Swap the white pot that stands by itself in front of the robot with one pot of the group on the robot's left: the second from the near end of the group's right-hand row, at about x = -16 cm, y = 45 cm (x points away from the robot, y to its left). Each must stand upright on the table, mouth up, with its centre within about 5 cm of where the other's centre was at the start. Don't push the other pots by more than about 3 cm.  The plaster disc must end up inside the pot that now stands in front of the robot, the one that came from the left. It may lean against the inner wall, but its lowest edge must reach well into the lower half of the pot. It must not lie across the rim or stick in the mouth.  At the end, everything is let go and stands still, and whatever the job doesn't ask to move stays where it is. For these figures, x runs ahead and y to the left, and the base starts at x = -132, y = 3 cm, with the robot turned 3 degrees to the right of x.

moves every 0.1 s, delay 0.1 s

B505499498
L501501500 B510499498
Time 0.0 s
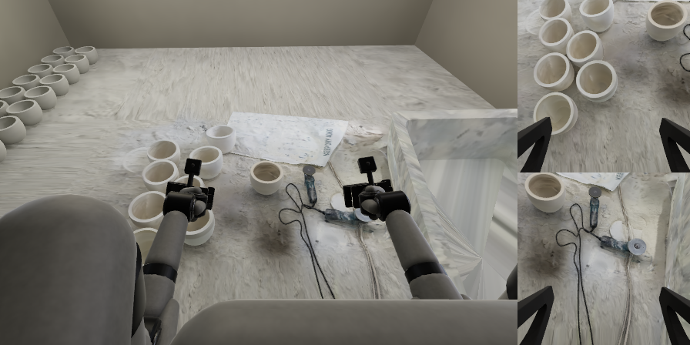C546 R583658383511566574598481503089e574604267 L448660382488568572598519498089e457604266

L502501500 B515498498
L501501500 B518497497
B519497497
B519497498
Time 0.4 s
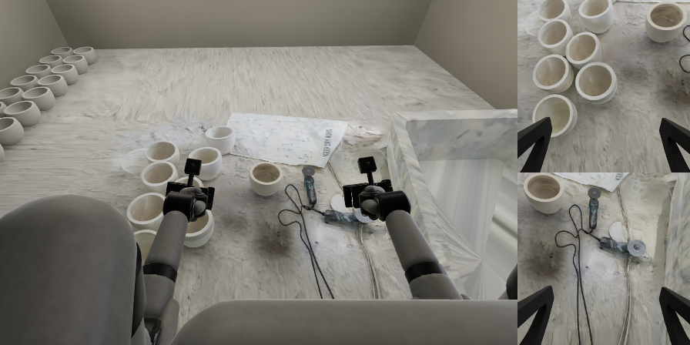C546 R586660386509566574598481505089e578606268 L450661381487568572598519500089e461606266

B519497498
B519497497
B520497497
B520497497
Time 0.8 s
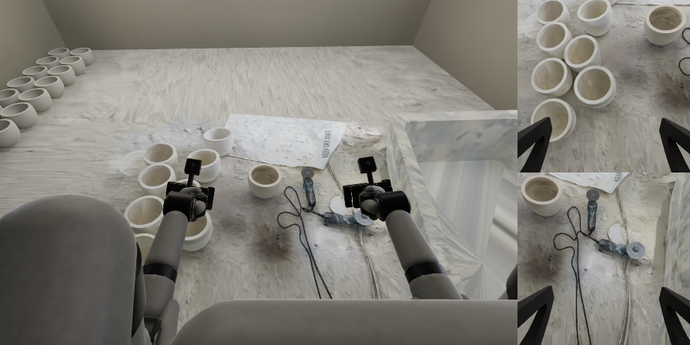C546 R586659385510566574598481503089e577605268 L451661383488568572598519499089e460605267

B520497497
B520497497
B519497498
B519497498
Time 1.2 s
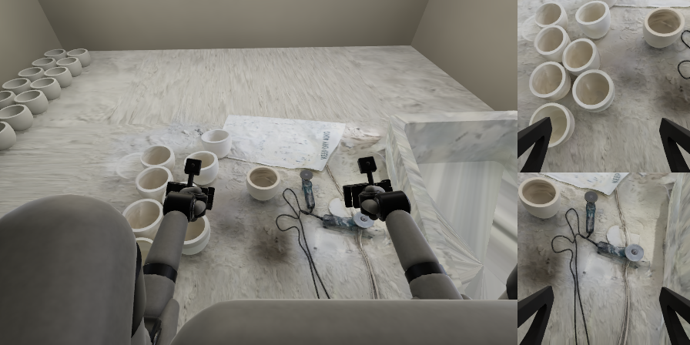C545 R585657388510566574598481503089e576603270 L449659385488568572598519499089e459604269

B519497497
B519497497
B520497497
B520497497
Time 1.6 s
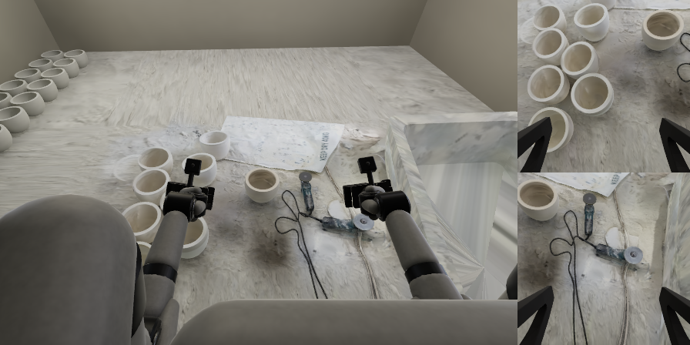C545 R584656386511566574598481502089e573602269 L448658385489568573598519497089e456602269

B520497498
B519497498
B519497498
B519497497
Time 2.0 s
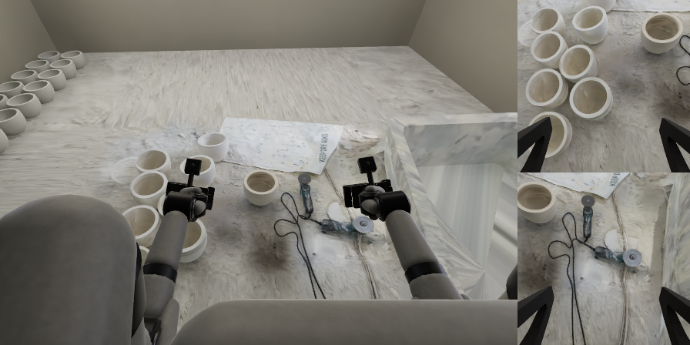C546 R584659386510566574598481503089e575605269 L448661384488568572598519499089e458605268

B519497497
B520496497
B520496497
B520496497
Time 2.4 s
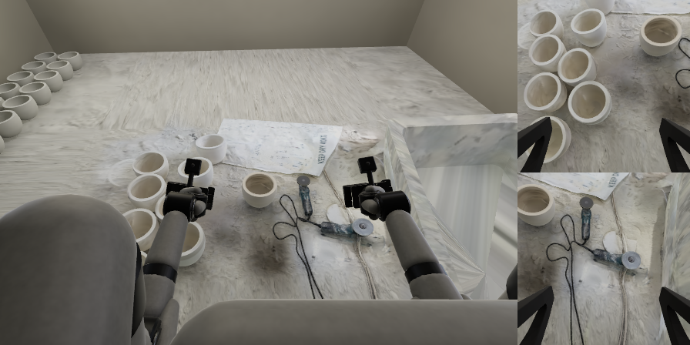C546 R585657386511566574598481502089e575603269 L450659385488568572598519498089e458603269

B520497498
B519497498
B519497497
B519497497
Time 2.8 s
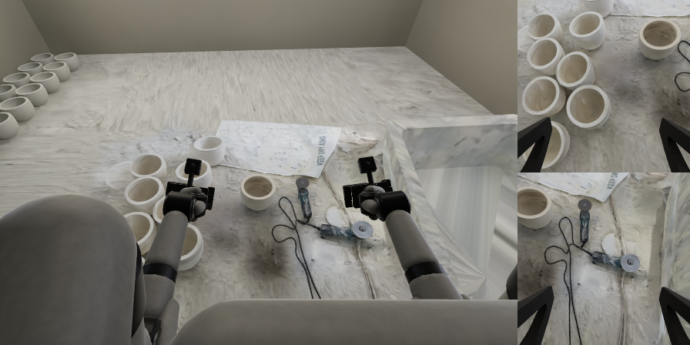C546 R583660382511566574598481502089e572606265 L447661381488568573598519498089e455606265

B519497497
B519497497
B520497498
B520497498
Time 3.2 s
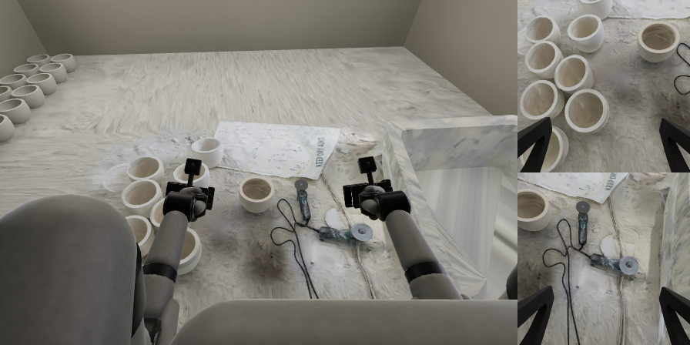C545 R583656386511566574598481503089e573602269 L447658384488568572598519498089e456602269

B520497497
B520497497
B519497497
B519497497
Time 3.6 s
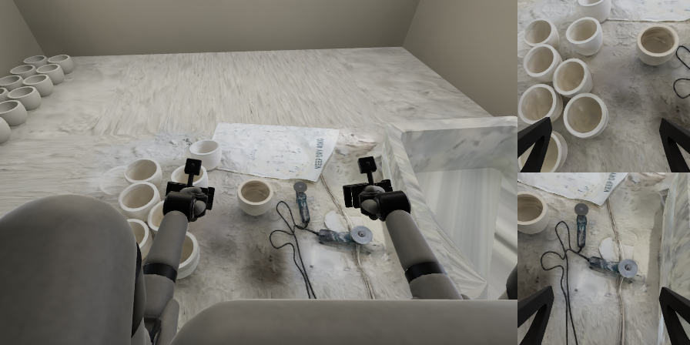C546 R584657385511566574598481502089e573603267 L448659384489568573598519498089e456603268

B519497497
B519497498
B520497498
B520497497
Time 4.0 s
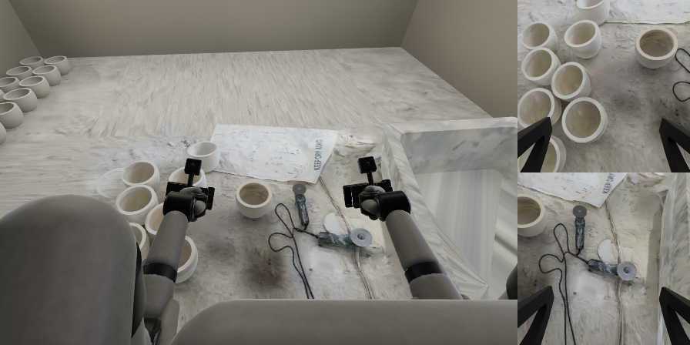C546 R583657385511566574598481503089e574603268 L448659383488568572598519499089e457603267

B520497497
B519497497
B519497497
B519497497
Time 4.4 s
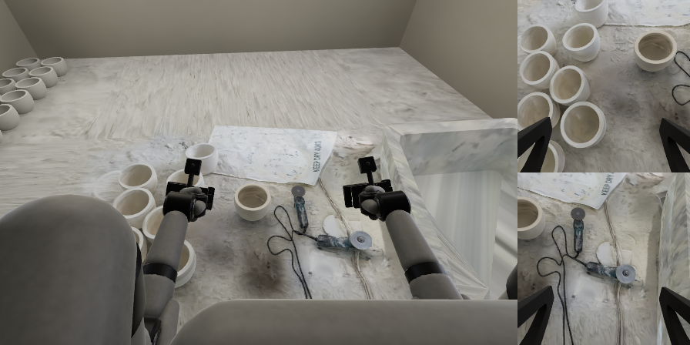C546 R585660388510566574598481503089e576606271 L450662386487568572598519499089e459606270

B519497498
B520497498
B520497497
B520497497
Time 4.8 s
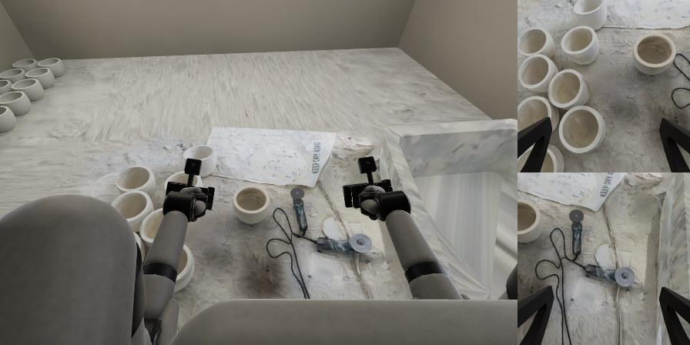C546 R586654385511566574598481503089e576600268 L450656384488568572598519498089e459601268

B520497497
B519497498
B519497498
B519497497
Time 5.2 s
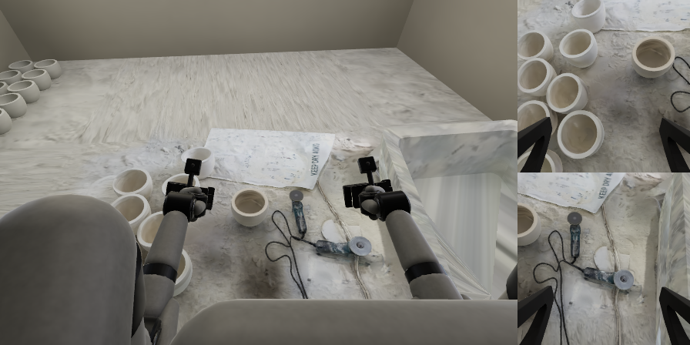C546 R584658382511566574598481503089e574604265 L448660381488568572598519498089e457604265

B519497497
B520497497
B520497497
B520497497
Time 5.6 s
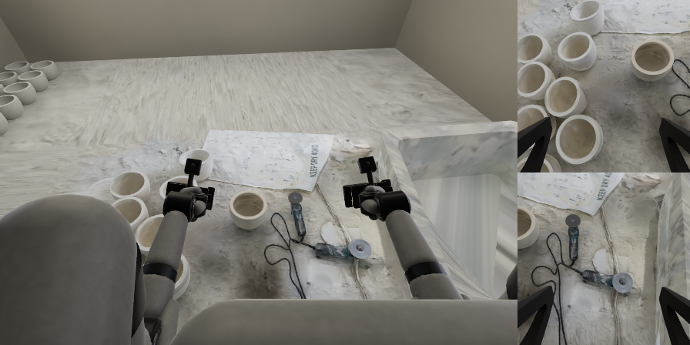C546 R585659387511566574598481503089e575605270 L449661385488568572598519498089e458605269

B520497497
B519497498
B519497498
B519497498
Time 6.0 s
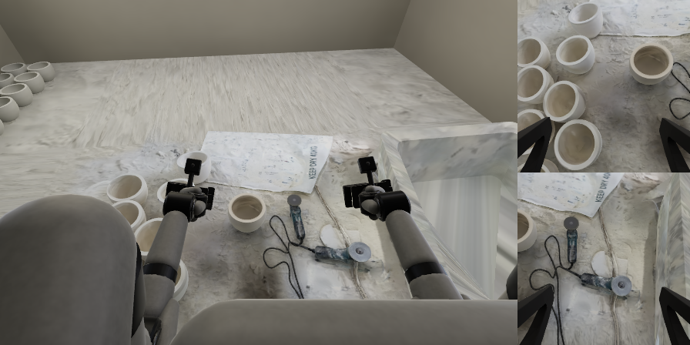C545 R584660386511566574598481502089e574606269 L449662385488568572598519498089e457607269

B519497497
B520497497
B520497497
B520497497
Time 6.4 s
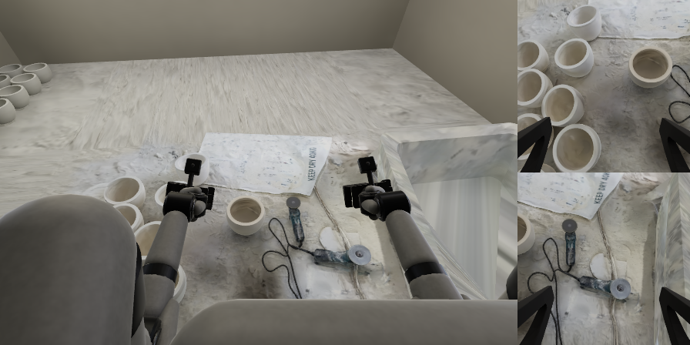C546 R585659385512566574598481501089e574605268 L450661385489568573598519497089e457605269

B520496498
B519496497
B519497497
B519497497
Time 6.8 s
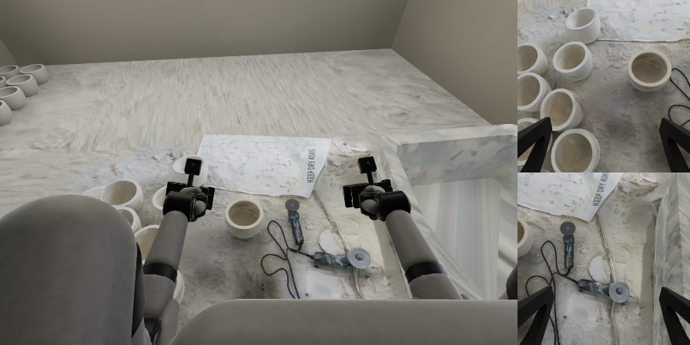C545 R584658387511566574598481503089e575604270 L449659385488568572598519498089e458604269

B519497497
B520497498
B520497498
B520497497
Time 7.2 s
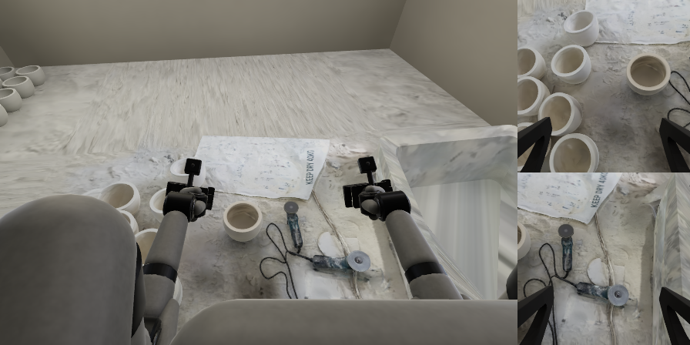C546 R584655387511566574598481503089e574601270 L448657385488568572598519498089e457602269

B520497497
B519497497
B519497497
B519497498
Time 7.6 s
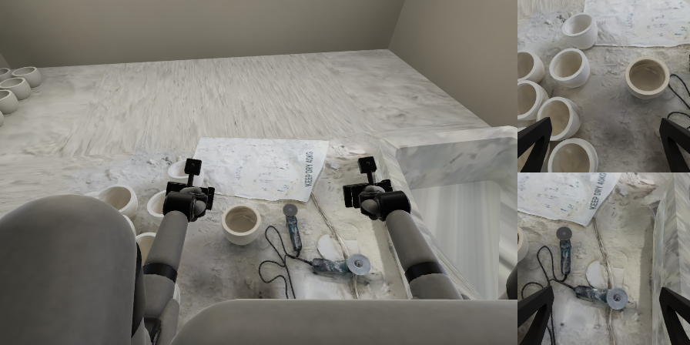C546 R582659382513566574598481500089e568605265 L446661384490568573598519495089e451606268

B519497498
B520497497
B520497497
B520497497
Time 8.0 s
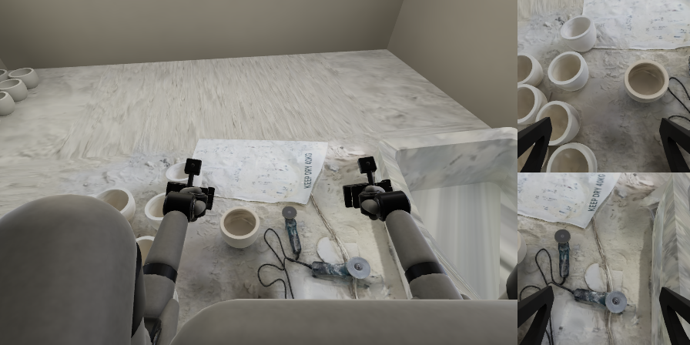C546 R587659385511566574598481503089e577605268 L451661383488568572598519498089e460605267

B520497497
B519497498
B519497498
B519497497
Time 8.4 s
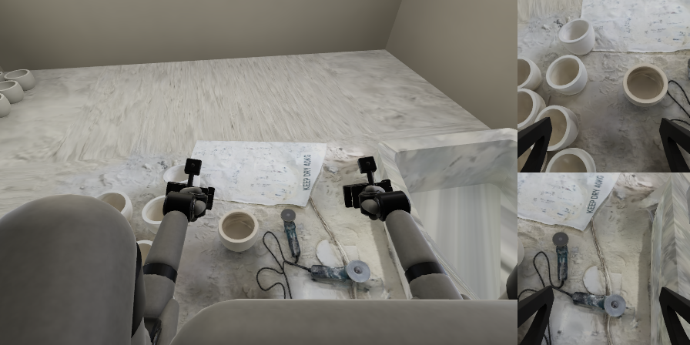C546 R583659388511566574598481503089e573605270 L448661386488568572598519498089e456606270

B519497497
B520497497
B520497497
B520497498
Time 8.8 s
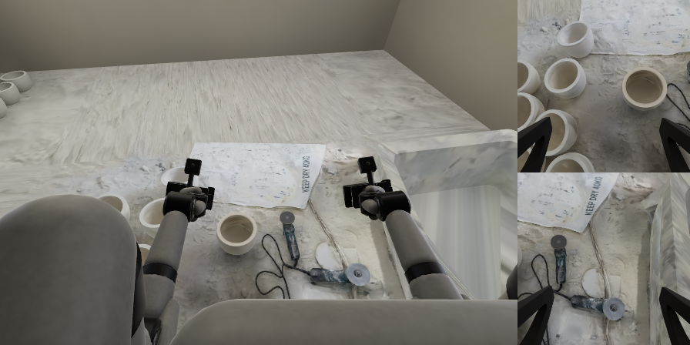C546 R584662386511566574598481502089e574608269 L449664385488568573598519498089e457608269

B520497498
B519497497
B519497497
B519497497
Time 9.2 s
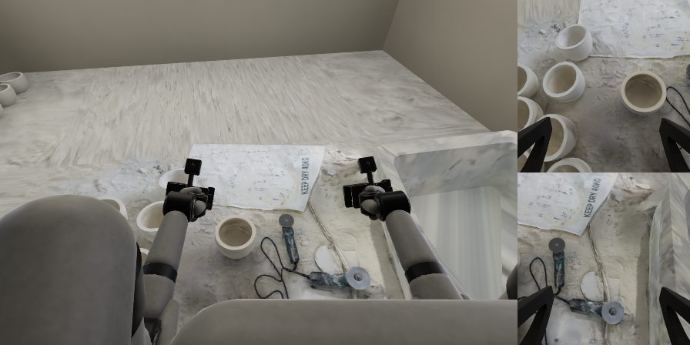C545 R584659380511566574598481503089e574605263 L449661379488568572598519498089e457606263

B519497497
B520497498
B520497498
B520497497
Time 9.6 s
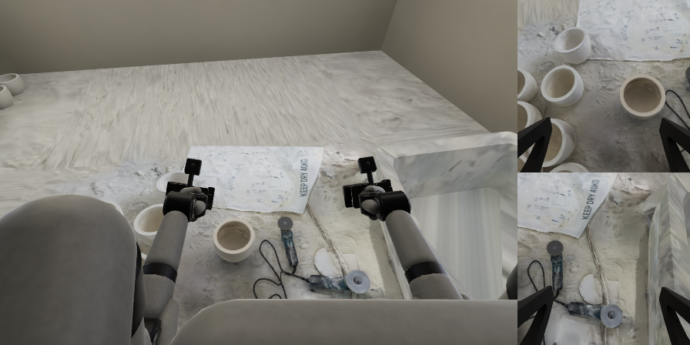C546 R583655386511566574598481502089e573601269 L448656385489568573598519497089e456601269

B520497497
B519497497
B519497497
B519497497
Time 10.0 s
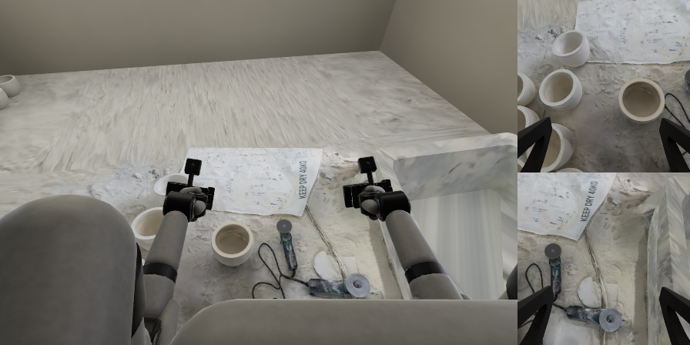C546 R584657387510566574598481503089e575603270 L449659385488568572598519499089e458603269

B519497498
B520497498
B520497497
B520497497
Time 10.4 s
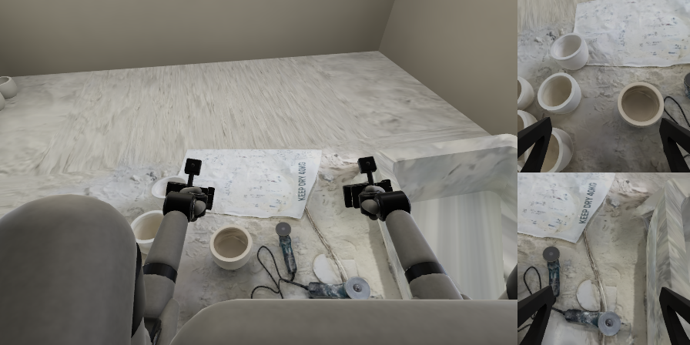C546 R585658385512566574598481501089e573604268 L449660385489568573598519496089e456604269

B520497497
B519497498
B519497498
B519497497
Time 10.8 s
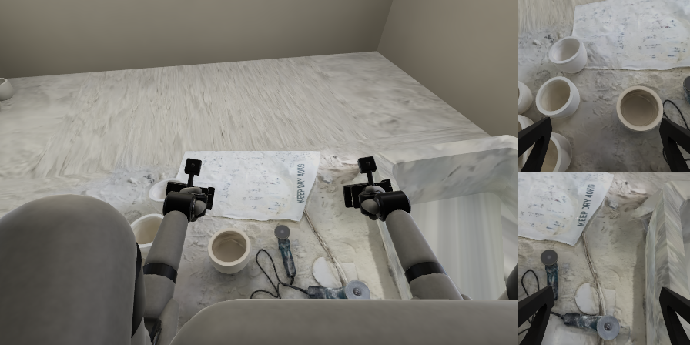C546 R582659385510566574598481503089e573604268 L447660383488568572598519499089e456605267

B520497497
B520497497
B520497497
B520497497
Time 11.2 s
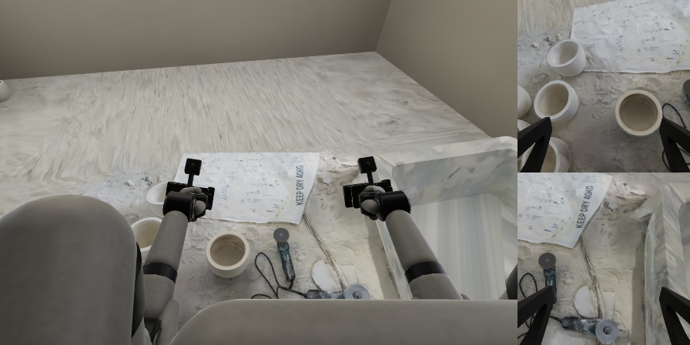C545 R583657389510566574598481504089e575603271 L448659386487568572598519499089e458603270

B519497498
B519497498
B519497497
B519497497
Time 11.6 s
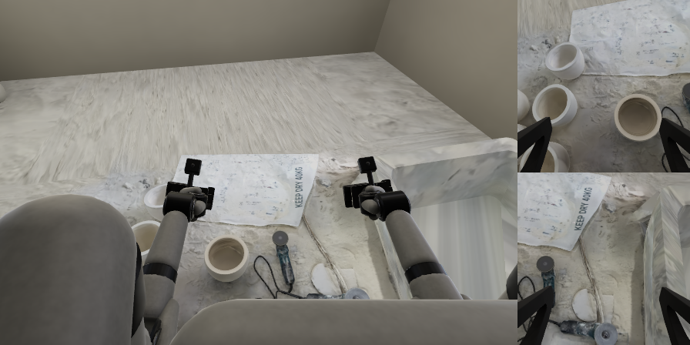C546 R584658387511566574598481503089e575604269 L449660385488568572598519498089e458605269

B520497497
B520497497
B520497498
B520497498
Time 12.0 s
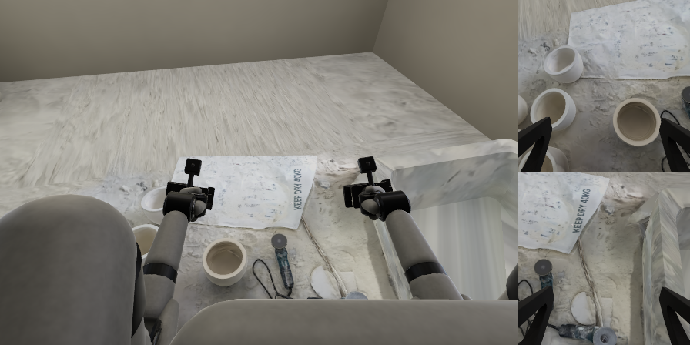C546 R584659385510566574598481503089e575605268 L449661383488568572598519499089e458606267

B520497498
B519497497
B519497497
B519497497
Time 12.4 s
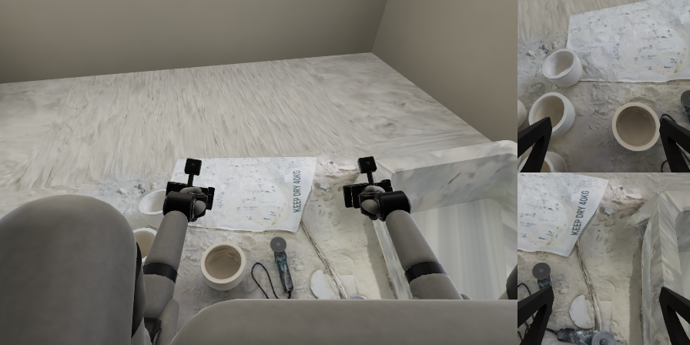C546 R587654389510566574598481503089e578600272 L451656387487568572598519499089e461601271

B519497497
B520497497
B520497498
B520497498
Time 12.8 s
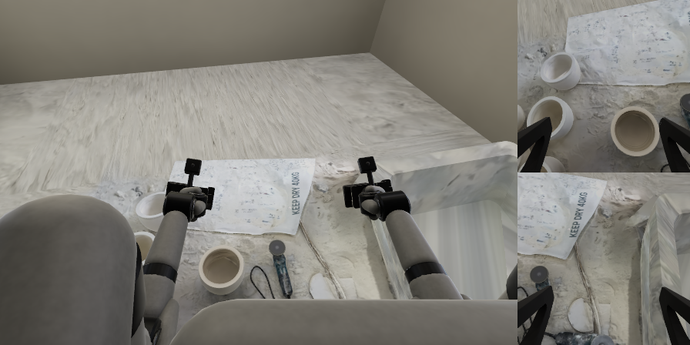C546 R586657383510566574598481504089e577603266 L450659380487568572598519499089e460603264

B520497497
B520498497
B519498497
B519497497
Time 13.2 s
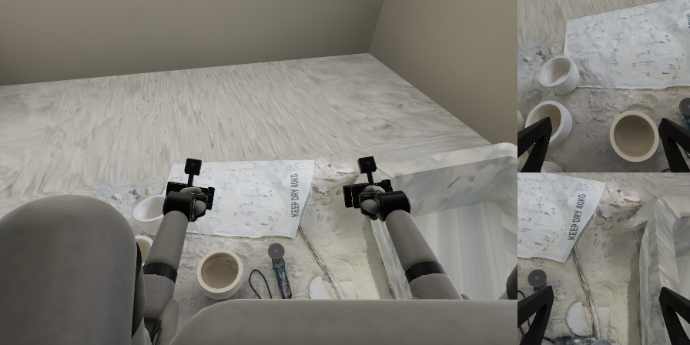C545 R584656385511566574598481503089e574602268 L448658384488568572598519498089e457602268

B519497498
B519497498
B520497497
B520497497
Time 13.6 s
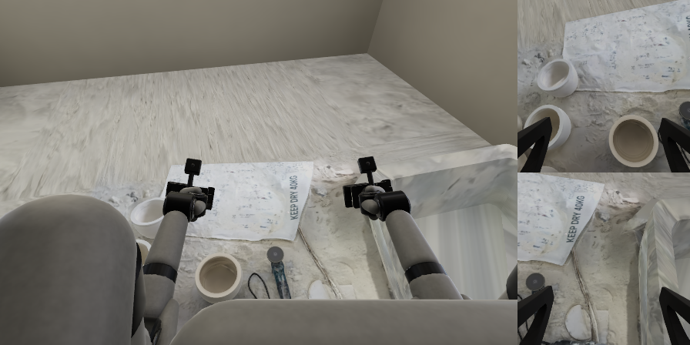C546 R584656383512566574598481502089e573602266 L448657383489568573598519497089e456602267

B520497497
B520497497
B520497497
B519497498
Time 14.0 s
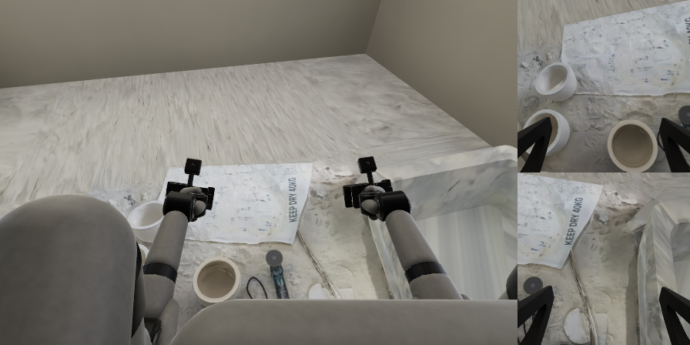C546 R583661390510566574598481503089e574607273 L448662388488568572598519499089e457607272

B519497498
B519497497
B520497497
B520497497
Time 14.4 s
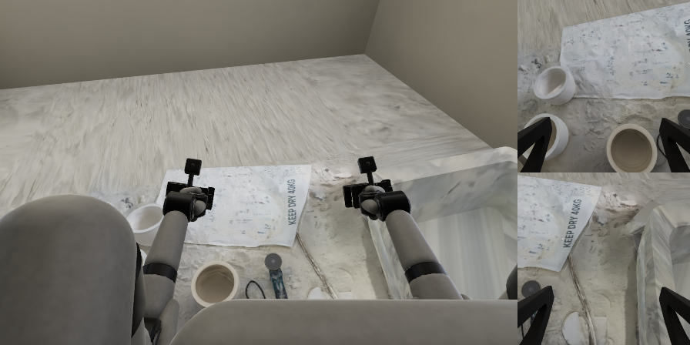C545 R585658386510566574598481504089e576603269 L449659383487568572598519499089e459604268

B520497497
B520497497
B519497498
B519497498
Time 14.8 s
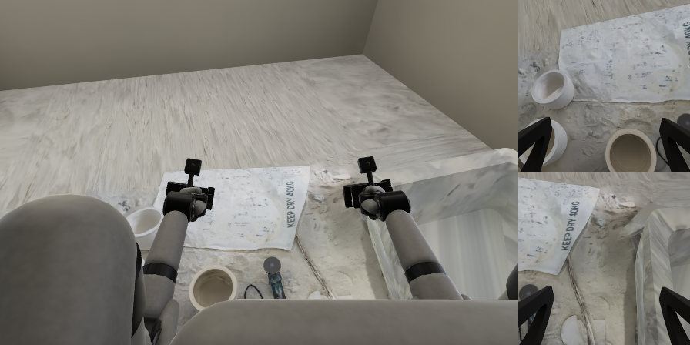C547 R586660384511566574598481503089e576606266 L450661382488568572598519498089e459606266

B519498498
B515498498
B510499499
B505499499
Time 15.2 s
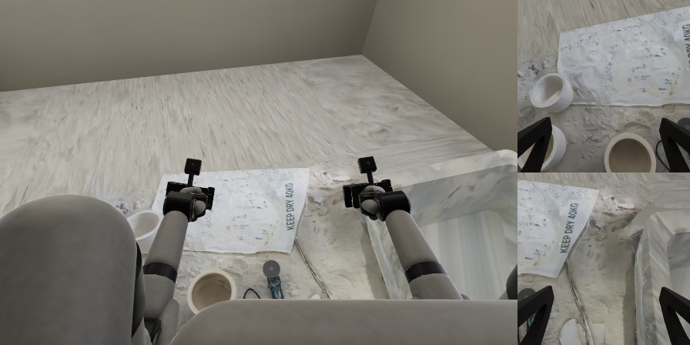C545 R583657387510566574598481504089e575603269 L448659384487568572598519499089e458604267

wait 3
B505501500
B509502500
B513503500
B515504500
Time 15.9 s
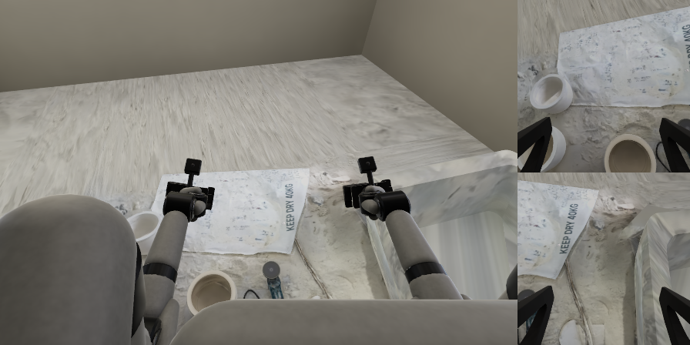C546 R585659386510566574598481503089e576605269 L450661384488568572598519499089e459605268

B516504500
B512503500
B508503500
hold
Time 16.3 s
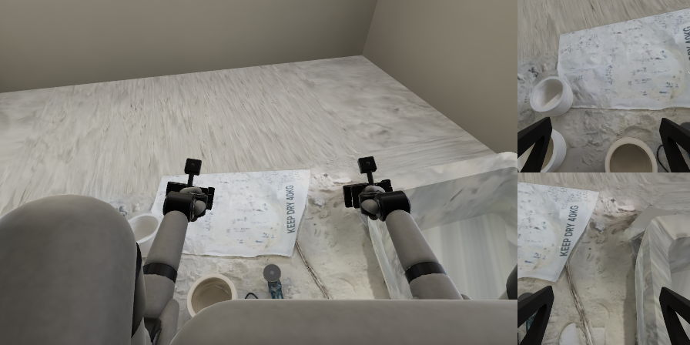C545 R584654386511566574598481502089e574600268 L449656385488568573598519498089e457600269

hold
hold
R500507500e500507500 L500508500e500507500
R500514500e500514500 L500514500e500514500
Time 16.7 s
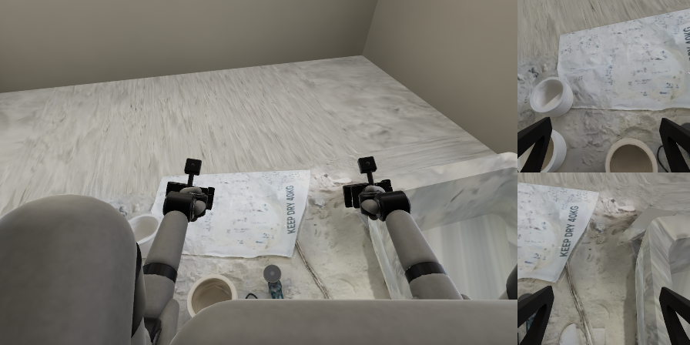C545 R584654385511566574598481502089e574601268 L449656384488568573598519498089e457602268

R500520500e500520500 L500520500e500520500
R500522500e500522500 L500522499e500522500
R500522500e500522500 L500522500e500522500
R500522500e500522500 L500522500e500522500
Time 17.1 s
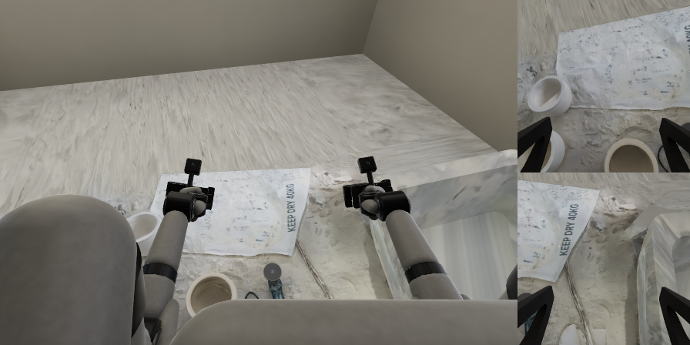C546 R584659386511566574598481503089e574605269 L448661384488568572598519499089e457605268

R500522500e500522500 L500522500e500522500
R500522500e500522500 L500522500e500522500
R500522500e500522500 L500522500e500522500
R500522500e500522500 L500522500e500522500
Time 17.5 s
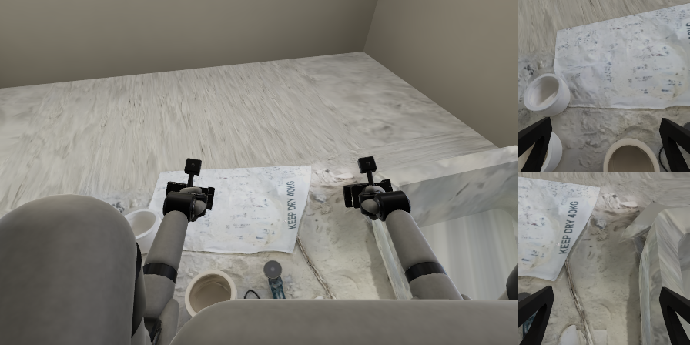C546 R580660383511566574598481503089e571606266 L445662382488568572598519499089e454606266

R500522500e500522500 L500522500e500522500
R500522500e500522500 L500522499e500522500
R500522500e500521500 L500522500e500522500
R500521500e500521500 L500522500e500522500
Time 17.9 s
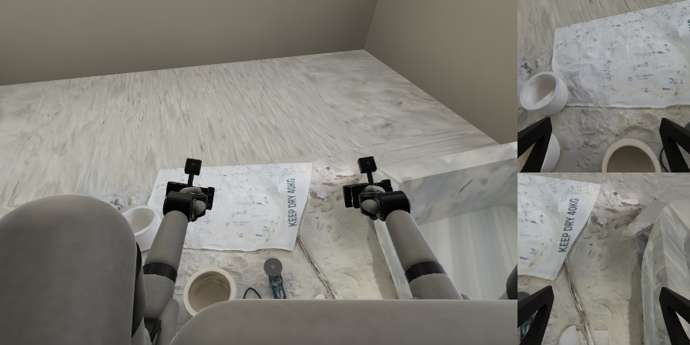C546 R581662384511566574598481503089e572608267 L446664382488568572598519498089e455609266

R500521500e500522500 L500522500e500522500
R500522500e500522500 L500522500e500522500
R500522500e500522500 L500522500e500522500
R500522500e500522500 L500522500e500522500
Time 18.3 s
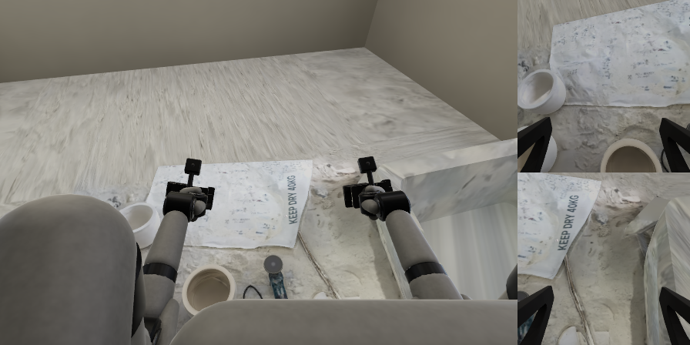C545 R584658385511566574598481503089e575604268 L449660383488568572598519499089e458604267

R500522500e500522500 L500522500e500522500
R500522500e500522500 L500522500e500522500
R500522500e500522500 L500522500e500522500
R500522500e500522500 L500522500e500522500
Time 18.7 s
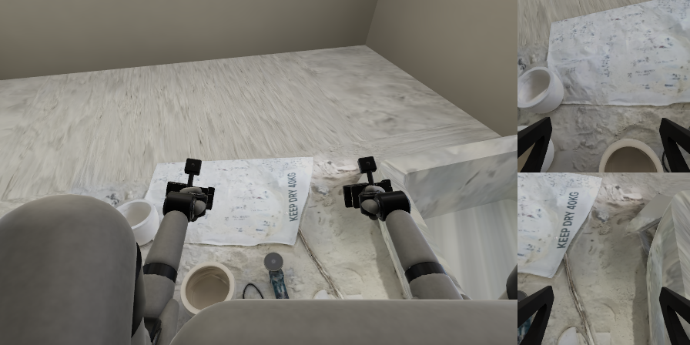C546 R581661386510566574598481503089e572607269 L446663384488568572598519499089e455607268

R500522500e500521500 L500522500e500522500
R500521500e500521500 L500522500e500522500
R500521500e500522500 L500522499e500522500
R500522500e500522500 L500522499e500522500
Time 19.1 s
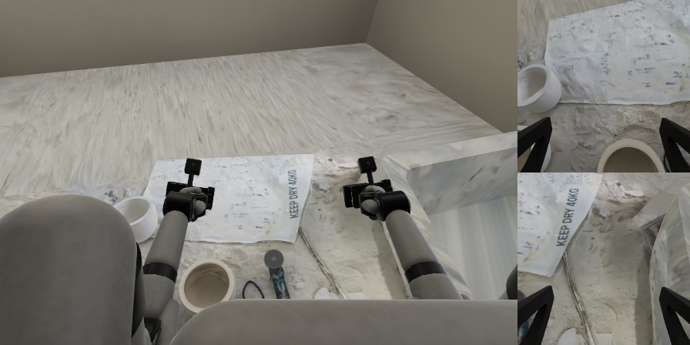C545 R582660384511566574598481503089e572606266 L447662382488568572598519498089e455606266

R500522501e500522500 L500522500e500522500
R500522500e500522500 L500523500e500522500
R500521500e500522500 L500522500e500522500
R500522500e500522500 L500522500e500522500
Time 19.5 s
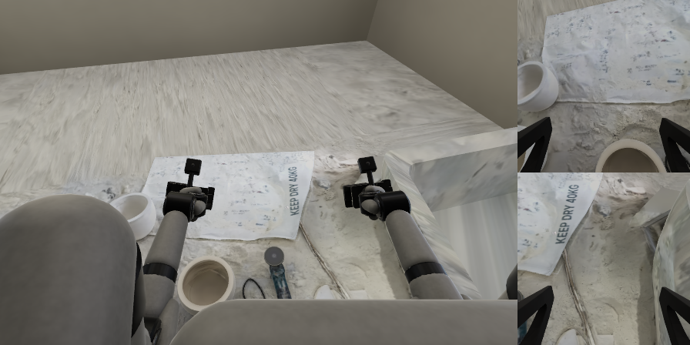C546 R582662381512566574598481502089e571608263 L446664380489568573598519497089e454608264

R500522500e500522500 L500522500e500522500
R500522500e500522500 L500522500e500522500
R500522500e500522500 L500522500e500522500
R500522500e500522500 L500522500e500522500
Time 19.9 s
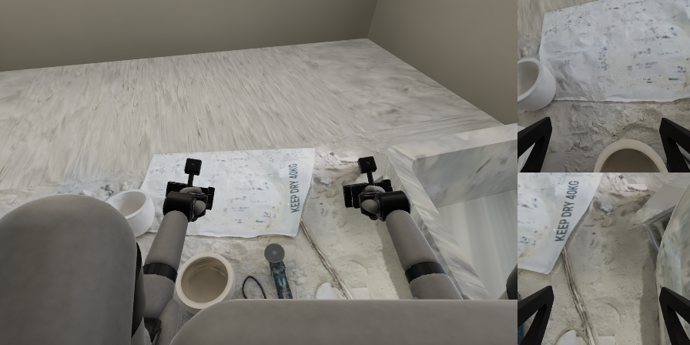C545 R583658384510566574598481503089e574604267 L447660382488568572598519499089e457604266

R500522500e500522500 L500522500e500522500
R500522500e500522500 L500521500e500522500
R500522500e500522500 L500522500e500522500
R500521500e500521500 L500522500e500522500
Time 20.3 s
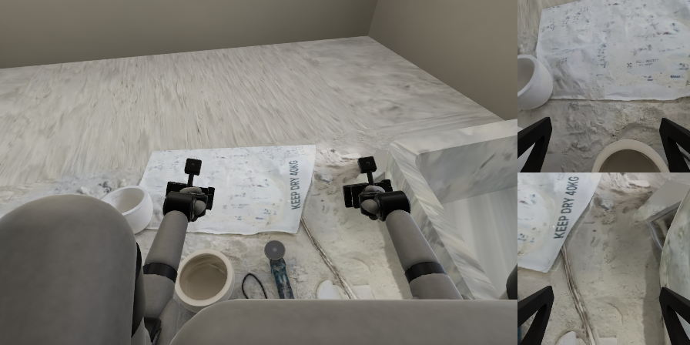C545 R581662383511566574598481502089e571608265 L446664382488568573598519498089e454608266

R500521500e500521500 L500522500e500522500
R500522500e500522500 L500522500e500522500
R500522500e500522500 L500522500e500522500
R500522500e500522500 L500522500e500522500
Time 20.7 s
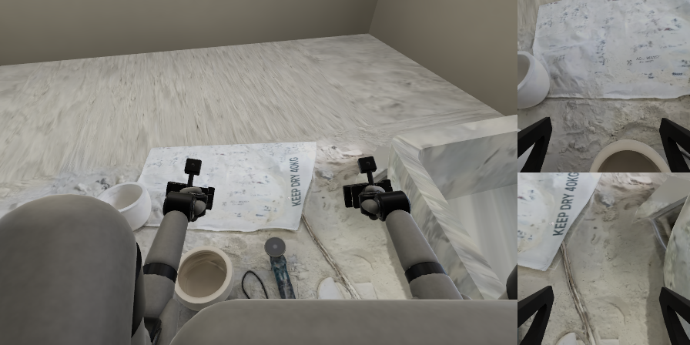C546 R584658384511566574598481503089e575604267 L449660382488568572598519498089e458605267

R500522500e500522500 L500522500e500522500
R500522500e500522500 L500522500e500522500
R500522500e500522500 L500522500e500522500
R500522500e500522500 L500522500e500522500
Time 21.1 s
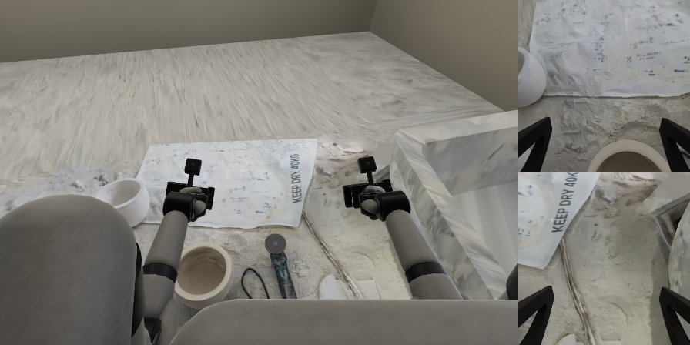C545 R581657381511566574598481503089e571603264 L445659380488568572598519498089e454603264

R500522500e500522500 L500522500e500522500
R500522500e500521500 L500522500e500522500
R500522500e500521500 L500522500e500522500
R500521500e500522500 L500522500e500522500
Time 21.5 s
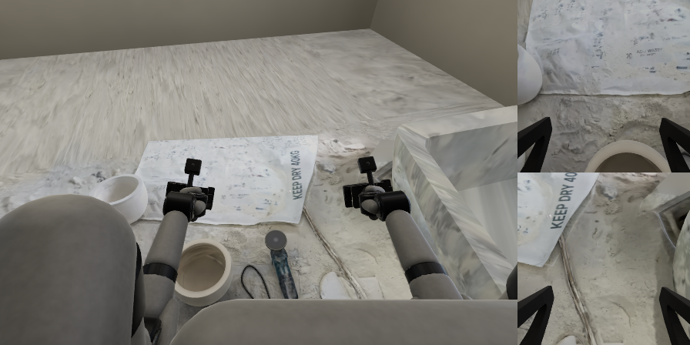C546 R582664383511566574598481502089e572610266 L447666382488568573598519498089e455610266

R500521500e500522500 L500522500e500522500
R500522501e500522500 L500522500e500522500
R500521501e500522500 L500522500e500522500
R500522500e500522500 L500522500e500522500
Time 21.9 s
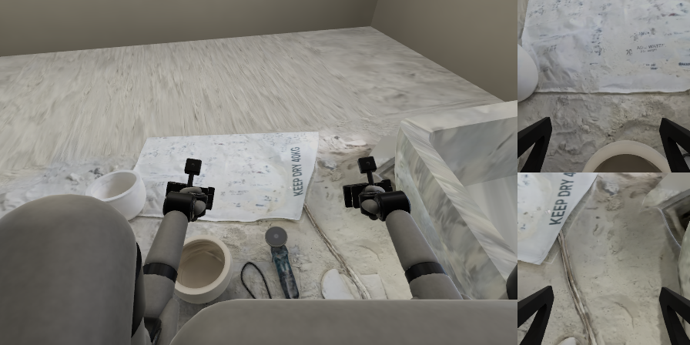C546 R582660385510566574598481503089e574605268 L447661383487568572598519499089e457606267

R500522500e500522500 L500522500e500522500
R500516500e500516500 L500516500e500516500
R500510500e500510500 L500510500e500510500
R500505500e500505500 L499505499e500505500
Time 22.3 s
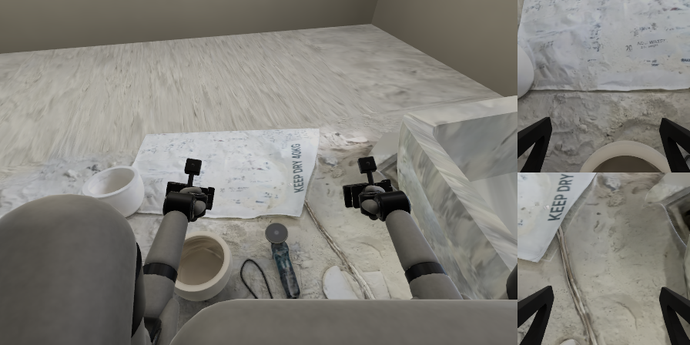C546 R581657382511566574598481502089e571603265 L445659380488568572598519498089e454603265

R499504500e500505500 L500503500e500505500
R500504500e500505500 L501503501e500505500
R500504500e501506500 L501504500e499506500
R500504500e501506500 L499505500e499506500
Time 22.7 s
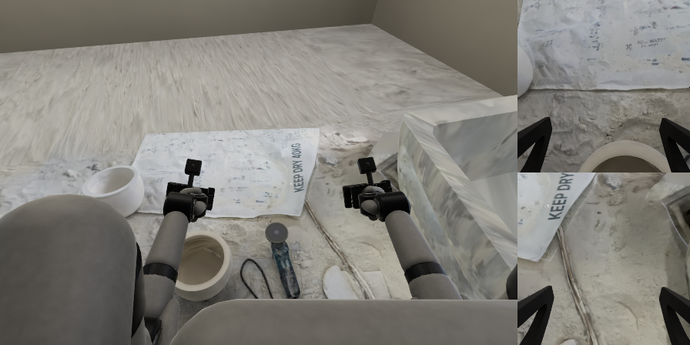C546 R581658382511566574598481502089e570603265 L445660381488568572598519498089e454603265

R500503500e501505500 L500504500e500505500
R500503500e501505500 L500503500e500505500
R500503501e501506500 L500503500e499506500
R500504500e501507500 L500504500e499507500
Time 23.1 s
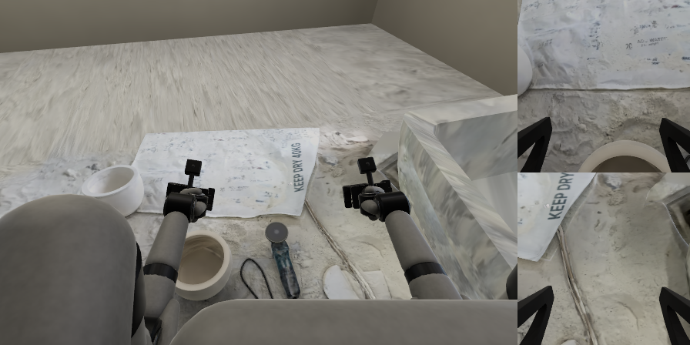C546 R580657382511566574598481502089e570603265 L445659381488568572598519498089e454603265

R500505500e500507500 L499504500e499507500
R501504500e500505500 L500505500e500505500
R500503500e501505500 L500504500e499505500
R501503500e501506500 L500505500e499506500
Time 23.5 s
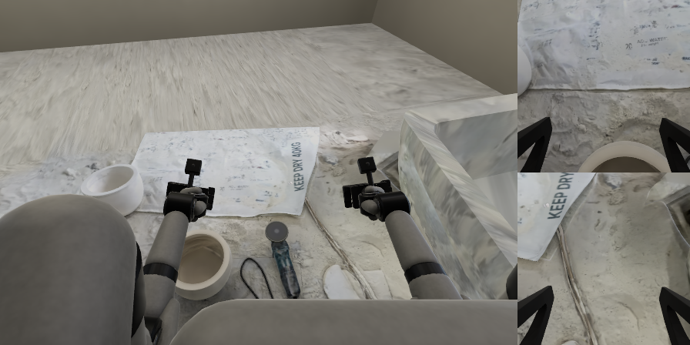C545 R584659386511566574598481503089e574605268 L449661384488568572598519498089e458605268

R500503501e500505500 L500503500e499505500
Re500502500 Le500503500
Re501502500 Le500502500
Re501502500 Le500502500
Re500502499 Le499501500
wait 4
R487497498499498500500 L491498490498500499500
R474494496498496500500 L482494481497501498500
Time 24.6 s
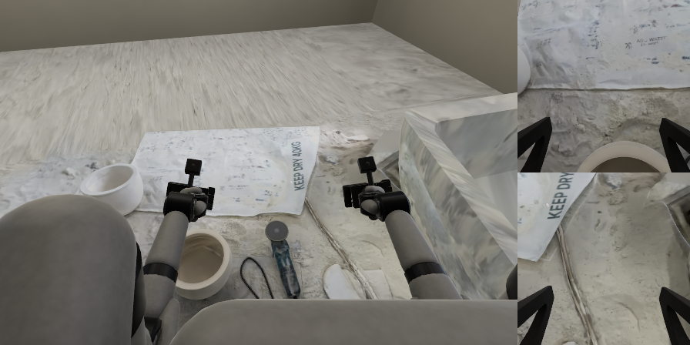C545 R583659385510567574598481503089e574605268 L449660383489568572598518498089e456605266

R463492496497495500500 L474494473496501498500
R466494494496496499500 L470497470495500499500
R465493494497496499500 L473497470495501499500
R477494496498497500500 L483498480497501499500
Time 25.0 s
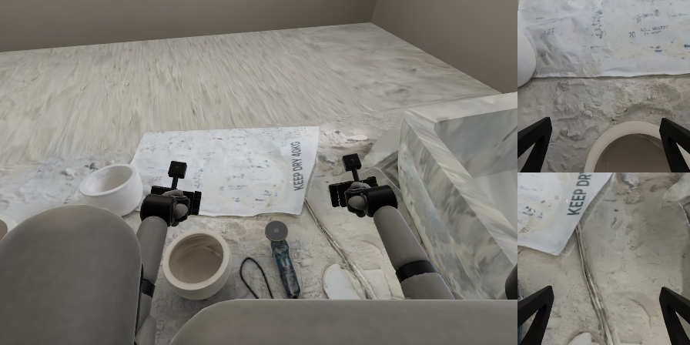C545 R568655384505570572598481511089e572605268 L439656373492572569599515496089e450605259

R478495496498497500500 L482497480497501499500
R473495495497496499500e487504500 L480495476497501498500
R463492495497495499500e484504501 L473493472496501498500
R472494497498497501500 L480497479496500499500
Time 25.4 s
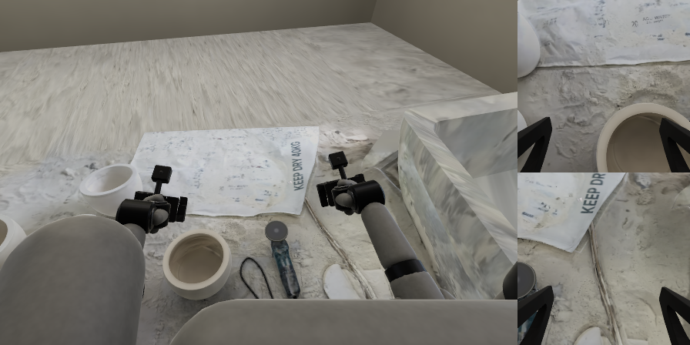C545 R558652382503572569597480516089e569606268 L431653365494575566599513494089e444604252

R474495496498497501495 L483498479497500499495
R472493495497496500495 L481495477497501498495
R463491495497495500500 L473494471495501498500
R475492499499497500500 L481497479496501499500
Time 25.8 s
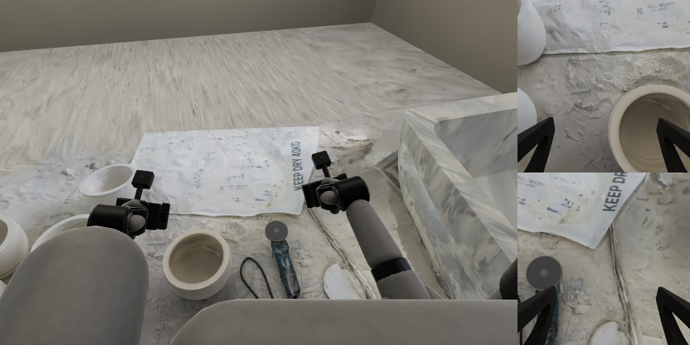C545 R545651379497575566596483523084e565606269 L423651356496578562599510493085e440602245

R478490500499497499500 L484496480497501499500
R473491497497496499500e485500505 L482495476496501498500
R463489496497495500500e481500506 L473493471496500498500
R472492498499497501500 L482496481497501499500
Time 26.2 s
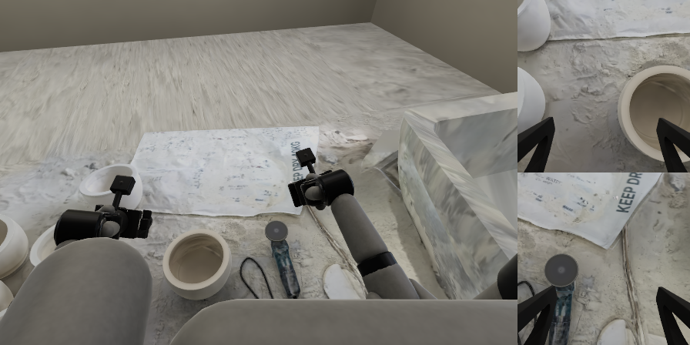C545 R535647379495577563594483528084e561606271 L414647348498581559599508492085e435599239

R474494496498497500500 L484498479496501498500
R473494496497497499500 L482496476496501497500
R464491496497495499500 L472492471496500499500
R475493498498497500500 L485496480497501499500
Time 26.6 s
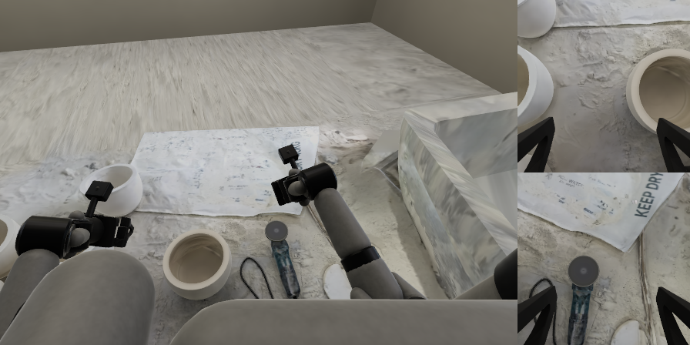C545 R522645377490579560593485535084e556605274 L406644339501583556599505491085e432596234

R478494498498497499494 L485498479496501498495
R473495496497496499494 L481495476496501497495
R464492494497495499500e479495508 L472491472496501499500
R476492498498497500500e482497505 L483497480497501499500
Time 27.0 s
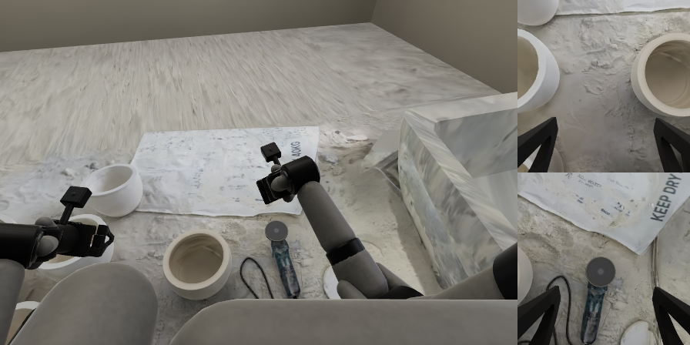C545 R512642375489581558591484539078e551603277 L399641331503585552599503489080e429592229

R474494497497497501500 L484499479496501498500
R470496494496496499500 L481495476496501497500
R463493493497495499500 L471491472496500499500
R475491498499497500500 L483497481
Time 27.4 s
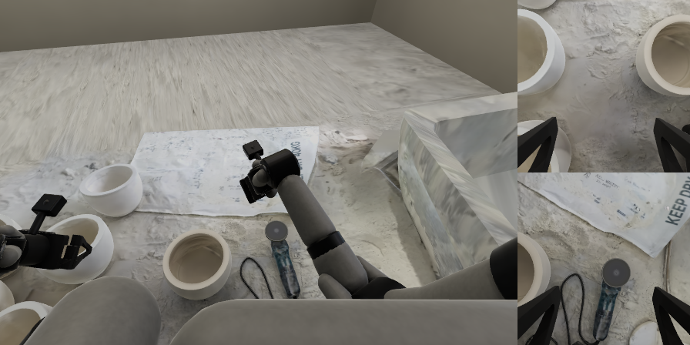C545 R499639373485583553588487545078e544600279 L391638322506588548599500488080e426588224

R477493499498497499500 L484498480497501498500
R472495496497496499500 L480494476497501498500e500496492
R464491495497495499500 L471490472496500499500e500496492
R474491498498497500500 L482496481497500499500
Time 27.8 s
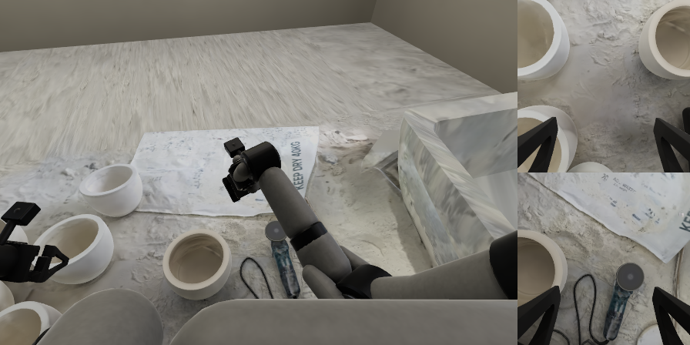C545 R488637372482585549586489550078e538597282 L384635314509589544599496486080e425585221

R476492498498497499495 L482497479497500499495
R472494496497496499495 L478494476496501499495
R465492494497495499500 L470490471496500499500
R475491498499496500500 L481495480497501499500e503503500
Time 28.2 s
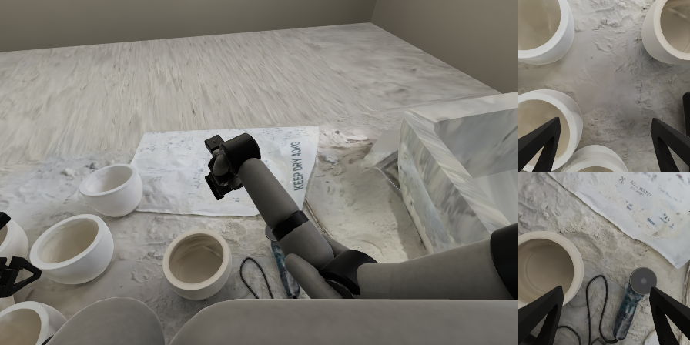C545 R477634370480587545583491555073e532592286 L376633305512591540599493486075e425583219

R481492498499497500500 L481496479496501499500e504506501
R483497498498498499500 L481494480497500498500
R482498497498498499500 L478492479
R485494499 L481492482498501501500
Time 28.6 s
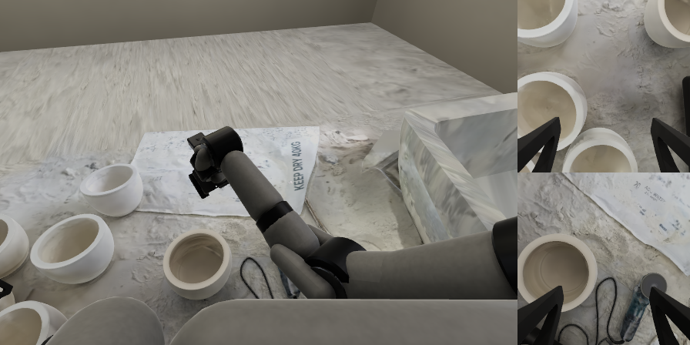C545 R469632369478588542580492559073e528588288 L369630297514592537599490486075e425583219

R492495501500499500500 L489498487
R497499500 L490498488497500500500e501503503
L490497489e501504504
R500502499 L489496492
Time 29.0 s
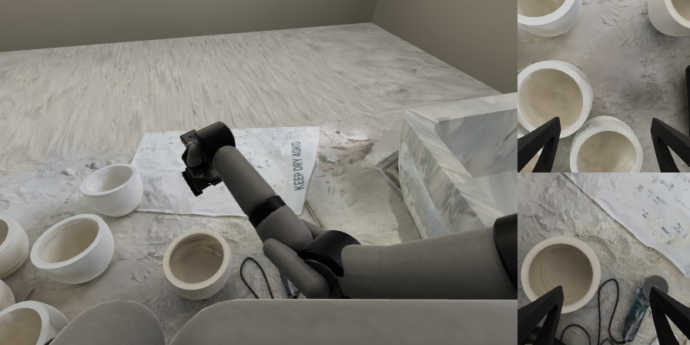C545 R467630369478588542580491559073e526586289 L365629293514593533598490485075e424582218

R500502500 L492498492500500499500
R500502500 L493498492
R500502499 L493498492499500500500
L493498493
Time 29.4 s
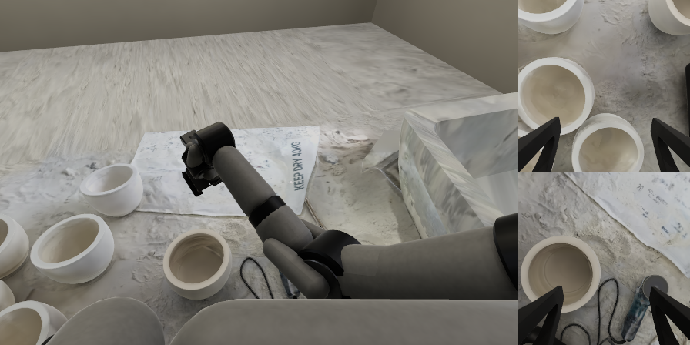C545 R467631369479588542580491559073e526586289 L363629291516593533598488485075e424582219

L492498492498500500500
L495499494
L496499496
L498499498
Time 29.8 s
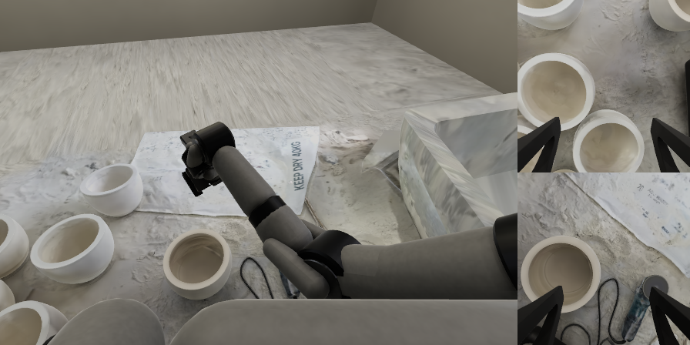C545 R467631369478588542580491559073e526586289 L362628289517593532598488485075e424581219

L498499498
L498500497
L498500497
L498500498
hold
R500508500e500507500 L499507499e500508500
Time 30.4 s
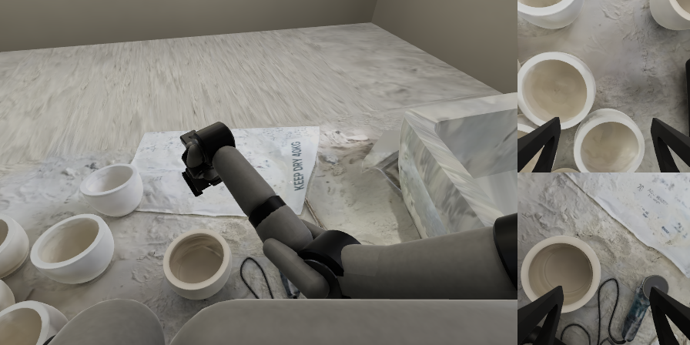C545 R467631369478588542580491559073e526587289 L361628289516593532598488486075e424582219

R500515500e500514500 L500514500e500515500
R501520500e500520500 L500520500e500520500
R501522501e500522500 L500522501e500522500
R501523500e500522500 L501522501e500522500
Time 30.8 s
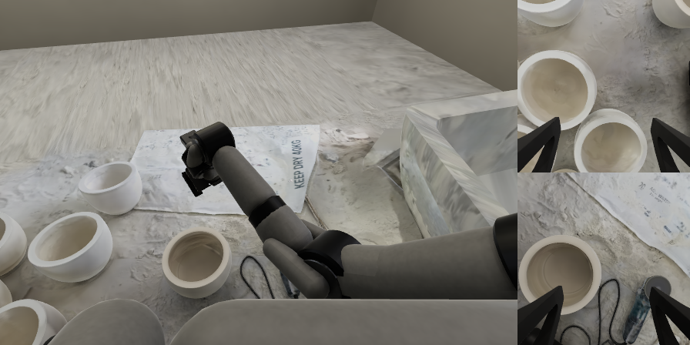C546 R469628366478588542580492559073e528583286 L363625285516594532598488485075e426578216

R501522501e500522500 L501523501e500522500
R501522501e500522500 L501522501e500522500
R501522501e500522500 L500523500e500522500
R501522501e500522500 L500522500e500522500
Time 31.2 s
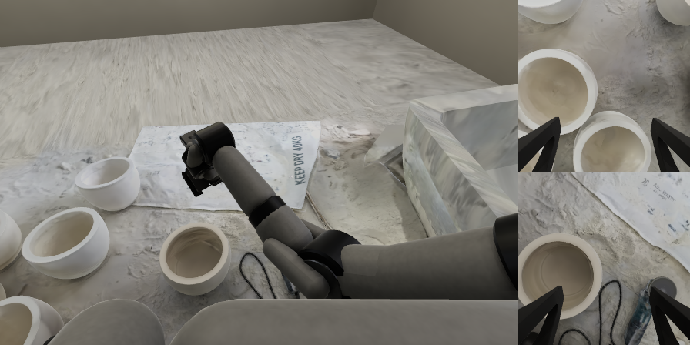C545 R467631368477588542579492560073e527587289 L362628286515594532598488487075e425582217

R501522501e500522500 L500522501e500522500
R501522501e500522500 L500522501e500522500
R501522501e500522500 L500522501e500522500
R501522500e500522500 L500522500e500522500
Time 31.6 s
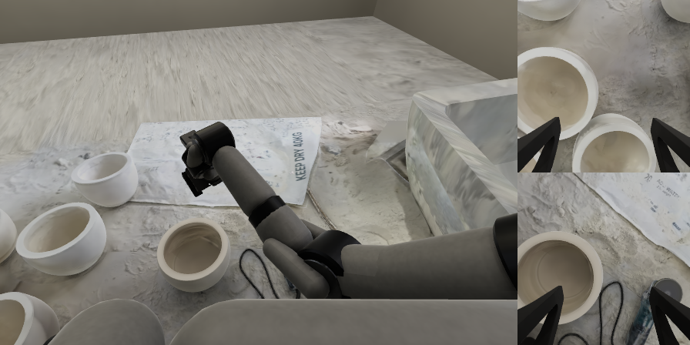C545 R466632370478588542580492559073e525587289 L360629289516594531598488485075e422582220

R501522500e500522500 L500522500e500522500
R501522500e500521500 L500522500e500522500
R501522500e500522500 L500522500e500522500
R500522500e500522500 L501522501e500522500
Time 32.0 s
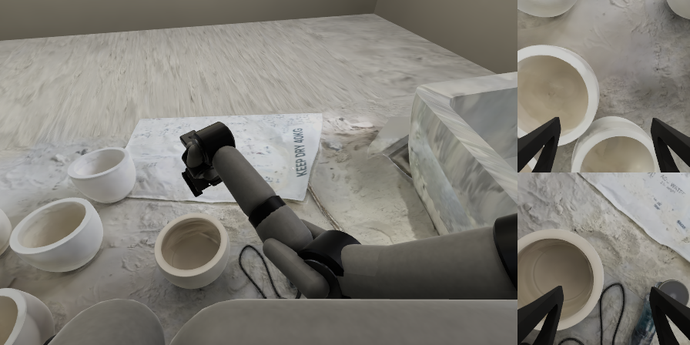C546 R471628368478588542580492559073e530583287 L364625288516594531598488485075e427578218

R501522501e500522500 L501523501e500522500
R501522500e500522500 L500522500e500522500
R501521501e500522500 L500522500e500522500
R501522500e500522500 L500523500e500522500
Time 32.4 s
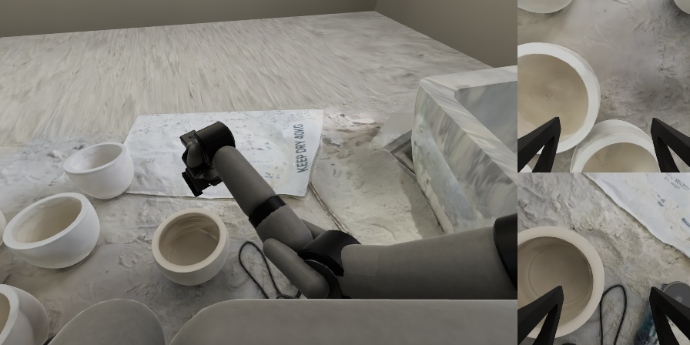C546 R470635366478588542580492559073e528590285 L363632286516594531598488485075e425585216

R501522500e500522500 L500523500e500522500
R500522500e500522500 L500522500e500522500
R501522501e500522501 L501522501e500523500
R501522501e500522500 L501523501e500523500
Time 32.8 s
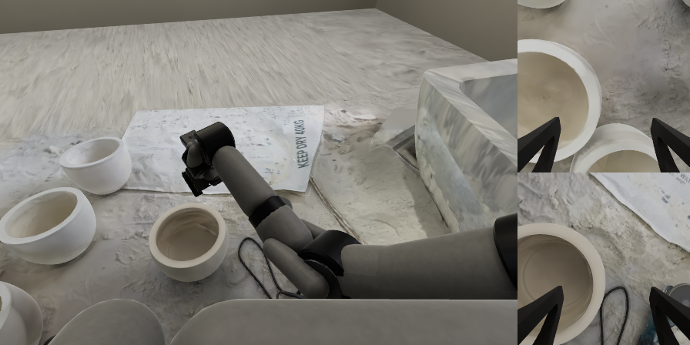C545 R468634370478588542580492560073e527589290 L362631289516594532598488486075e425584220

R500522500e500522500 L501522500e500522500
R500522500e500521500 L500522500e500522500
R500521500e500521500 L500522500e500522500
R500522500e500522500 L501522501e500522500
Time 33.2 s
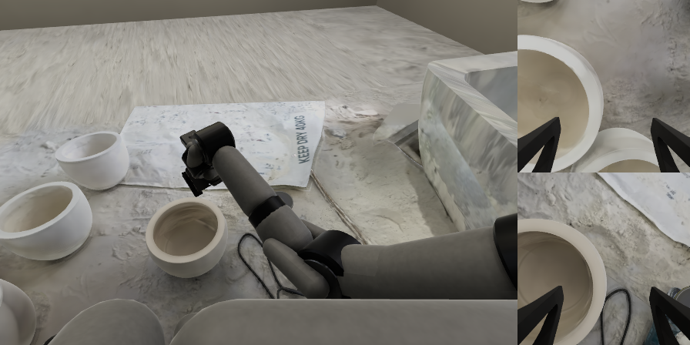C546 R467633368478588542580492560073e526588288 L360630287516594531598488486075e423583218

R500522500e500522500 L501522501e500522500
R500516500e500516500 L500517501e500517500
R500510500e500510500 L500511500e500510500
R501506500e500506500 L501505501e500506500
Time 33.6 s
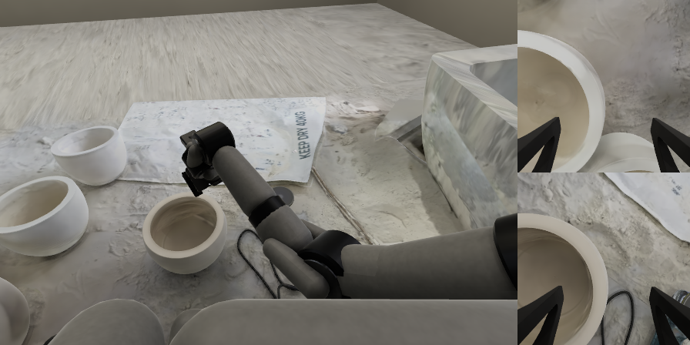C546 R460629369478588542580492560073e519584289 L354626288516594532598488486075e417579219

R500504501e500505500 L500504501e500505500
R501504501e500505501 L500504501e500505500
R500505500e500506501 L501505501e499505499
R500504500e500507501 L501505501e499506499
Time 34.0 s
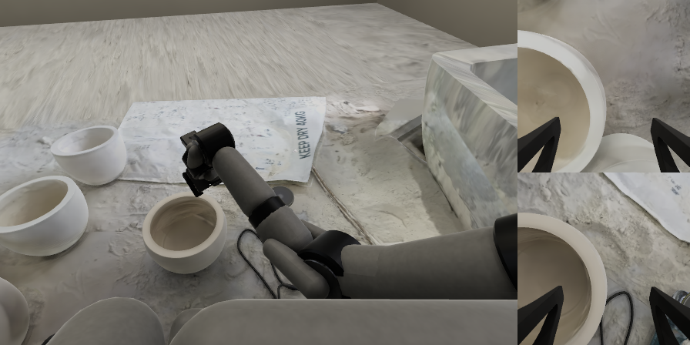C546 R460630369478588542580491560073e519585289 L354627288515594532598489486075e417580219

R500505500e500507501 L501506500e500506499
R500504500e500505500 L501504501e500505500
R500504500e500505500 L501504501e499504500
R501503500e500505501 L500504502e499505500
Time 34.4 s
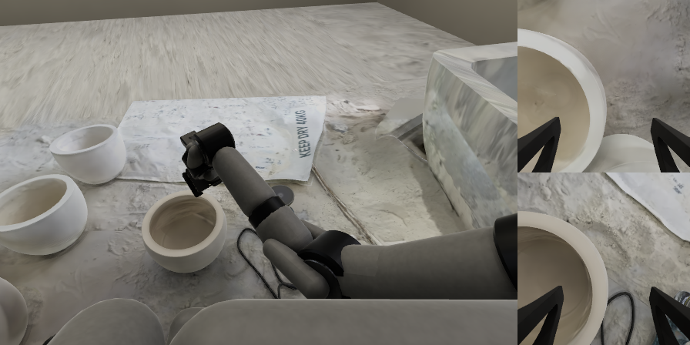C545 R468627368478588542580491560073e527582287 L361624286515594532598489486075e425577217

R501504501e500506501 L501505501e499505499
R500504501e500507501 L500504501e499506499
R500505500e500507501 L500506500e500506499
R500504500e500505500 L501505501e500505500
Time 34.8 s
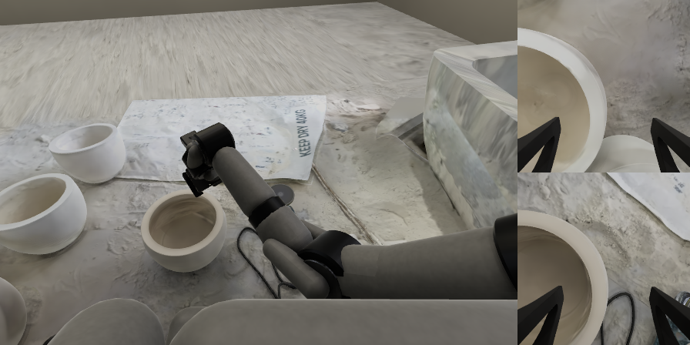C545 R468627368478588542580491560073e527582287 L361624286515594532598489486075e425577217

R500503500e500505500 L501504501e500505500
R501503500e500505501 L501504501e499505500
R501504500e500506501 L501505501e499505499
R500504501e500507501 L501505501e499505499
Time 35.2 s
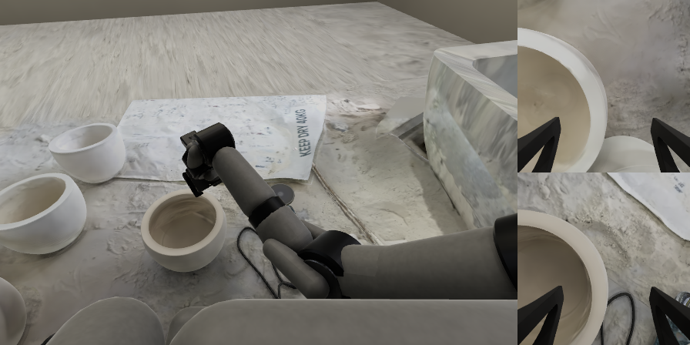C545 R468627368478588542580491560073e527583287 L362624286516594532598488486075e425578217

R500504501e500507501 L500503501e498505499
R500503500e500505501 L500504500e499504499
Re500502500 L501502501e500502500
Re500501500 L501501501e500501500
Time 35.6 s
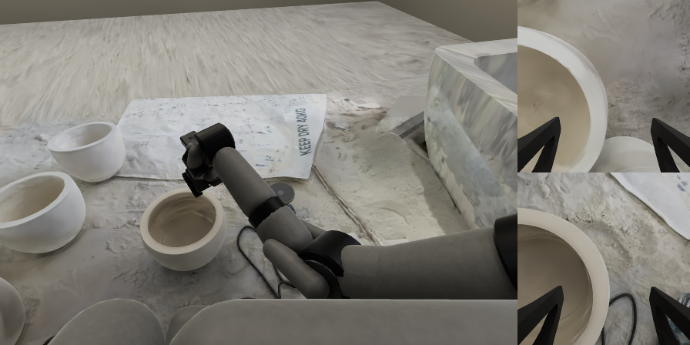C546 R468631362478588542581492559073e526585281 L361627283516594531598489484075e423580213

Re500501501 Le500501500
hold
hold
hold
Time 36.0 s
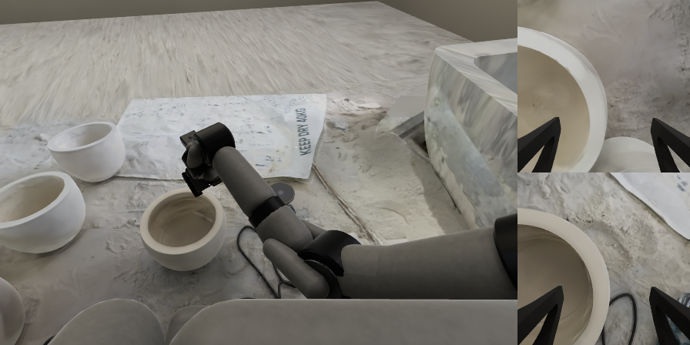C546 R468630362479588542581492559073e527585281 L361627283516594531598488484075e423580213

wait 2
R501513500 L500512499
R502525500 L500524497
R503535499 L500532496
R504537498 L500531494
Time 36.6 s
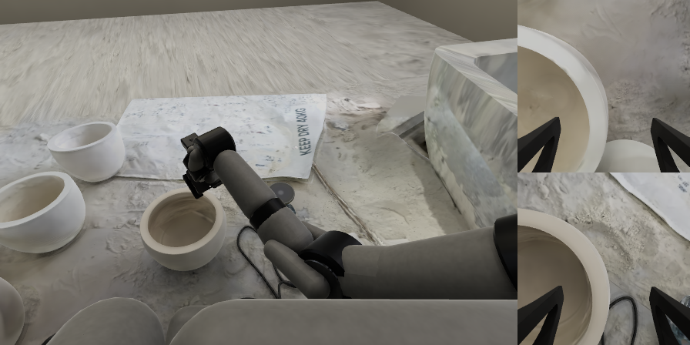C546 R468636363478588543581492559073e527586281 L361634282517594531598488484075e424581213

R503525498 L499519498
R502519500 L499515500
R500518501 L498515502e505510506
R500520500 L500517501e506511507
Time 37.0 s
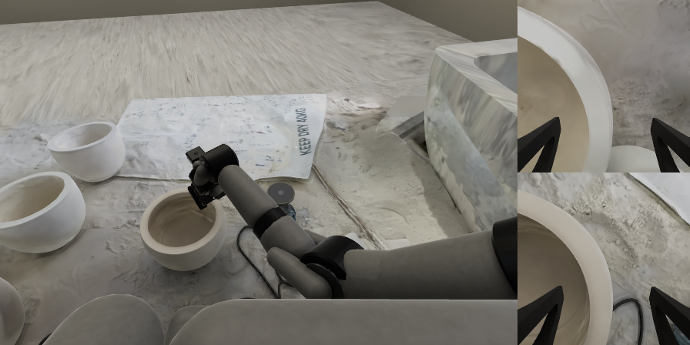C546 R470645362479588542581492559073e528587280 L361641282517594531598488484075e425584214

R499512500 L499512499
R498509500 L499509500
R498508502 L499509500
R499510501 L499510500
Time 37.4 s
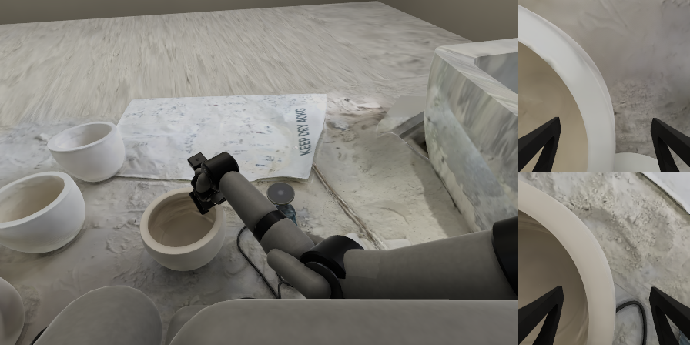C546 R469649362478588542581492559073e528587281 L362645282517593532598487484075e426586215

R500509500 L498510499
R499507501 L498509499
R498508501 L498509499
R499508501 L498508499
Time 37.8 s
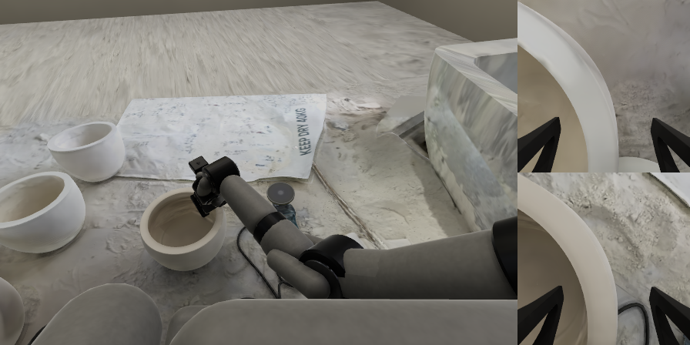C546 R470652362479588542581492559073e527587281 L362648282517593532598487484075e426586216

R499504501501500499460 L499506499500500501460
R498500502501500499460 L498503500500500501460
R498500501501500500460 L498502500500500501460
R499500501501500500462 L498501500500500501460
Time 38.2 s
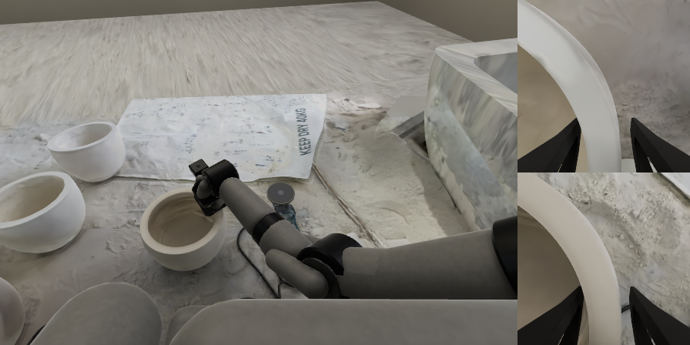C546 R469654361479589541581492559023e527586281 L361649281517593532598487484025e427587216

R500501502501499500477 L499501500500500501475
R500500502501499500479 L500502500500501501478
R500500502501500500479 L500502500500500501478
R501501502501500500479 L499502499500500501478
L499502499
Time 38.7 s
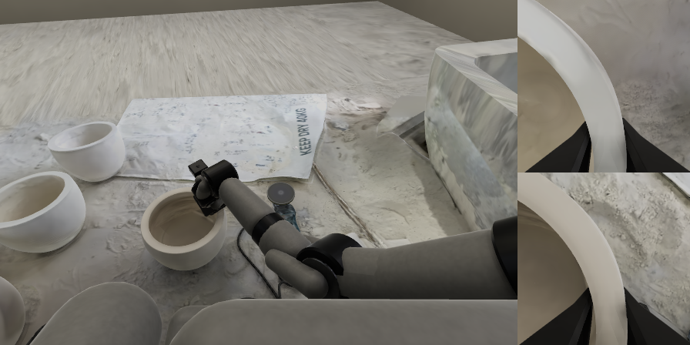C546 R469654361479589541581492559022e527587281 L361649281517593532598488485022e427587216

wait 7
R500488499 L500490503
R500476497500500501490 L500478507500500503490
R502466496499500503490 L511471514501502504490
R495455499500500506490 L516466520502504505490
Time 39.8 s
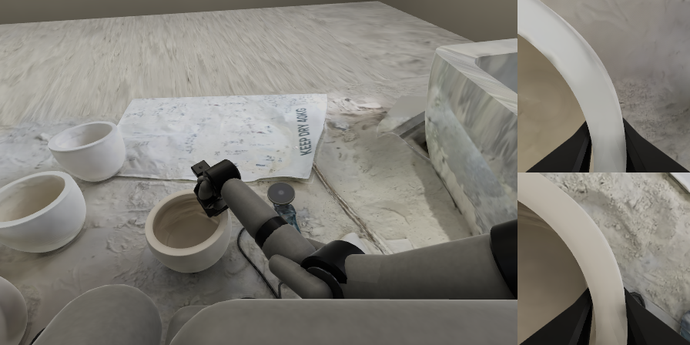C546 R474651359483590540581490558022e529589279 L365647281518594530598486487022e428587214

R498454502501498506490 L521468525502505505490
R501457504501497506490 L523473525502504505490
R507462504501496505490 L526478521502504504490
R505471505502498504490 L514483514502503504490
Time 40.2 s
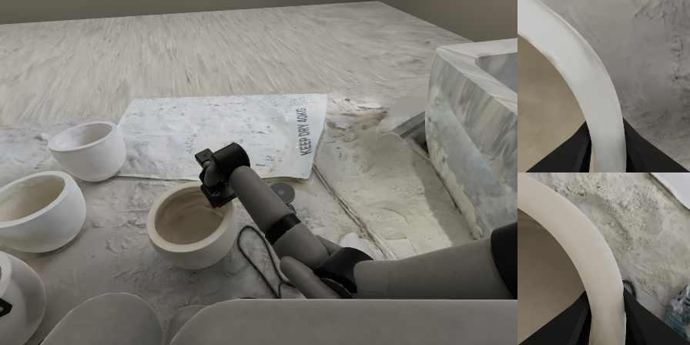C546 R479640358481590539580492559023e534592278 L378641288519594530597487481022e429587211

R506470504502497504490 L512484516502503504490
R511466502501496505490 L516482521502502505490
R518460504501495504490 L524481527503504505490e501504505
R510468506503496504490 L514484522503504505490e501504506
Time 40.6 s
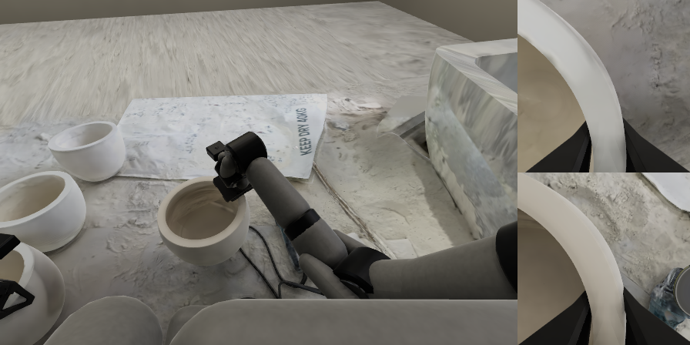C546 R487633358479590538578493562023e542593279 L388639292520594529597487478022e431588210

R511472506502496503490 L512485523503504504490
R515473505501495504490 L515485527502505505490
R523469506501494504490 L522485533503508505490
R515472509502497503490 L512484527503506505490
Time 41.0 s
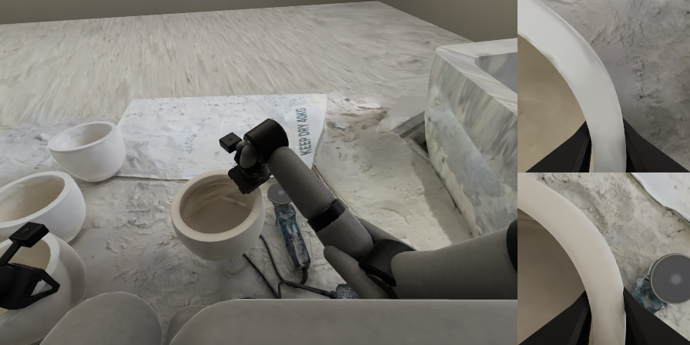C546 R496627359476590536575494566023e553591282 L398639298523593527595485472022e430589211

R517477511502496502490 L507484528504505506490
R520481512502493503490 L511486532503506506490
R527481514502492504490 L520487538503508505490
R518481513503495503490 L511484530504506505490
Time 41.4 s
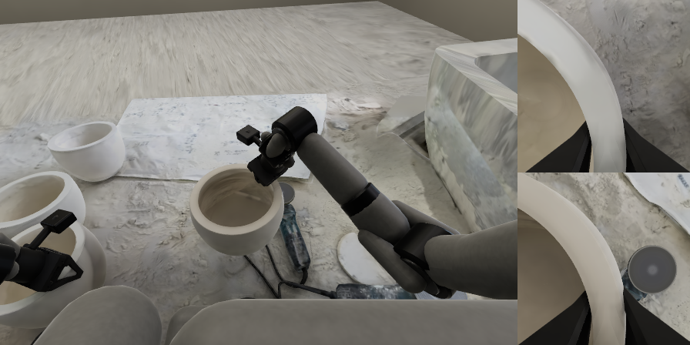C546 R507625362474590534571494570023e566586286 L407640306525594525592484465022e428589216

R517480514503495503490 L506483531505505506490
R516481513502492504490 L510485535504505506490
R524481514501492504490 L519486539504508504490
R518482513502495502490 L511483531505506505490
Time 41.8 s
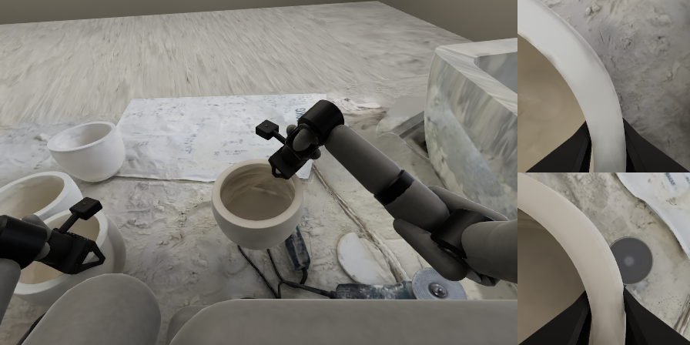C546 R518623366471590533567494574023e578579287 L415640314527594523590484459022e425588222

R518484512502495502490 L507482532505505506490
R518484512501493504490 L511484535505505506490
R526484514501492503490e529466503 L520486538504508504490
R521485513502495501490e520472503 L509483531505505504490e490490521
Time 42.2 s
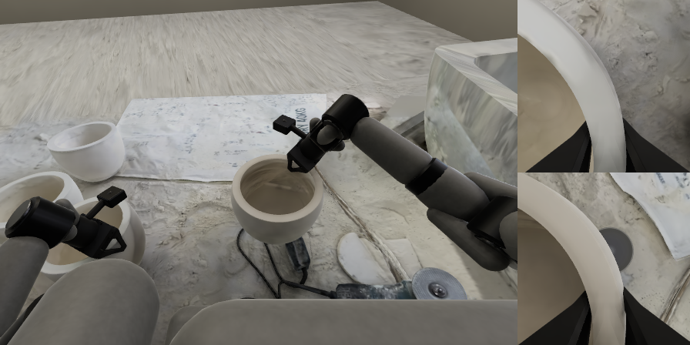C546 R529622369468590531561495579023e587572287 L424641322528594521586484452022e423587229

R517484512502496501490 L509481529506505505490
R511483510501495503490 L513483528505506506490
R513484510501494503490 L525485529505509505490
R509485510501497502490 L530484522505514504490
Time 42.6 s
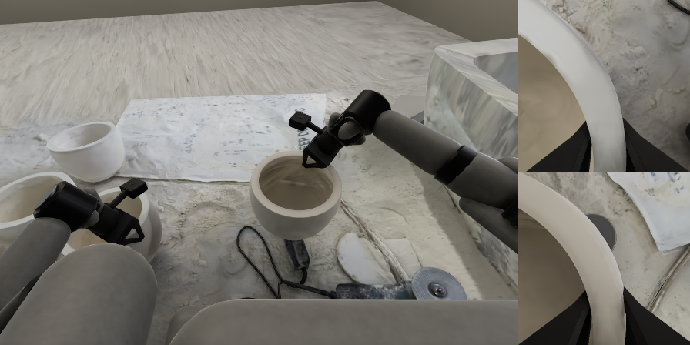C546 R537621372466590529557495582023e593565287 L434641327530594518582484445022e421585235

R502486508 L527483518507517504490
R493486505502498502490 L511482516507512505490
R490486503502498503490 L514485510506512504490
R490485504502498503490 L521487505505515504490
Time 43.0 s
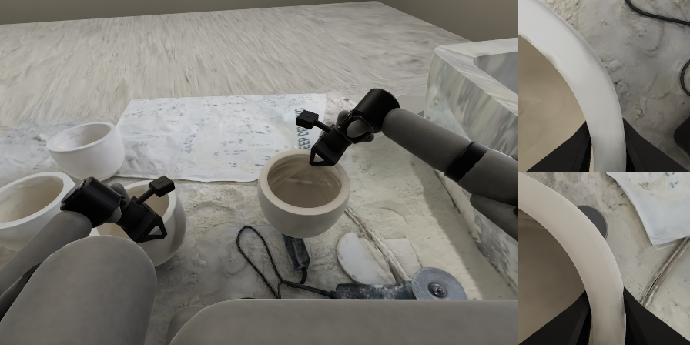C546 R540621373468590529558494582023e595563287 L443640328532594515572486432022e419583238

R491486504502498503490 L523487505505514503490
R492488504501499503490 L525488503504514502490e491486508
R494491502 L523488504505515503490e490483511
R496496500 L520485508506514503490
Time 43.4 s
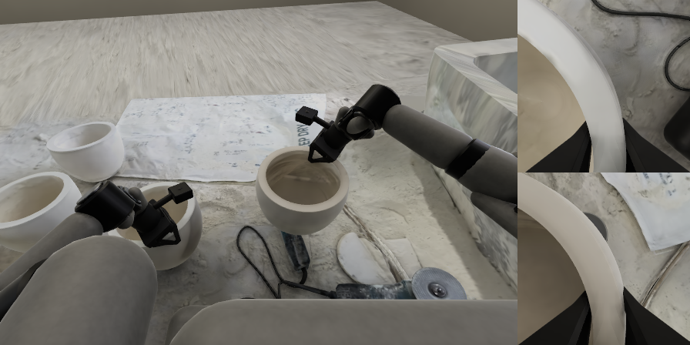C546 R538618374466589530557494582023e595562287 L455641323534594507557485419022e417579239

R498499499 L521486508506514502490
L520490508506515502490
L514490509506512502490
L511493513506507502490
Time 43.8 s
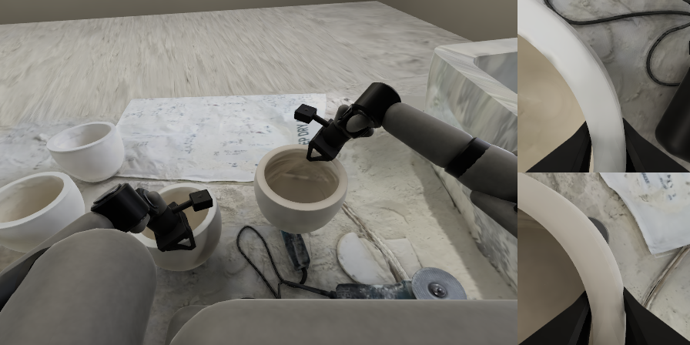C546 R538618374465589530557494582023e595562287 L464642320537593501541484410022e415576242

L507496516507503503490
L508498516507502502490
L506497517506501501490e500496511
L502496518506501502490e499494511
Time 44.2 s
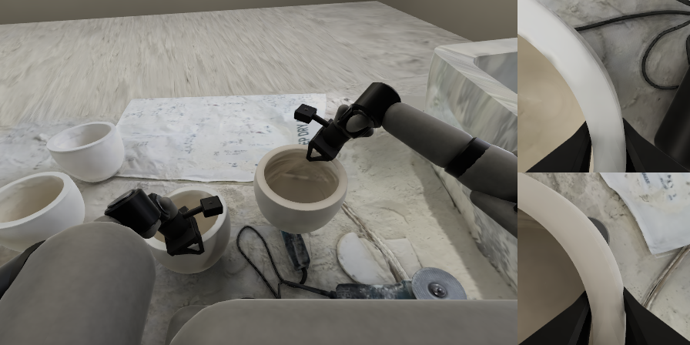C546 R538618374465589530557494582023e595562287 L468646320536593500539485409022e416577244

L499494519507501502490
L499493519507501502490
L500495517506501502490
L502495515506501501490
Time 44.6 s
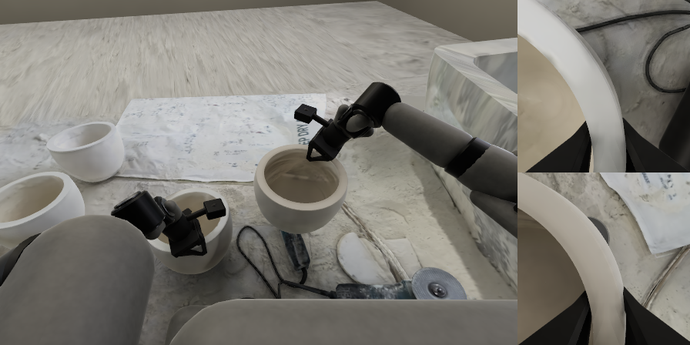C546 R538618374465589530557495582023e595562287 L468649321535594500539485409022e416576246

L501494516506501501490
L500492517506501501490e498495507
L499491515506500502490e498494507
L497491514506500502490
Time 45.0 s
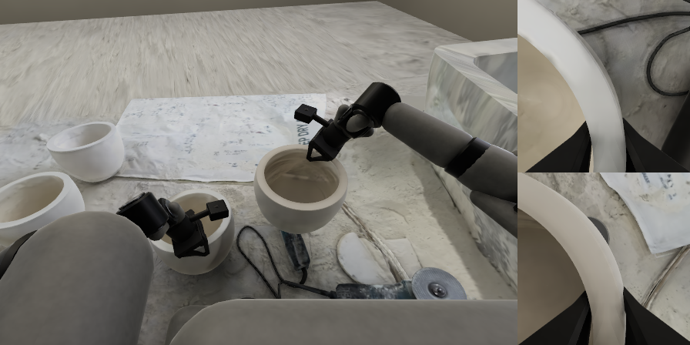C546 R538618374465589530557495582023e595562287 L469649321535594501539486409022e417577247

L497490513505501501490
L498490513504501501490
L499490513505501501490
L499491511504500501490
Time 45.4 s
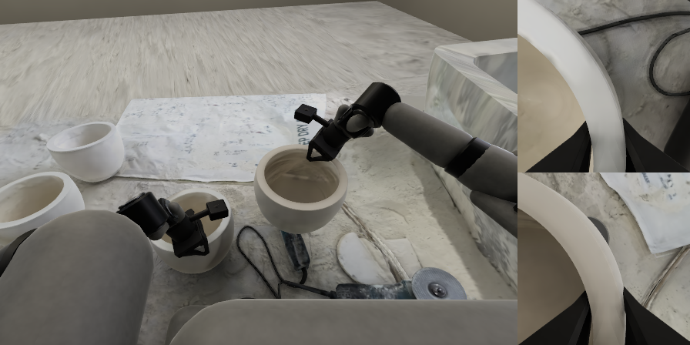C546 R538618374465589530557495582023e595562287 L469649323535594502539488409022e416576247

L499493508503500501490
L499496506
L499498504
L500499502
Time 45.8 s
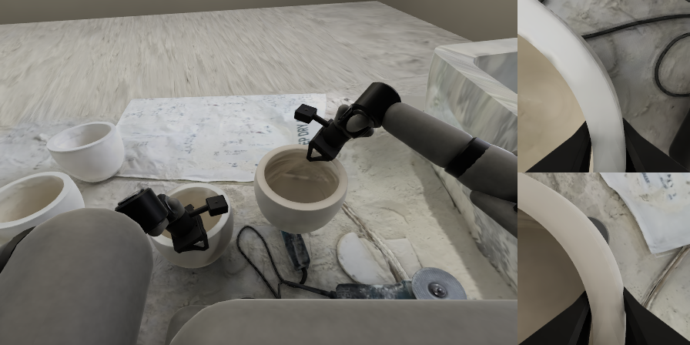C546 R538618374465589530557495582023e595562287 L469647325534594505539491408022e416576248

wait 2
L501503499
L501505499
L500507499
L499508499
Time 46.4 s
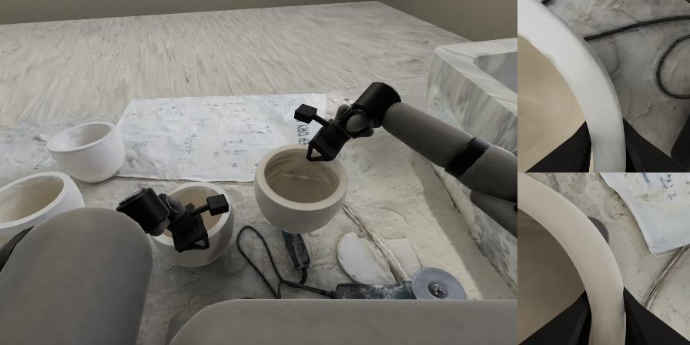C546 R538618374465589530557495582023e595562287 L469648325534594505539491408022e417576248

L499508500
L500508500e499497503
L501507499e499496503
L500505499
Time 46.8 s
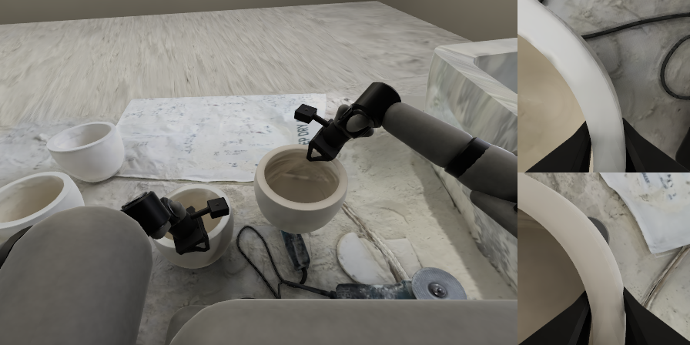C546 R538618374465589530557495582023e595562287 L469650325534594506539492408022e417576248

L499508498
L499510498
L499512496
L500514495
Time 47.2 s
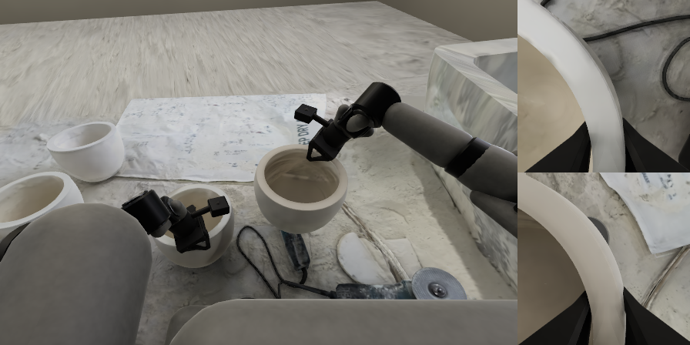C546 R538618374465589530557495582023e595562287 L469650326534594506539492408023e417576249

L500500500500500500490
L500500500
L499502499
L499502499
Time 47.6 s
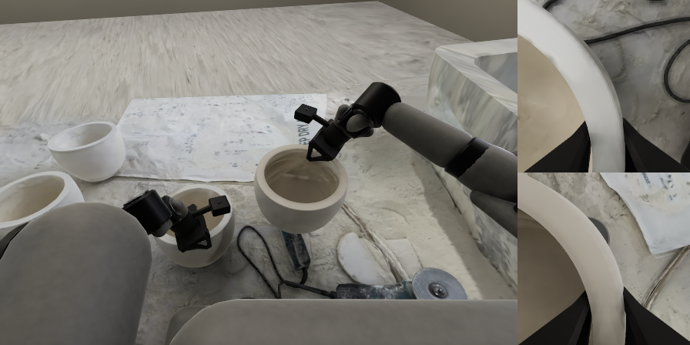C546 R538618374465589530557495582023e595562287 L470650327534594507539493408023e417576249

L499502499
L499504498
L499507499
L499507499500500500540
L499506498500500500540
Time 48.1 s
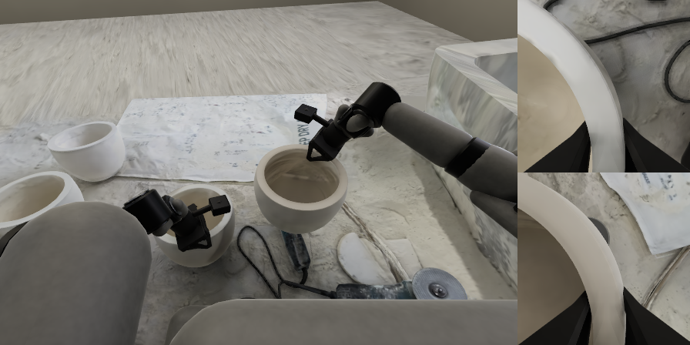C546 R538618374465589530557495582023e595562287 L469650328534594509538495408028e417576250

L500508493498500499535
L501512486495500499514
L500514484494500499500
L500514484494499499500
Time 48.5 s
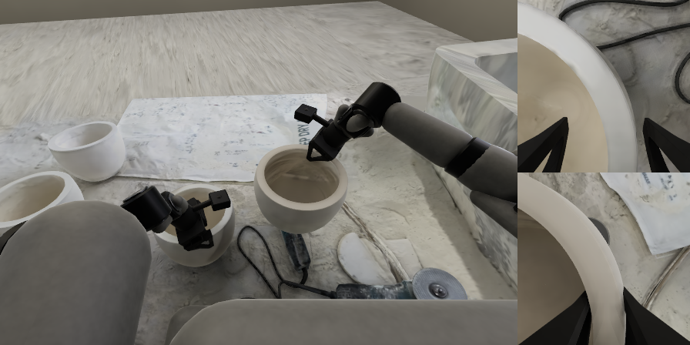C546 R538618374465589530557495582023e595562287 L470648331534593512538498407062e418577250

L500511487495499499500
L502508490496500499500
L501490494
L501473497
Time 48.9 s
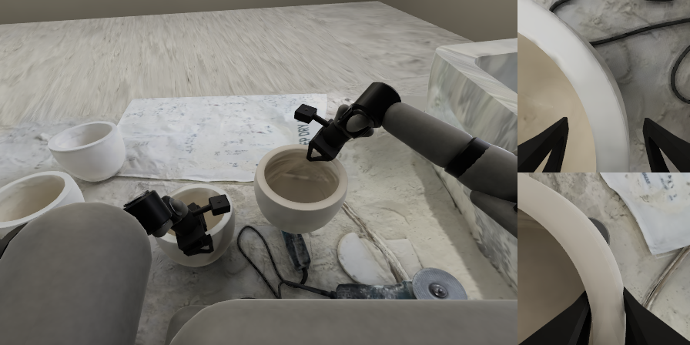C546 R538618374465589530557495582023e595562287 L470650327535593507539493408062e417575250

L501458501
L501453502e486470508
L510450499e489470512
L514448501
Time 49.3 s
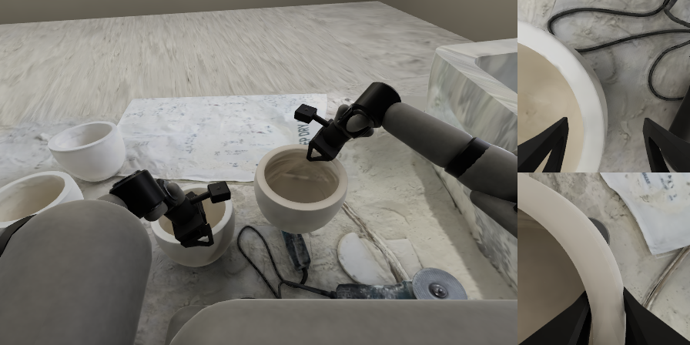C546 R538618374465589530557495582023e595562287 L472633326535593505538491408062e414567253

L522447500502500501506
L528448498502500500506
L527446500503501502506
L526444506504500502500
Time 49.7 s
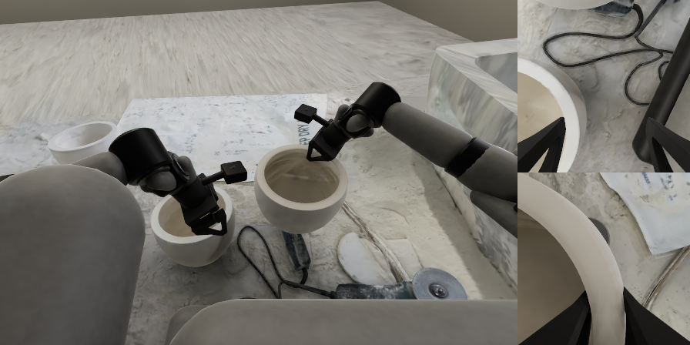C546 R538618374465589530557495582023e595562287 L482614323535594505539491408067e413554261

L532453505503503501500
L537463504502506500500e516490530
L532477503501512499500e513477523
L523484507502516499500
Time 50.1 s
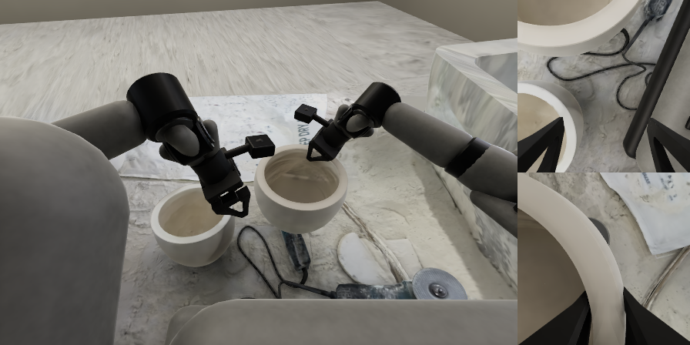C546 R538618374465589530557495582023e595562287 L496601322536593502530491405069e417546271

L517489509503518500500
L519492507502519500500
L523495505500520499500e513481514
L522496507501519499500e514484516
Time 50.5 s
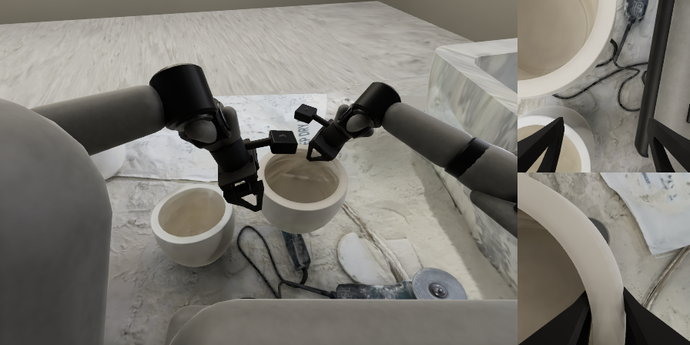C546 R538618374465589530557495582023e595562287 L503599324536593493505491401069e421538276

L522495508502519499500
L522496507501519499500
L515499504500512500500
L512499503500509500500
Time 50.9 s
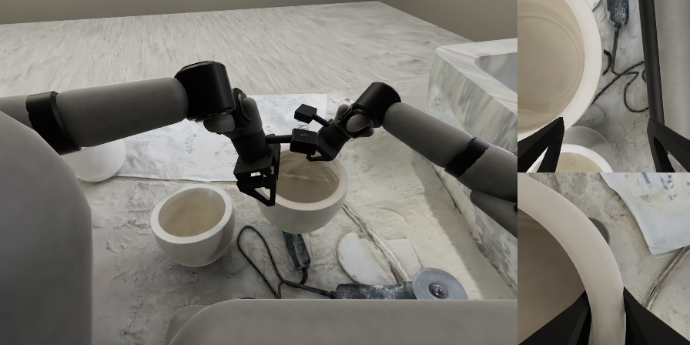C546 R538618374465589530557495582023e595562287 L511598326535593485482491402069e426536281

L512499503500510500500
L512499503501511500500
L511499501501509500500
L509499502500507500500
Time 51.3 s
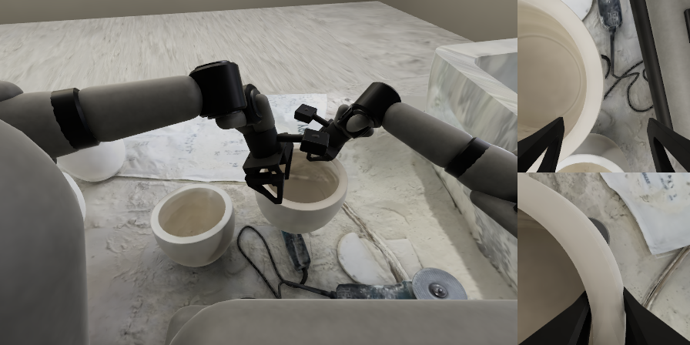C546 R538618374465589530557495582023e595562287 L515598327533593481470492405069e429536284

L508500502500507500500
L508500502500507500500
L508500501500507500500
L506499502501505500500
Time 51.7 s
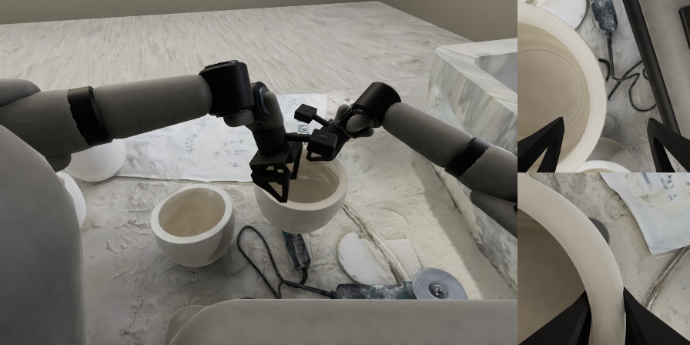C546 R538618374465589530557495582023e595562287 L518598328532592478462491408069e431537286

L503499501
hold
hold
hold
L502511498
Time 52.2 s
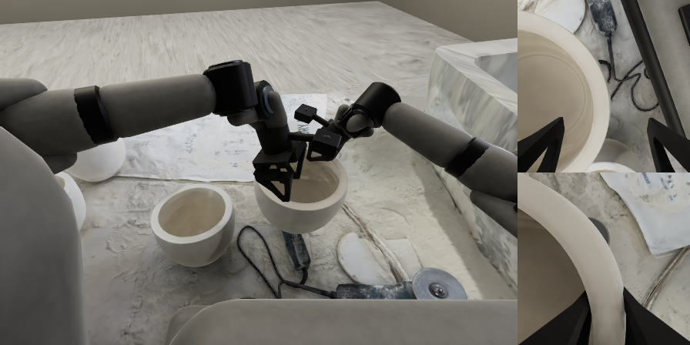C546 R538618374465589530557495582023e595562287 L518598328531592478460492409069e432538287

L505522496
L506531494
L506531495
L504520498
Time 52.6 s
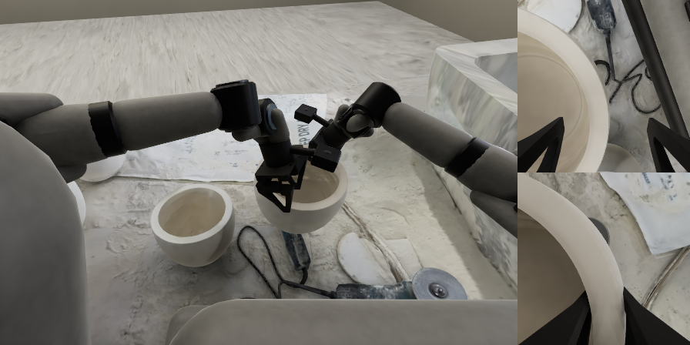C546 R538618374465589530557495582023e595562287 L520608326530593477459491409069e433541288

L503516500
L502516502
L501518500
L502512499
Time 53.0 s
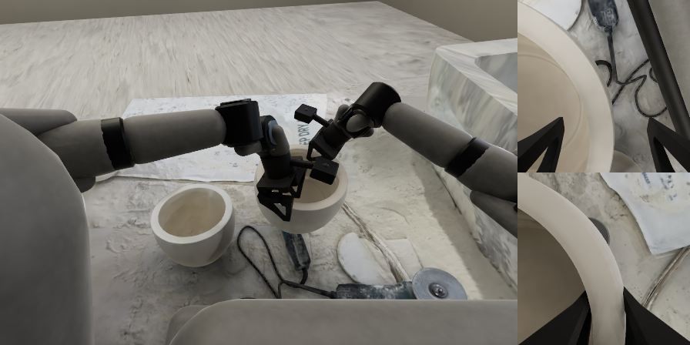C546 R538618374465589530557495582023e595562287 L520614325530593477459491409069e434545288

L502508501
L502508502
L501510500
L501510500
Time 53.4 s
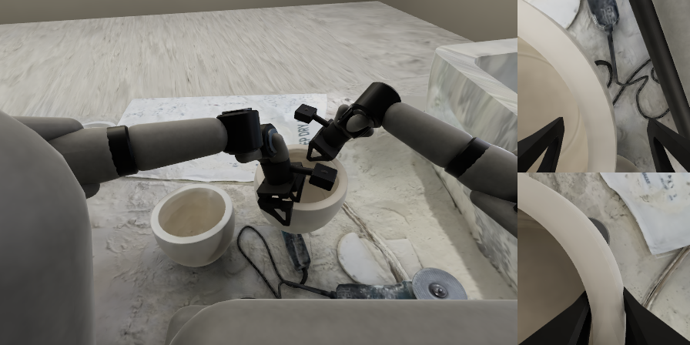C546 R538618374465589530557495582023e595562287 L520617325530593477459491409069e434547288

L501508501
L501508501
L501507500
L502505500500500500460
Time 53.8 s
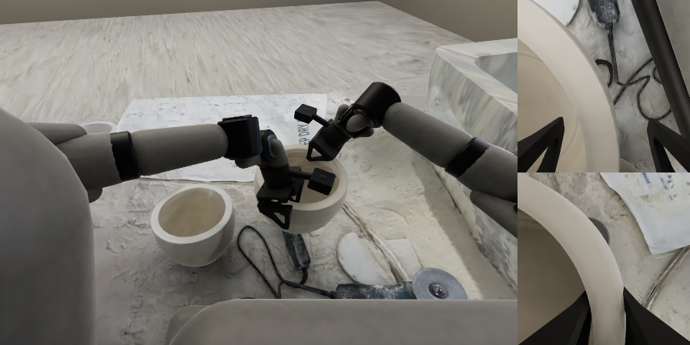C546 R538618374465589530557495582023e595562287 L520620325530593477459491409069e434548288

L502502501500500499460
L501501501500500499460
L500501500500499500465
R503500502 L500502498500499500479
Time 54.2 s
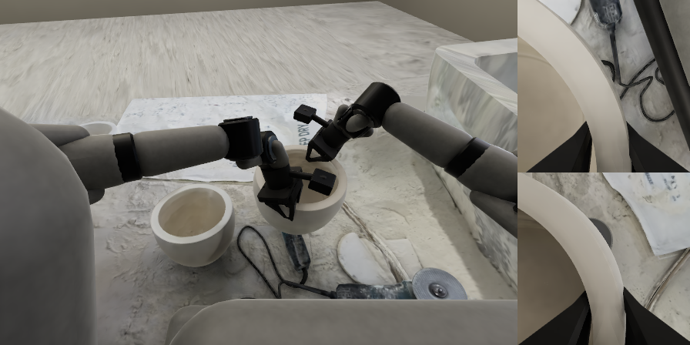C546 R537618373464589529556496583023e595562287 L521620326531592478459492409021e435548288

R502500502 L500502499500500500479
R502500502 L500502499499500500479
R502500501 L500501498
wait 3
R501503501 L501497499501500499490
R501505501 L501494499
R501507501 L501491500502500499490
R503509502 L502487501503500498490
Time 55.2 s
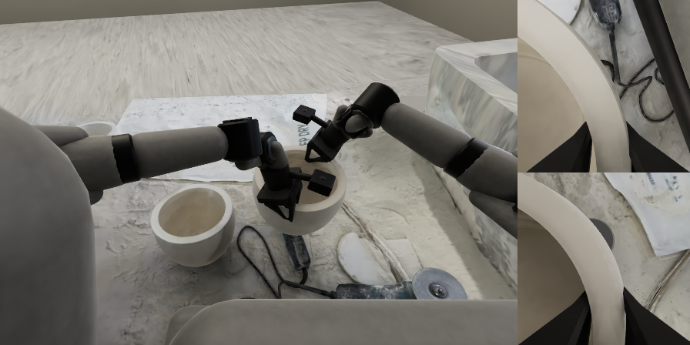C546 R536618373463589528556496583023e594562287 L520620326531593478459492409021e434548288

R504507502501500499514 L503486501504501498490
R507506502501501498512 L505486500504501498490
R510505502500502497536 L505488501503501498490
R509504501500502497526 L506488504503501498490
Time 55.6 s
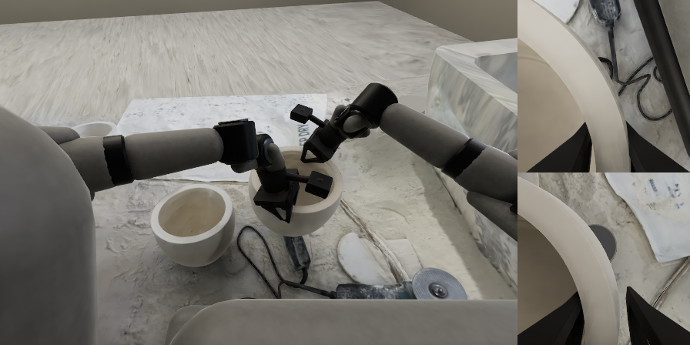C546 R535617374462588530555496584044e594562287 L518620324531593479461493408021e432547287

R508492499499502498516 L506487507503502498490
R506483495 L507486508504502498490
R508473495 L506486509504501498490
R509471495 L506487509504501498490
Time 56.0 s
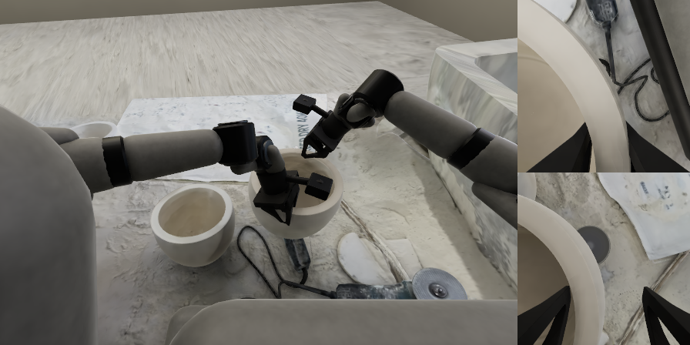C546 R537606376464587533556492582060e596558288 L519620323531593478460492409021e432547286

R510478490497500499500 L505487509504501498490
R520495483496500499500 L499479507504499499490
R532508479495500499500 L492472504503497499490
R534518479494501499500 L489476502502496500490
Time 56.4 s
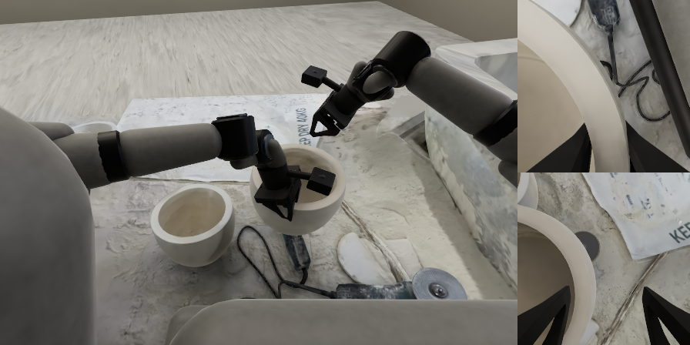C546 R543594374464587535556490582060e600552286 L519613324533592481461495408021e430544285

R531522480494501499500 L481479501501495500490
R527521479495500500500 L475477500501494500490
R531521478496500500500 L473471501501493500490
R523521483495501500500 L480482506502494501490
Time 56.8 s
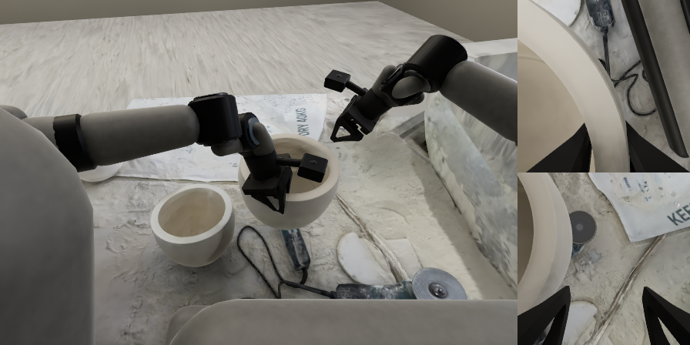C546 R554595370465587535556490582060e608549279 L511604322535592482467494406021e425538280

R522522482494500500500 L477489509502493501490
R524520480495500500500 L471492506501490500490
R534521478496501499500 L463490508501488500490
R533523478495501500500 L457495515502487501490
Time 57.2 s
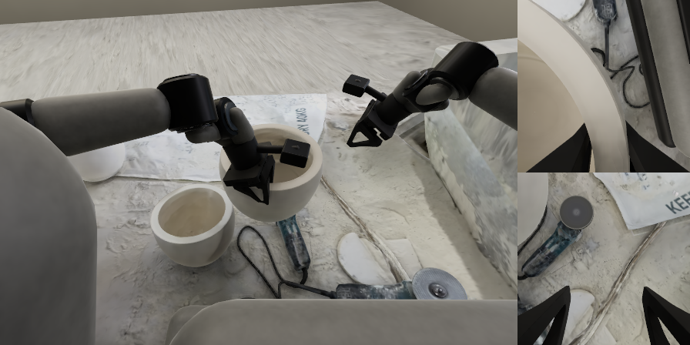C546 R563596366465587534556490582060e613547272 L502599323536592486477494403021e420532274

R531524478495500500500 L458499516502488501490
R532522478495501500500 L459501513501489501490e492483480
R521520481495501500500 L473501508500492500490e497486487
R522520481495501500500 L472500511501492501490
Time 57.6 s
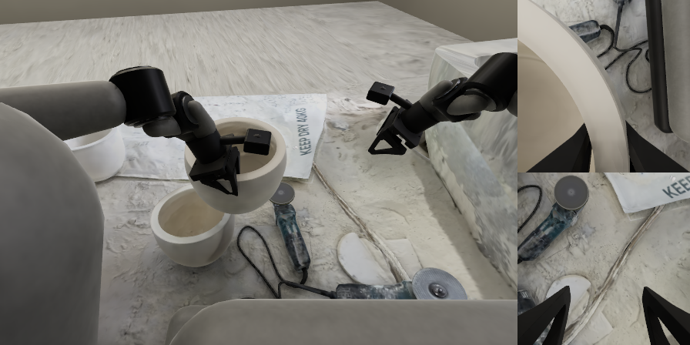C546 R574598361466587534557490582060e618542264 L488599327537592490490493401021e416526266

R523520480495500501500 L468497514502491500490
R533521478495501500500 L460497517502489501490
R524520481495501500500 L466499514502491502490
R522524481495501500500 L466501512502491501490
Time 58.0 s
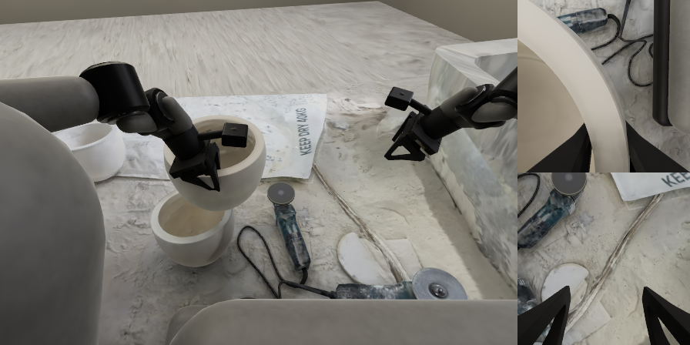C546 R583599357466587534556490582060e621537259 L477599331537593495501494400021e415523262

R522526480495501501500 L466500509502491500490
R529529477495502500500 L460499511502489500490
R522525481495502500500 L467499510502491502490
R518527484493507501500 L464499510502489502490
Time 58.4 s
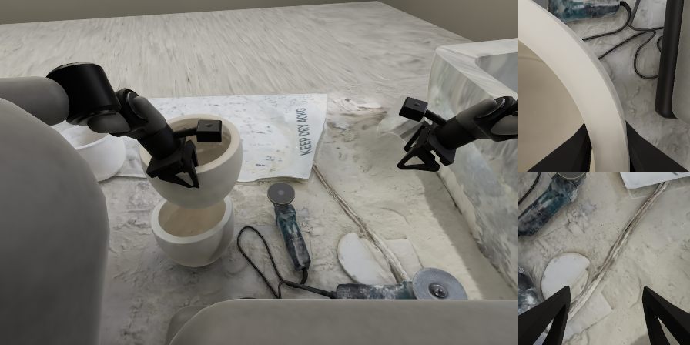C546 R589602353465588533555491583060e622534255 L467599333538592499511494401021e414520257

R512530484491511503500 L462498508501487501490
R511533483490512503500 L462498508501487500490
R509537482489513503500 L457499507502485502490
R506540483488514504500 L454499506502483502490
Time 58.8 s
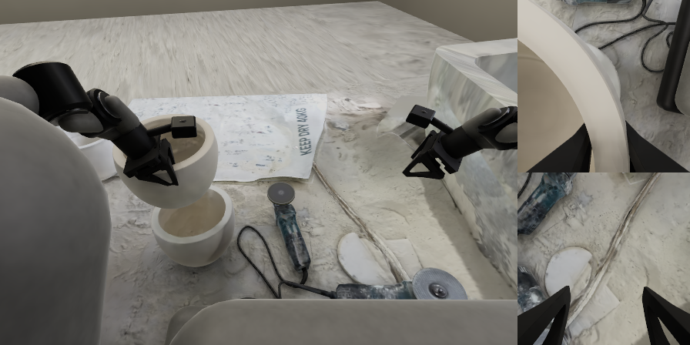C546 R592607351466588533566497575060e622535255 L456599334538592504525494403021e413517254

R504538483489512504500 L459498504502485502490
R501539483490512504495 L459500502501485502490
R501540483489513504495 L457500501501484502490
R501540482489512503500 L460501499501485501490
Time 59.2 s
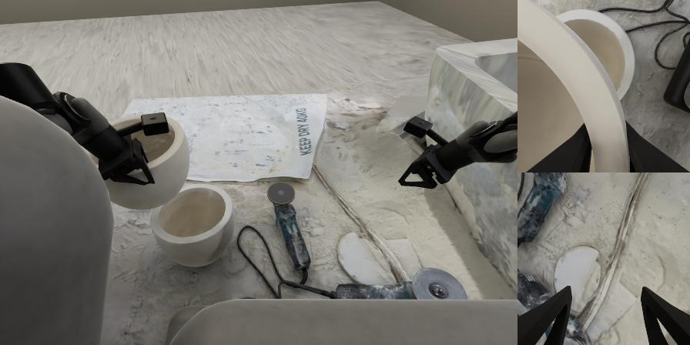C546 R592616350467589531577507564055e622540257 L444599335537592511542494409021e413515250

R500542481489512504500 L456503496501484502490
R499542482489513504500 L454504494501482502490
R501540482489512503500 L461503495501485502490
R498538481489511503495 L460504492501486503490
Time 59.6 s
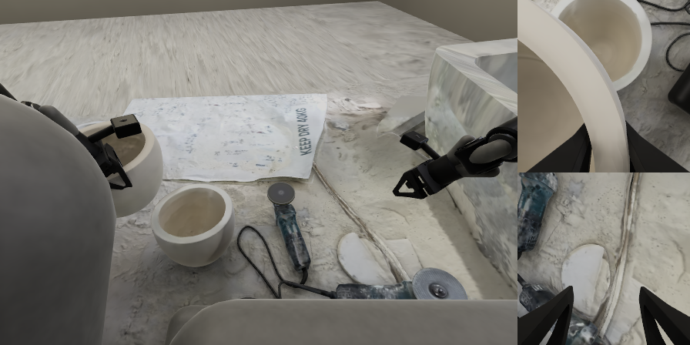C546 R592626348468590529585515550055e621547259 L431601333534592518559494419021e414512246

R499539481489512504495 L459506489501485502490
R499539481490511504500 L459507487500486502490
R499538480490511503500 L457510482500486503490
R499536481490511503500 L459510480501486503490
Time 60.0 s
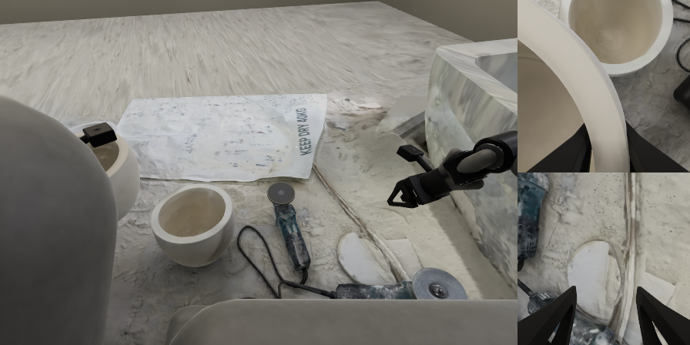C546 R591634346468591527591522536050e619554260 L421605328531593522570494429021e414511243

R499537481489511504500e493527499 L459510478501486502490
R499531481491508503500e495521498 L467506484500490502490
R497532480491508503495 L468507482500490503490
R497535480490509503495 L468509480501489503490
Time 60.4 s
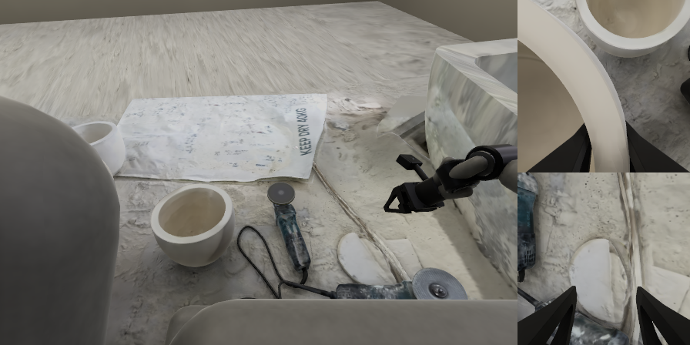C546 R592640345468591526594527523048e617561261 L412609321528593525578493438021e415509240

R497538479489510503500 L463513474501487503490
R496531480491507503500 L466510477499490503490
R497527482492506502500 L465509477500490503490
R499527482492507502500 L466508479501489503490
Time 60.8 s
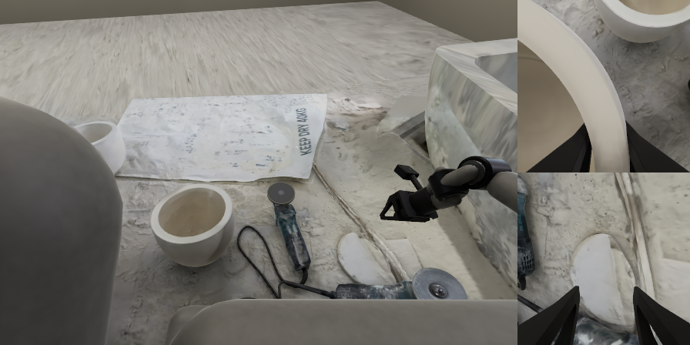C546 R591648344468592523595530511045e614566261 L405614314525593528585493447021e415509238

R498529481492508503500 L462512474501487503490
R497526480492505502500 L466510475499489503490
R498520482494502501500 L465509475499490504490
R498515484495500501500 L464508477500489503490
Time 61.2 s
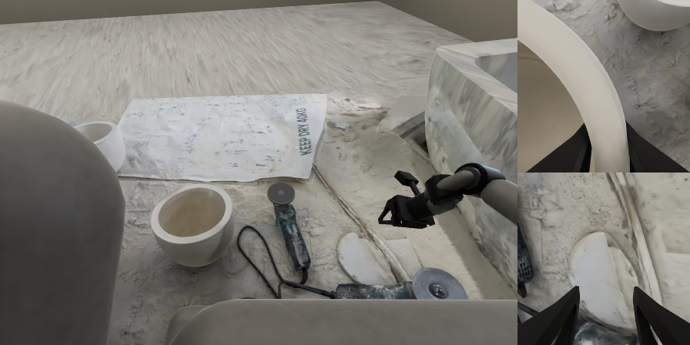C546 R591652342468592522595532503045e613569262 L398619307522593531590493457021e415509238

R498514484495500501500 L460511473500487503490
R499514484495500501500 L465509474499489504490
R499514484495500501500 L466510473498490504490
R499511488497500500500 L464509475500489503490
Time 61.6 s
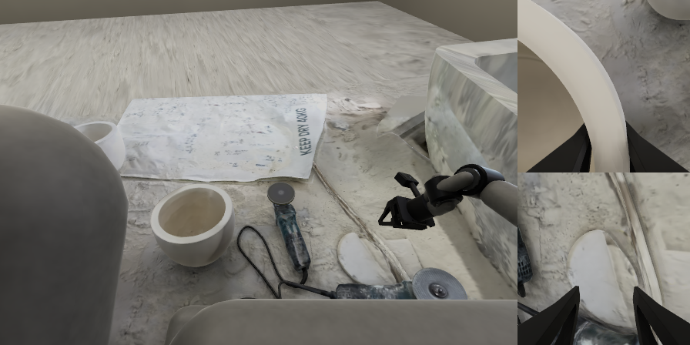C546 R591653341468592521595532503045e613570261 L390624300519593533594493468021e415510238

R498508491 L458511472500487504490
R499504495 L466509473498490504490
L467512474498492503490
L465513479500493503490
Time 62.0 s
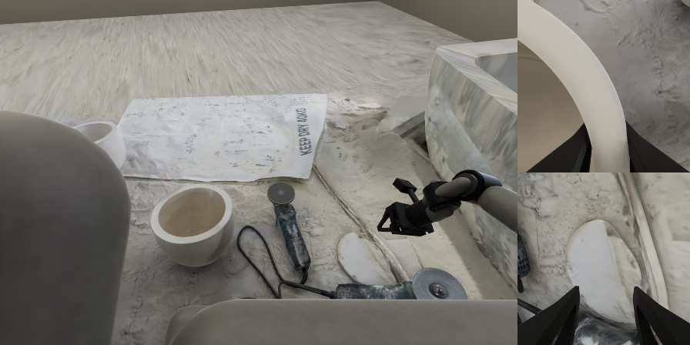C546 R591655339467593519594533502045e613570261 L381629294514593535597493478021e414513240

L467511480499493503490
L466514475498495502490
L464517477498497502490
L469513481498498503490
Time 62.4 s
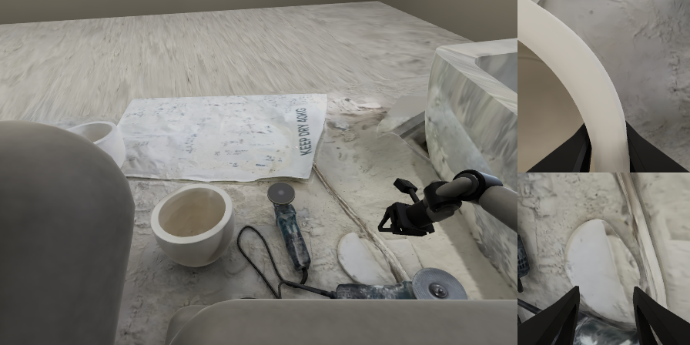C546 R591655339467593519594533502045e613570261 L372636290513592536598493481021e412519243

L474511483498497503490
L476510487500498503490
L474510488500498503490
L477505486499498503490
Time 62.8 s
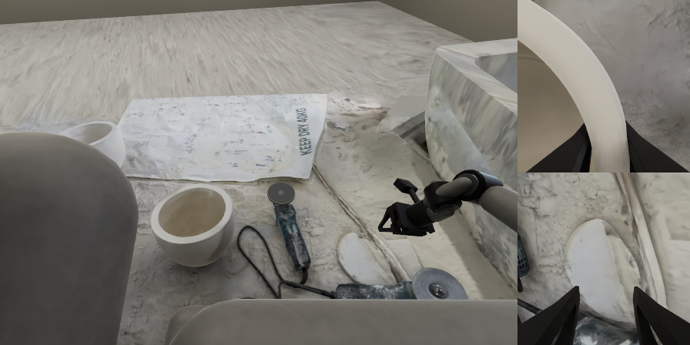C546 R591655339467593519594533502045e613570261 L369642288514592536598493481021e411526247

L480504486498497503490
L482502489499497504490
L482501490499497504490
L482500490499498504490
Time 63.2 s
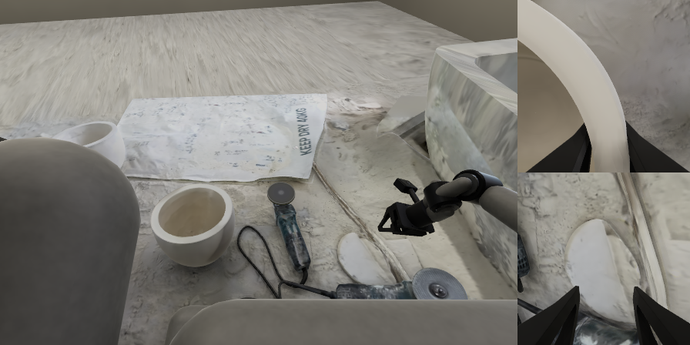C546 R591655339467593519594533502045e613570261 L369646288515592536598492481021e410530248

L479500489499497505490
L479499489499497505490
L480500489499497504490
L480497489499498504490
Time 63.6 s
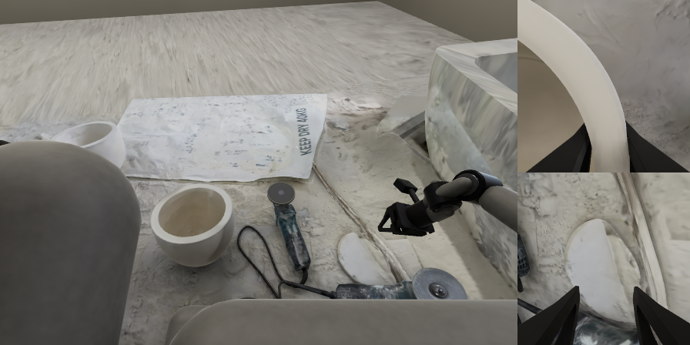C546 R591655339467593519594533502045e613570261 L369649288514592536598492482021e410532249

L481494489499498504490
L481491489499498504490
L481491489499498504490
L481491489499498504490
L481491489499498504490
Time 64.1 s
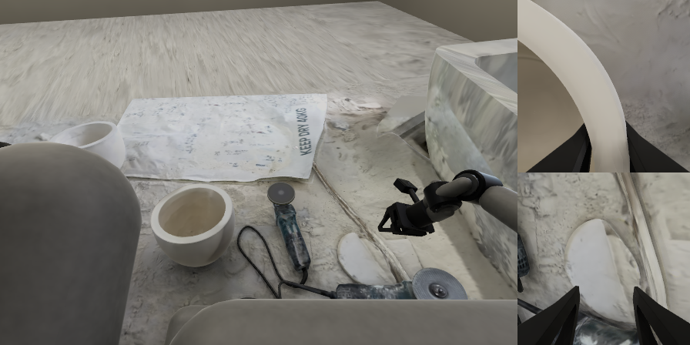C546 R591655339467593519594533502045e613570261 L368650288514592536598492482021e410533249

L483492490499498504490
L489495493499498503490
L496499496
L500502498
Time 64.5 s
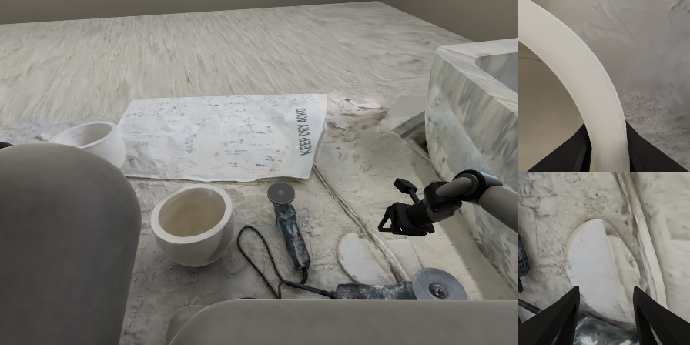C546 R591655339467593519594533502045e613570261 L363647285510593536599496483021e410532249

L501502499
L501504500
L501506500
L500507500
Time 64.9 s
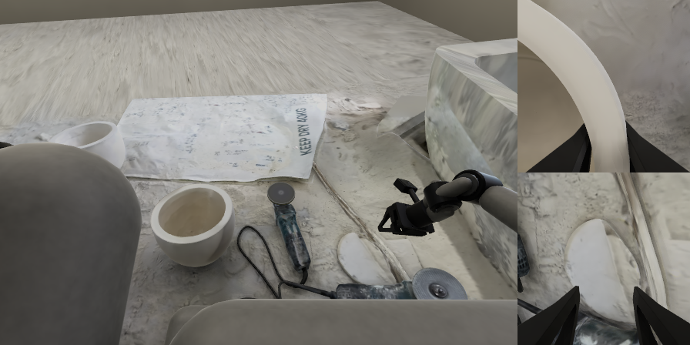C546 R591655339467593519594533502045e613570261 L364649285510593535599495484021e410533249

L498506500
L497504501
L497504502
L498505503
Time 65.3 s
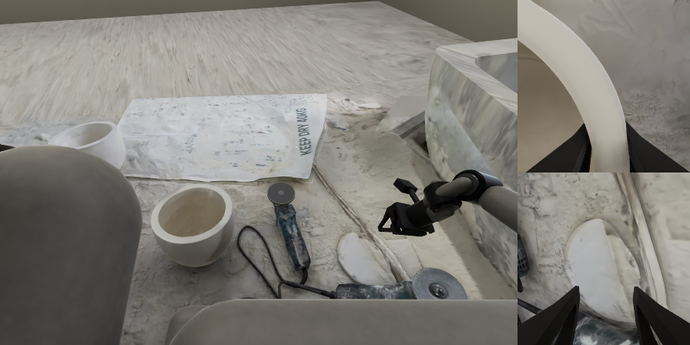C546 R591655339467593519594533502045e613570261 L364651284510593535599495484021e410535249

L499505502
L499506502
L500508502
L500500500
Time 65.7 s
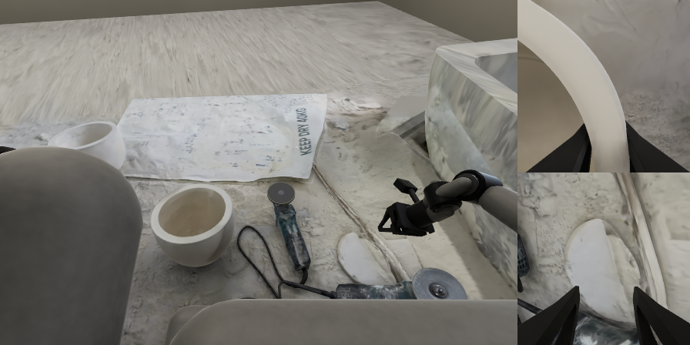C546 R591655339467593519594533502045e613570261 L363652285510593535599496484021e410536250

L500500500
hold
hold
hold
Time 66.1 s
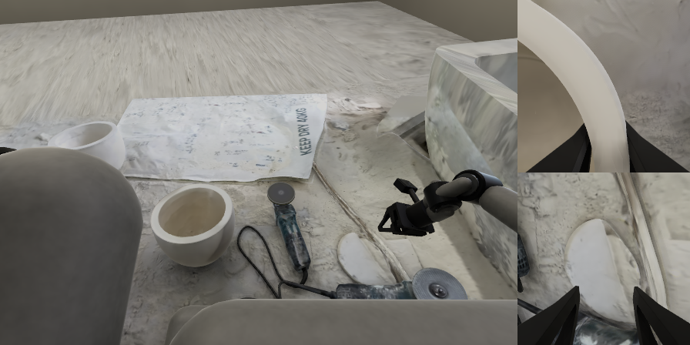C546 R591655339467593519594533502045e613570261 L363652285510593535599496484021e410536250

L500503500
L500506500
L500505499500500500533
L502505499500500500533
L505506499499500499529
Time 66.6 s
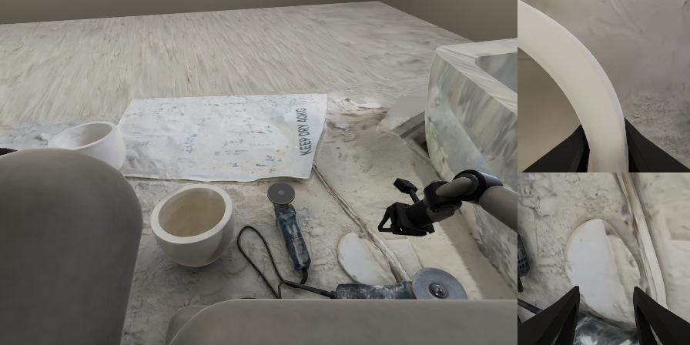C546 R591655339467593519594533502045e613570261 L359650286507593537599499484045e410536250

L513511495498501497509
L514512496498501497500
L514512495498501497500
L511509496498501497500
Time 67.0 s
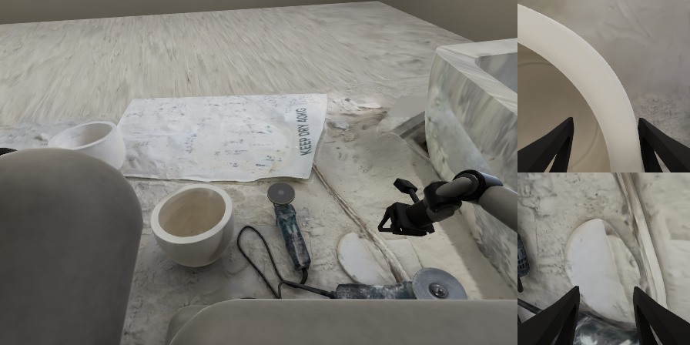C546 R591655339467593519594533502045e613570261 L359650286506592538599499484053e410535250

L508493496
L506477496
L501459501
L495447504
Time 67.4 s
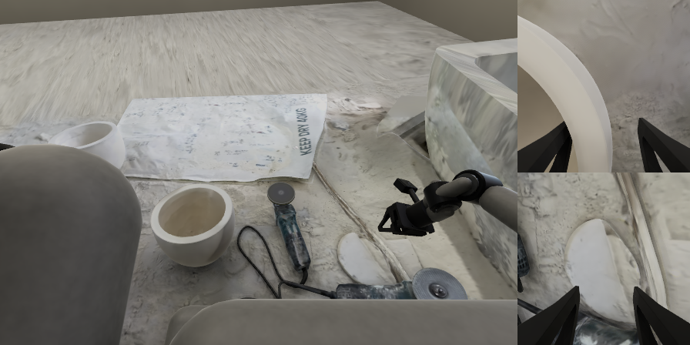C546 R591655339467593519594533502045e613570261 L363644286509593536599496484053e411530248

L506458513501502501500
L517473520501505500500
L521484523501505500500
L521490526501505500500
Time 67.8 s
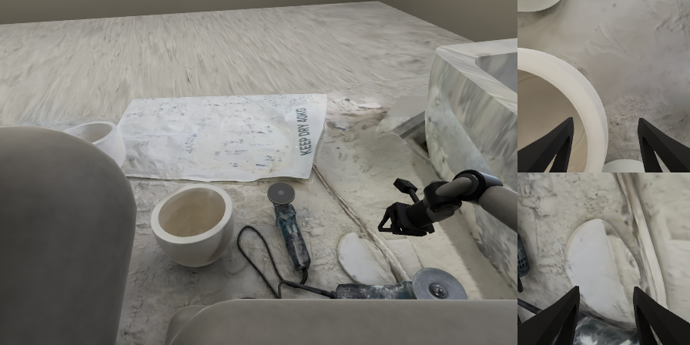C546 R591655339467593519594533502045e613570261 L368632292511593536598496480053e412519244

L521493528501505501500
L522495531501506501500
L516497521501504500500
L516498522501504500500
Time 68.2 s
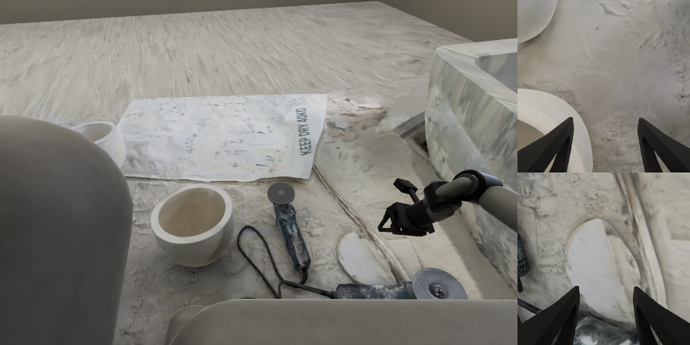C546 R591655339467593519594533502045e613570261 L376630301513592537597497474053e412517244

L519499525501504501500
L525496533502506501500
L519498524501505500500
L517498521501504500500
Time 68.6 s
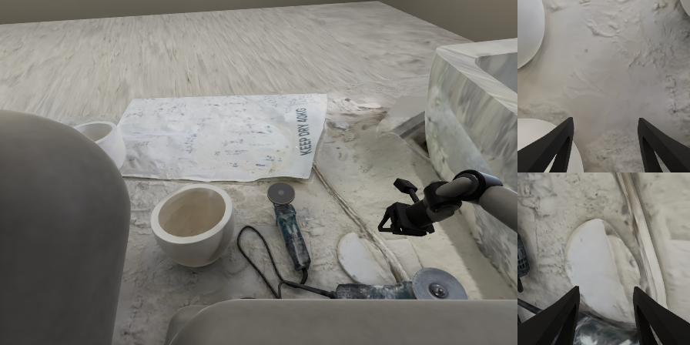C546 R591655339467593519594533502045e613570261 L384629311515592537595497469053e412518245

L519498524501504500500
L524496532502506500500
L519497525502505500500
L518498522501504501500
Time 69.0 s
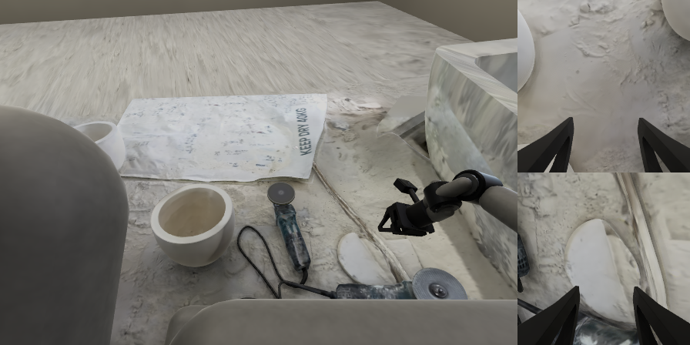C546 R591655339467593519594533502045e613570261 L391628320517591537593498463053e412520247

L520499523500504501500
L524496531501506501500
L521497525502505500500
L520498520501504500500
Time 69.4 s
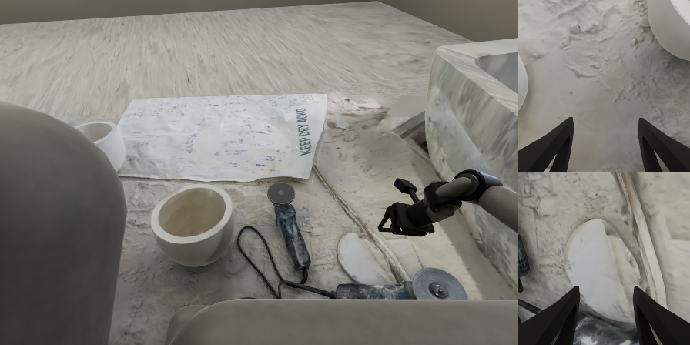C546 R591655339467593519594533502045e613570261 L399628329518591537591499458053e412522251

L522498520501505501500
L527496527502506501500
L524497522502505499500
L523498517501506501496
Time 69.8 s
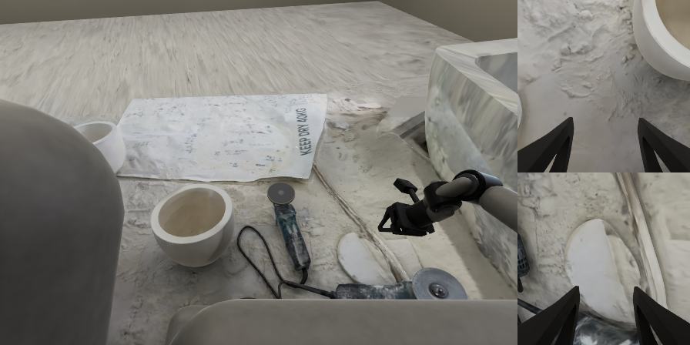C546 R591655339467593519594533502045e613570261 L408628336521591537588499453053e412524254

L525499516501507503500
L532497523502509503500
L526498518502507501500
L524498515502508502492
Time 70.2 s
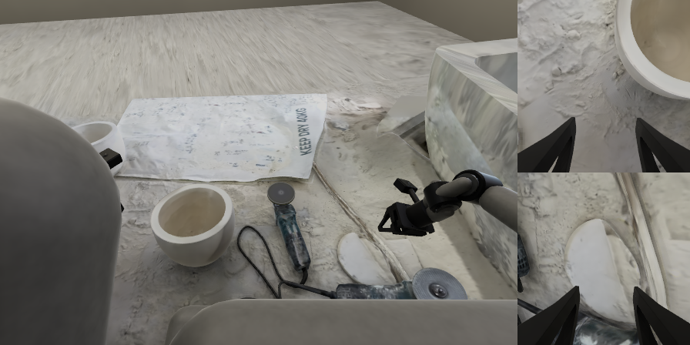C546 R591655339467593519594533502045e613570261 L418628342522591536583501445049e413527257

L526498514502509504492
L533497517503511505500
L529498513502508502500e500509506
L526499510502508502493e500509505
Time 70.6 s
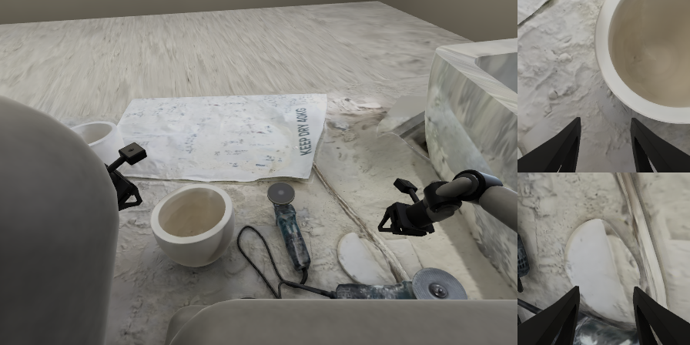C546 R591655339467593519594533502045e613570261 L429626347522591536576507435041e414529260

L527502508502509504493
L534504507501510504500
L530502507501508501500
L527498510502508502493
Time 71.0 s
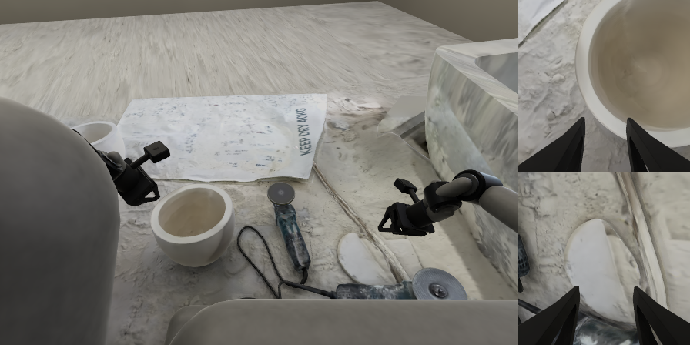C546 R591655339467593519594533502045e613570261 L440627350523591535568511427034e414532263

L528499510502509504493
L535500511502511504500
L530499508502508502500
L527499507501508502493
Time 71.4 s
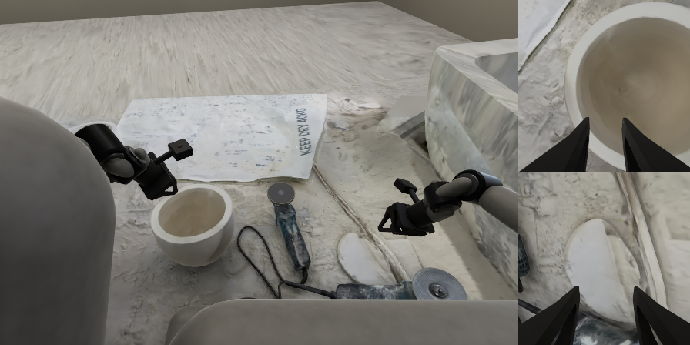C546 R591655339467593519594533502045e613570261 L451627354524591535558515420027e416535268

L528500509502509504493
L537499512502511504495
L529500507501508502500
L528500506501508502492
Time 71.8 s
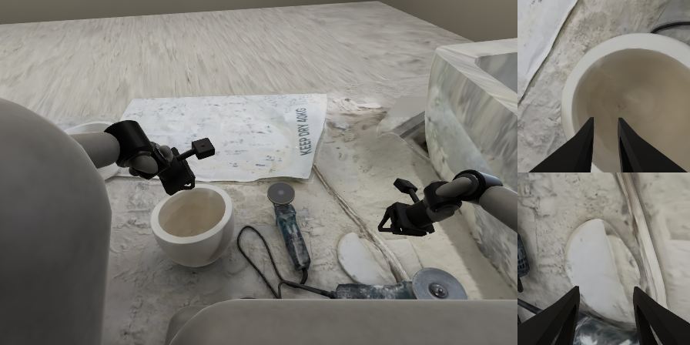C546 R591655339467593519594533502045e613570261 L462626357523591535548521415020e419538273

L529501507501509504492
L537501509501511504500
L530499506501508501500e508511511
L527501504501508502496e507511509
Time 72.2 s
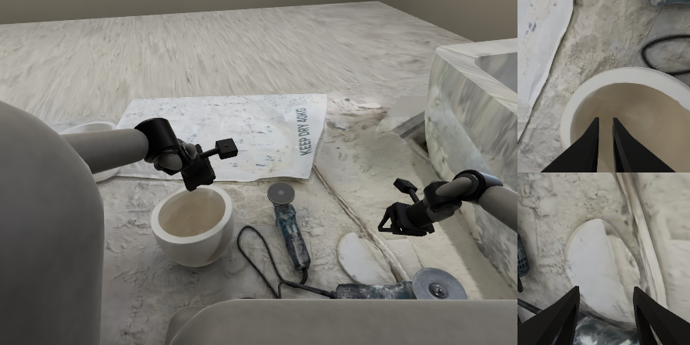C546 R591655339467593519594533502045e613570261 L474626360524591534537524410011e423541278

L528505503501510504500
L539506502501512504500
L530504500501508502500
L526503500500505501495
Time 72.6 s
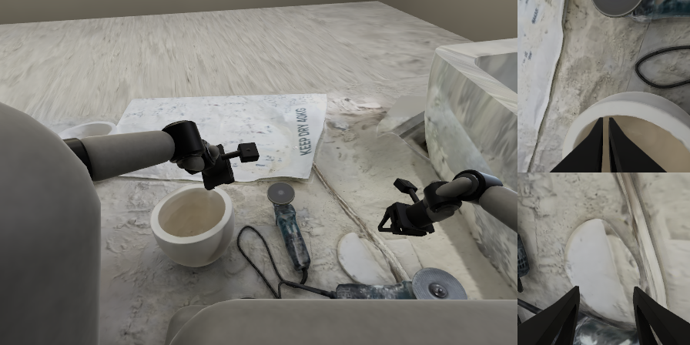C546 R591655339467593519594533502045e613570261 L486628361524591533525527407005e428545282

L527506499500504501495
L536509496499505501500
L529506496499505500500
L525509493498502499500
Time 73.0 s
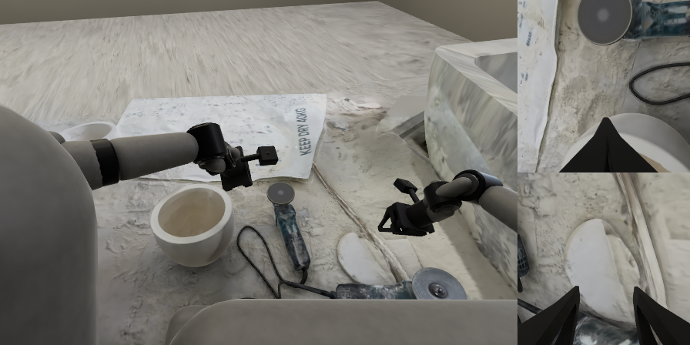C546 R591655339467593519594533502045e613570261 L497630360526591532519528406000e432549286

L525513490497499499500
L532516487496498499500
L528510490497499498500
L525509489497499498500
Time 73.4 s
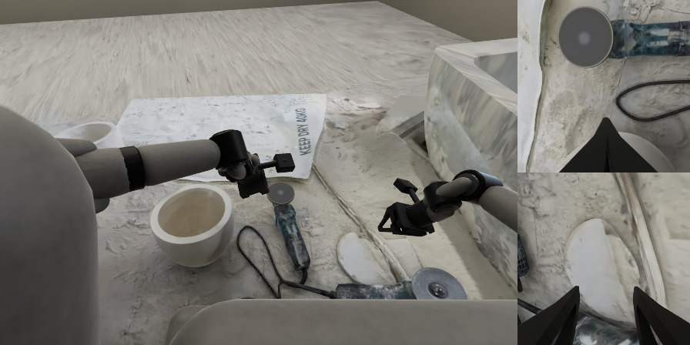C546 R591655339467593519594533502045e613570261 L507634356526592529521524405000e437554289

L523514486497498498500
L529519481496498498500
L525512486497499498500
L523510488497499498500
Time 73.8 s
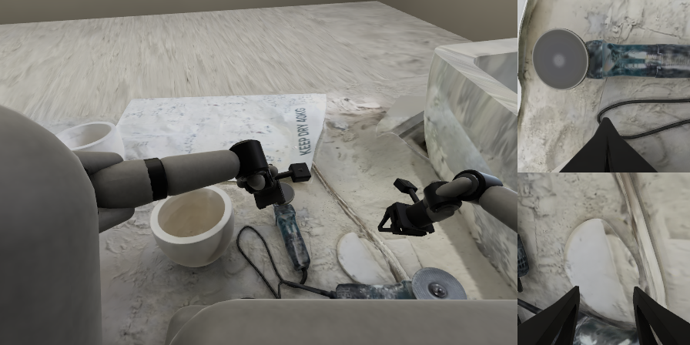C546 R591655339467593519594533502045e613570261 L516639350528593525523519405000e442560290

L524513486497498498500
L529518481496498498500
L525512484497499497500
L523511487497499498500
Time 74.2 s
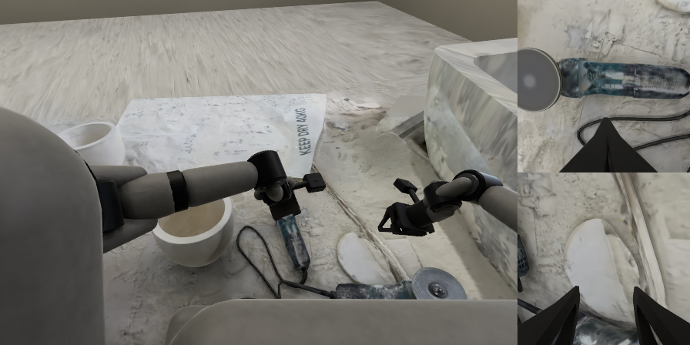C546 R591655339467593519594533502045e613570261 L525644345530593523525515405000e448567291

L524514485497498498500
L530517481496498498500
L524510485497500498500
L522510488497499498500
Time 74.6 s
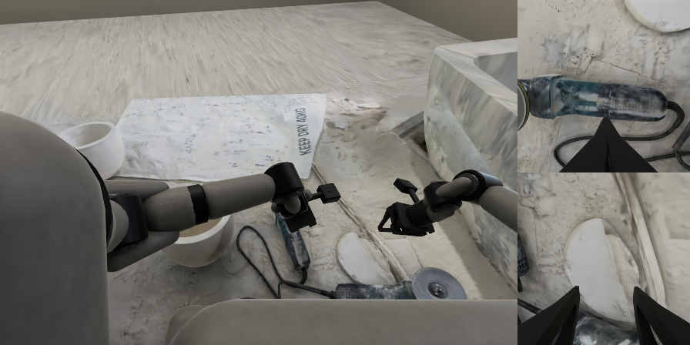C546 R591655339467593519594533502045e613570261 L535649339531593520527511404000e454573290

L524513486497498498500e518520494
L530518480496498498500
L524511485498499498500
L522510489498499499500
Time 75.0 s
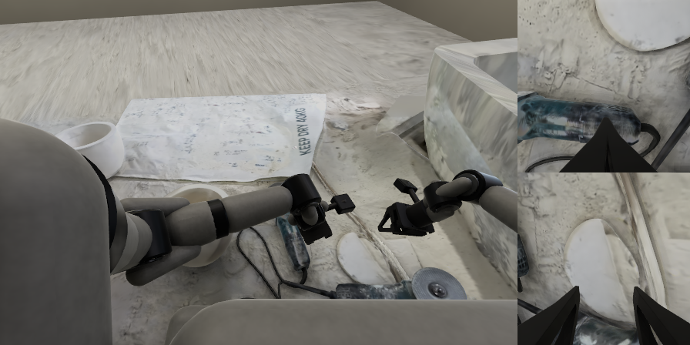C546 R591655339467593519594533502045e613570261 L544653333533593516530506405000e461580288

L521511489498499499500
L523513486497499498500
L522509488
L513506494
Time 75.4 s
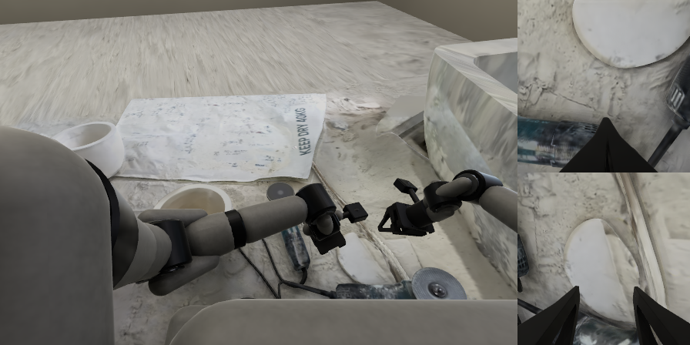C546 R591655339467593519594533502045e613570261 L551658329534593514532503405000e466584287

L510505495500499499500
L509505495
L510506494499499500500
L509504496
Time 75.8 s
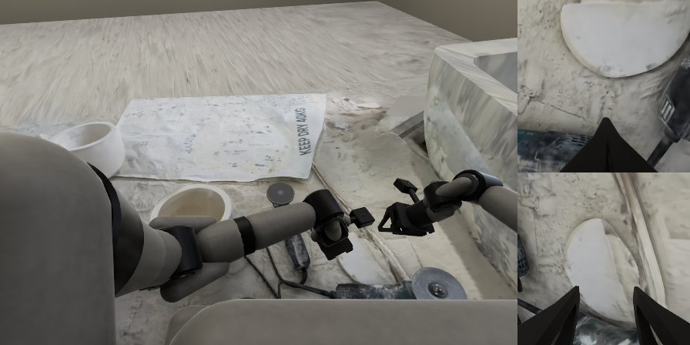C546 R591655339467593519594533502045e613570261 L554660327534593513533501406000e470586286

L509502497
L506503498500500499500
L506504496
L506505496
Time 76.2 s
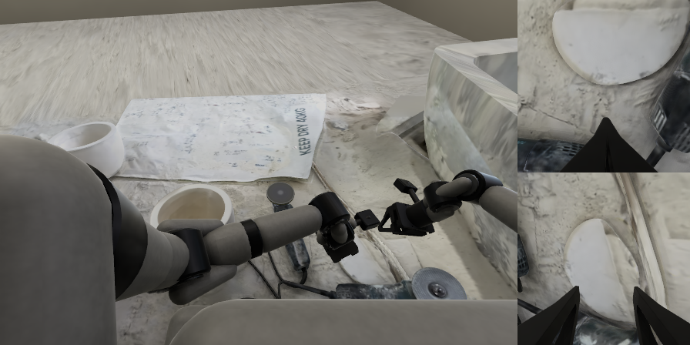C546 R591655339467593519594533502045e613570261 L556661326535593513533501406000e472587285

L505503497
L503501499
hold
hold
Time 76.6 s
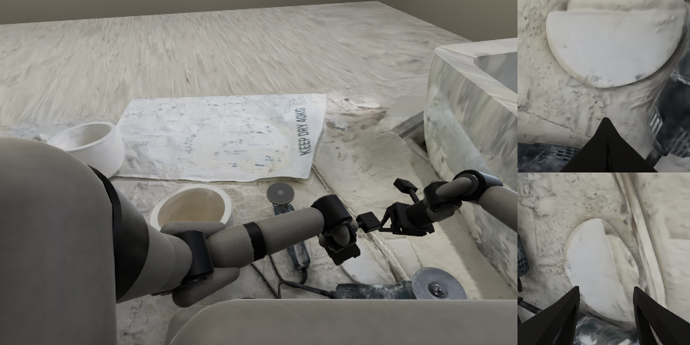C546 R591655339467593519594533502045e612571261 L558661325535593513533500406000e474587285

hold
R499514499499501501500 L502512501
R499527499 L503523501500501500500
R498536497499502501500 L502529499
R496532497 L503524498498502500500
R497526498500502501500 L504518499
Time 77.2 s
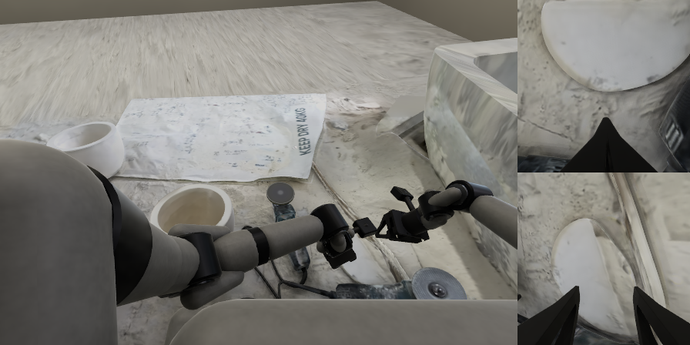C546 R591666338467593519594534500045e609575262 L558671327534593513533501405000e477588284

R498520499 L504514499
R498517499 L503512498
R498515499 L502510498
R498510500 L502506498
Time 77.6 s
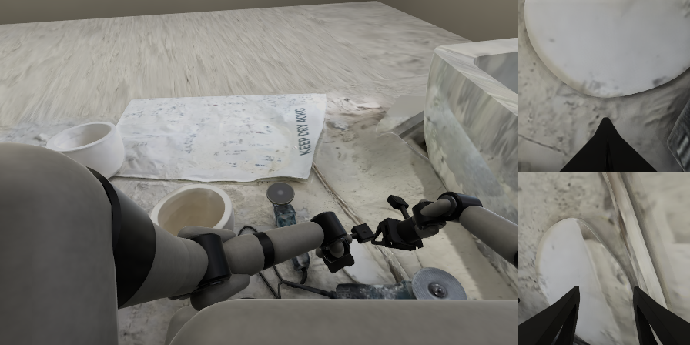C546 R591673338467592519594534498045e607578263 L558676326534593513531501405000e480588284

R498508500 L502505499
R499508501 L502505500
R499509500 L501507500
R499508500 L501507499
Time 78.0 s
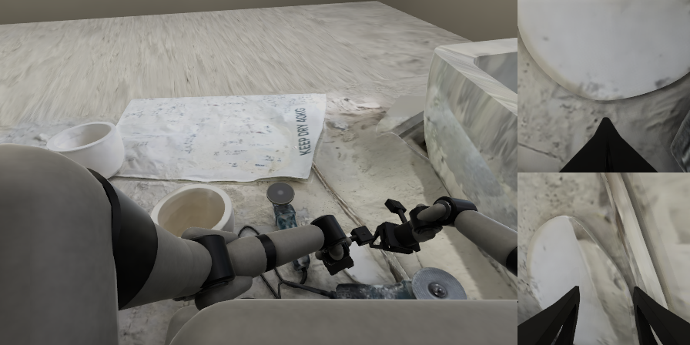C546 R591676337467593518594534498045e605579264 L559679326535593513531502405000e481589284

R499507501 L501506499
R500505501 L502504499
R499503501
R499501502
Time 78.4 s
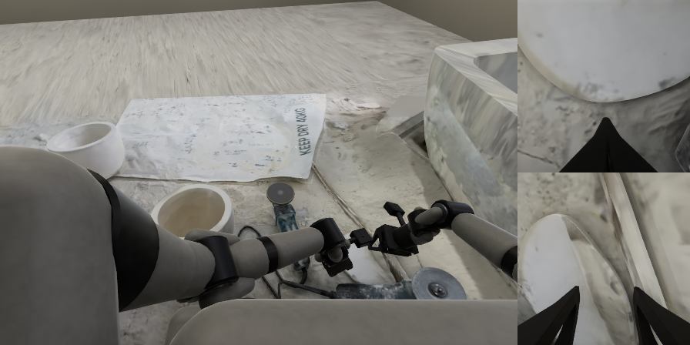C546 R590678337467592519594534498045e604580265 L559680326534593513531501405000e482589283

hold
hold
hold
hold
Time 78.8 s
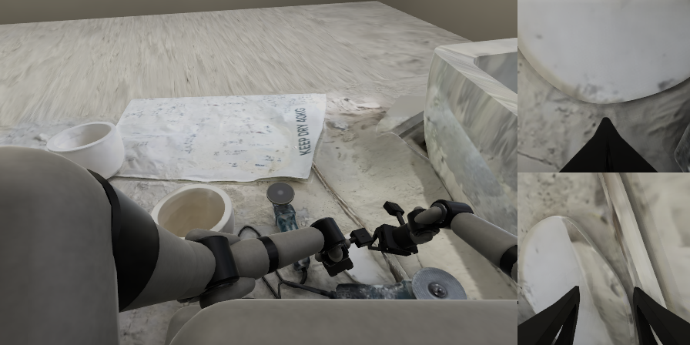C546 R590678337467592519594534498045e604580265 L559680326535593512531501405000e482589283

hold
hold
R500501500 L500502500
R499503499 L499503500
R499504499 L499504500
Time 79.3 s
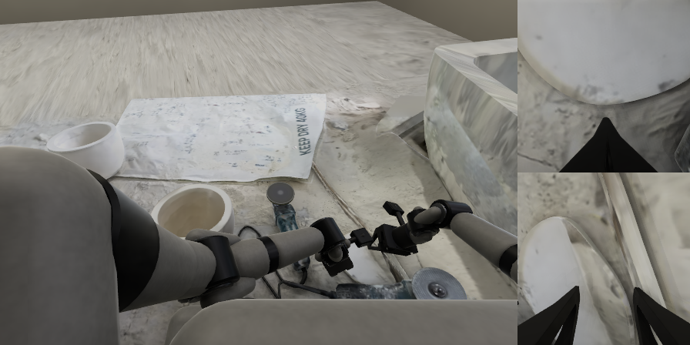C546 R590678337467592519594534498045e604580265 L559681326535593512531501405000e482589283

R498505499 L500504500
R500500500 L500500500
R500500500 L500500500
R500499499
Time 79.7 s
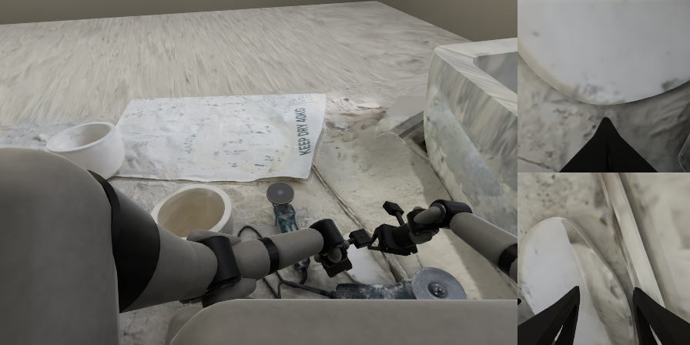C546 R590679337466592519594534498045e604580265 L559682326535593512531501405000e483589283

R500499498
hold
hold
hold
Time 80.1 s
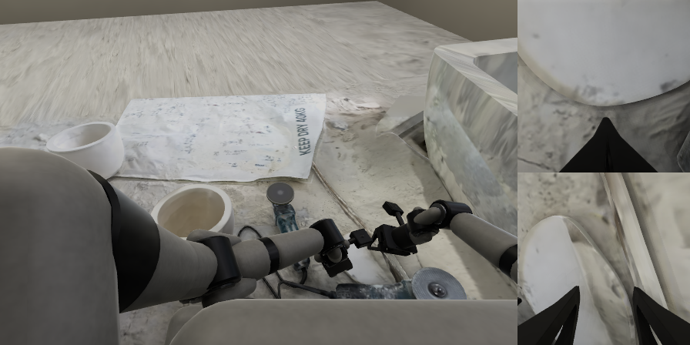C546 R590678337466592519594534499045e604580265 L559682326535593512531500405000e483589283

hold
R499500499 L499500500
R497501499
R496502499 L498500500
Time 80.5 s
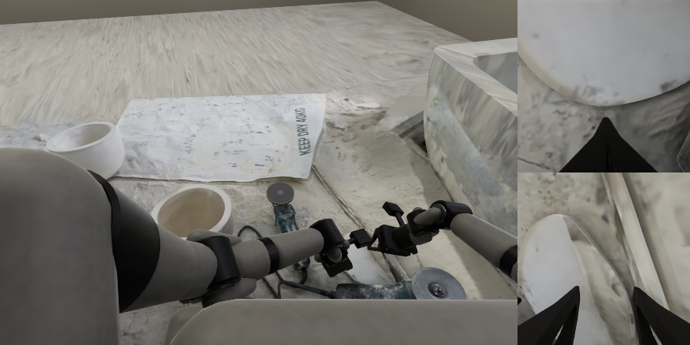C546 R590679337467592519594534499045e604580264 L559682326535593512531500405000e483589283

R494502499 L497500500
R493501499 L497500500
R491501500 L498499500
R490501500
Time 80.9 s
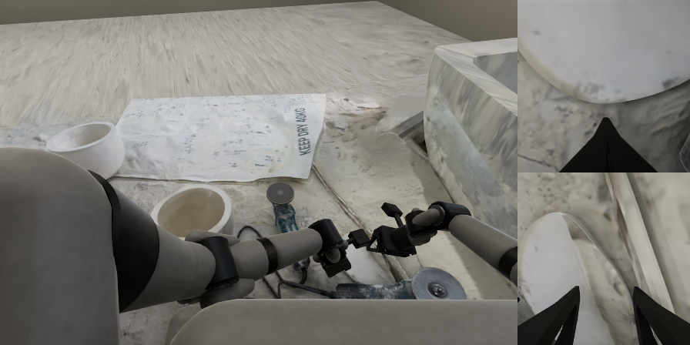C546 R589679336468593519594533498045e604581264 L558682326535593512531501405000e482589283

R489501499
R490500499
R493501499
R498501500
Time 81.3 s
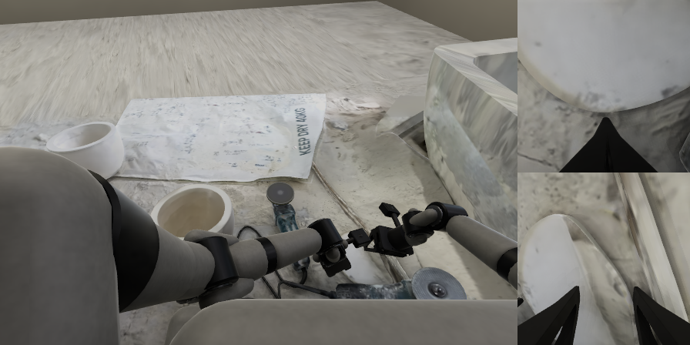C546 R587679336468593519594533498045e604581264 L558681327535593512531500405000e482589283

R502502500
R502501501
hold
hold
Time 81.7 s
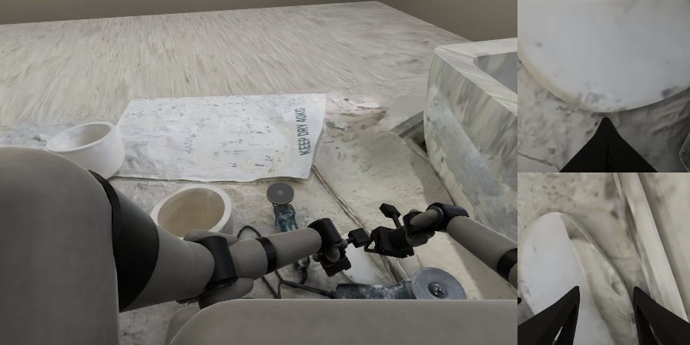C546 R588679336467592519594534498045e604581264 L558681327535593512531500405000e482589283

hold
hold
hold
hold
R501502500 L500501500
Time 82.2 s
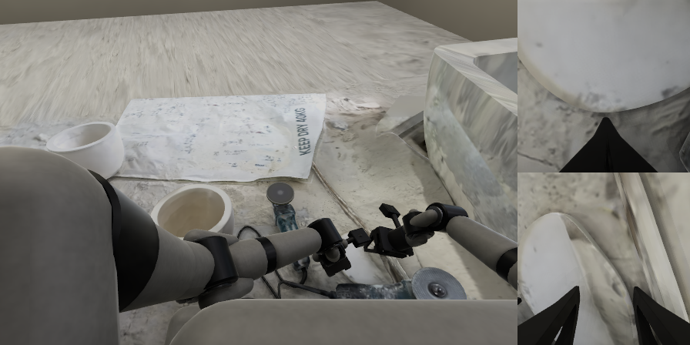C546 R587679336467592519594534498045e603581264 L558681327535593512531500405000e482589283

R502503500 L500503500
R501504500 L500504499
R500504501 L500505500
R500500500 L500500500
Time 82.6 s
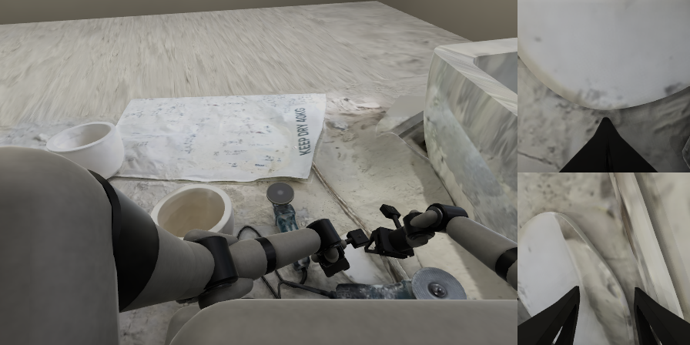C546 R588680336467592518594534498045e603582264 L557683327535593512532500405000e482589283

L500500500
hold
hold
hold
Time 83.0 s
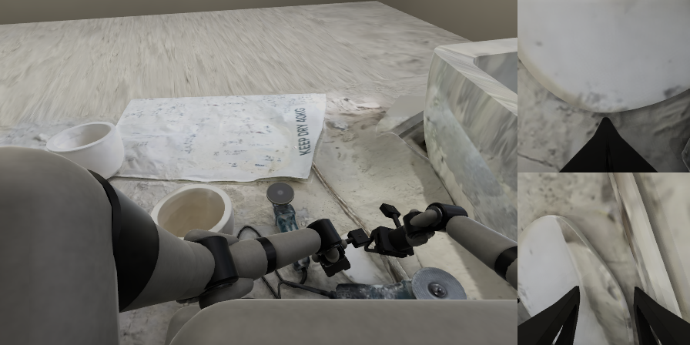C546 R588680337467592519594534499045e603581265 L558682327536593512531501405000e482589283

hold
hold
hold
hold
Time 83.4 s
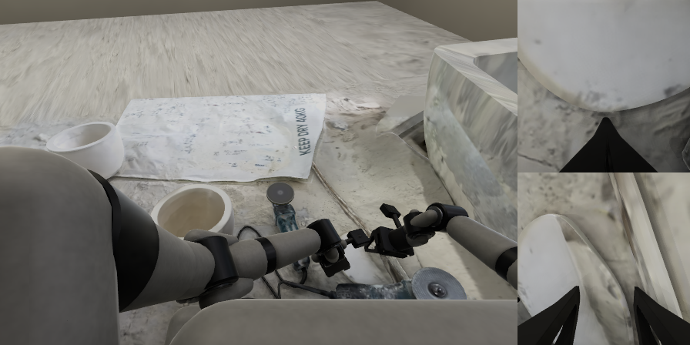C546 R588680336467592519594534498045e603581264 L557682327535593512531501405000e482589283

R499501500
R498501500
R497502499 L500502500
R497503499 L500503500
R498504500 L501504500
R500500500 L500500500
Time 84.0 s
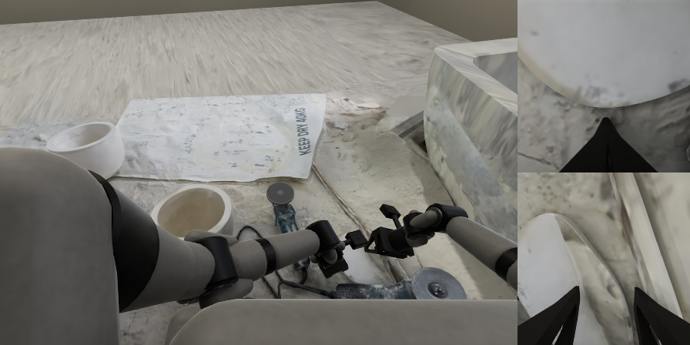C546 R588680336467592519594534498045e603582264 L556684326534593512531501405000e482589283

R500500500 L500500500
hold
hold
hold
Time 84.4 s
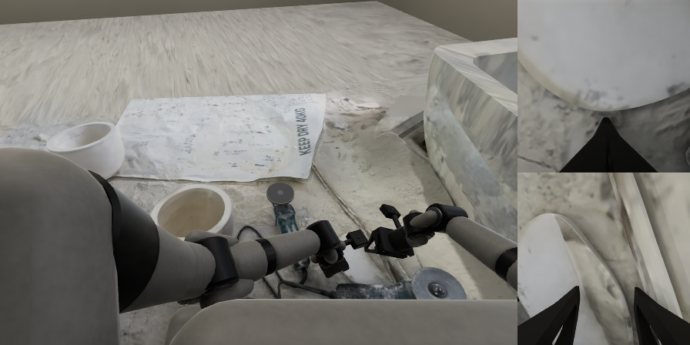C546 R588680336467592519594534498045e603582264 L557683327535593512531501405000e482589283

L501500500
R499499500 L502499501
R497499499 L503499501
R497500498 L503500501
R495501498 L504499501
R495502499 L504499501
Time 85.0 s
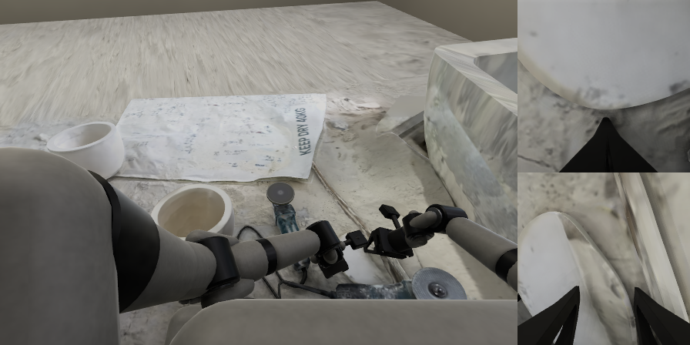C546 R588680336467592519594534499045e603582264 L557684327534593512531500405000e483589283

R492502498 L503499501
R490502497 L503499501
R488503496 L502499501
R487503495 L502499502
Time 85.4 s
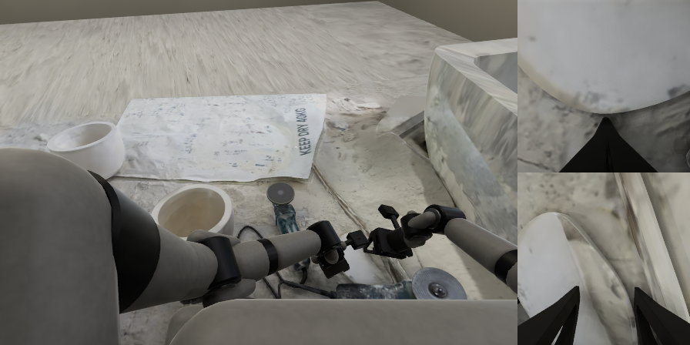C546 R587680336469593520595532498045e603582263 L557684327535593512531500405000e483589283

R488503496
R487503495
R486503495
R486502495
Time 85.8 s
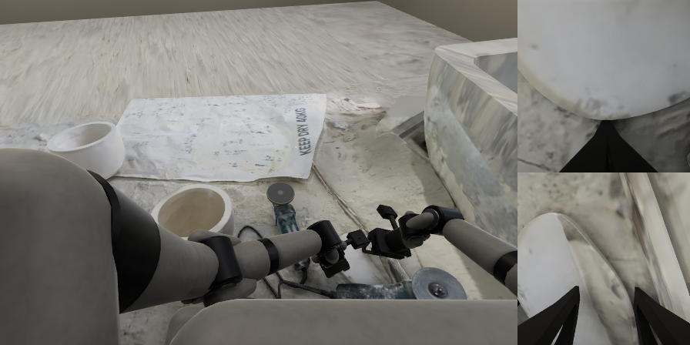C546 R586680336470593520595531498045e603583263 L558684327535593512531501405000e483589283

R487502495499500503500
R487502495499500503500
R487502495498499503500
R487502495498499504500
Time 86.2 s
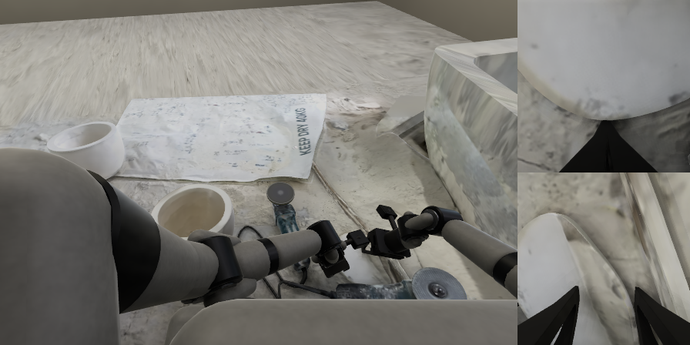C546 R586680336471593521595530498045e603583262 L557684327535593512531501405000e483589283

R487502496499499504500
R487502496499499504500
R487502496499499504500
R487502495498499503500 L503498500
R486502495498499503500 L506495501
R486502496499499503500 L509493502
R485502495499499504500 L512491503
R485502496499499504500 L514489504
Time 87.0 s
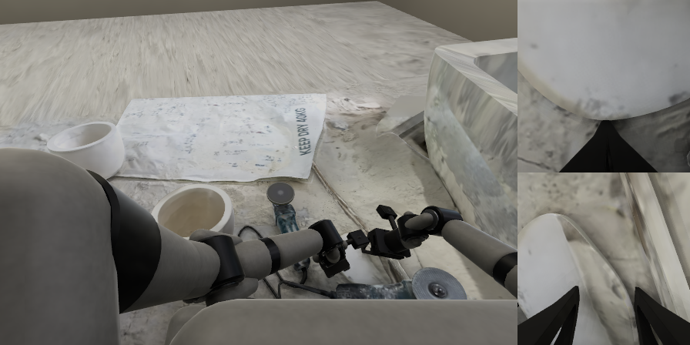C546 R586680336471593521595530498046e603583262 L557684327533594511532500405000e484589283

R485501496499499504500 L516487505
R484499500499499504500 L515485509
R483496503499499504500 L515483512501501497500
R483491506499499504500 L514478514502501497500
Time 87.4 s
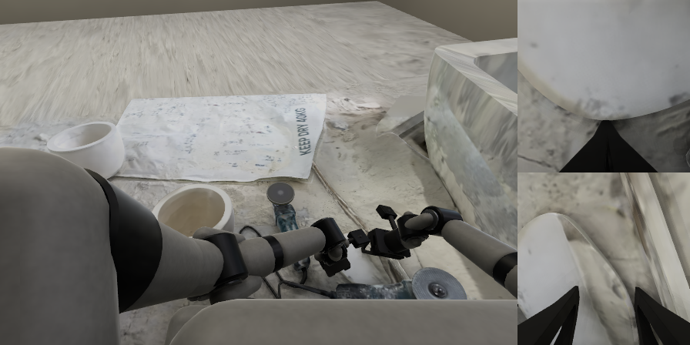C546 R586680336471593520595530498046e603583263 L557683328531595510532500405000e485588284

R483486509499499503500 L515474514502501497500
R484482509499499503500 L516471512502501496500
R482479510500499504500 L515472510501501496500
R483485507500499505500 L515479505501501496500
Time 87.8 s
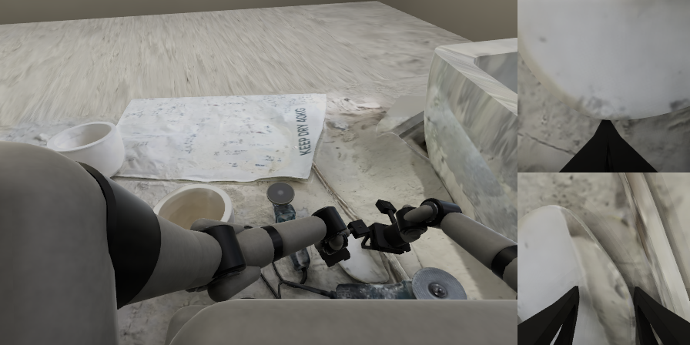C546 R585675339472594519596529497046e603582264 L556677332530595512533502406000e484586286

R484492503500499505500 L517485502500502495500
R484497500500499505500 L517489499500502495500
R484497500500499505500 L517490499500501495500
R484497500500499505500 L517489500501501496500
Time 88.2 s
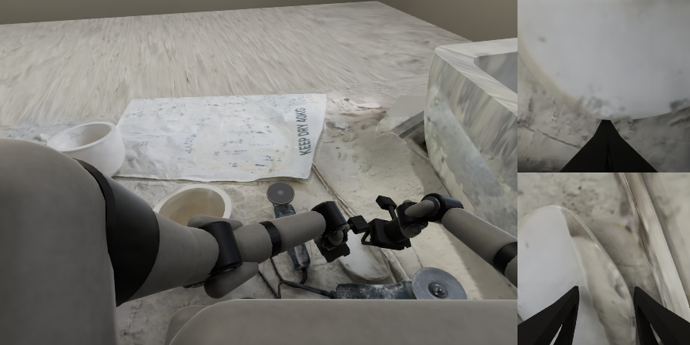C546 R585674339472594520596529497046e604581264 L556676333530595512532501405000e483585287

R485496501500499505500 L517489500501501496500
R484496501500499505500 L517489500501501495500
R484497501500499505500 L517489500501501495500
R480486503501498505500 L513480501502500496500
R475476503502497505500 L509471502503499497500
R469465505504495506500 L505461503505498497500
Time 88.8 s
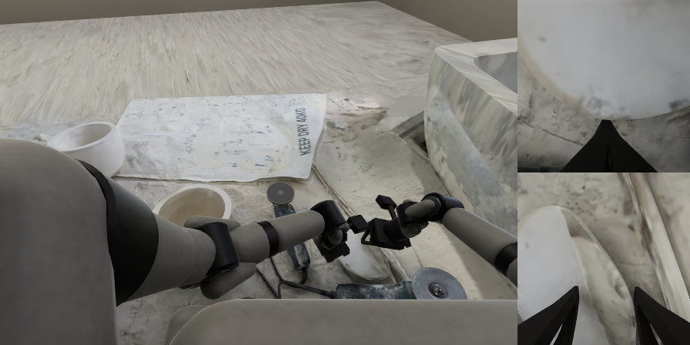C546 R584670340472594521596529499046e605580263 L555672333529595513534502406000e480585287

R466461505504494507500 L503456503506498497500
R462461502504493507500 L499455501506498497500
R459462502504493507500 L496455502506497497500
R454465502502493507500 L490458503505496497500
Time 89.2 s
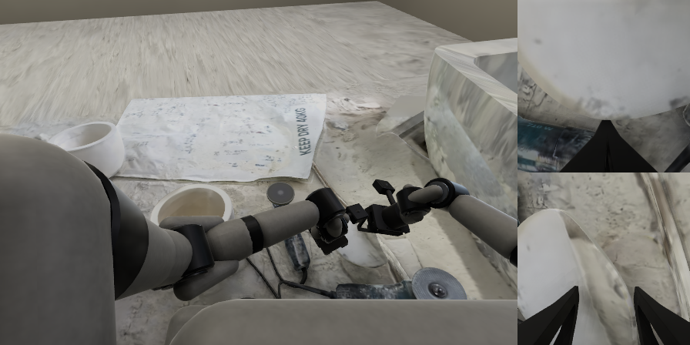C546 R577656343469592526595530507046e608577262 L548659333526594520539509408000e471586286

R450468502501492507500 L487459504505496497500
R447472502501491507500 L485465504504495497500
R446476502500490507500 L483471503503495497500
R452482500499492507500 L489477502502496496500
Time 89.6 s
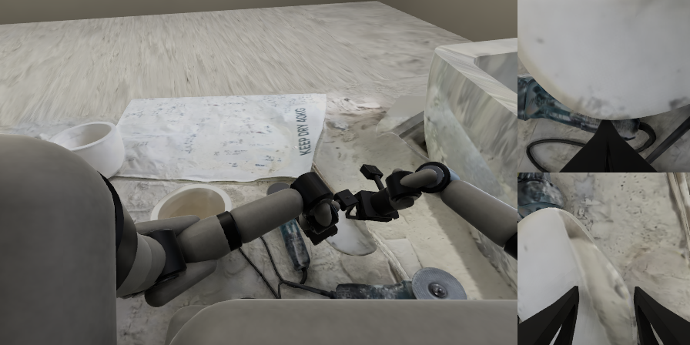C546 R565647346467591526594530515046e607576264 L537648335523594526546513412000e461586284

R450482501499492507500 L488479502502496496500
R447481501499491507500e495477525 L486478503502496496500
R451482501500492506500 L489479503502497496500
R453477504501493506500 L491477504503497495500
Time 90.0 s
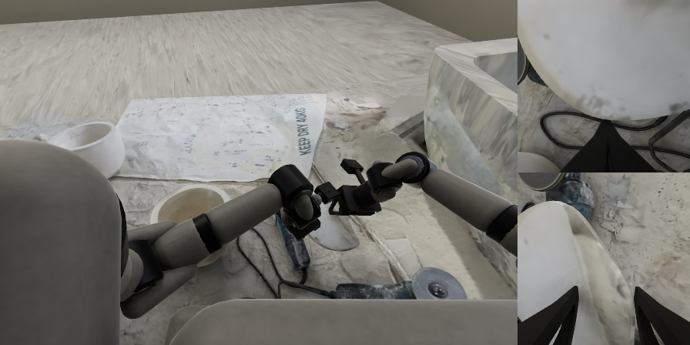C546 R553643347464590522592531522047e605571271 L526643337519594529553515416000e454587280

R449477505500493506500e488476526 L489477502502497495500
R450480503500493506500 L489482500501497496500
R449476506501493506500 L489481501502497496500e491506489
R447477505500492506500 L487479501502497496500e490506488
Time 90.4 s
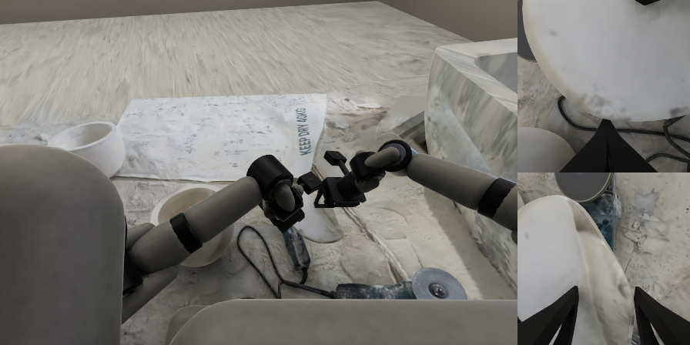C546 R543638350462590521591532528047e602563279 L516637339518593533559517421000e448587277

R450480502500492505500 L490484499501498496500
R448479502501492506500e480488520 L488485499501498496500
R446481500500492506500 L486484498501497496500
R447481500500492506500 L488486497500498496500
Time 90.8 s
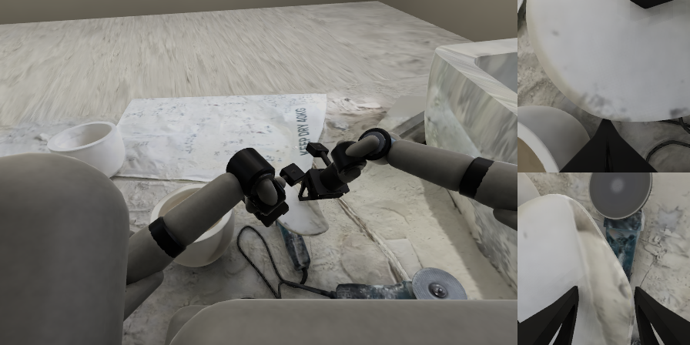C546 R531634352460590519588532535047e596558286 L505632339515593535564518425000e443588272

R447483498499492505500e475490519 L488488496500497496500
R445485494498490503500e470488521 L486490493499496494500
R449486495498491504500 L489491495500497494500
R446486494498491505500 L487491494500497495500
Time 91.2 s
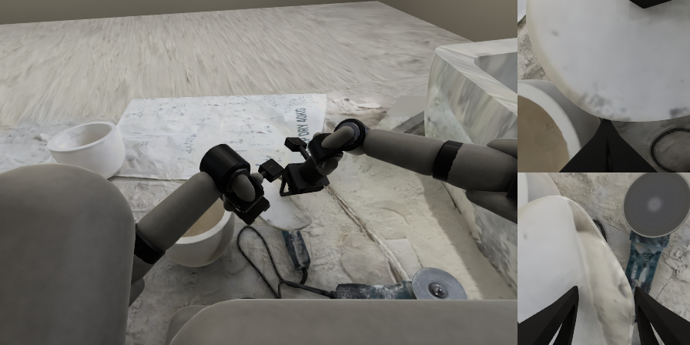C546 R519631354460590516586531541047e587555293 L494630339513592536570517431000e438589267

R444490490496489503500e465491518 L485494490498496495500
R448491490497490503500e466486517 L489495492498497495500
R447489489497490504500 L488495493499497495500
R443489489496490505500 L483494493500495495500
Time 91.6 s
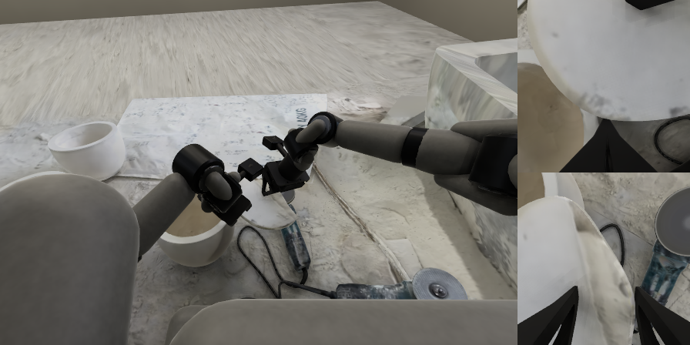C546 R508631354461592511583530547047e576552298 L484629337513593535576514436000e433588262

R447492487496490504500 L488497491499496495500
R447492486496490503500e461489510 L487498492499497495500
R446492485496490504500e457485509 L486497492499496495500
R449490487497491504500 L489496495499497495500
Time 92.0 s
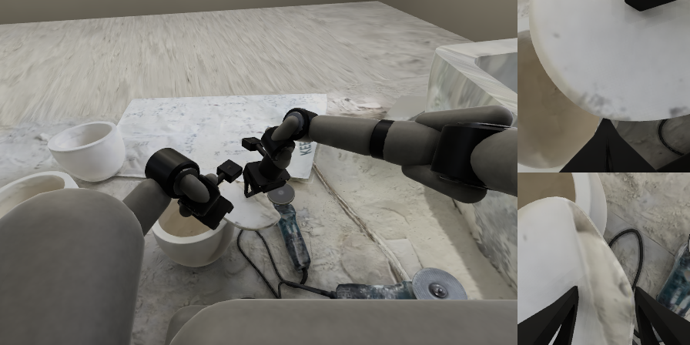C546 R496632353463593504579529553047e565550301 L474630333512593533581510443000e429589255

R454491488497492504500 L493497497500498495500
R458494486496493504500 L496498495499499495500
R460493486496494504500 L498498496500499495500
R466493487496495504500e475492500 L503497498500501495500
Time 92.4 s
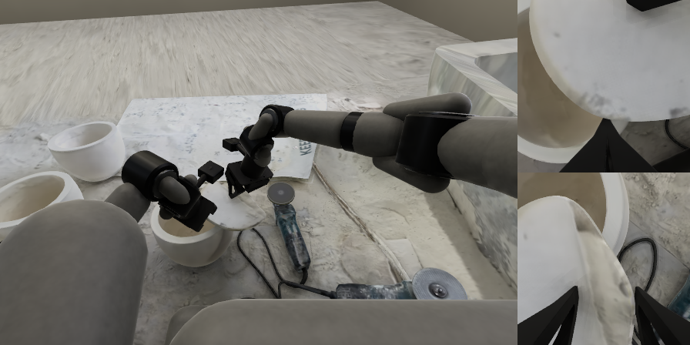C546 R487632352464593501577529557047e554548302 L466630332511594533585508448000e426588251

R470495487496496504500e477492499 L505499499500502495500e491490498
R470494488497497504500 L506499501501502495500
R468494488497498505500 L501497503501501496500
R469494487496497505500 L502498502501501496500
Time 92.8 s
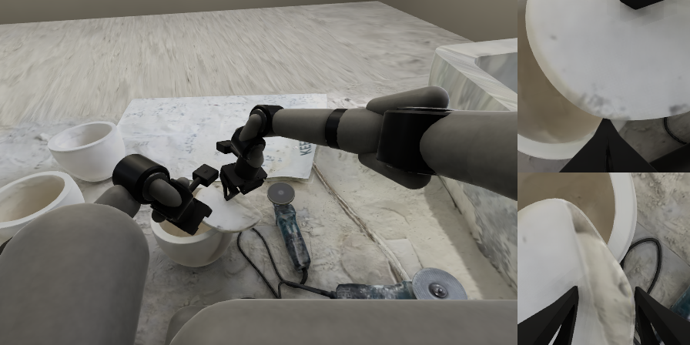C546 R485633352467594499577528557047e547546302 L465632331514594531585505447000e423585250

R469495487496497505500 L503499502501501495500
R471495487496497504500 L504499501501502495500e488485500
R473495486496497504500e482495497 L506499501500502496500e489484502
R474493486496497505500 L505496503
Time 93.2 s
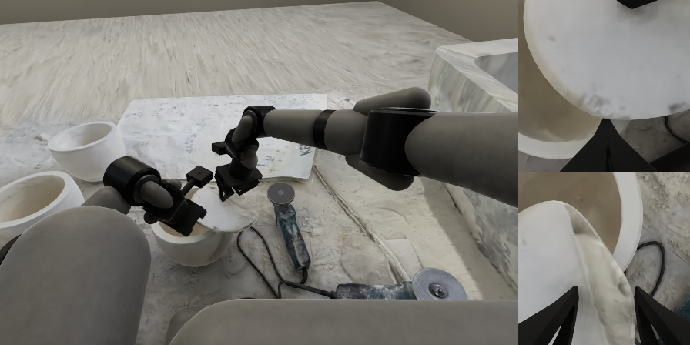C546 R482635352468595498577527557047e543546302 L463634330516594529585502447000e420582249

R476491488497498506500 L507494505502501498500
R476490489497498507500 L508493506503501497500
R477490489497498506500 L508493506503501497500
R477491488497498506500 L509493505502501497500
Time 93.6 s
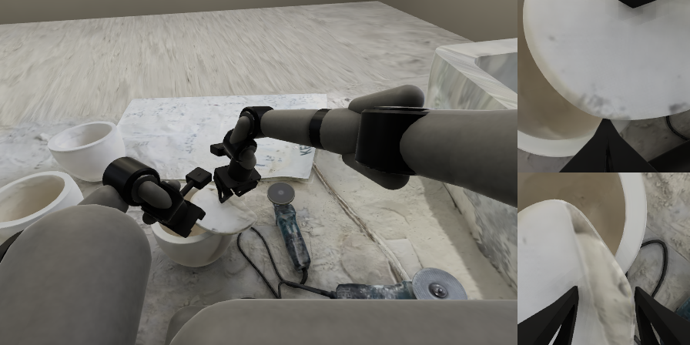C546 R482635351469595497577527557047e541545302 L462634330516594529584502446000e419580249

R477491488497498506500 L509494504502501497500
R477491488497498506500 L509494504502501497500
R477491488497498506500 L509494504502501497500
R476494488497498506500 L508496503502501497500
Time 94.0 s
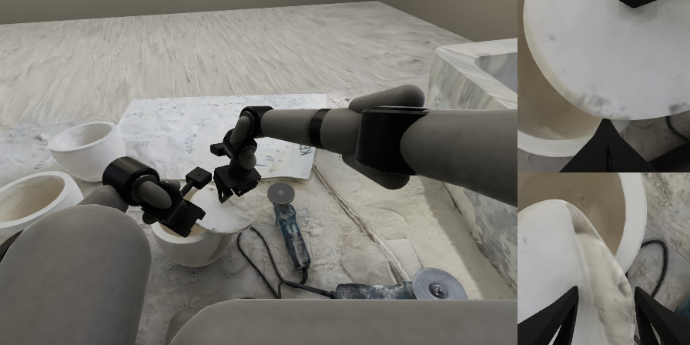C546 R482635351469595497577527557047e541545302 L462634330516594529584502446000e419580249

R475496487497498506500 L507499503502501497500
R474498487497498506500 L506501502502501497500
R473499486497497506500 L506502502502501497500
R473499486497497506500 L505501503502501497500
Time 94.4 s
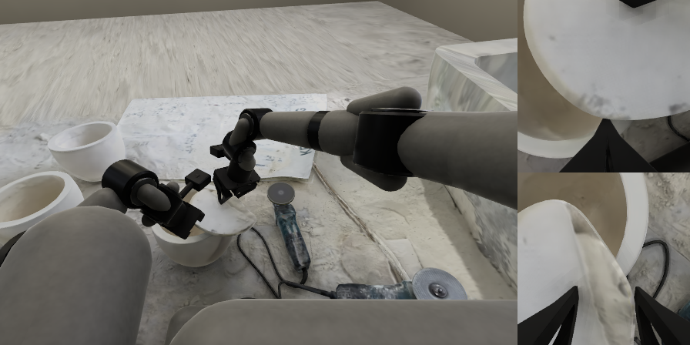C546 R482637351469595497577527557047e540546301 L462636330516594529584502447000e418579249

R473499486497498506500 L505501503502501497500e494490501
R474499487497498506500 L506501504502501498500e495491502
R475499487497498506500 L507501503
R476498489498498506500 L507499506503500498500
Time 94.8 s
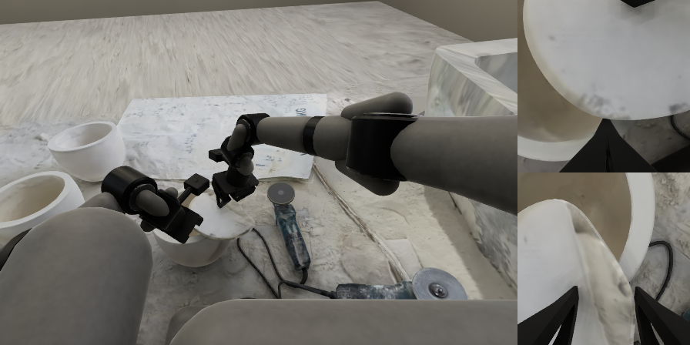C546 R481639350469595497577527557047e538547301 L461638329516595528584501446000e417577248

R476498489498498506500 L507499506503500498500
R477499489497498506500e488499497 L508501505503501498500
R478500489497498506500e487499497 L509501505503501497500
R477498489497498506500 L509501505502501497500
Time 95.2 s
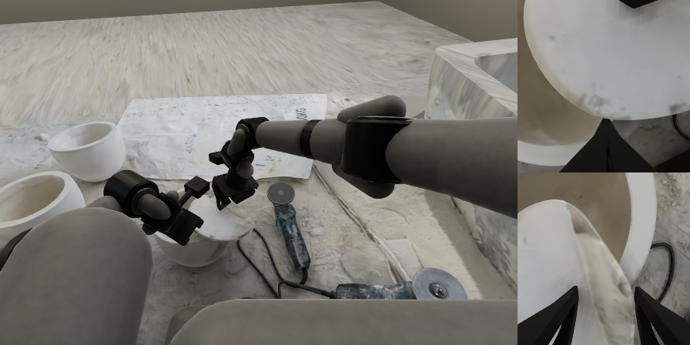C546 R481642350468595497577528557047e537548300 L461641329516594529585502447000e417577248

R476497489498498506500 L508501505502501497500
R476499489498498506500 L508501505502501497500
R500500500500500500500 L500500500500500500500
R500500500 L500500500
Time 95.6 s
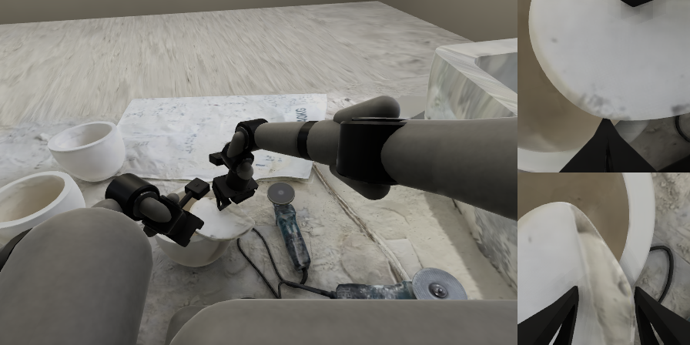C546 R480643351468595498577527558046e535548300 L461642329516594530585502447000e417577248

R498499500 L500499500
R497498499
R498498499
R499499500 L500499499
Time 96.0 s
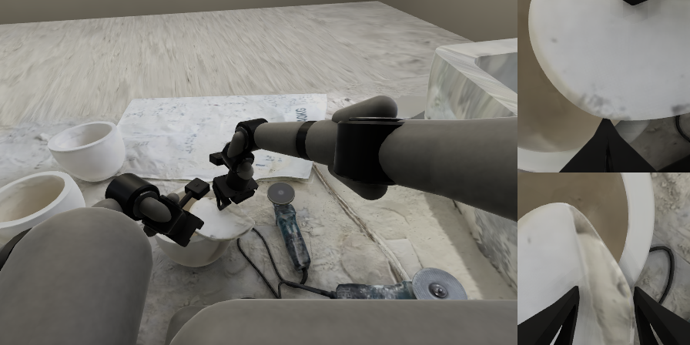C546 R480643351468595498577528557046e535548300 L460642329516594529585502447000e417577248

R500499501 L499499498
R501498503 L498499495
R502496505 L497497494
R510490499 L490490498
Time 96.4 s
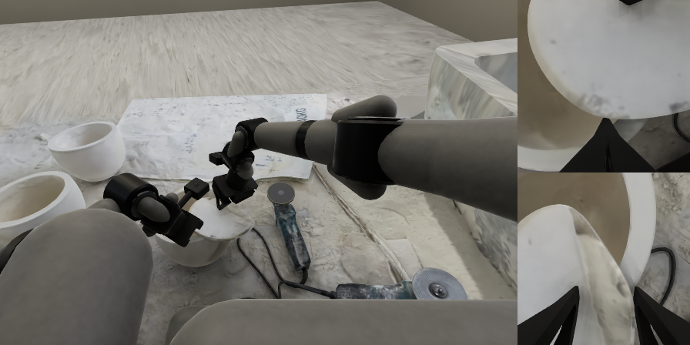C546 R480642351466594497576529557046e537547300 L460641329517594530584501447000e416575248

R517484493 L484483502
R523486495504497498500 L476480506
R527491501507495496500 L474481506
R522495501509492496500 L469489507499498501500
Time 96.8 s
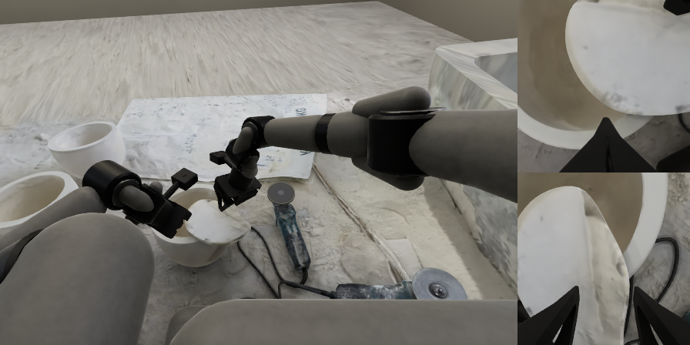C546 R484638346467594497573527563045e547545302 L452633332517594531584502447000e413569248

R517495501510490496500 L466496508497497501500
R514496502509491496500 L471501506497497501500e493477505
R516496503509491496500 L470497509498498501500e493476507
R516496503510489496500 L467496511498498501500
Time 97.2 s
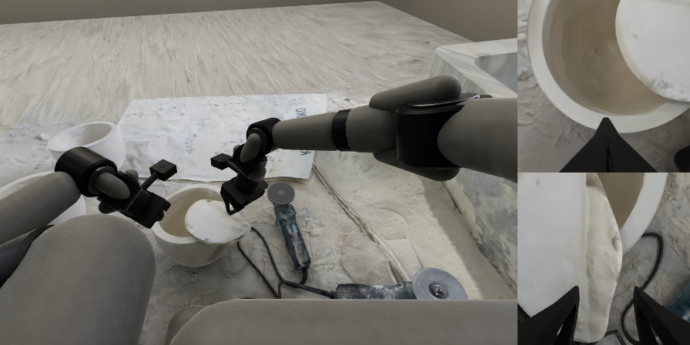C546 R488637344471596502564518575045e553542302 L441631335516595528586500450000e410562249

R515497502509490496500 L467497510498497502500
R514496502509491497500 L468497511499497502500
R514496501510489497500e509483498 L467497511499498501500
R514496502509490496500e506484498 L467497511499498502500
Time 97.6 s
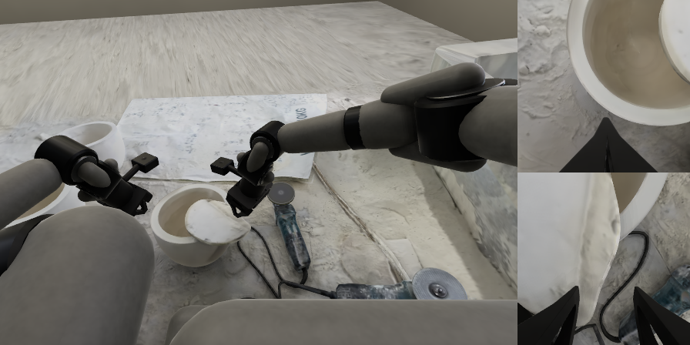C546 R492636342474596509552506585045e557538301 L429631339515595527588499453000e409556252

R514495503509490496500 L468495511499497502500
R512494503510489497500 L468496512498497501500
R514497500509490497500 L469496512499497501500
R515496501510489497500 L471495513500498501500
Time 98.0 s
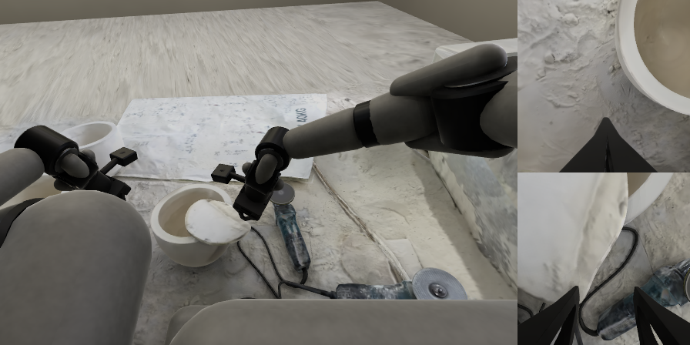C546 R496636340477596515539495592045e560533300 L415630343511596524591500458000e409553255

R516494501512486496500 L469495513499498501500
R517494499513485495505 L479497508
R517493500513485496505 L494496506
R515493500513484496505 L503498502
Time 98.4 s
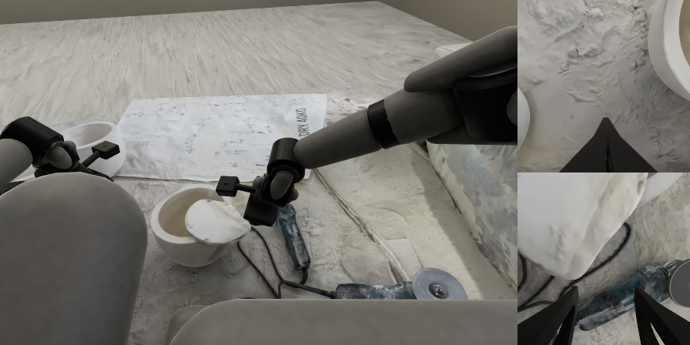C546 R501635337477595523518480596049e563528299 L407628347510597524591501460000e410553257

R516494501513484496500 L502502499
R513495501514485496500 L501502498
R511495501514485496500 L500502498
R508496500513484496500
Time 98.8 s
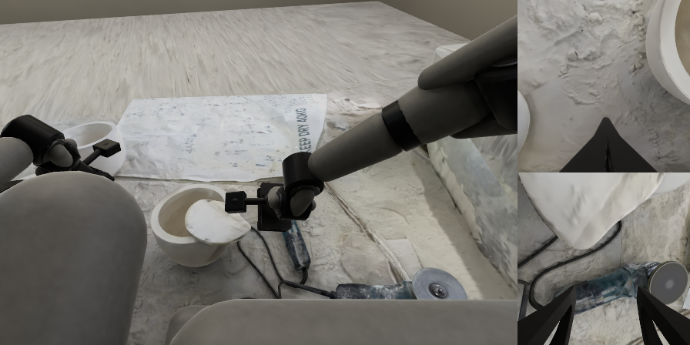C546 R506634335477591533494464593051e565524298 L407628347510597524591501459000e410553257

R507497501513484496500e509500498
R505498501513484500505e516506498
R505500500512486503505
R508503500512487506506
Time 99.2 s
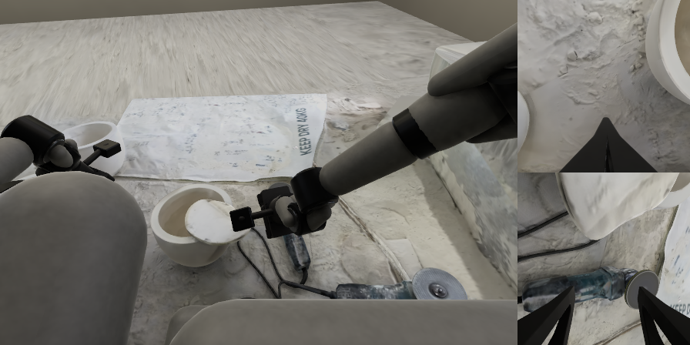C546 R508634334470585542473450582055e568525297 L408629347510597524591501459000e410553257

R502501499512487509500e524515497
R501502499512487510505e527520496
R503504499512488510500
R502505500512487509506
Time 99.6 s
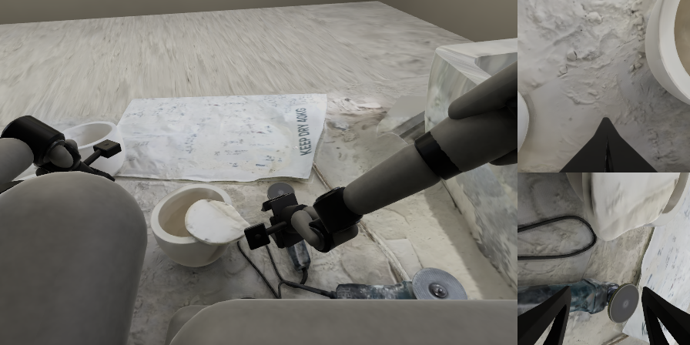C546 R507635332450573547465434566061e576531295 L408629347510597524591500459000e410553257

R502505502512487509500
R502507503512488509506e533536487
R502509501511489509500
R503511499510488509505
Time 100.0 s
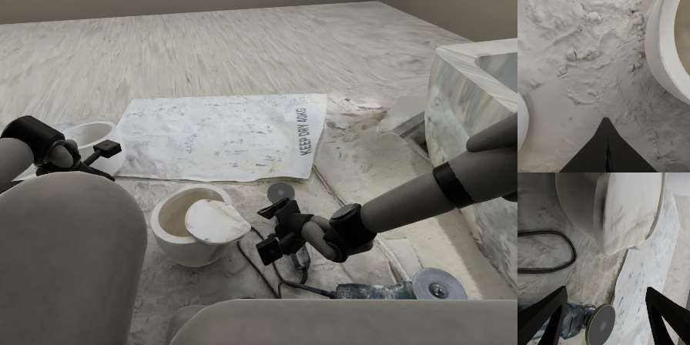C546 R505637332433557546464419546068e585543291 L408629347510597524591500459000e410553257

R502511499511487509500
R502510501511488509505
R503512497510489508500
R505511496506493504500
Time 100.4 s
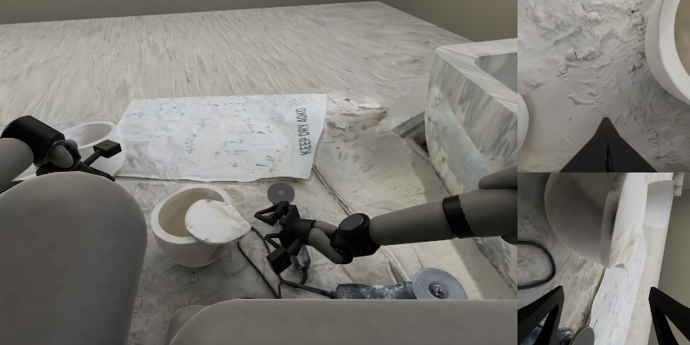C546 R503639332418541540467409526073e592558285 L408629347510597524591500459000e410553257

R505511496505494504500
R502507498507491506500e510537477
R504508501507493505500
R505515490504492504506
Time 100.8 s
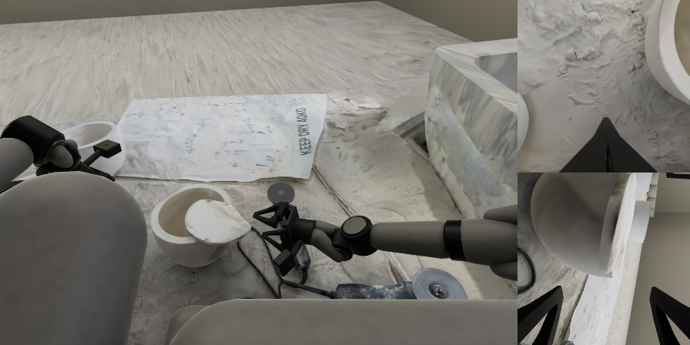C546 R503640333411531535472405514073e595571278 L408629347510597524591500459000e410553257

R500513490506490505506e498548467
R502507498505496504500
R499507491
R497503491
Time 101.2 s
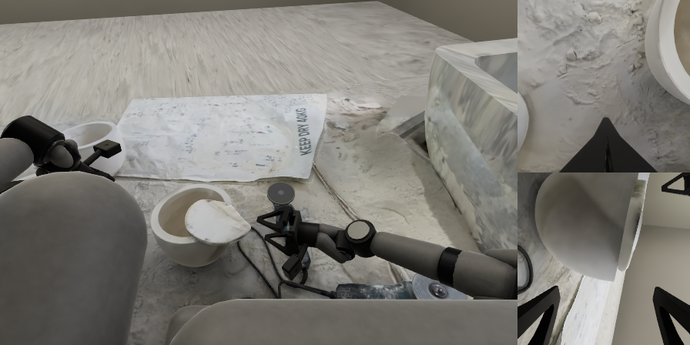C546 R502644330408526529475403507079e595583270 L408629347510597524591500459000e410553257

R501499501
R502497504
R502498502
hold
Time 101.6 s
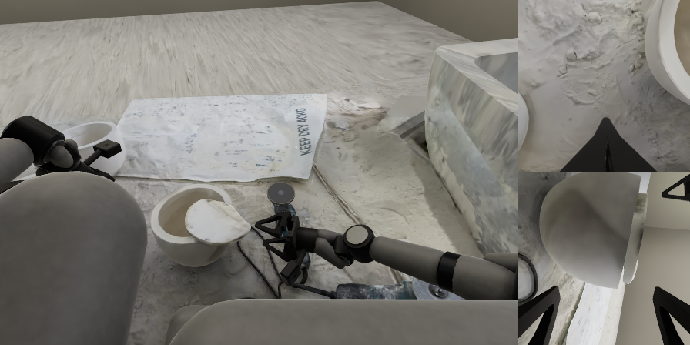C546 R503644330408525529476403507079e595583270 L408629347510597524591500459000e410553257

hold
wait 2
R490500503500499499500
R479500506500498499500
R470498508
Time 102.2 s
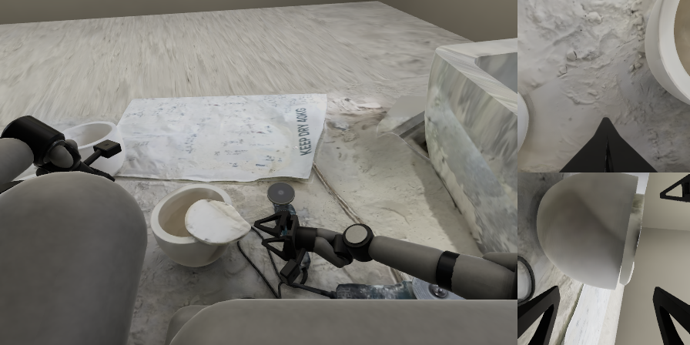C546 R499643331407525528476403507079e593584270 L408629347510597524591500459000e410553257

R473500507e481520496
R483502504e487520491
R486504500
R484506495
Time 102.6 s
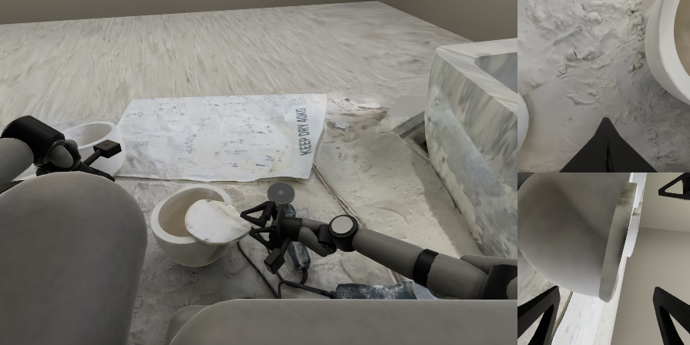C546 R492642334407525528476403506079e587589270 L408629347510597524591500459000e410553257

R484502501
R488503502e488512495
R493504501e491513492
R496501499499500500479
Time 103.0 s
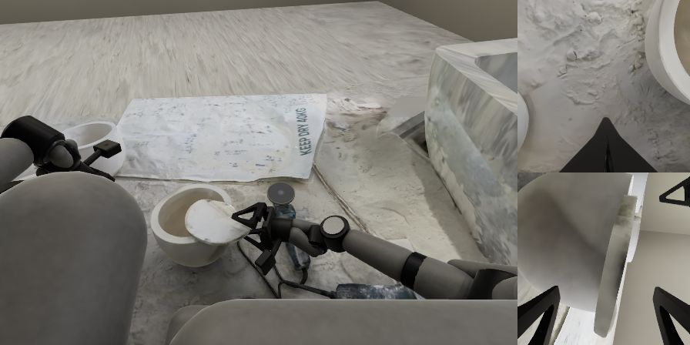C546 R489642337407525529476403505079e584592270 L408629347510597524591500459000e410553257

R495499494499499500479
R498495498500500500467
R499495499500500500481
R501498499499500499470e500507491
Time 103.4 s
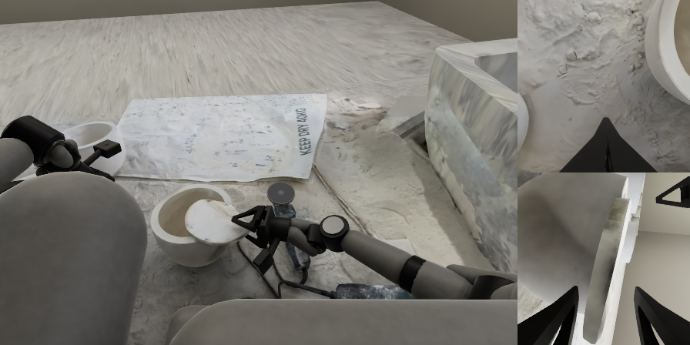C546 R487640335407524527477403505034e584593268 L408629347510597524591500459000e410553257

R500499499499500499482e499508489
R499500498499501500474
R497503495499500500486
R498504496499500499488
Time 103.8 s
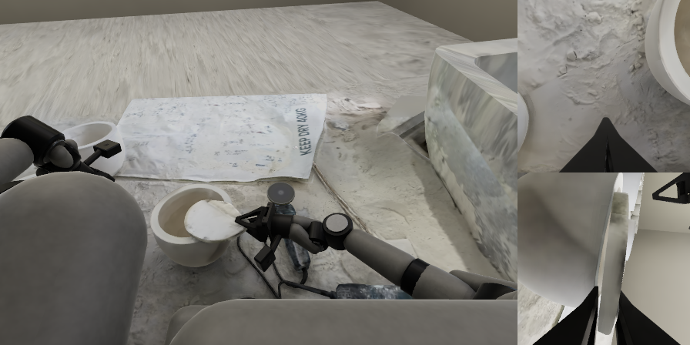C546 R487637336407522528478403505011e584595266 L408629347510597524591500459000e410553257

R500509496499500498490
R500509496499500497491
R500509496499500497491
R500509496
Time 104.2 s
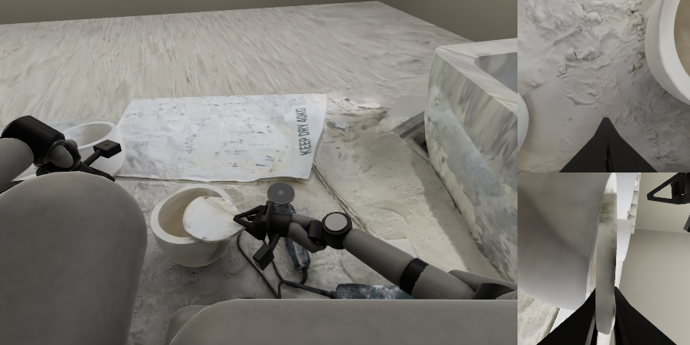C546 R487637336407522528478403505010e585594266 L408629347510597524591500459000e410553257

R501509496
R501509496
R501509496
R501509496
R501509496
R501509496
R501509496
R499499497497500494491
R497488498496500491491
R496481499496499489491
R495477500496499490491
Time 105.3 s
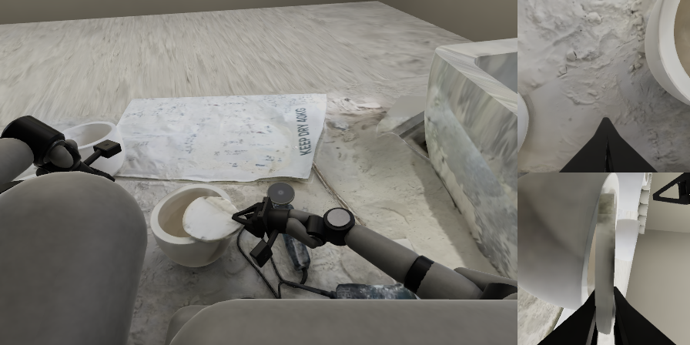C546 R486633336409533527469406510010e587592267 L408629347510597524591500459000e410553257

R493476502496500489491
R490473504496500488491
R487473507495500487492
R485474509495501486492
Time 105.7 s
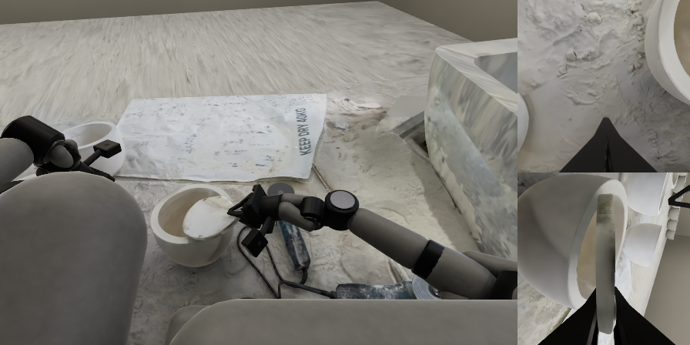C546 R484627336418553522449415517009e589588271 L408629347510597524591500459000e410553257

R482478510495501486492
R479479508495500487492
R477482509495500487492
R478487510495500486492
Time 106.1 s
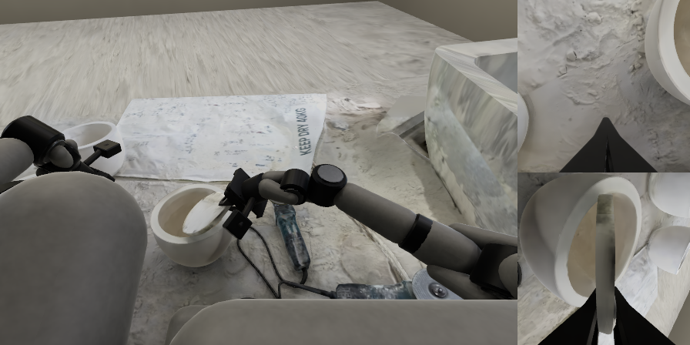C546 R478623338433572517432431524009e584584279 L408629347510597524591500459000e410553257

R476493510495500486492
R475497510495500486492
R472502509494500486492
R471505509494500486492
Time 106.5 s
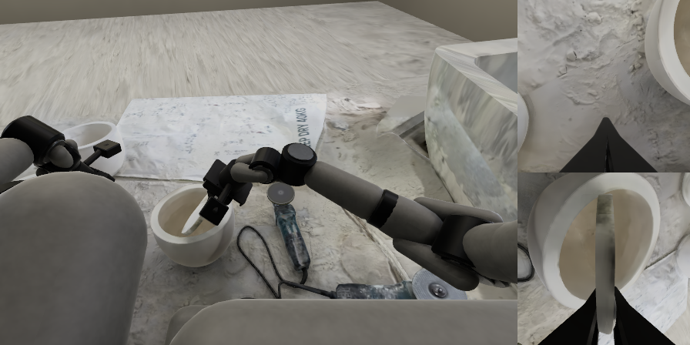C546 R471625342451587510418451529009e572580287 L408629347510597524591500459000e410553257

R476509507497500492492
R482512504499500497492
R490518502
R493518502
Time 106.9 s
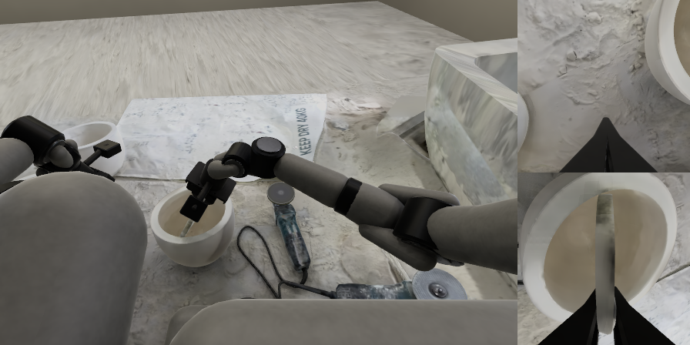C546 R466632344461592507414461532009e562578291 L408629347510597524591500459000e410553257

R493514500
R492505500
R492502500
R492502501
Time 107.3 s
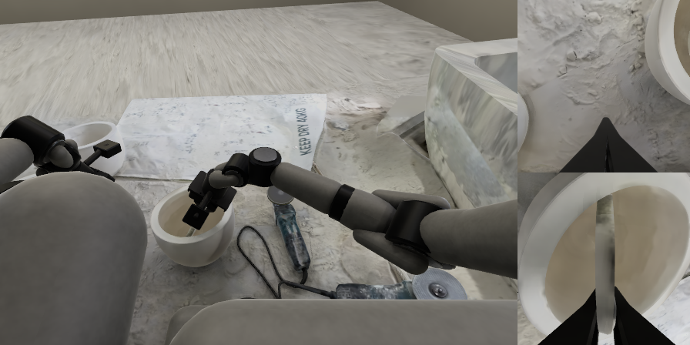C546 R465638344461592506414461532009e560579291 L408629347510597524591500459000e410553257

R493504501
R494504501
R494503501
R494503501
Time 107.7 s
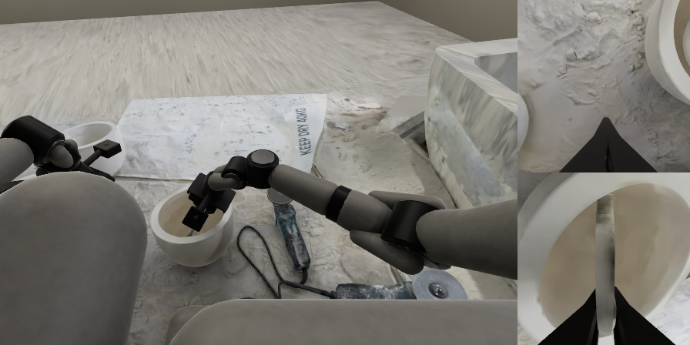C546 R465641344461592506414461532009e558580291 L408629347510597524591500459000e410553257

R494502501
R494499501
R494496501
R494494501
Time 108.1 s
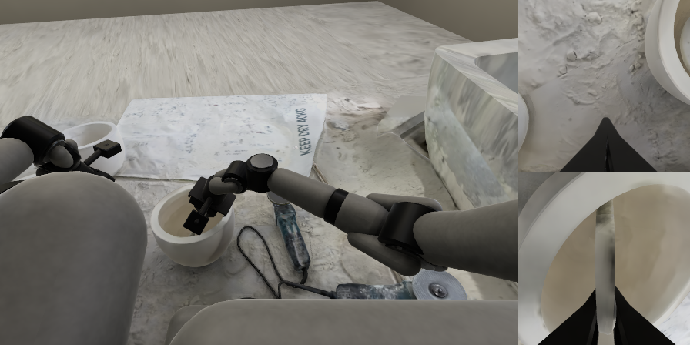C546 R465643344461592506414461532009e557580291 L408629347510597524591500459000e410553257

R494495501
R494495501
R494495501
R496496501
R499498501
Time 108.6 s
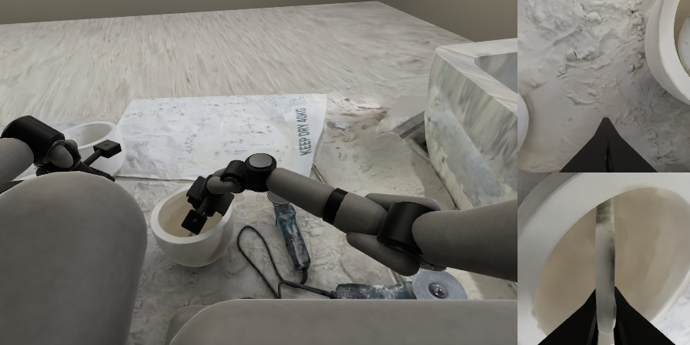C546 R464642344460591506414460531009e557580291 L408629347510597524591500459000e410553257

R499498501
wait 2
R499502500
R499505500
R500508500
R501509500
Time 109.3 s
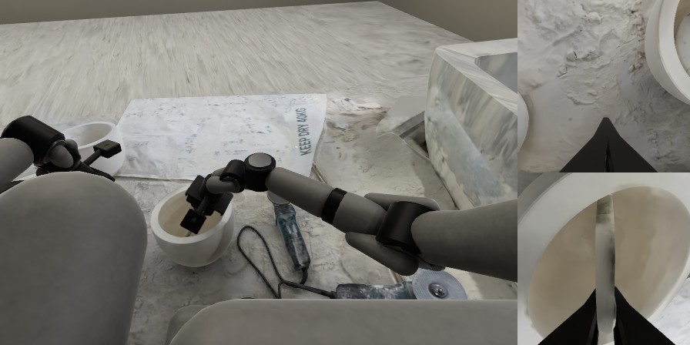C546 R463642345459591507414458531009e557580291 L408629347510597524591500459000e410553257

R502510500
R501510499
R501510499
R501509499
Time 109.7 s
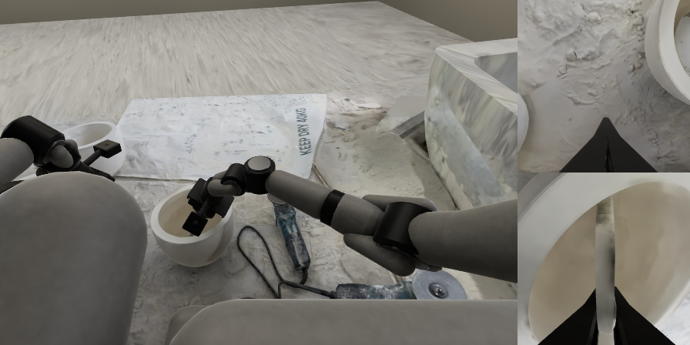C546 R463646345459591507414459531009e555580291 L408629347510597524591500459000e410553257

R500509499
R500510499
R500500500
R500500500500500500492
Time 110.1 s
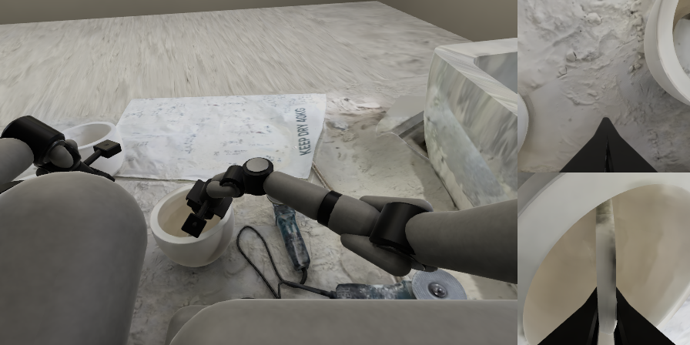C546 R462646345458590507414458530009e555580291 L408629347510597524591500459000e410553257

R501502499
R502503499
R501503499
R501503499
R501503499
R501502499499500500532
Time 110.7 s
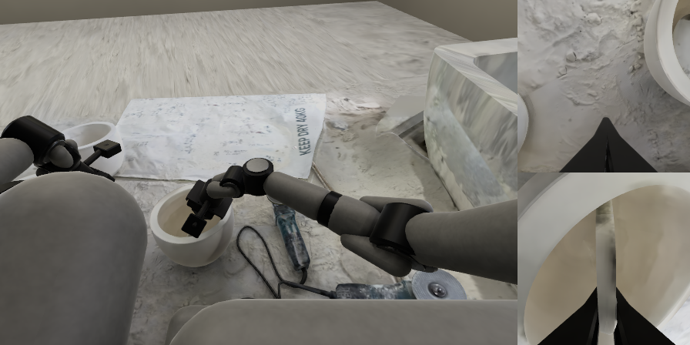C546 R462646345458590507414458530009e555580291 L408629347510597524591500459000e410553257

R501502499500500500532
R501502499500500499526
R502503499499500499506
R502502500
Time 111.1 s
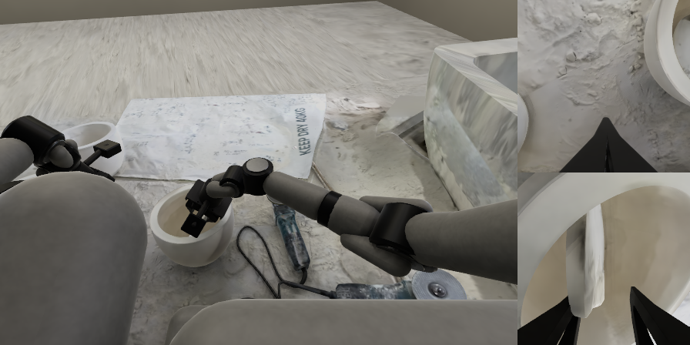C546 R462646345457590507415457530040e554580291 L408629347510597524591500459000e410553257

R502502500
hold
R506490499
R511480499
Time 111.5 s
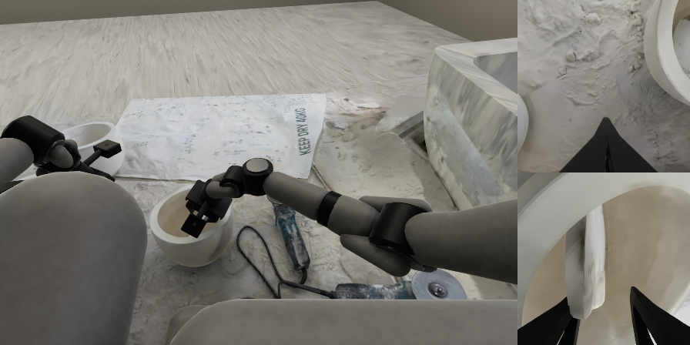C546 R462645344458590506414458530040e556580291 L408629347510597524591500459000e410553257

R516472499
R519473500
R528476499
R537478500
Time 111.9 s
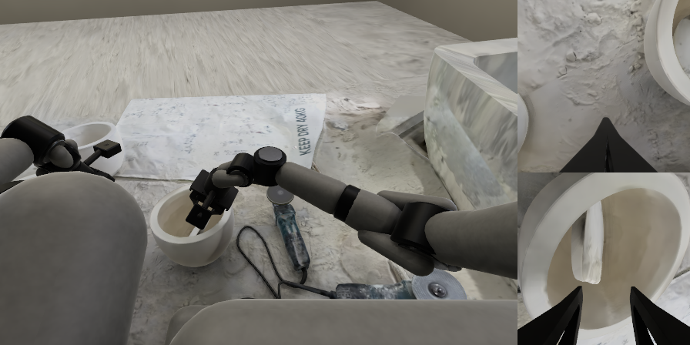C546 R468634343456590506415457529040e565579290 L408629347510597524591500459000e410553257

R542483501
R541486503
R537488500
R535487500
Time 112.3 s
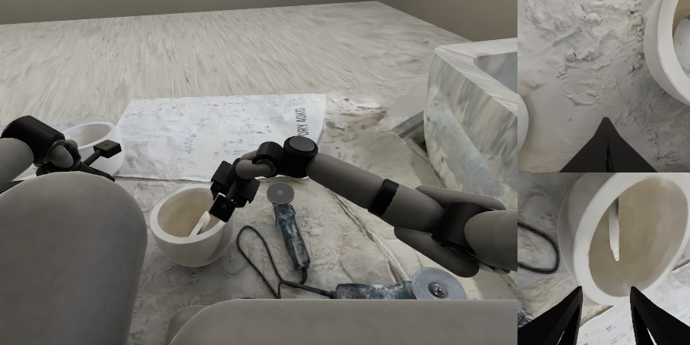C546 R482627343457590506415457530040e578576288 L408629347510597524591500459000e410553257

R532488500
R528490500
R523492499
R515495500
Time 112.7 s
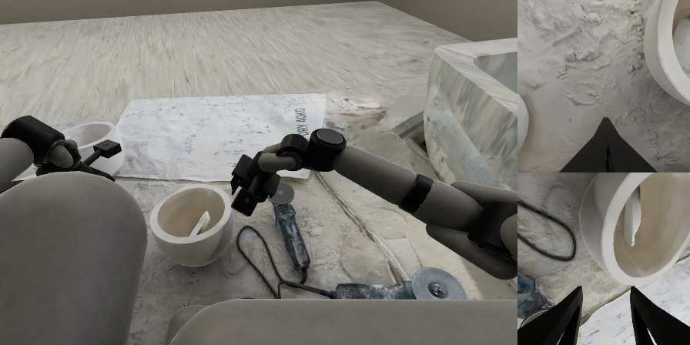C546 R493622343457590506415457530040e586573286 L408629347510597524591500459000e410553257

R512496500
R510495498
R511495499
R510496500
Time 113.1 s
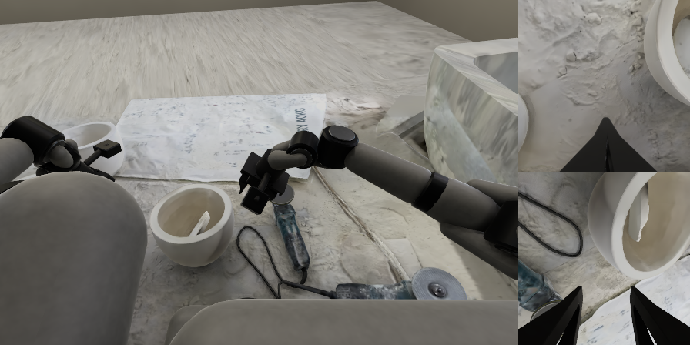C546 R497621342457590506415458531040e590572285 L408629347510597524591500459000e410553257

R509496499
R508496499
R508496500
R507496500
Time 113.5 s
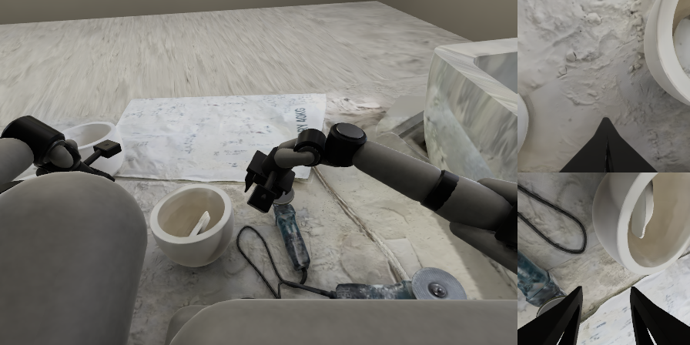C546 R500620342458590506415458531040e592570284 L408629347510597524591500459000e410553257

R504497499
R502498499
hold
hold
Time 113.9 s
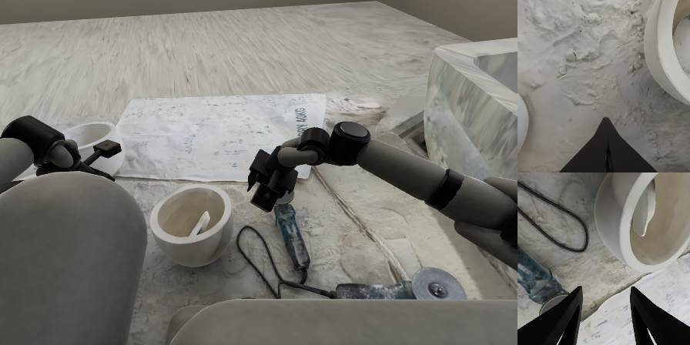C546 R500619342458590507415458531040e593570284 L408629347510597524591500459000e410553257

hold
hold
hold
hold
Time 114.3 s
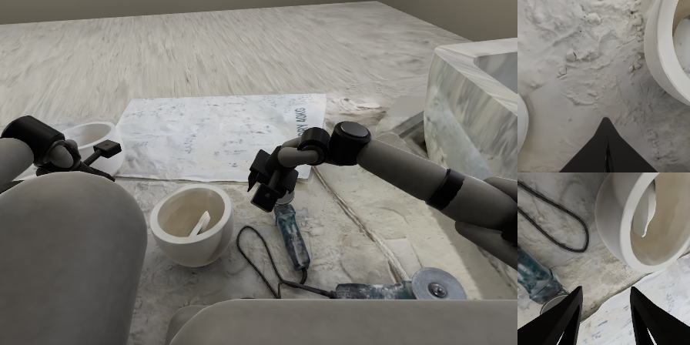C546 R501619342458590506415458531040e593570284 L408629347510597524591500459000e410553257

hold
hold
hold
hold
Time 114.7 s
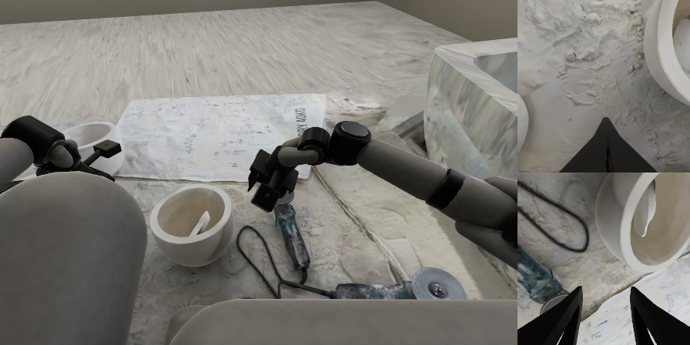C546 R501619342458590506415458530040e593570284 L408629347510597524591500459000e410553257

hold
hold
hold
hold
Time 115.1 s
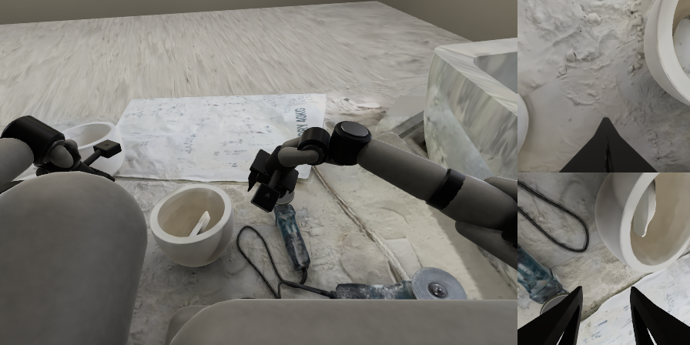C546 R501619342458590506415458530040e593570284 L408629347510597524591500459000e410553257

done
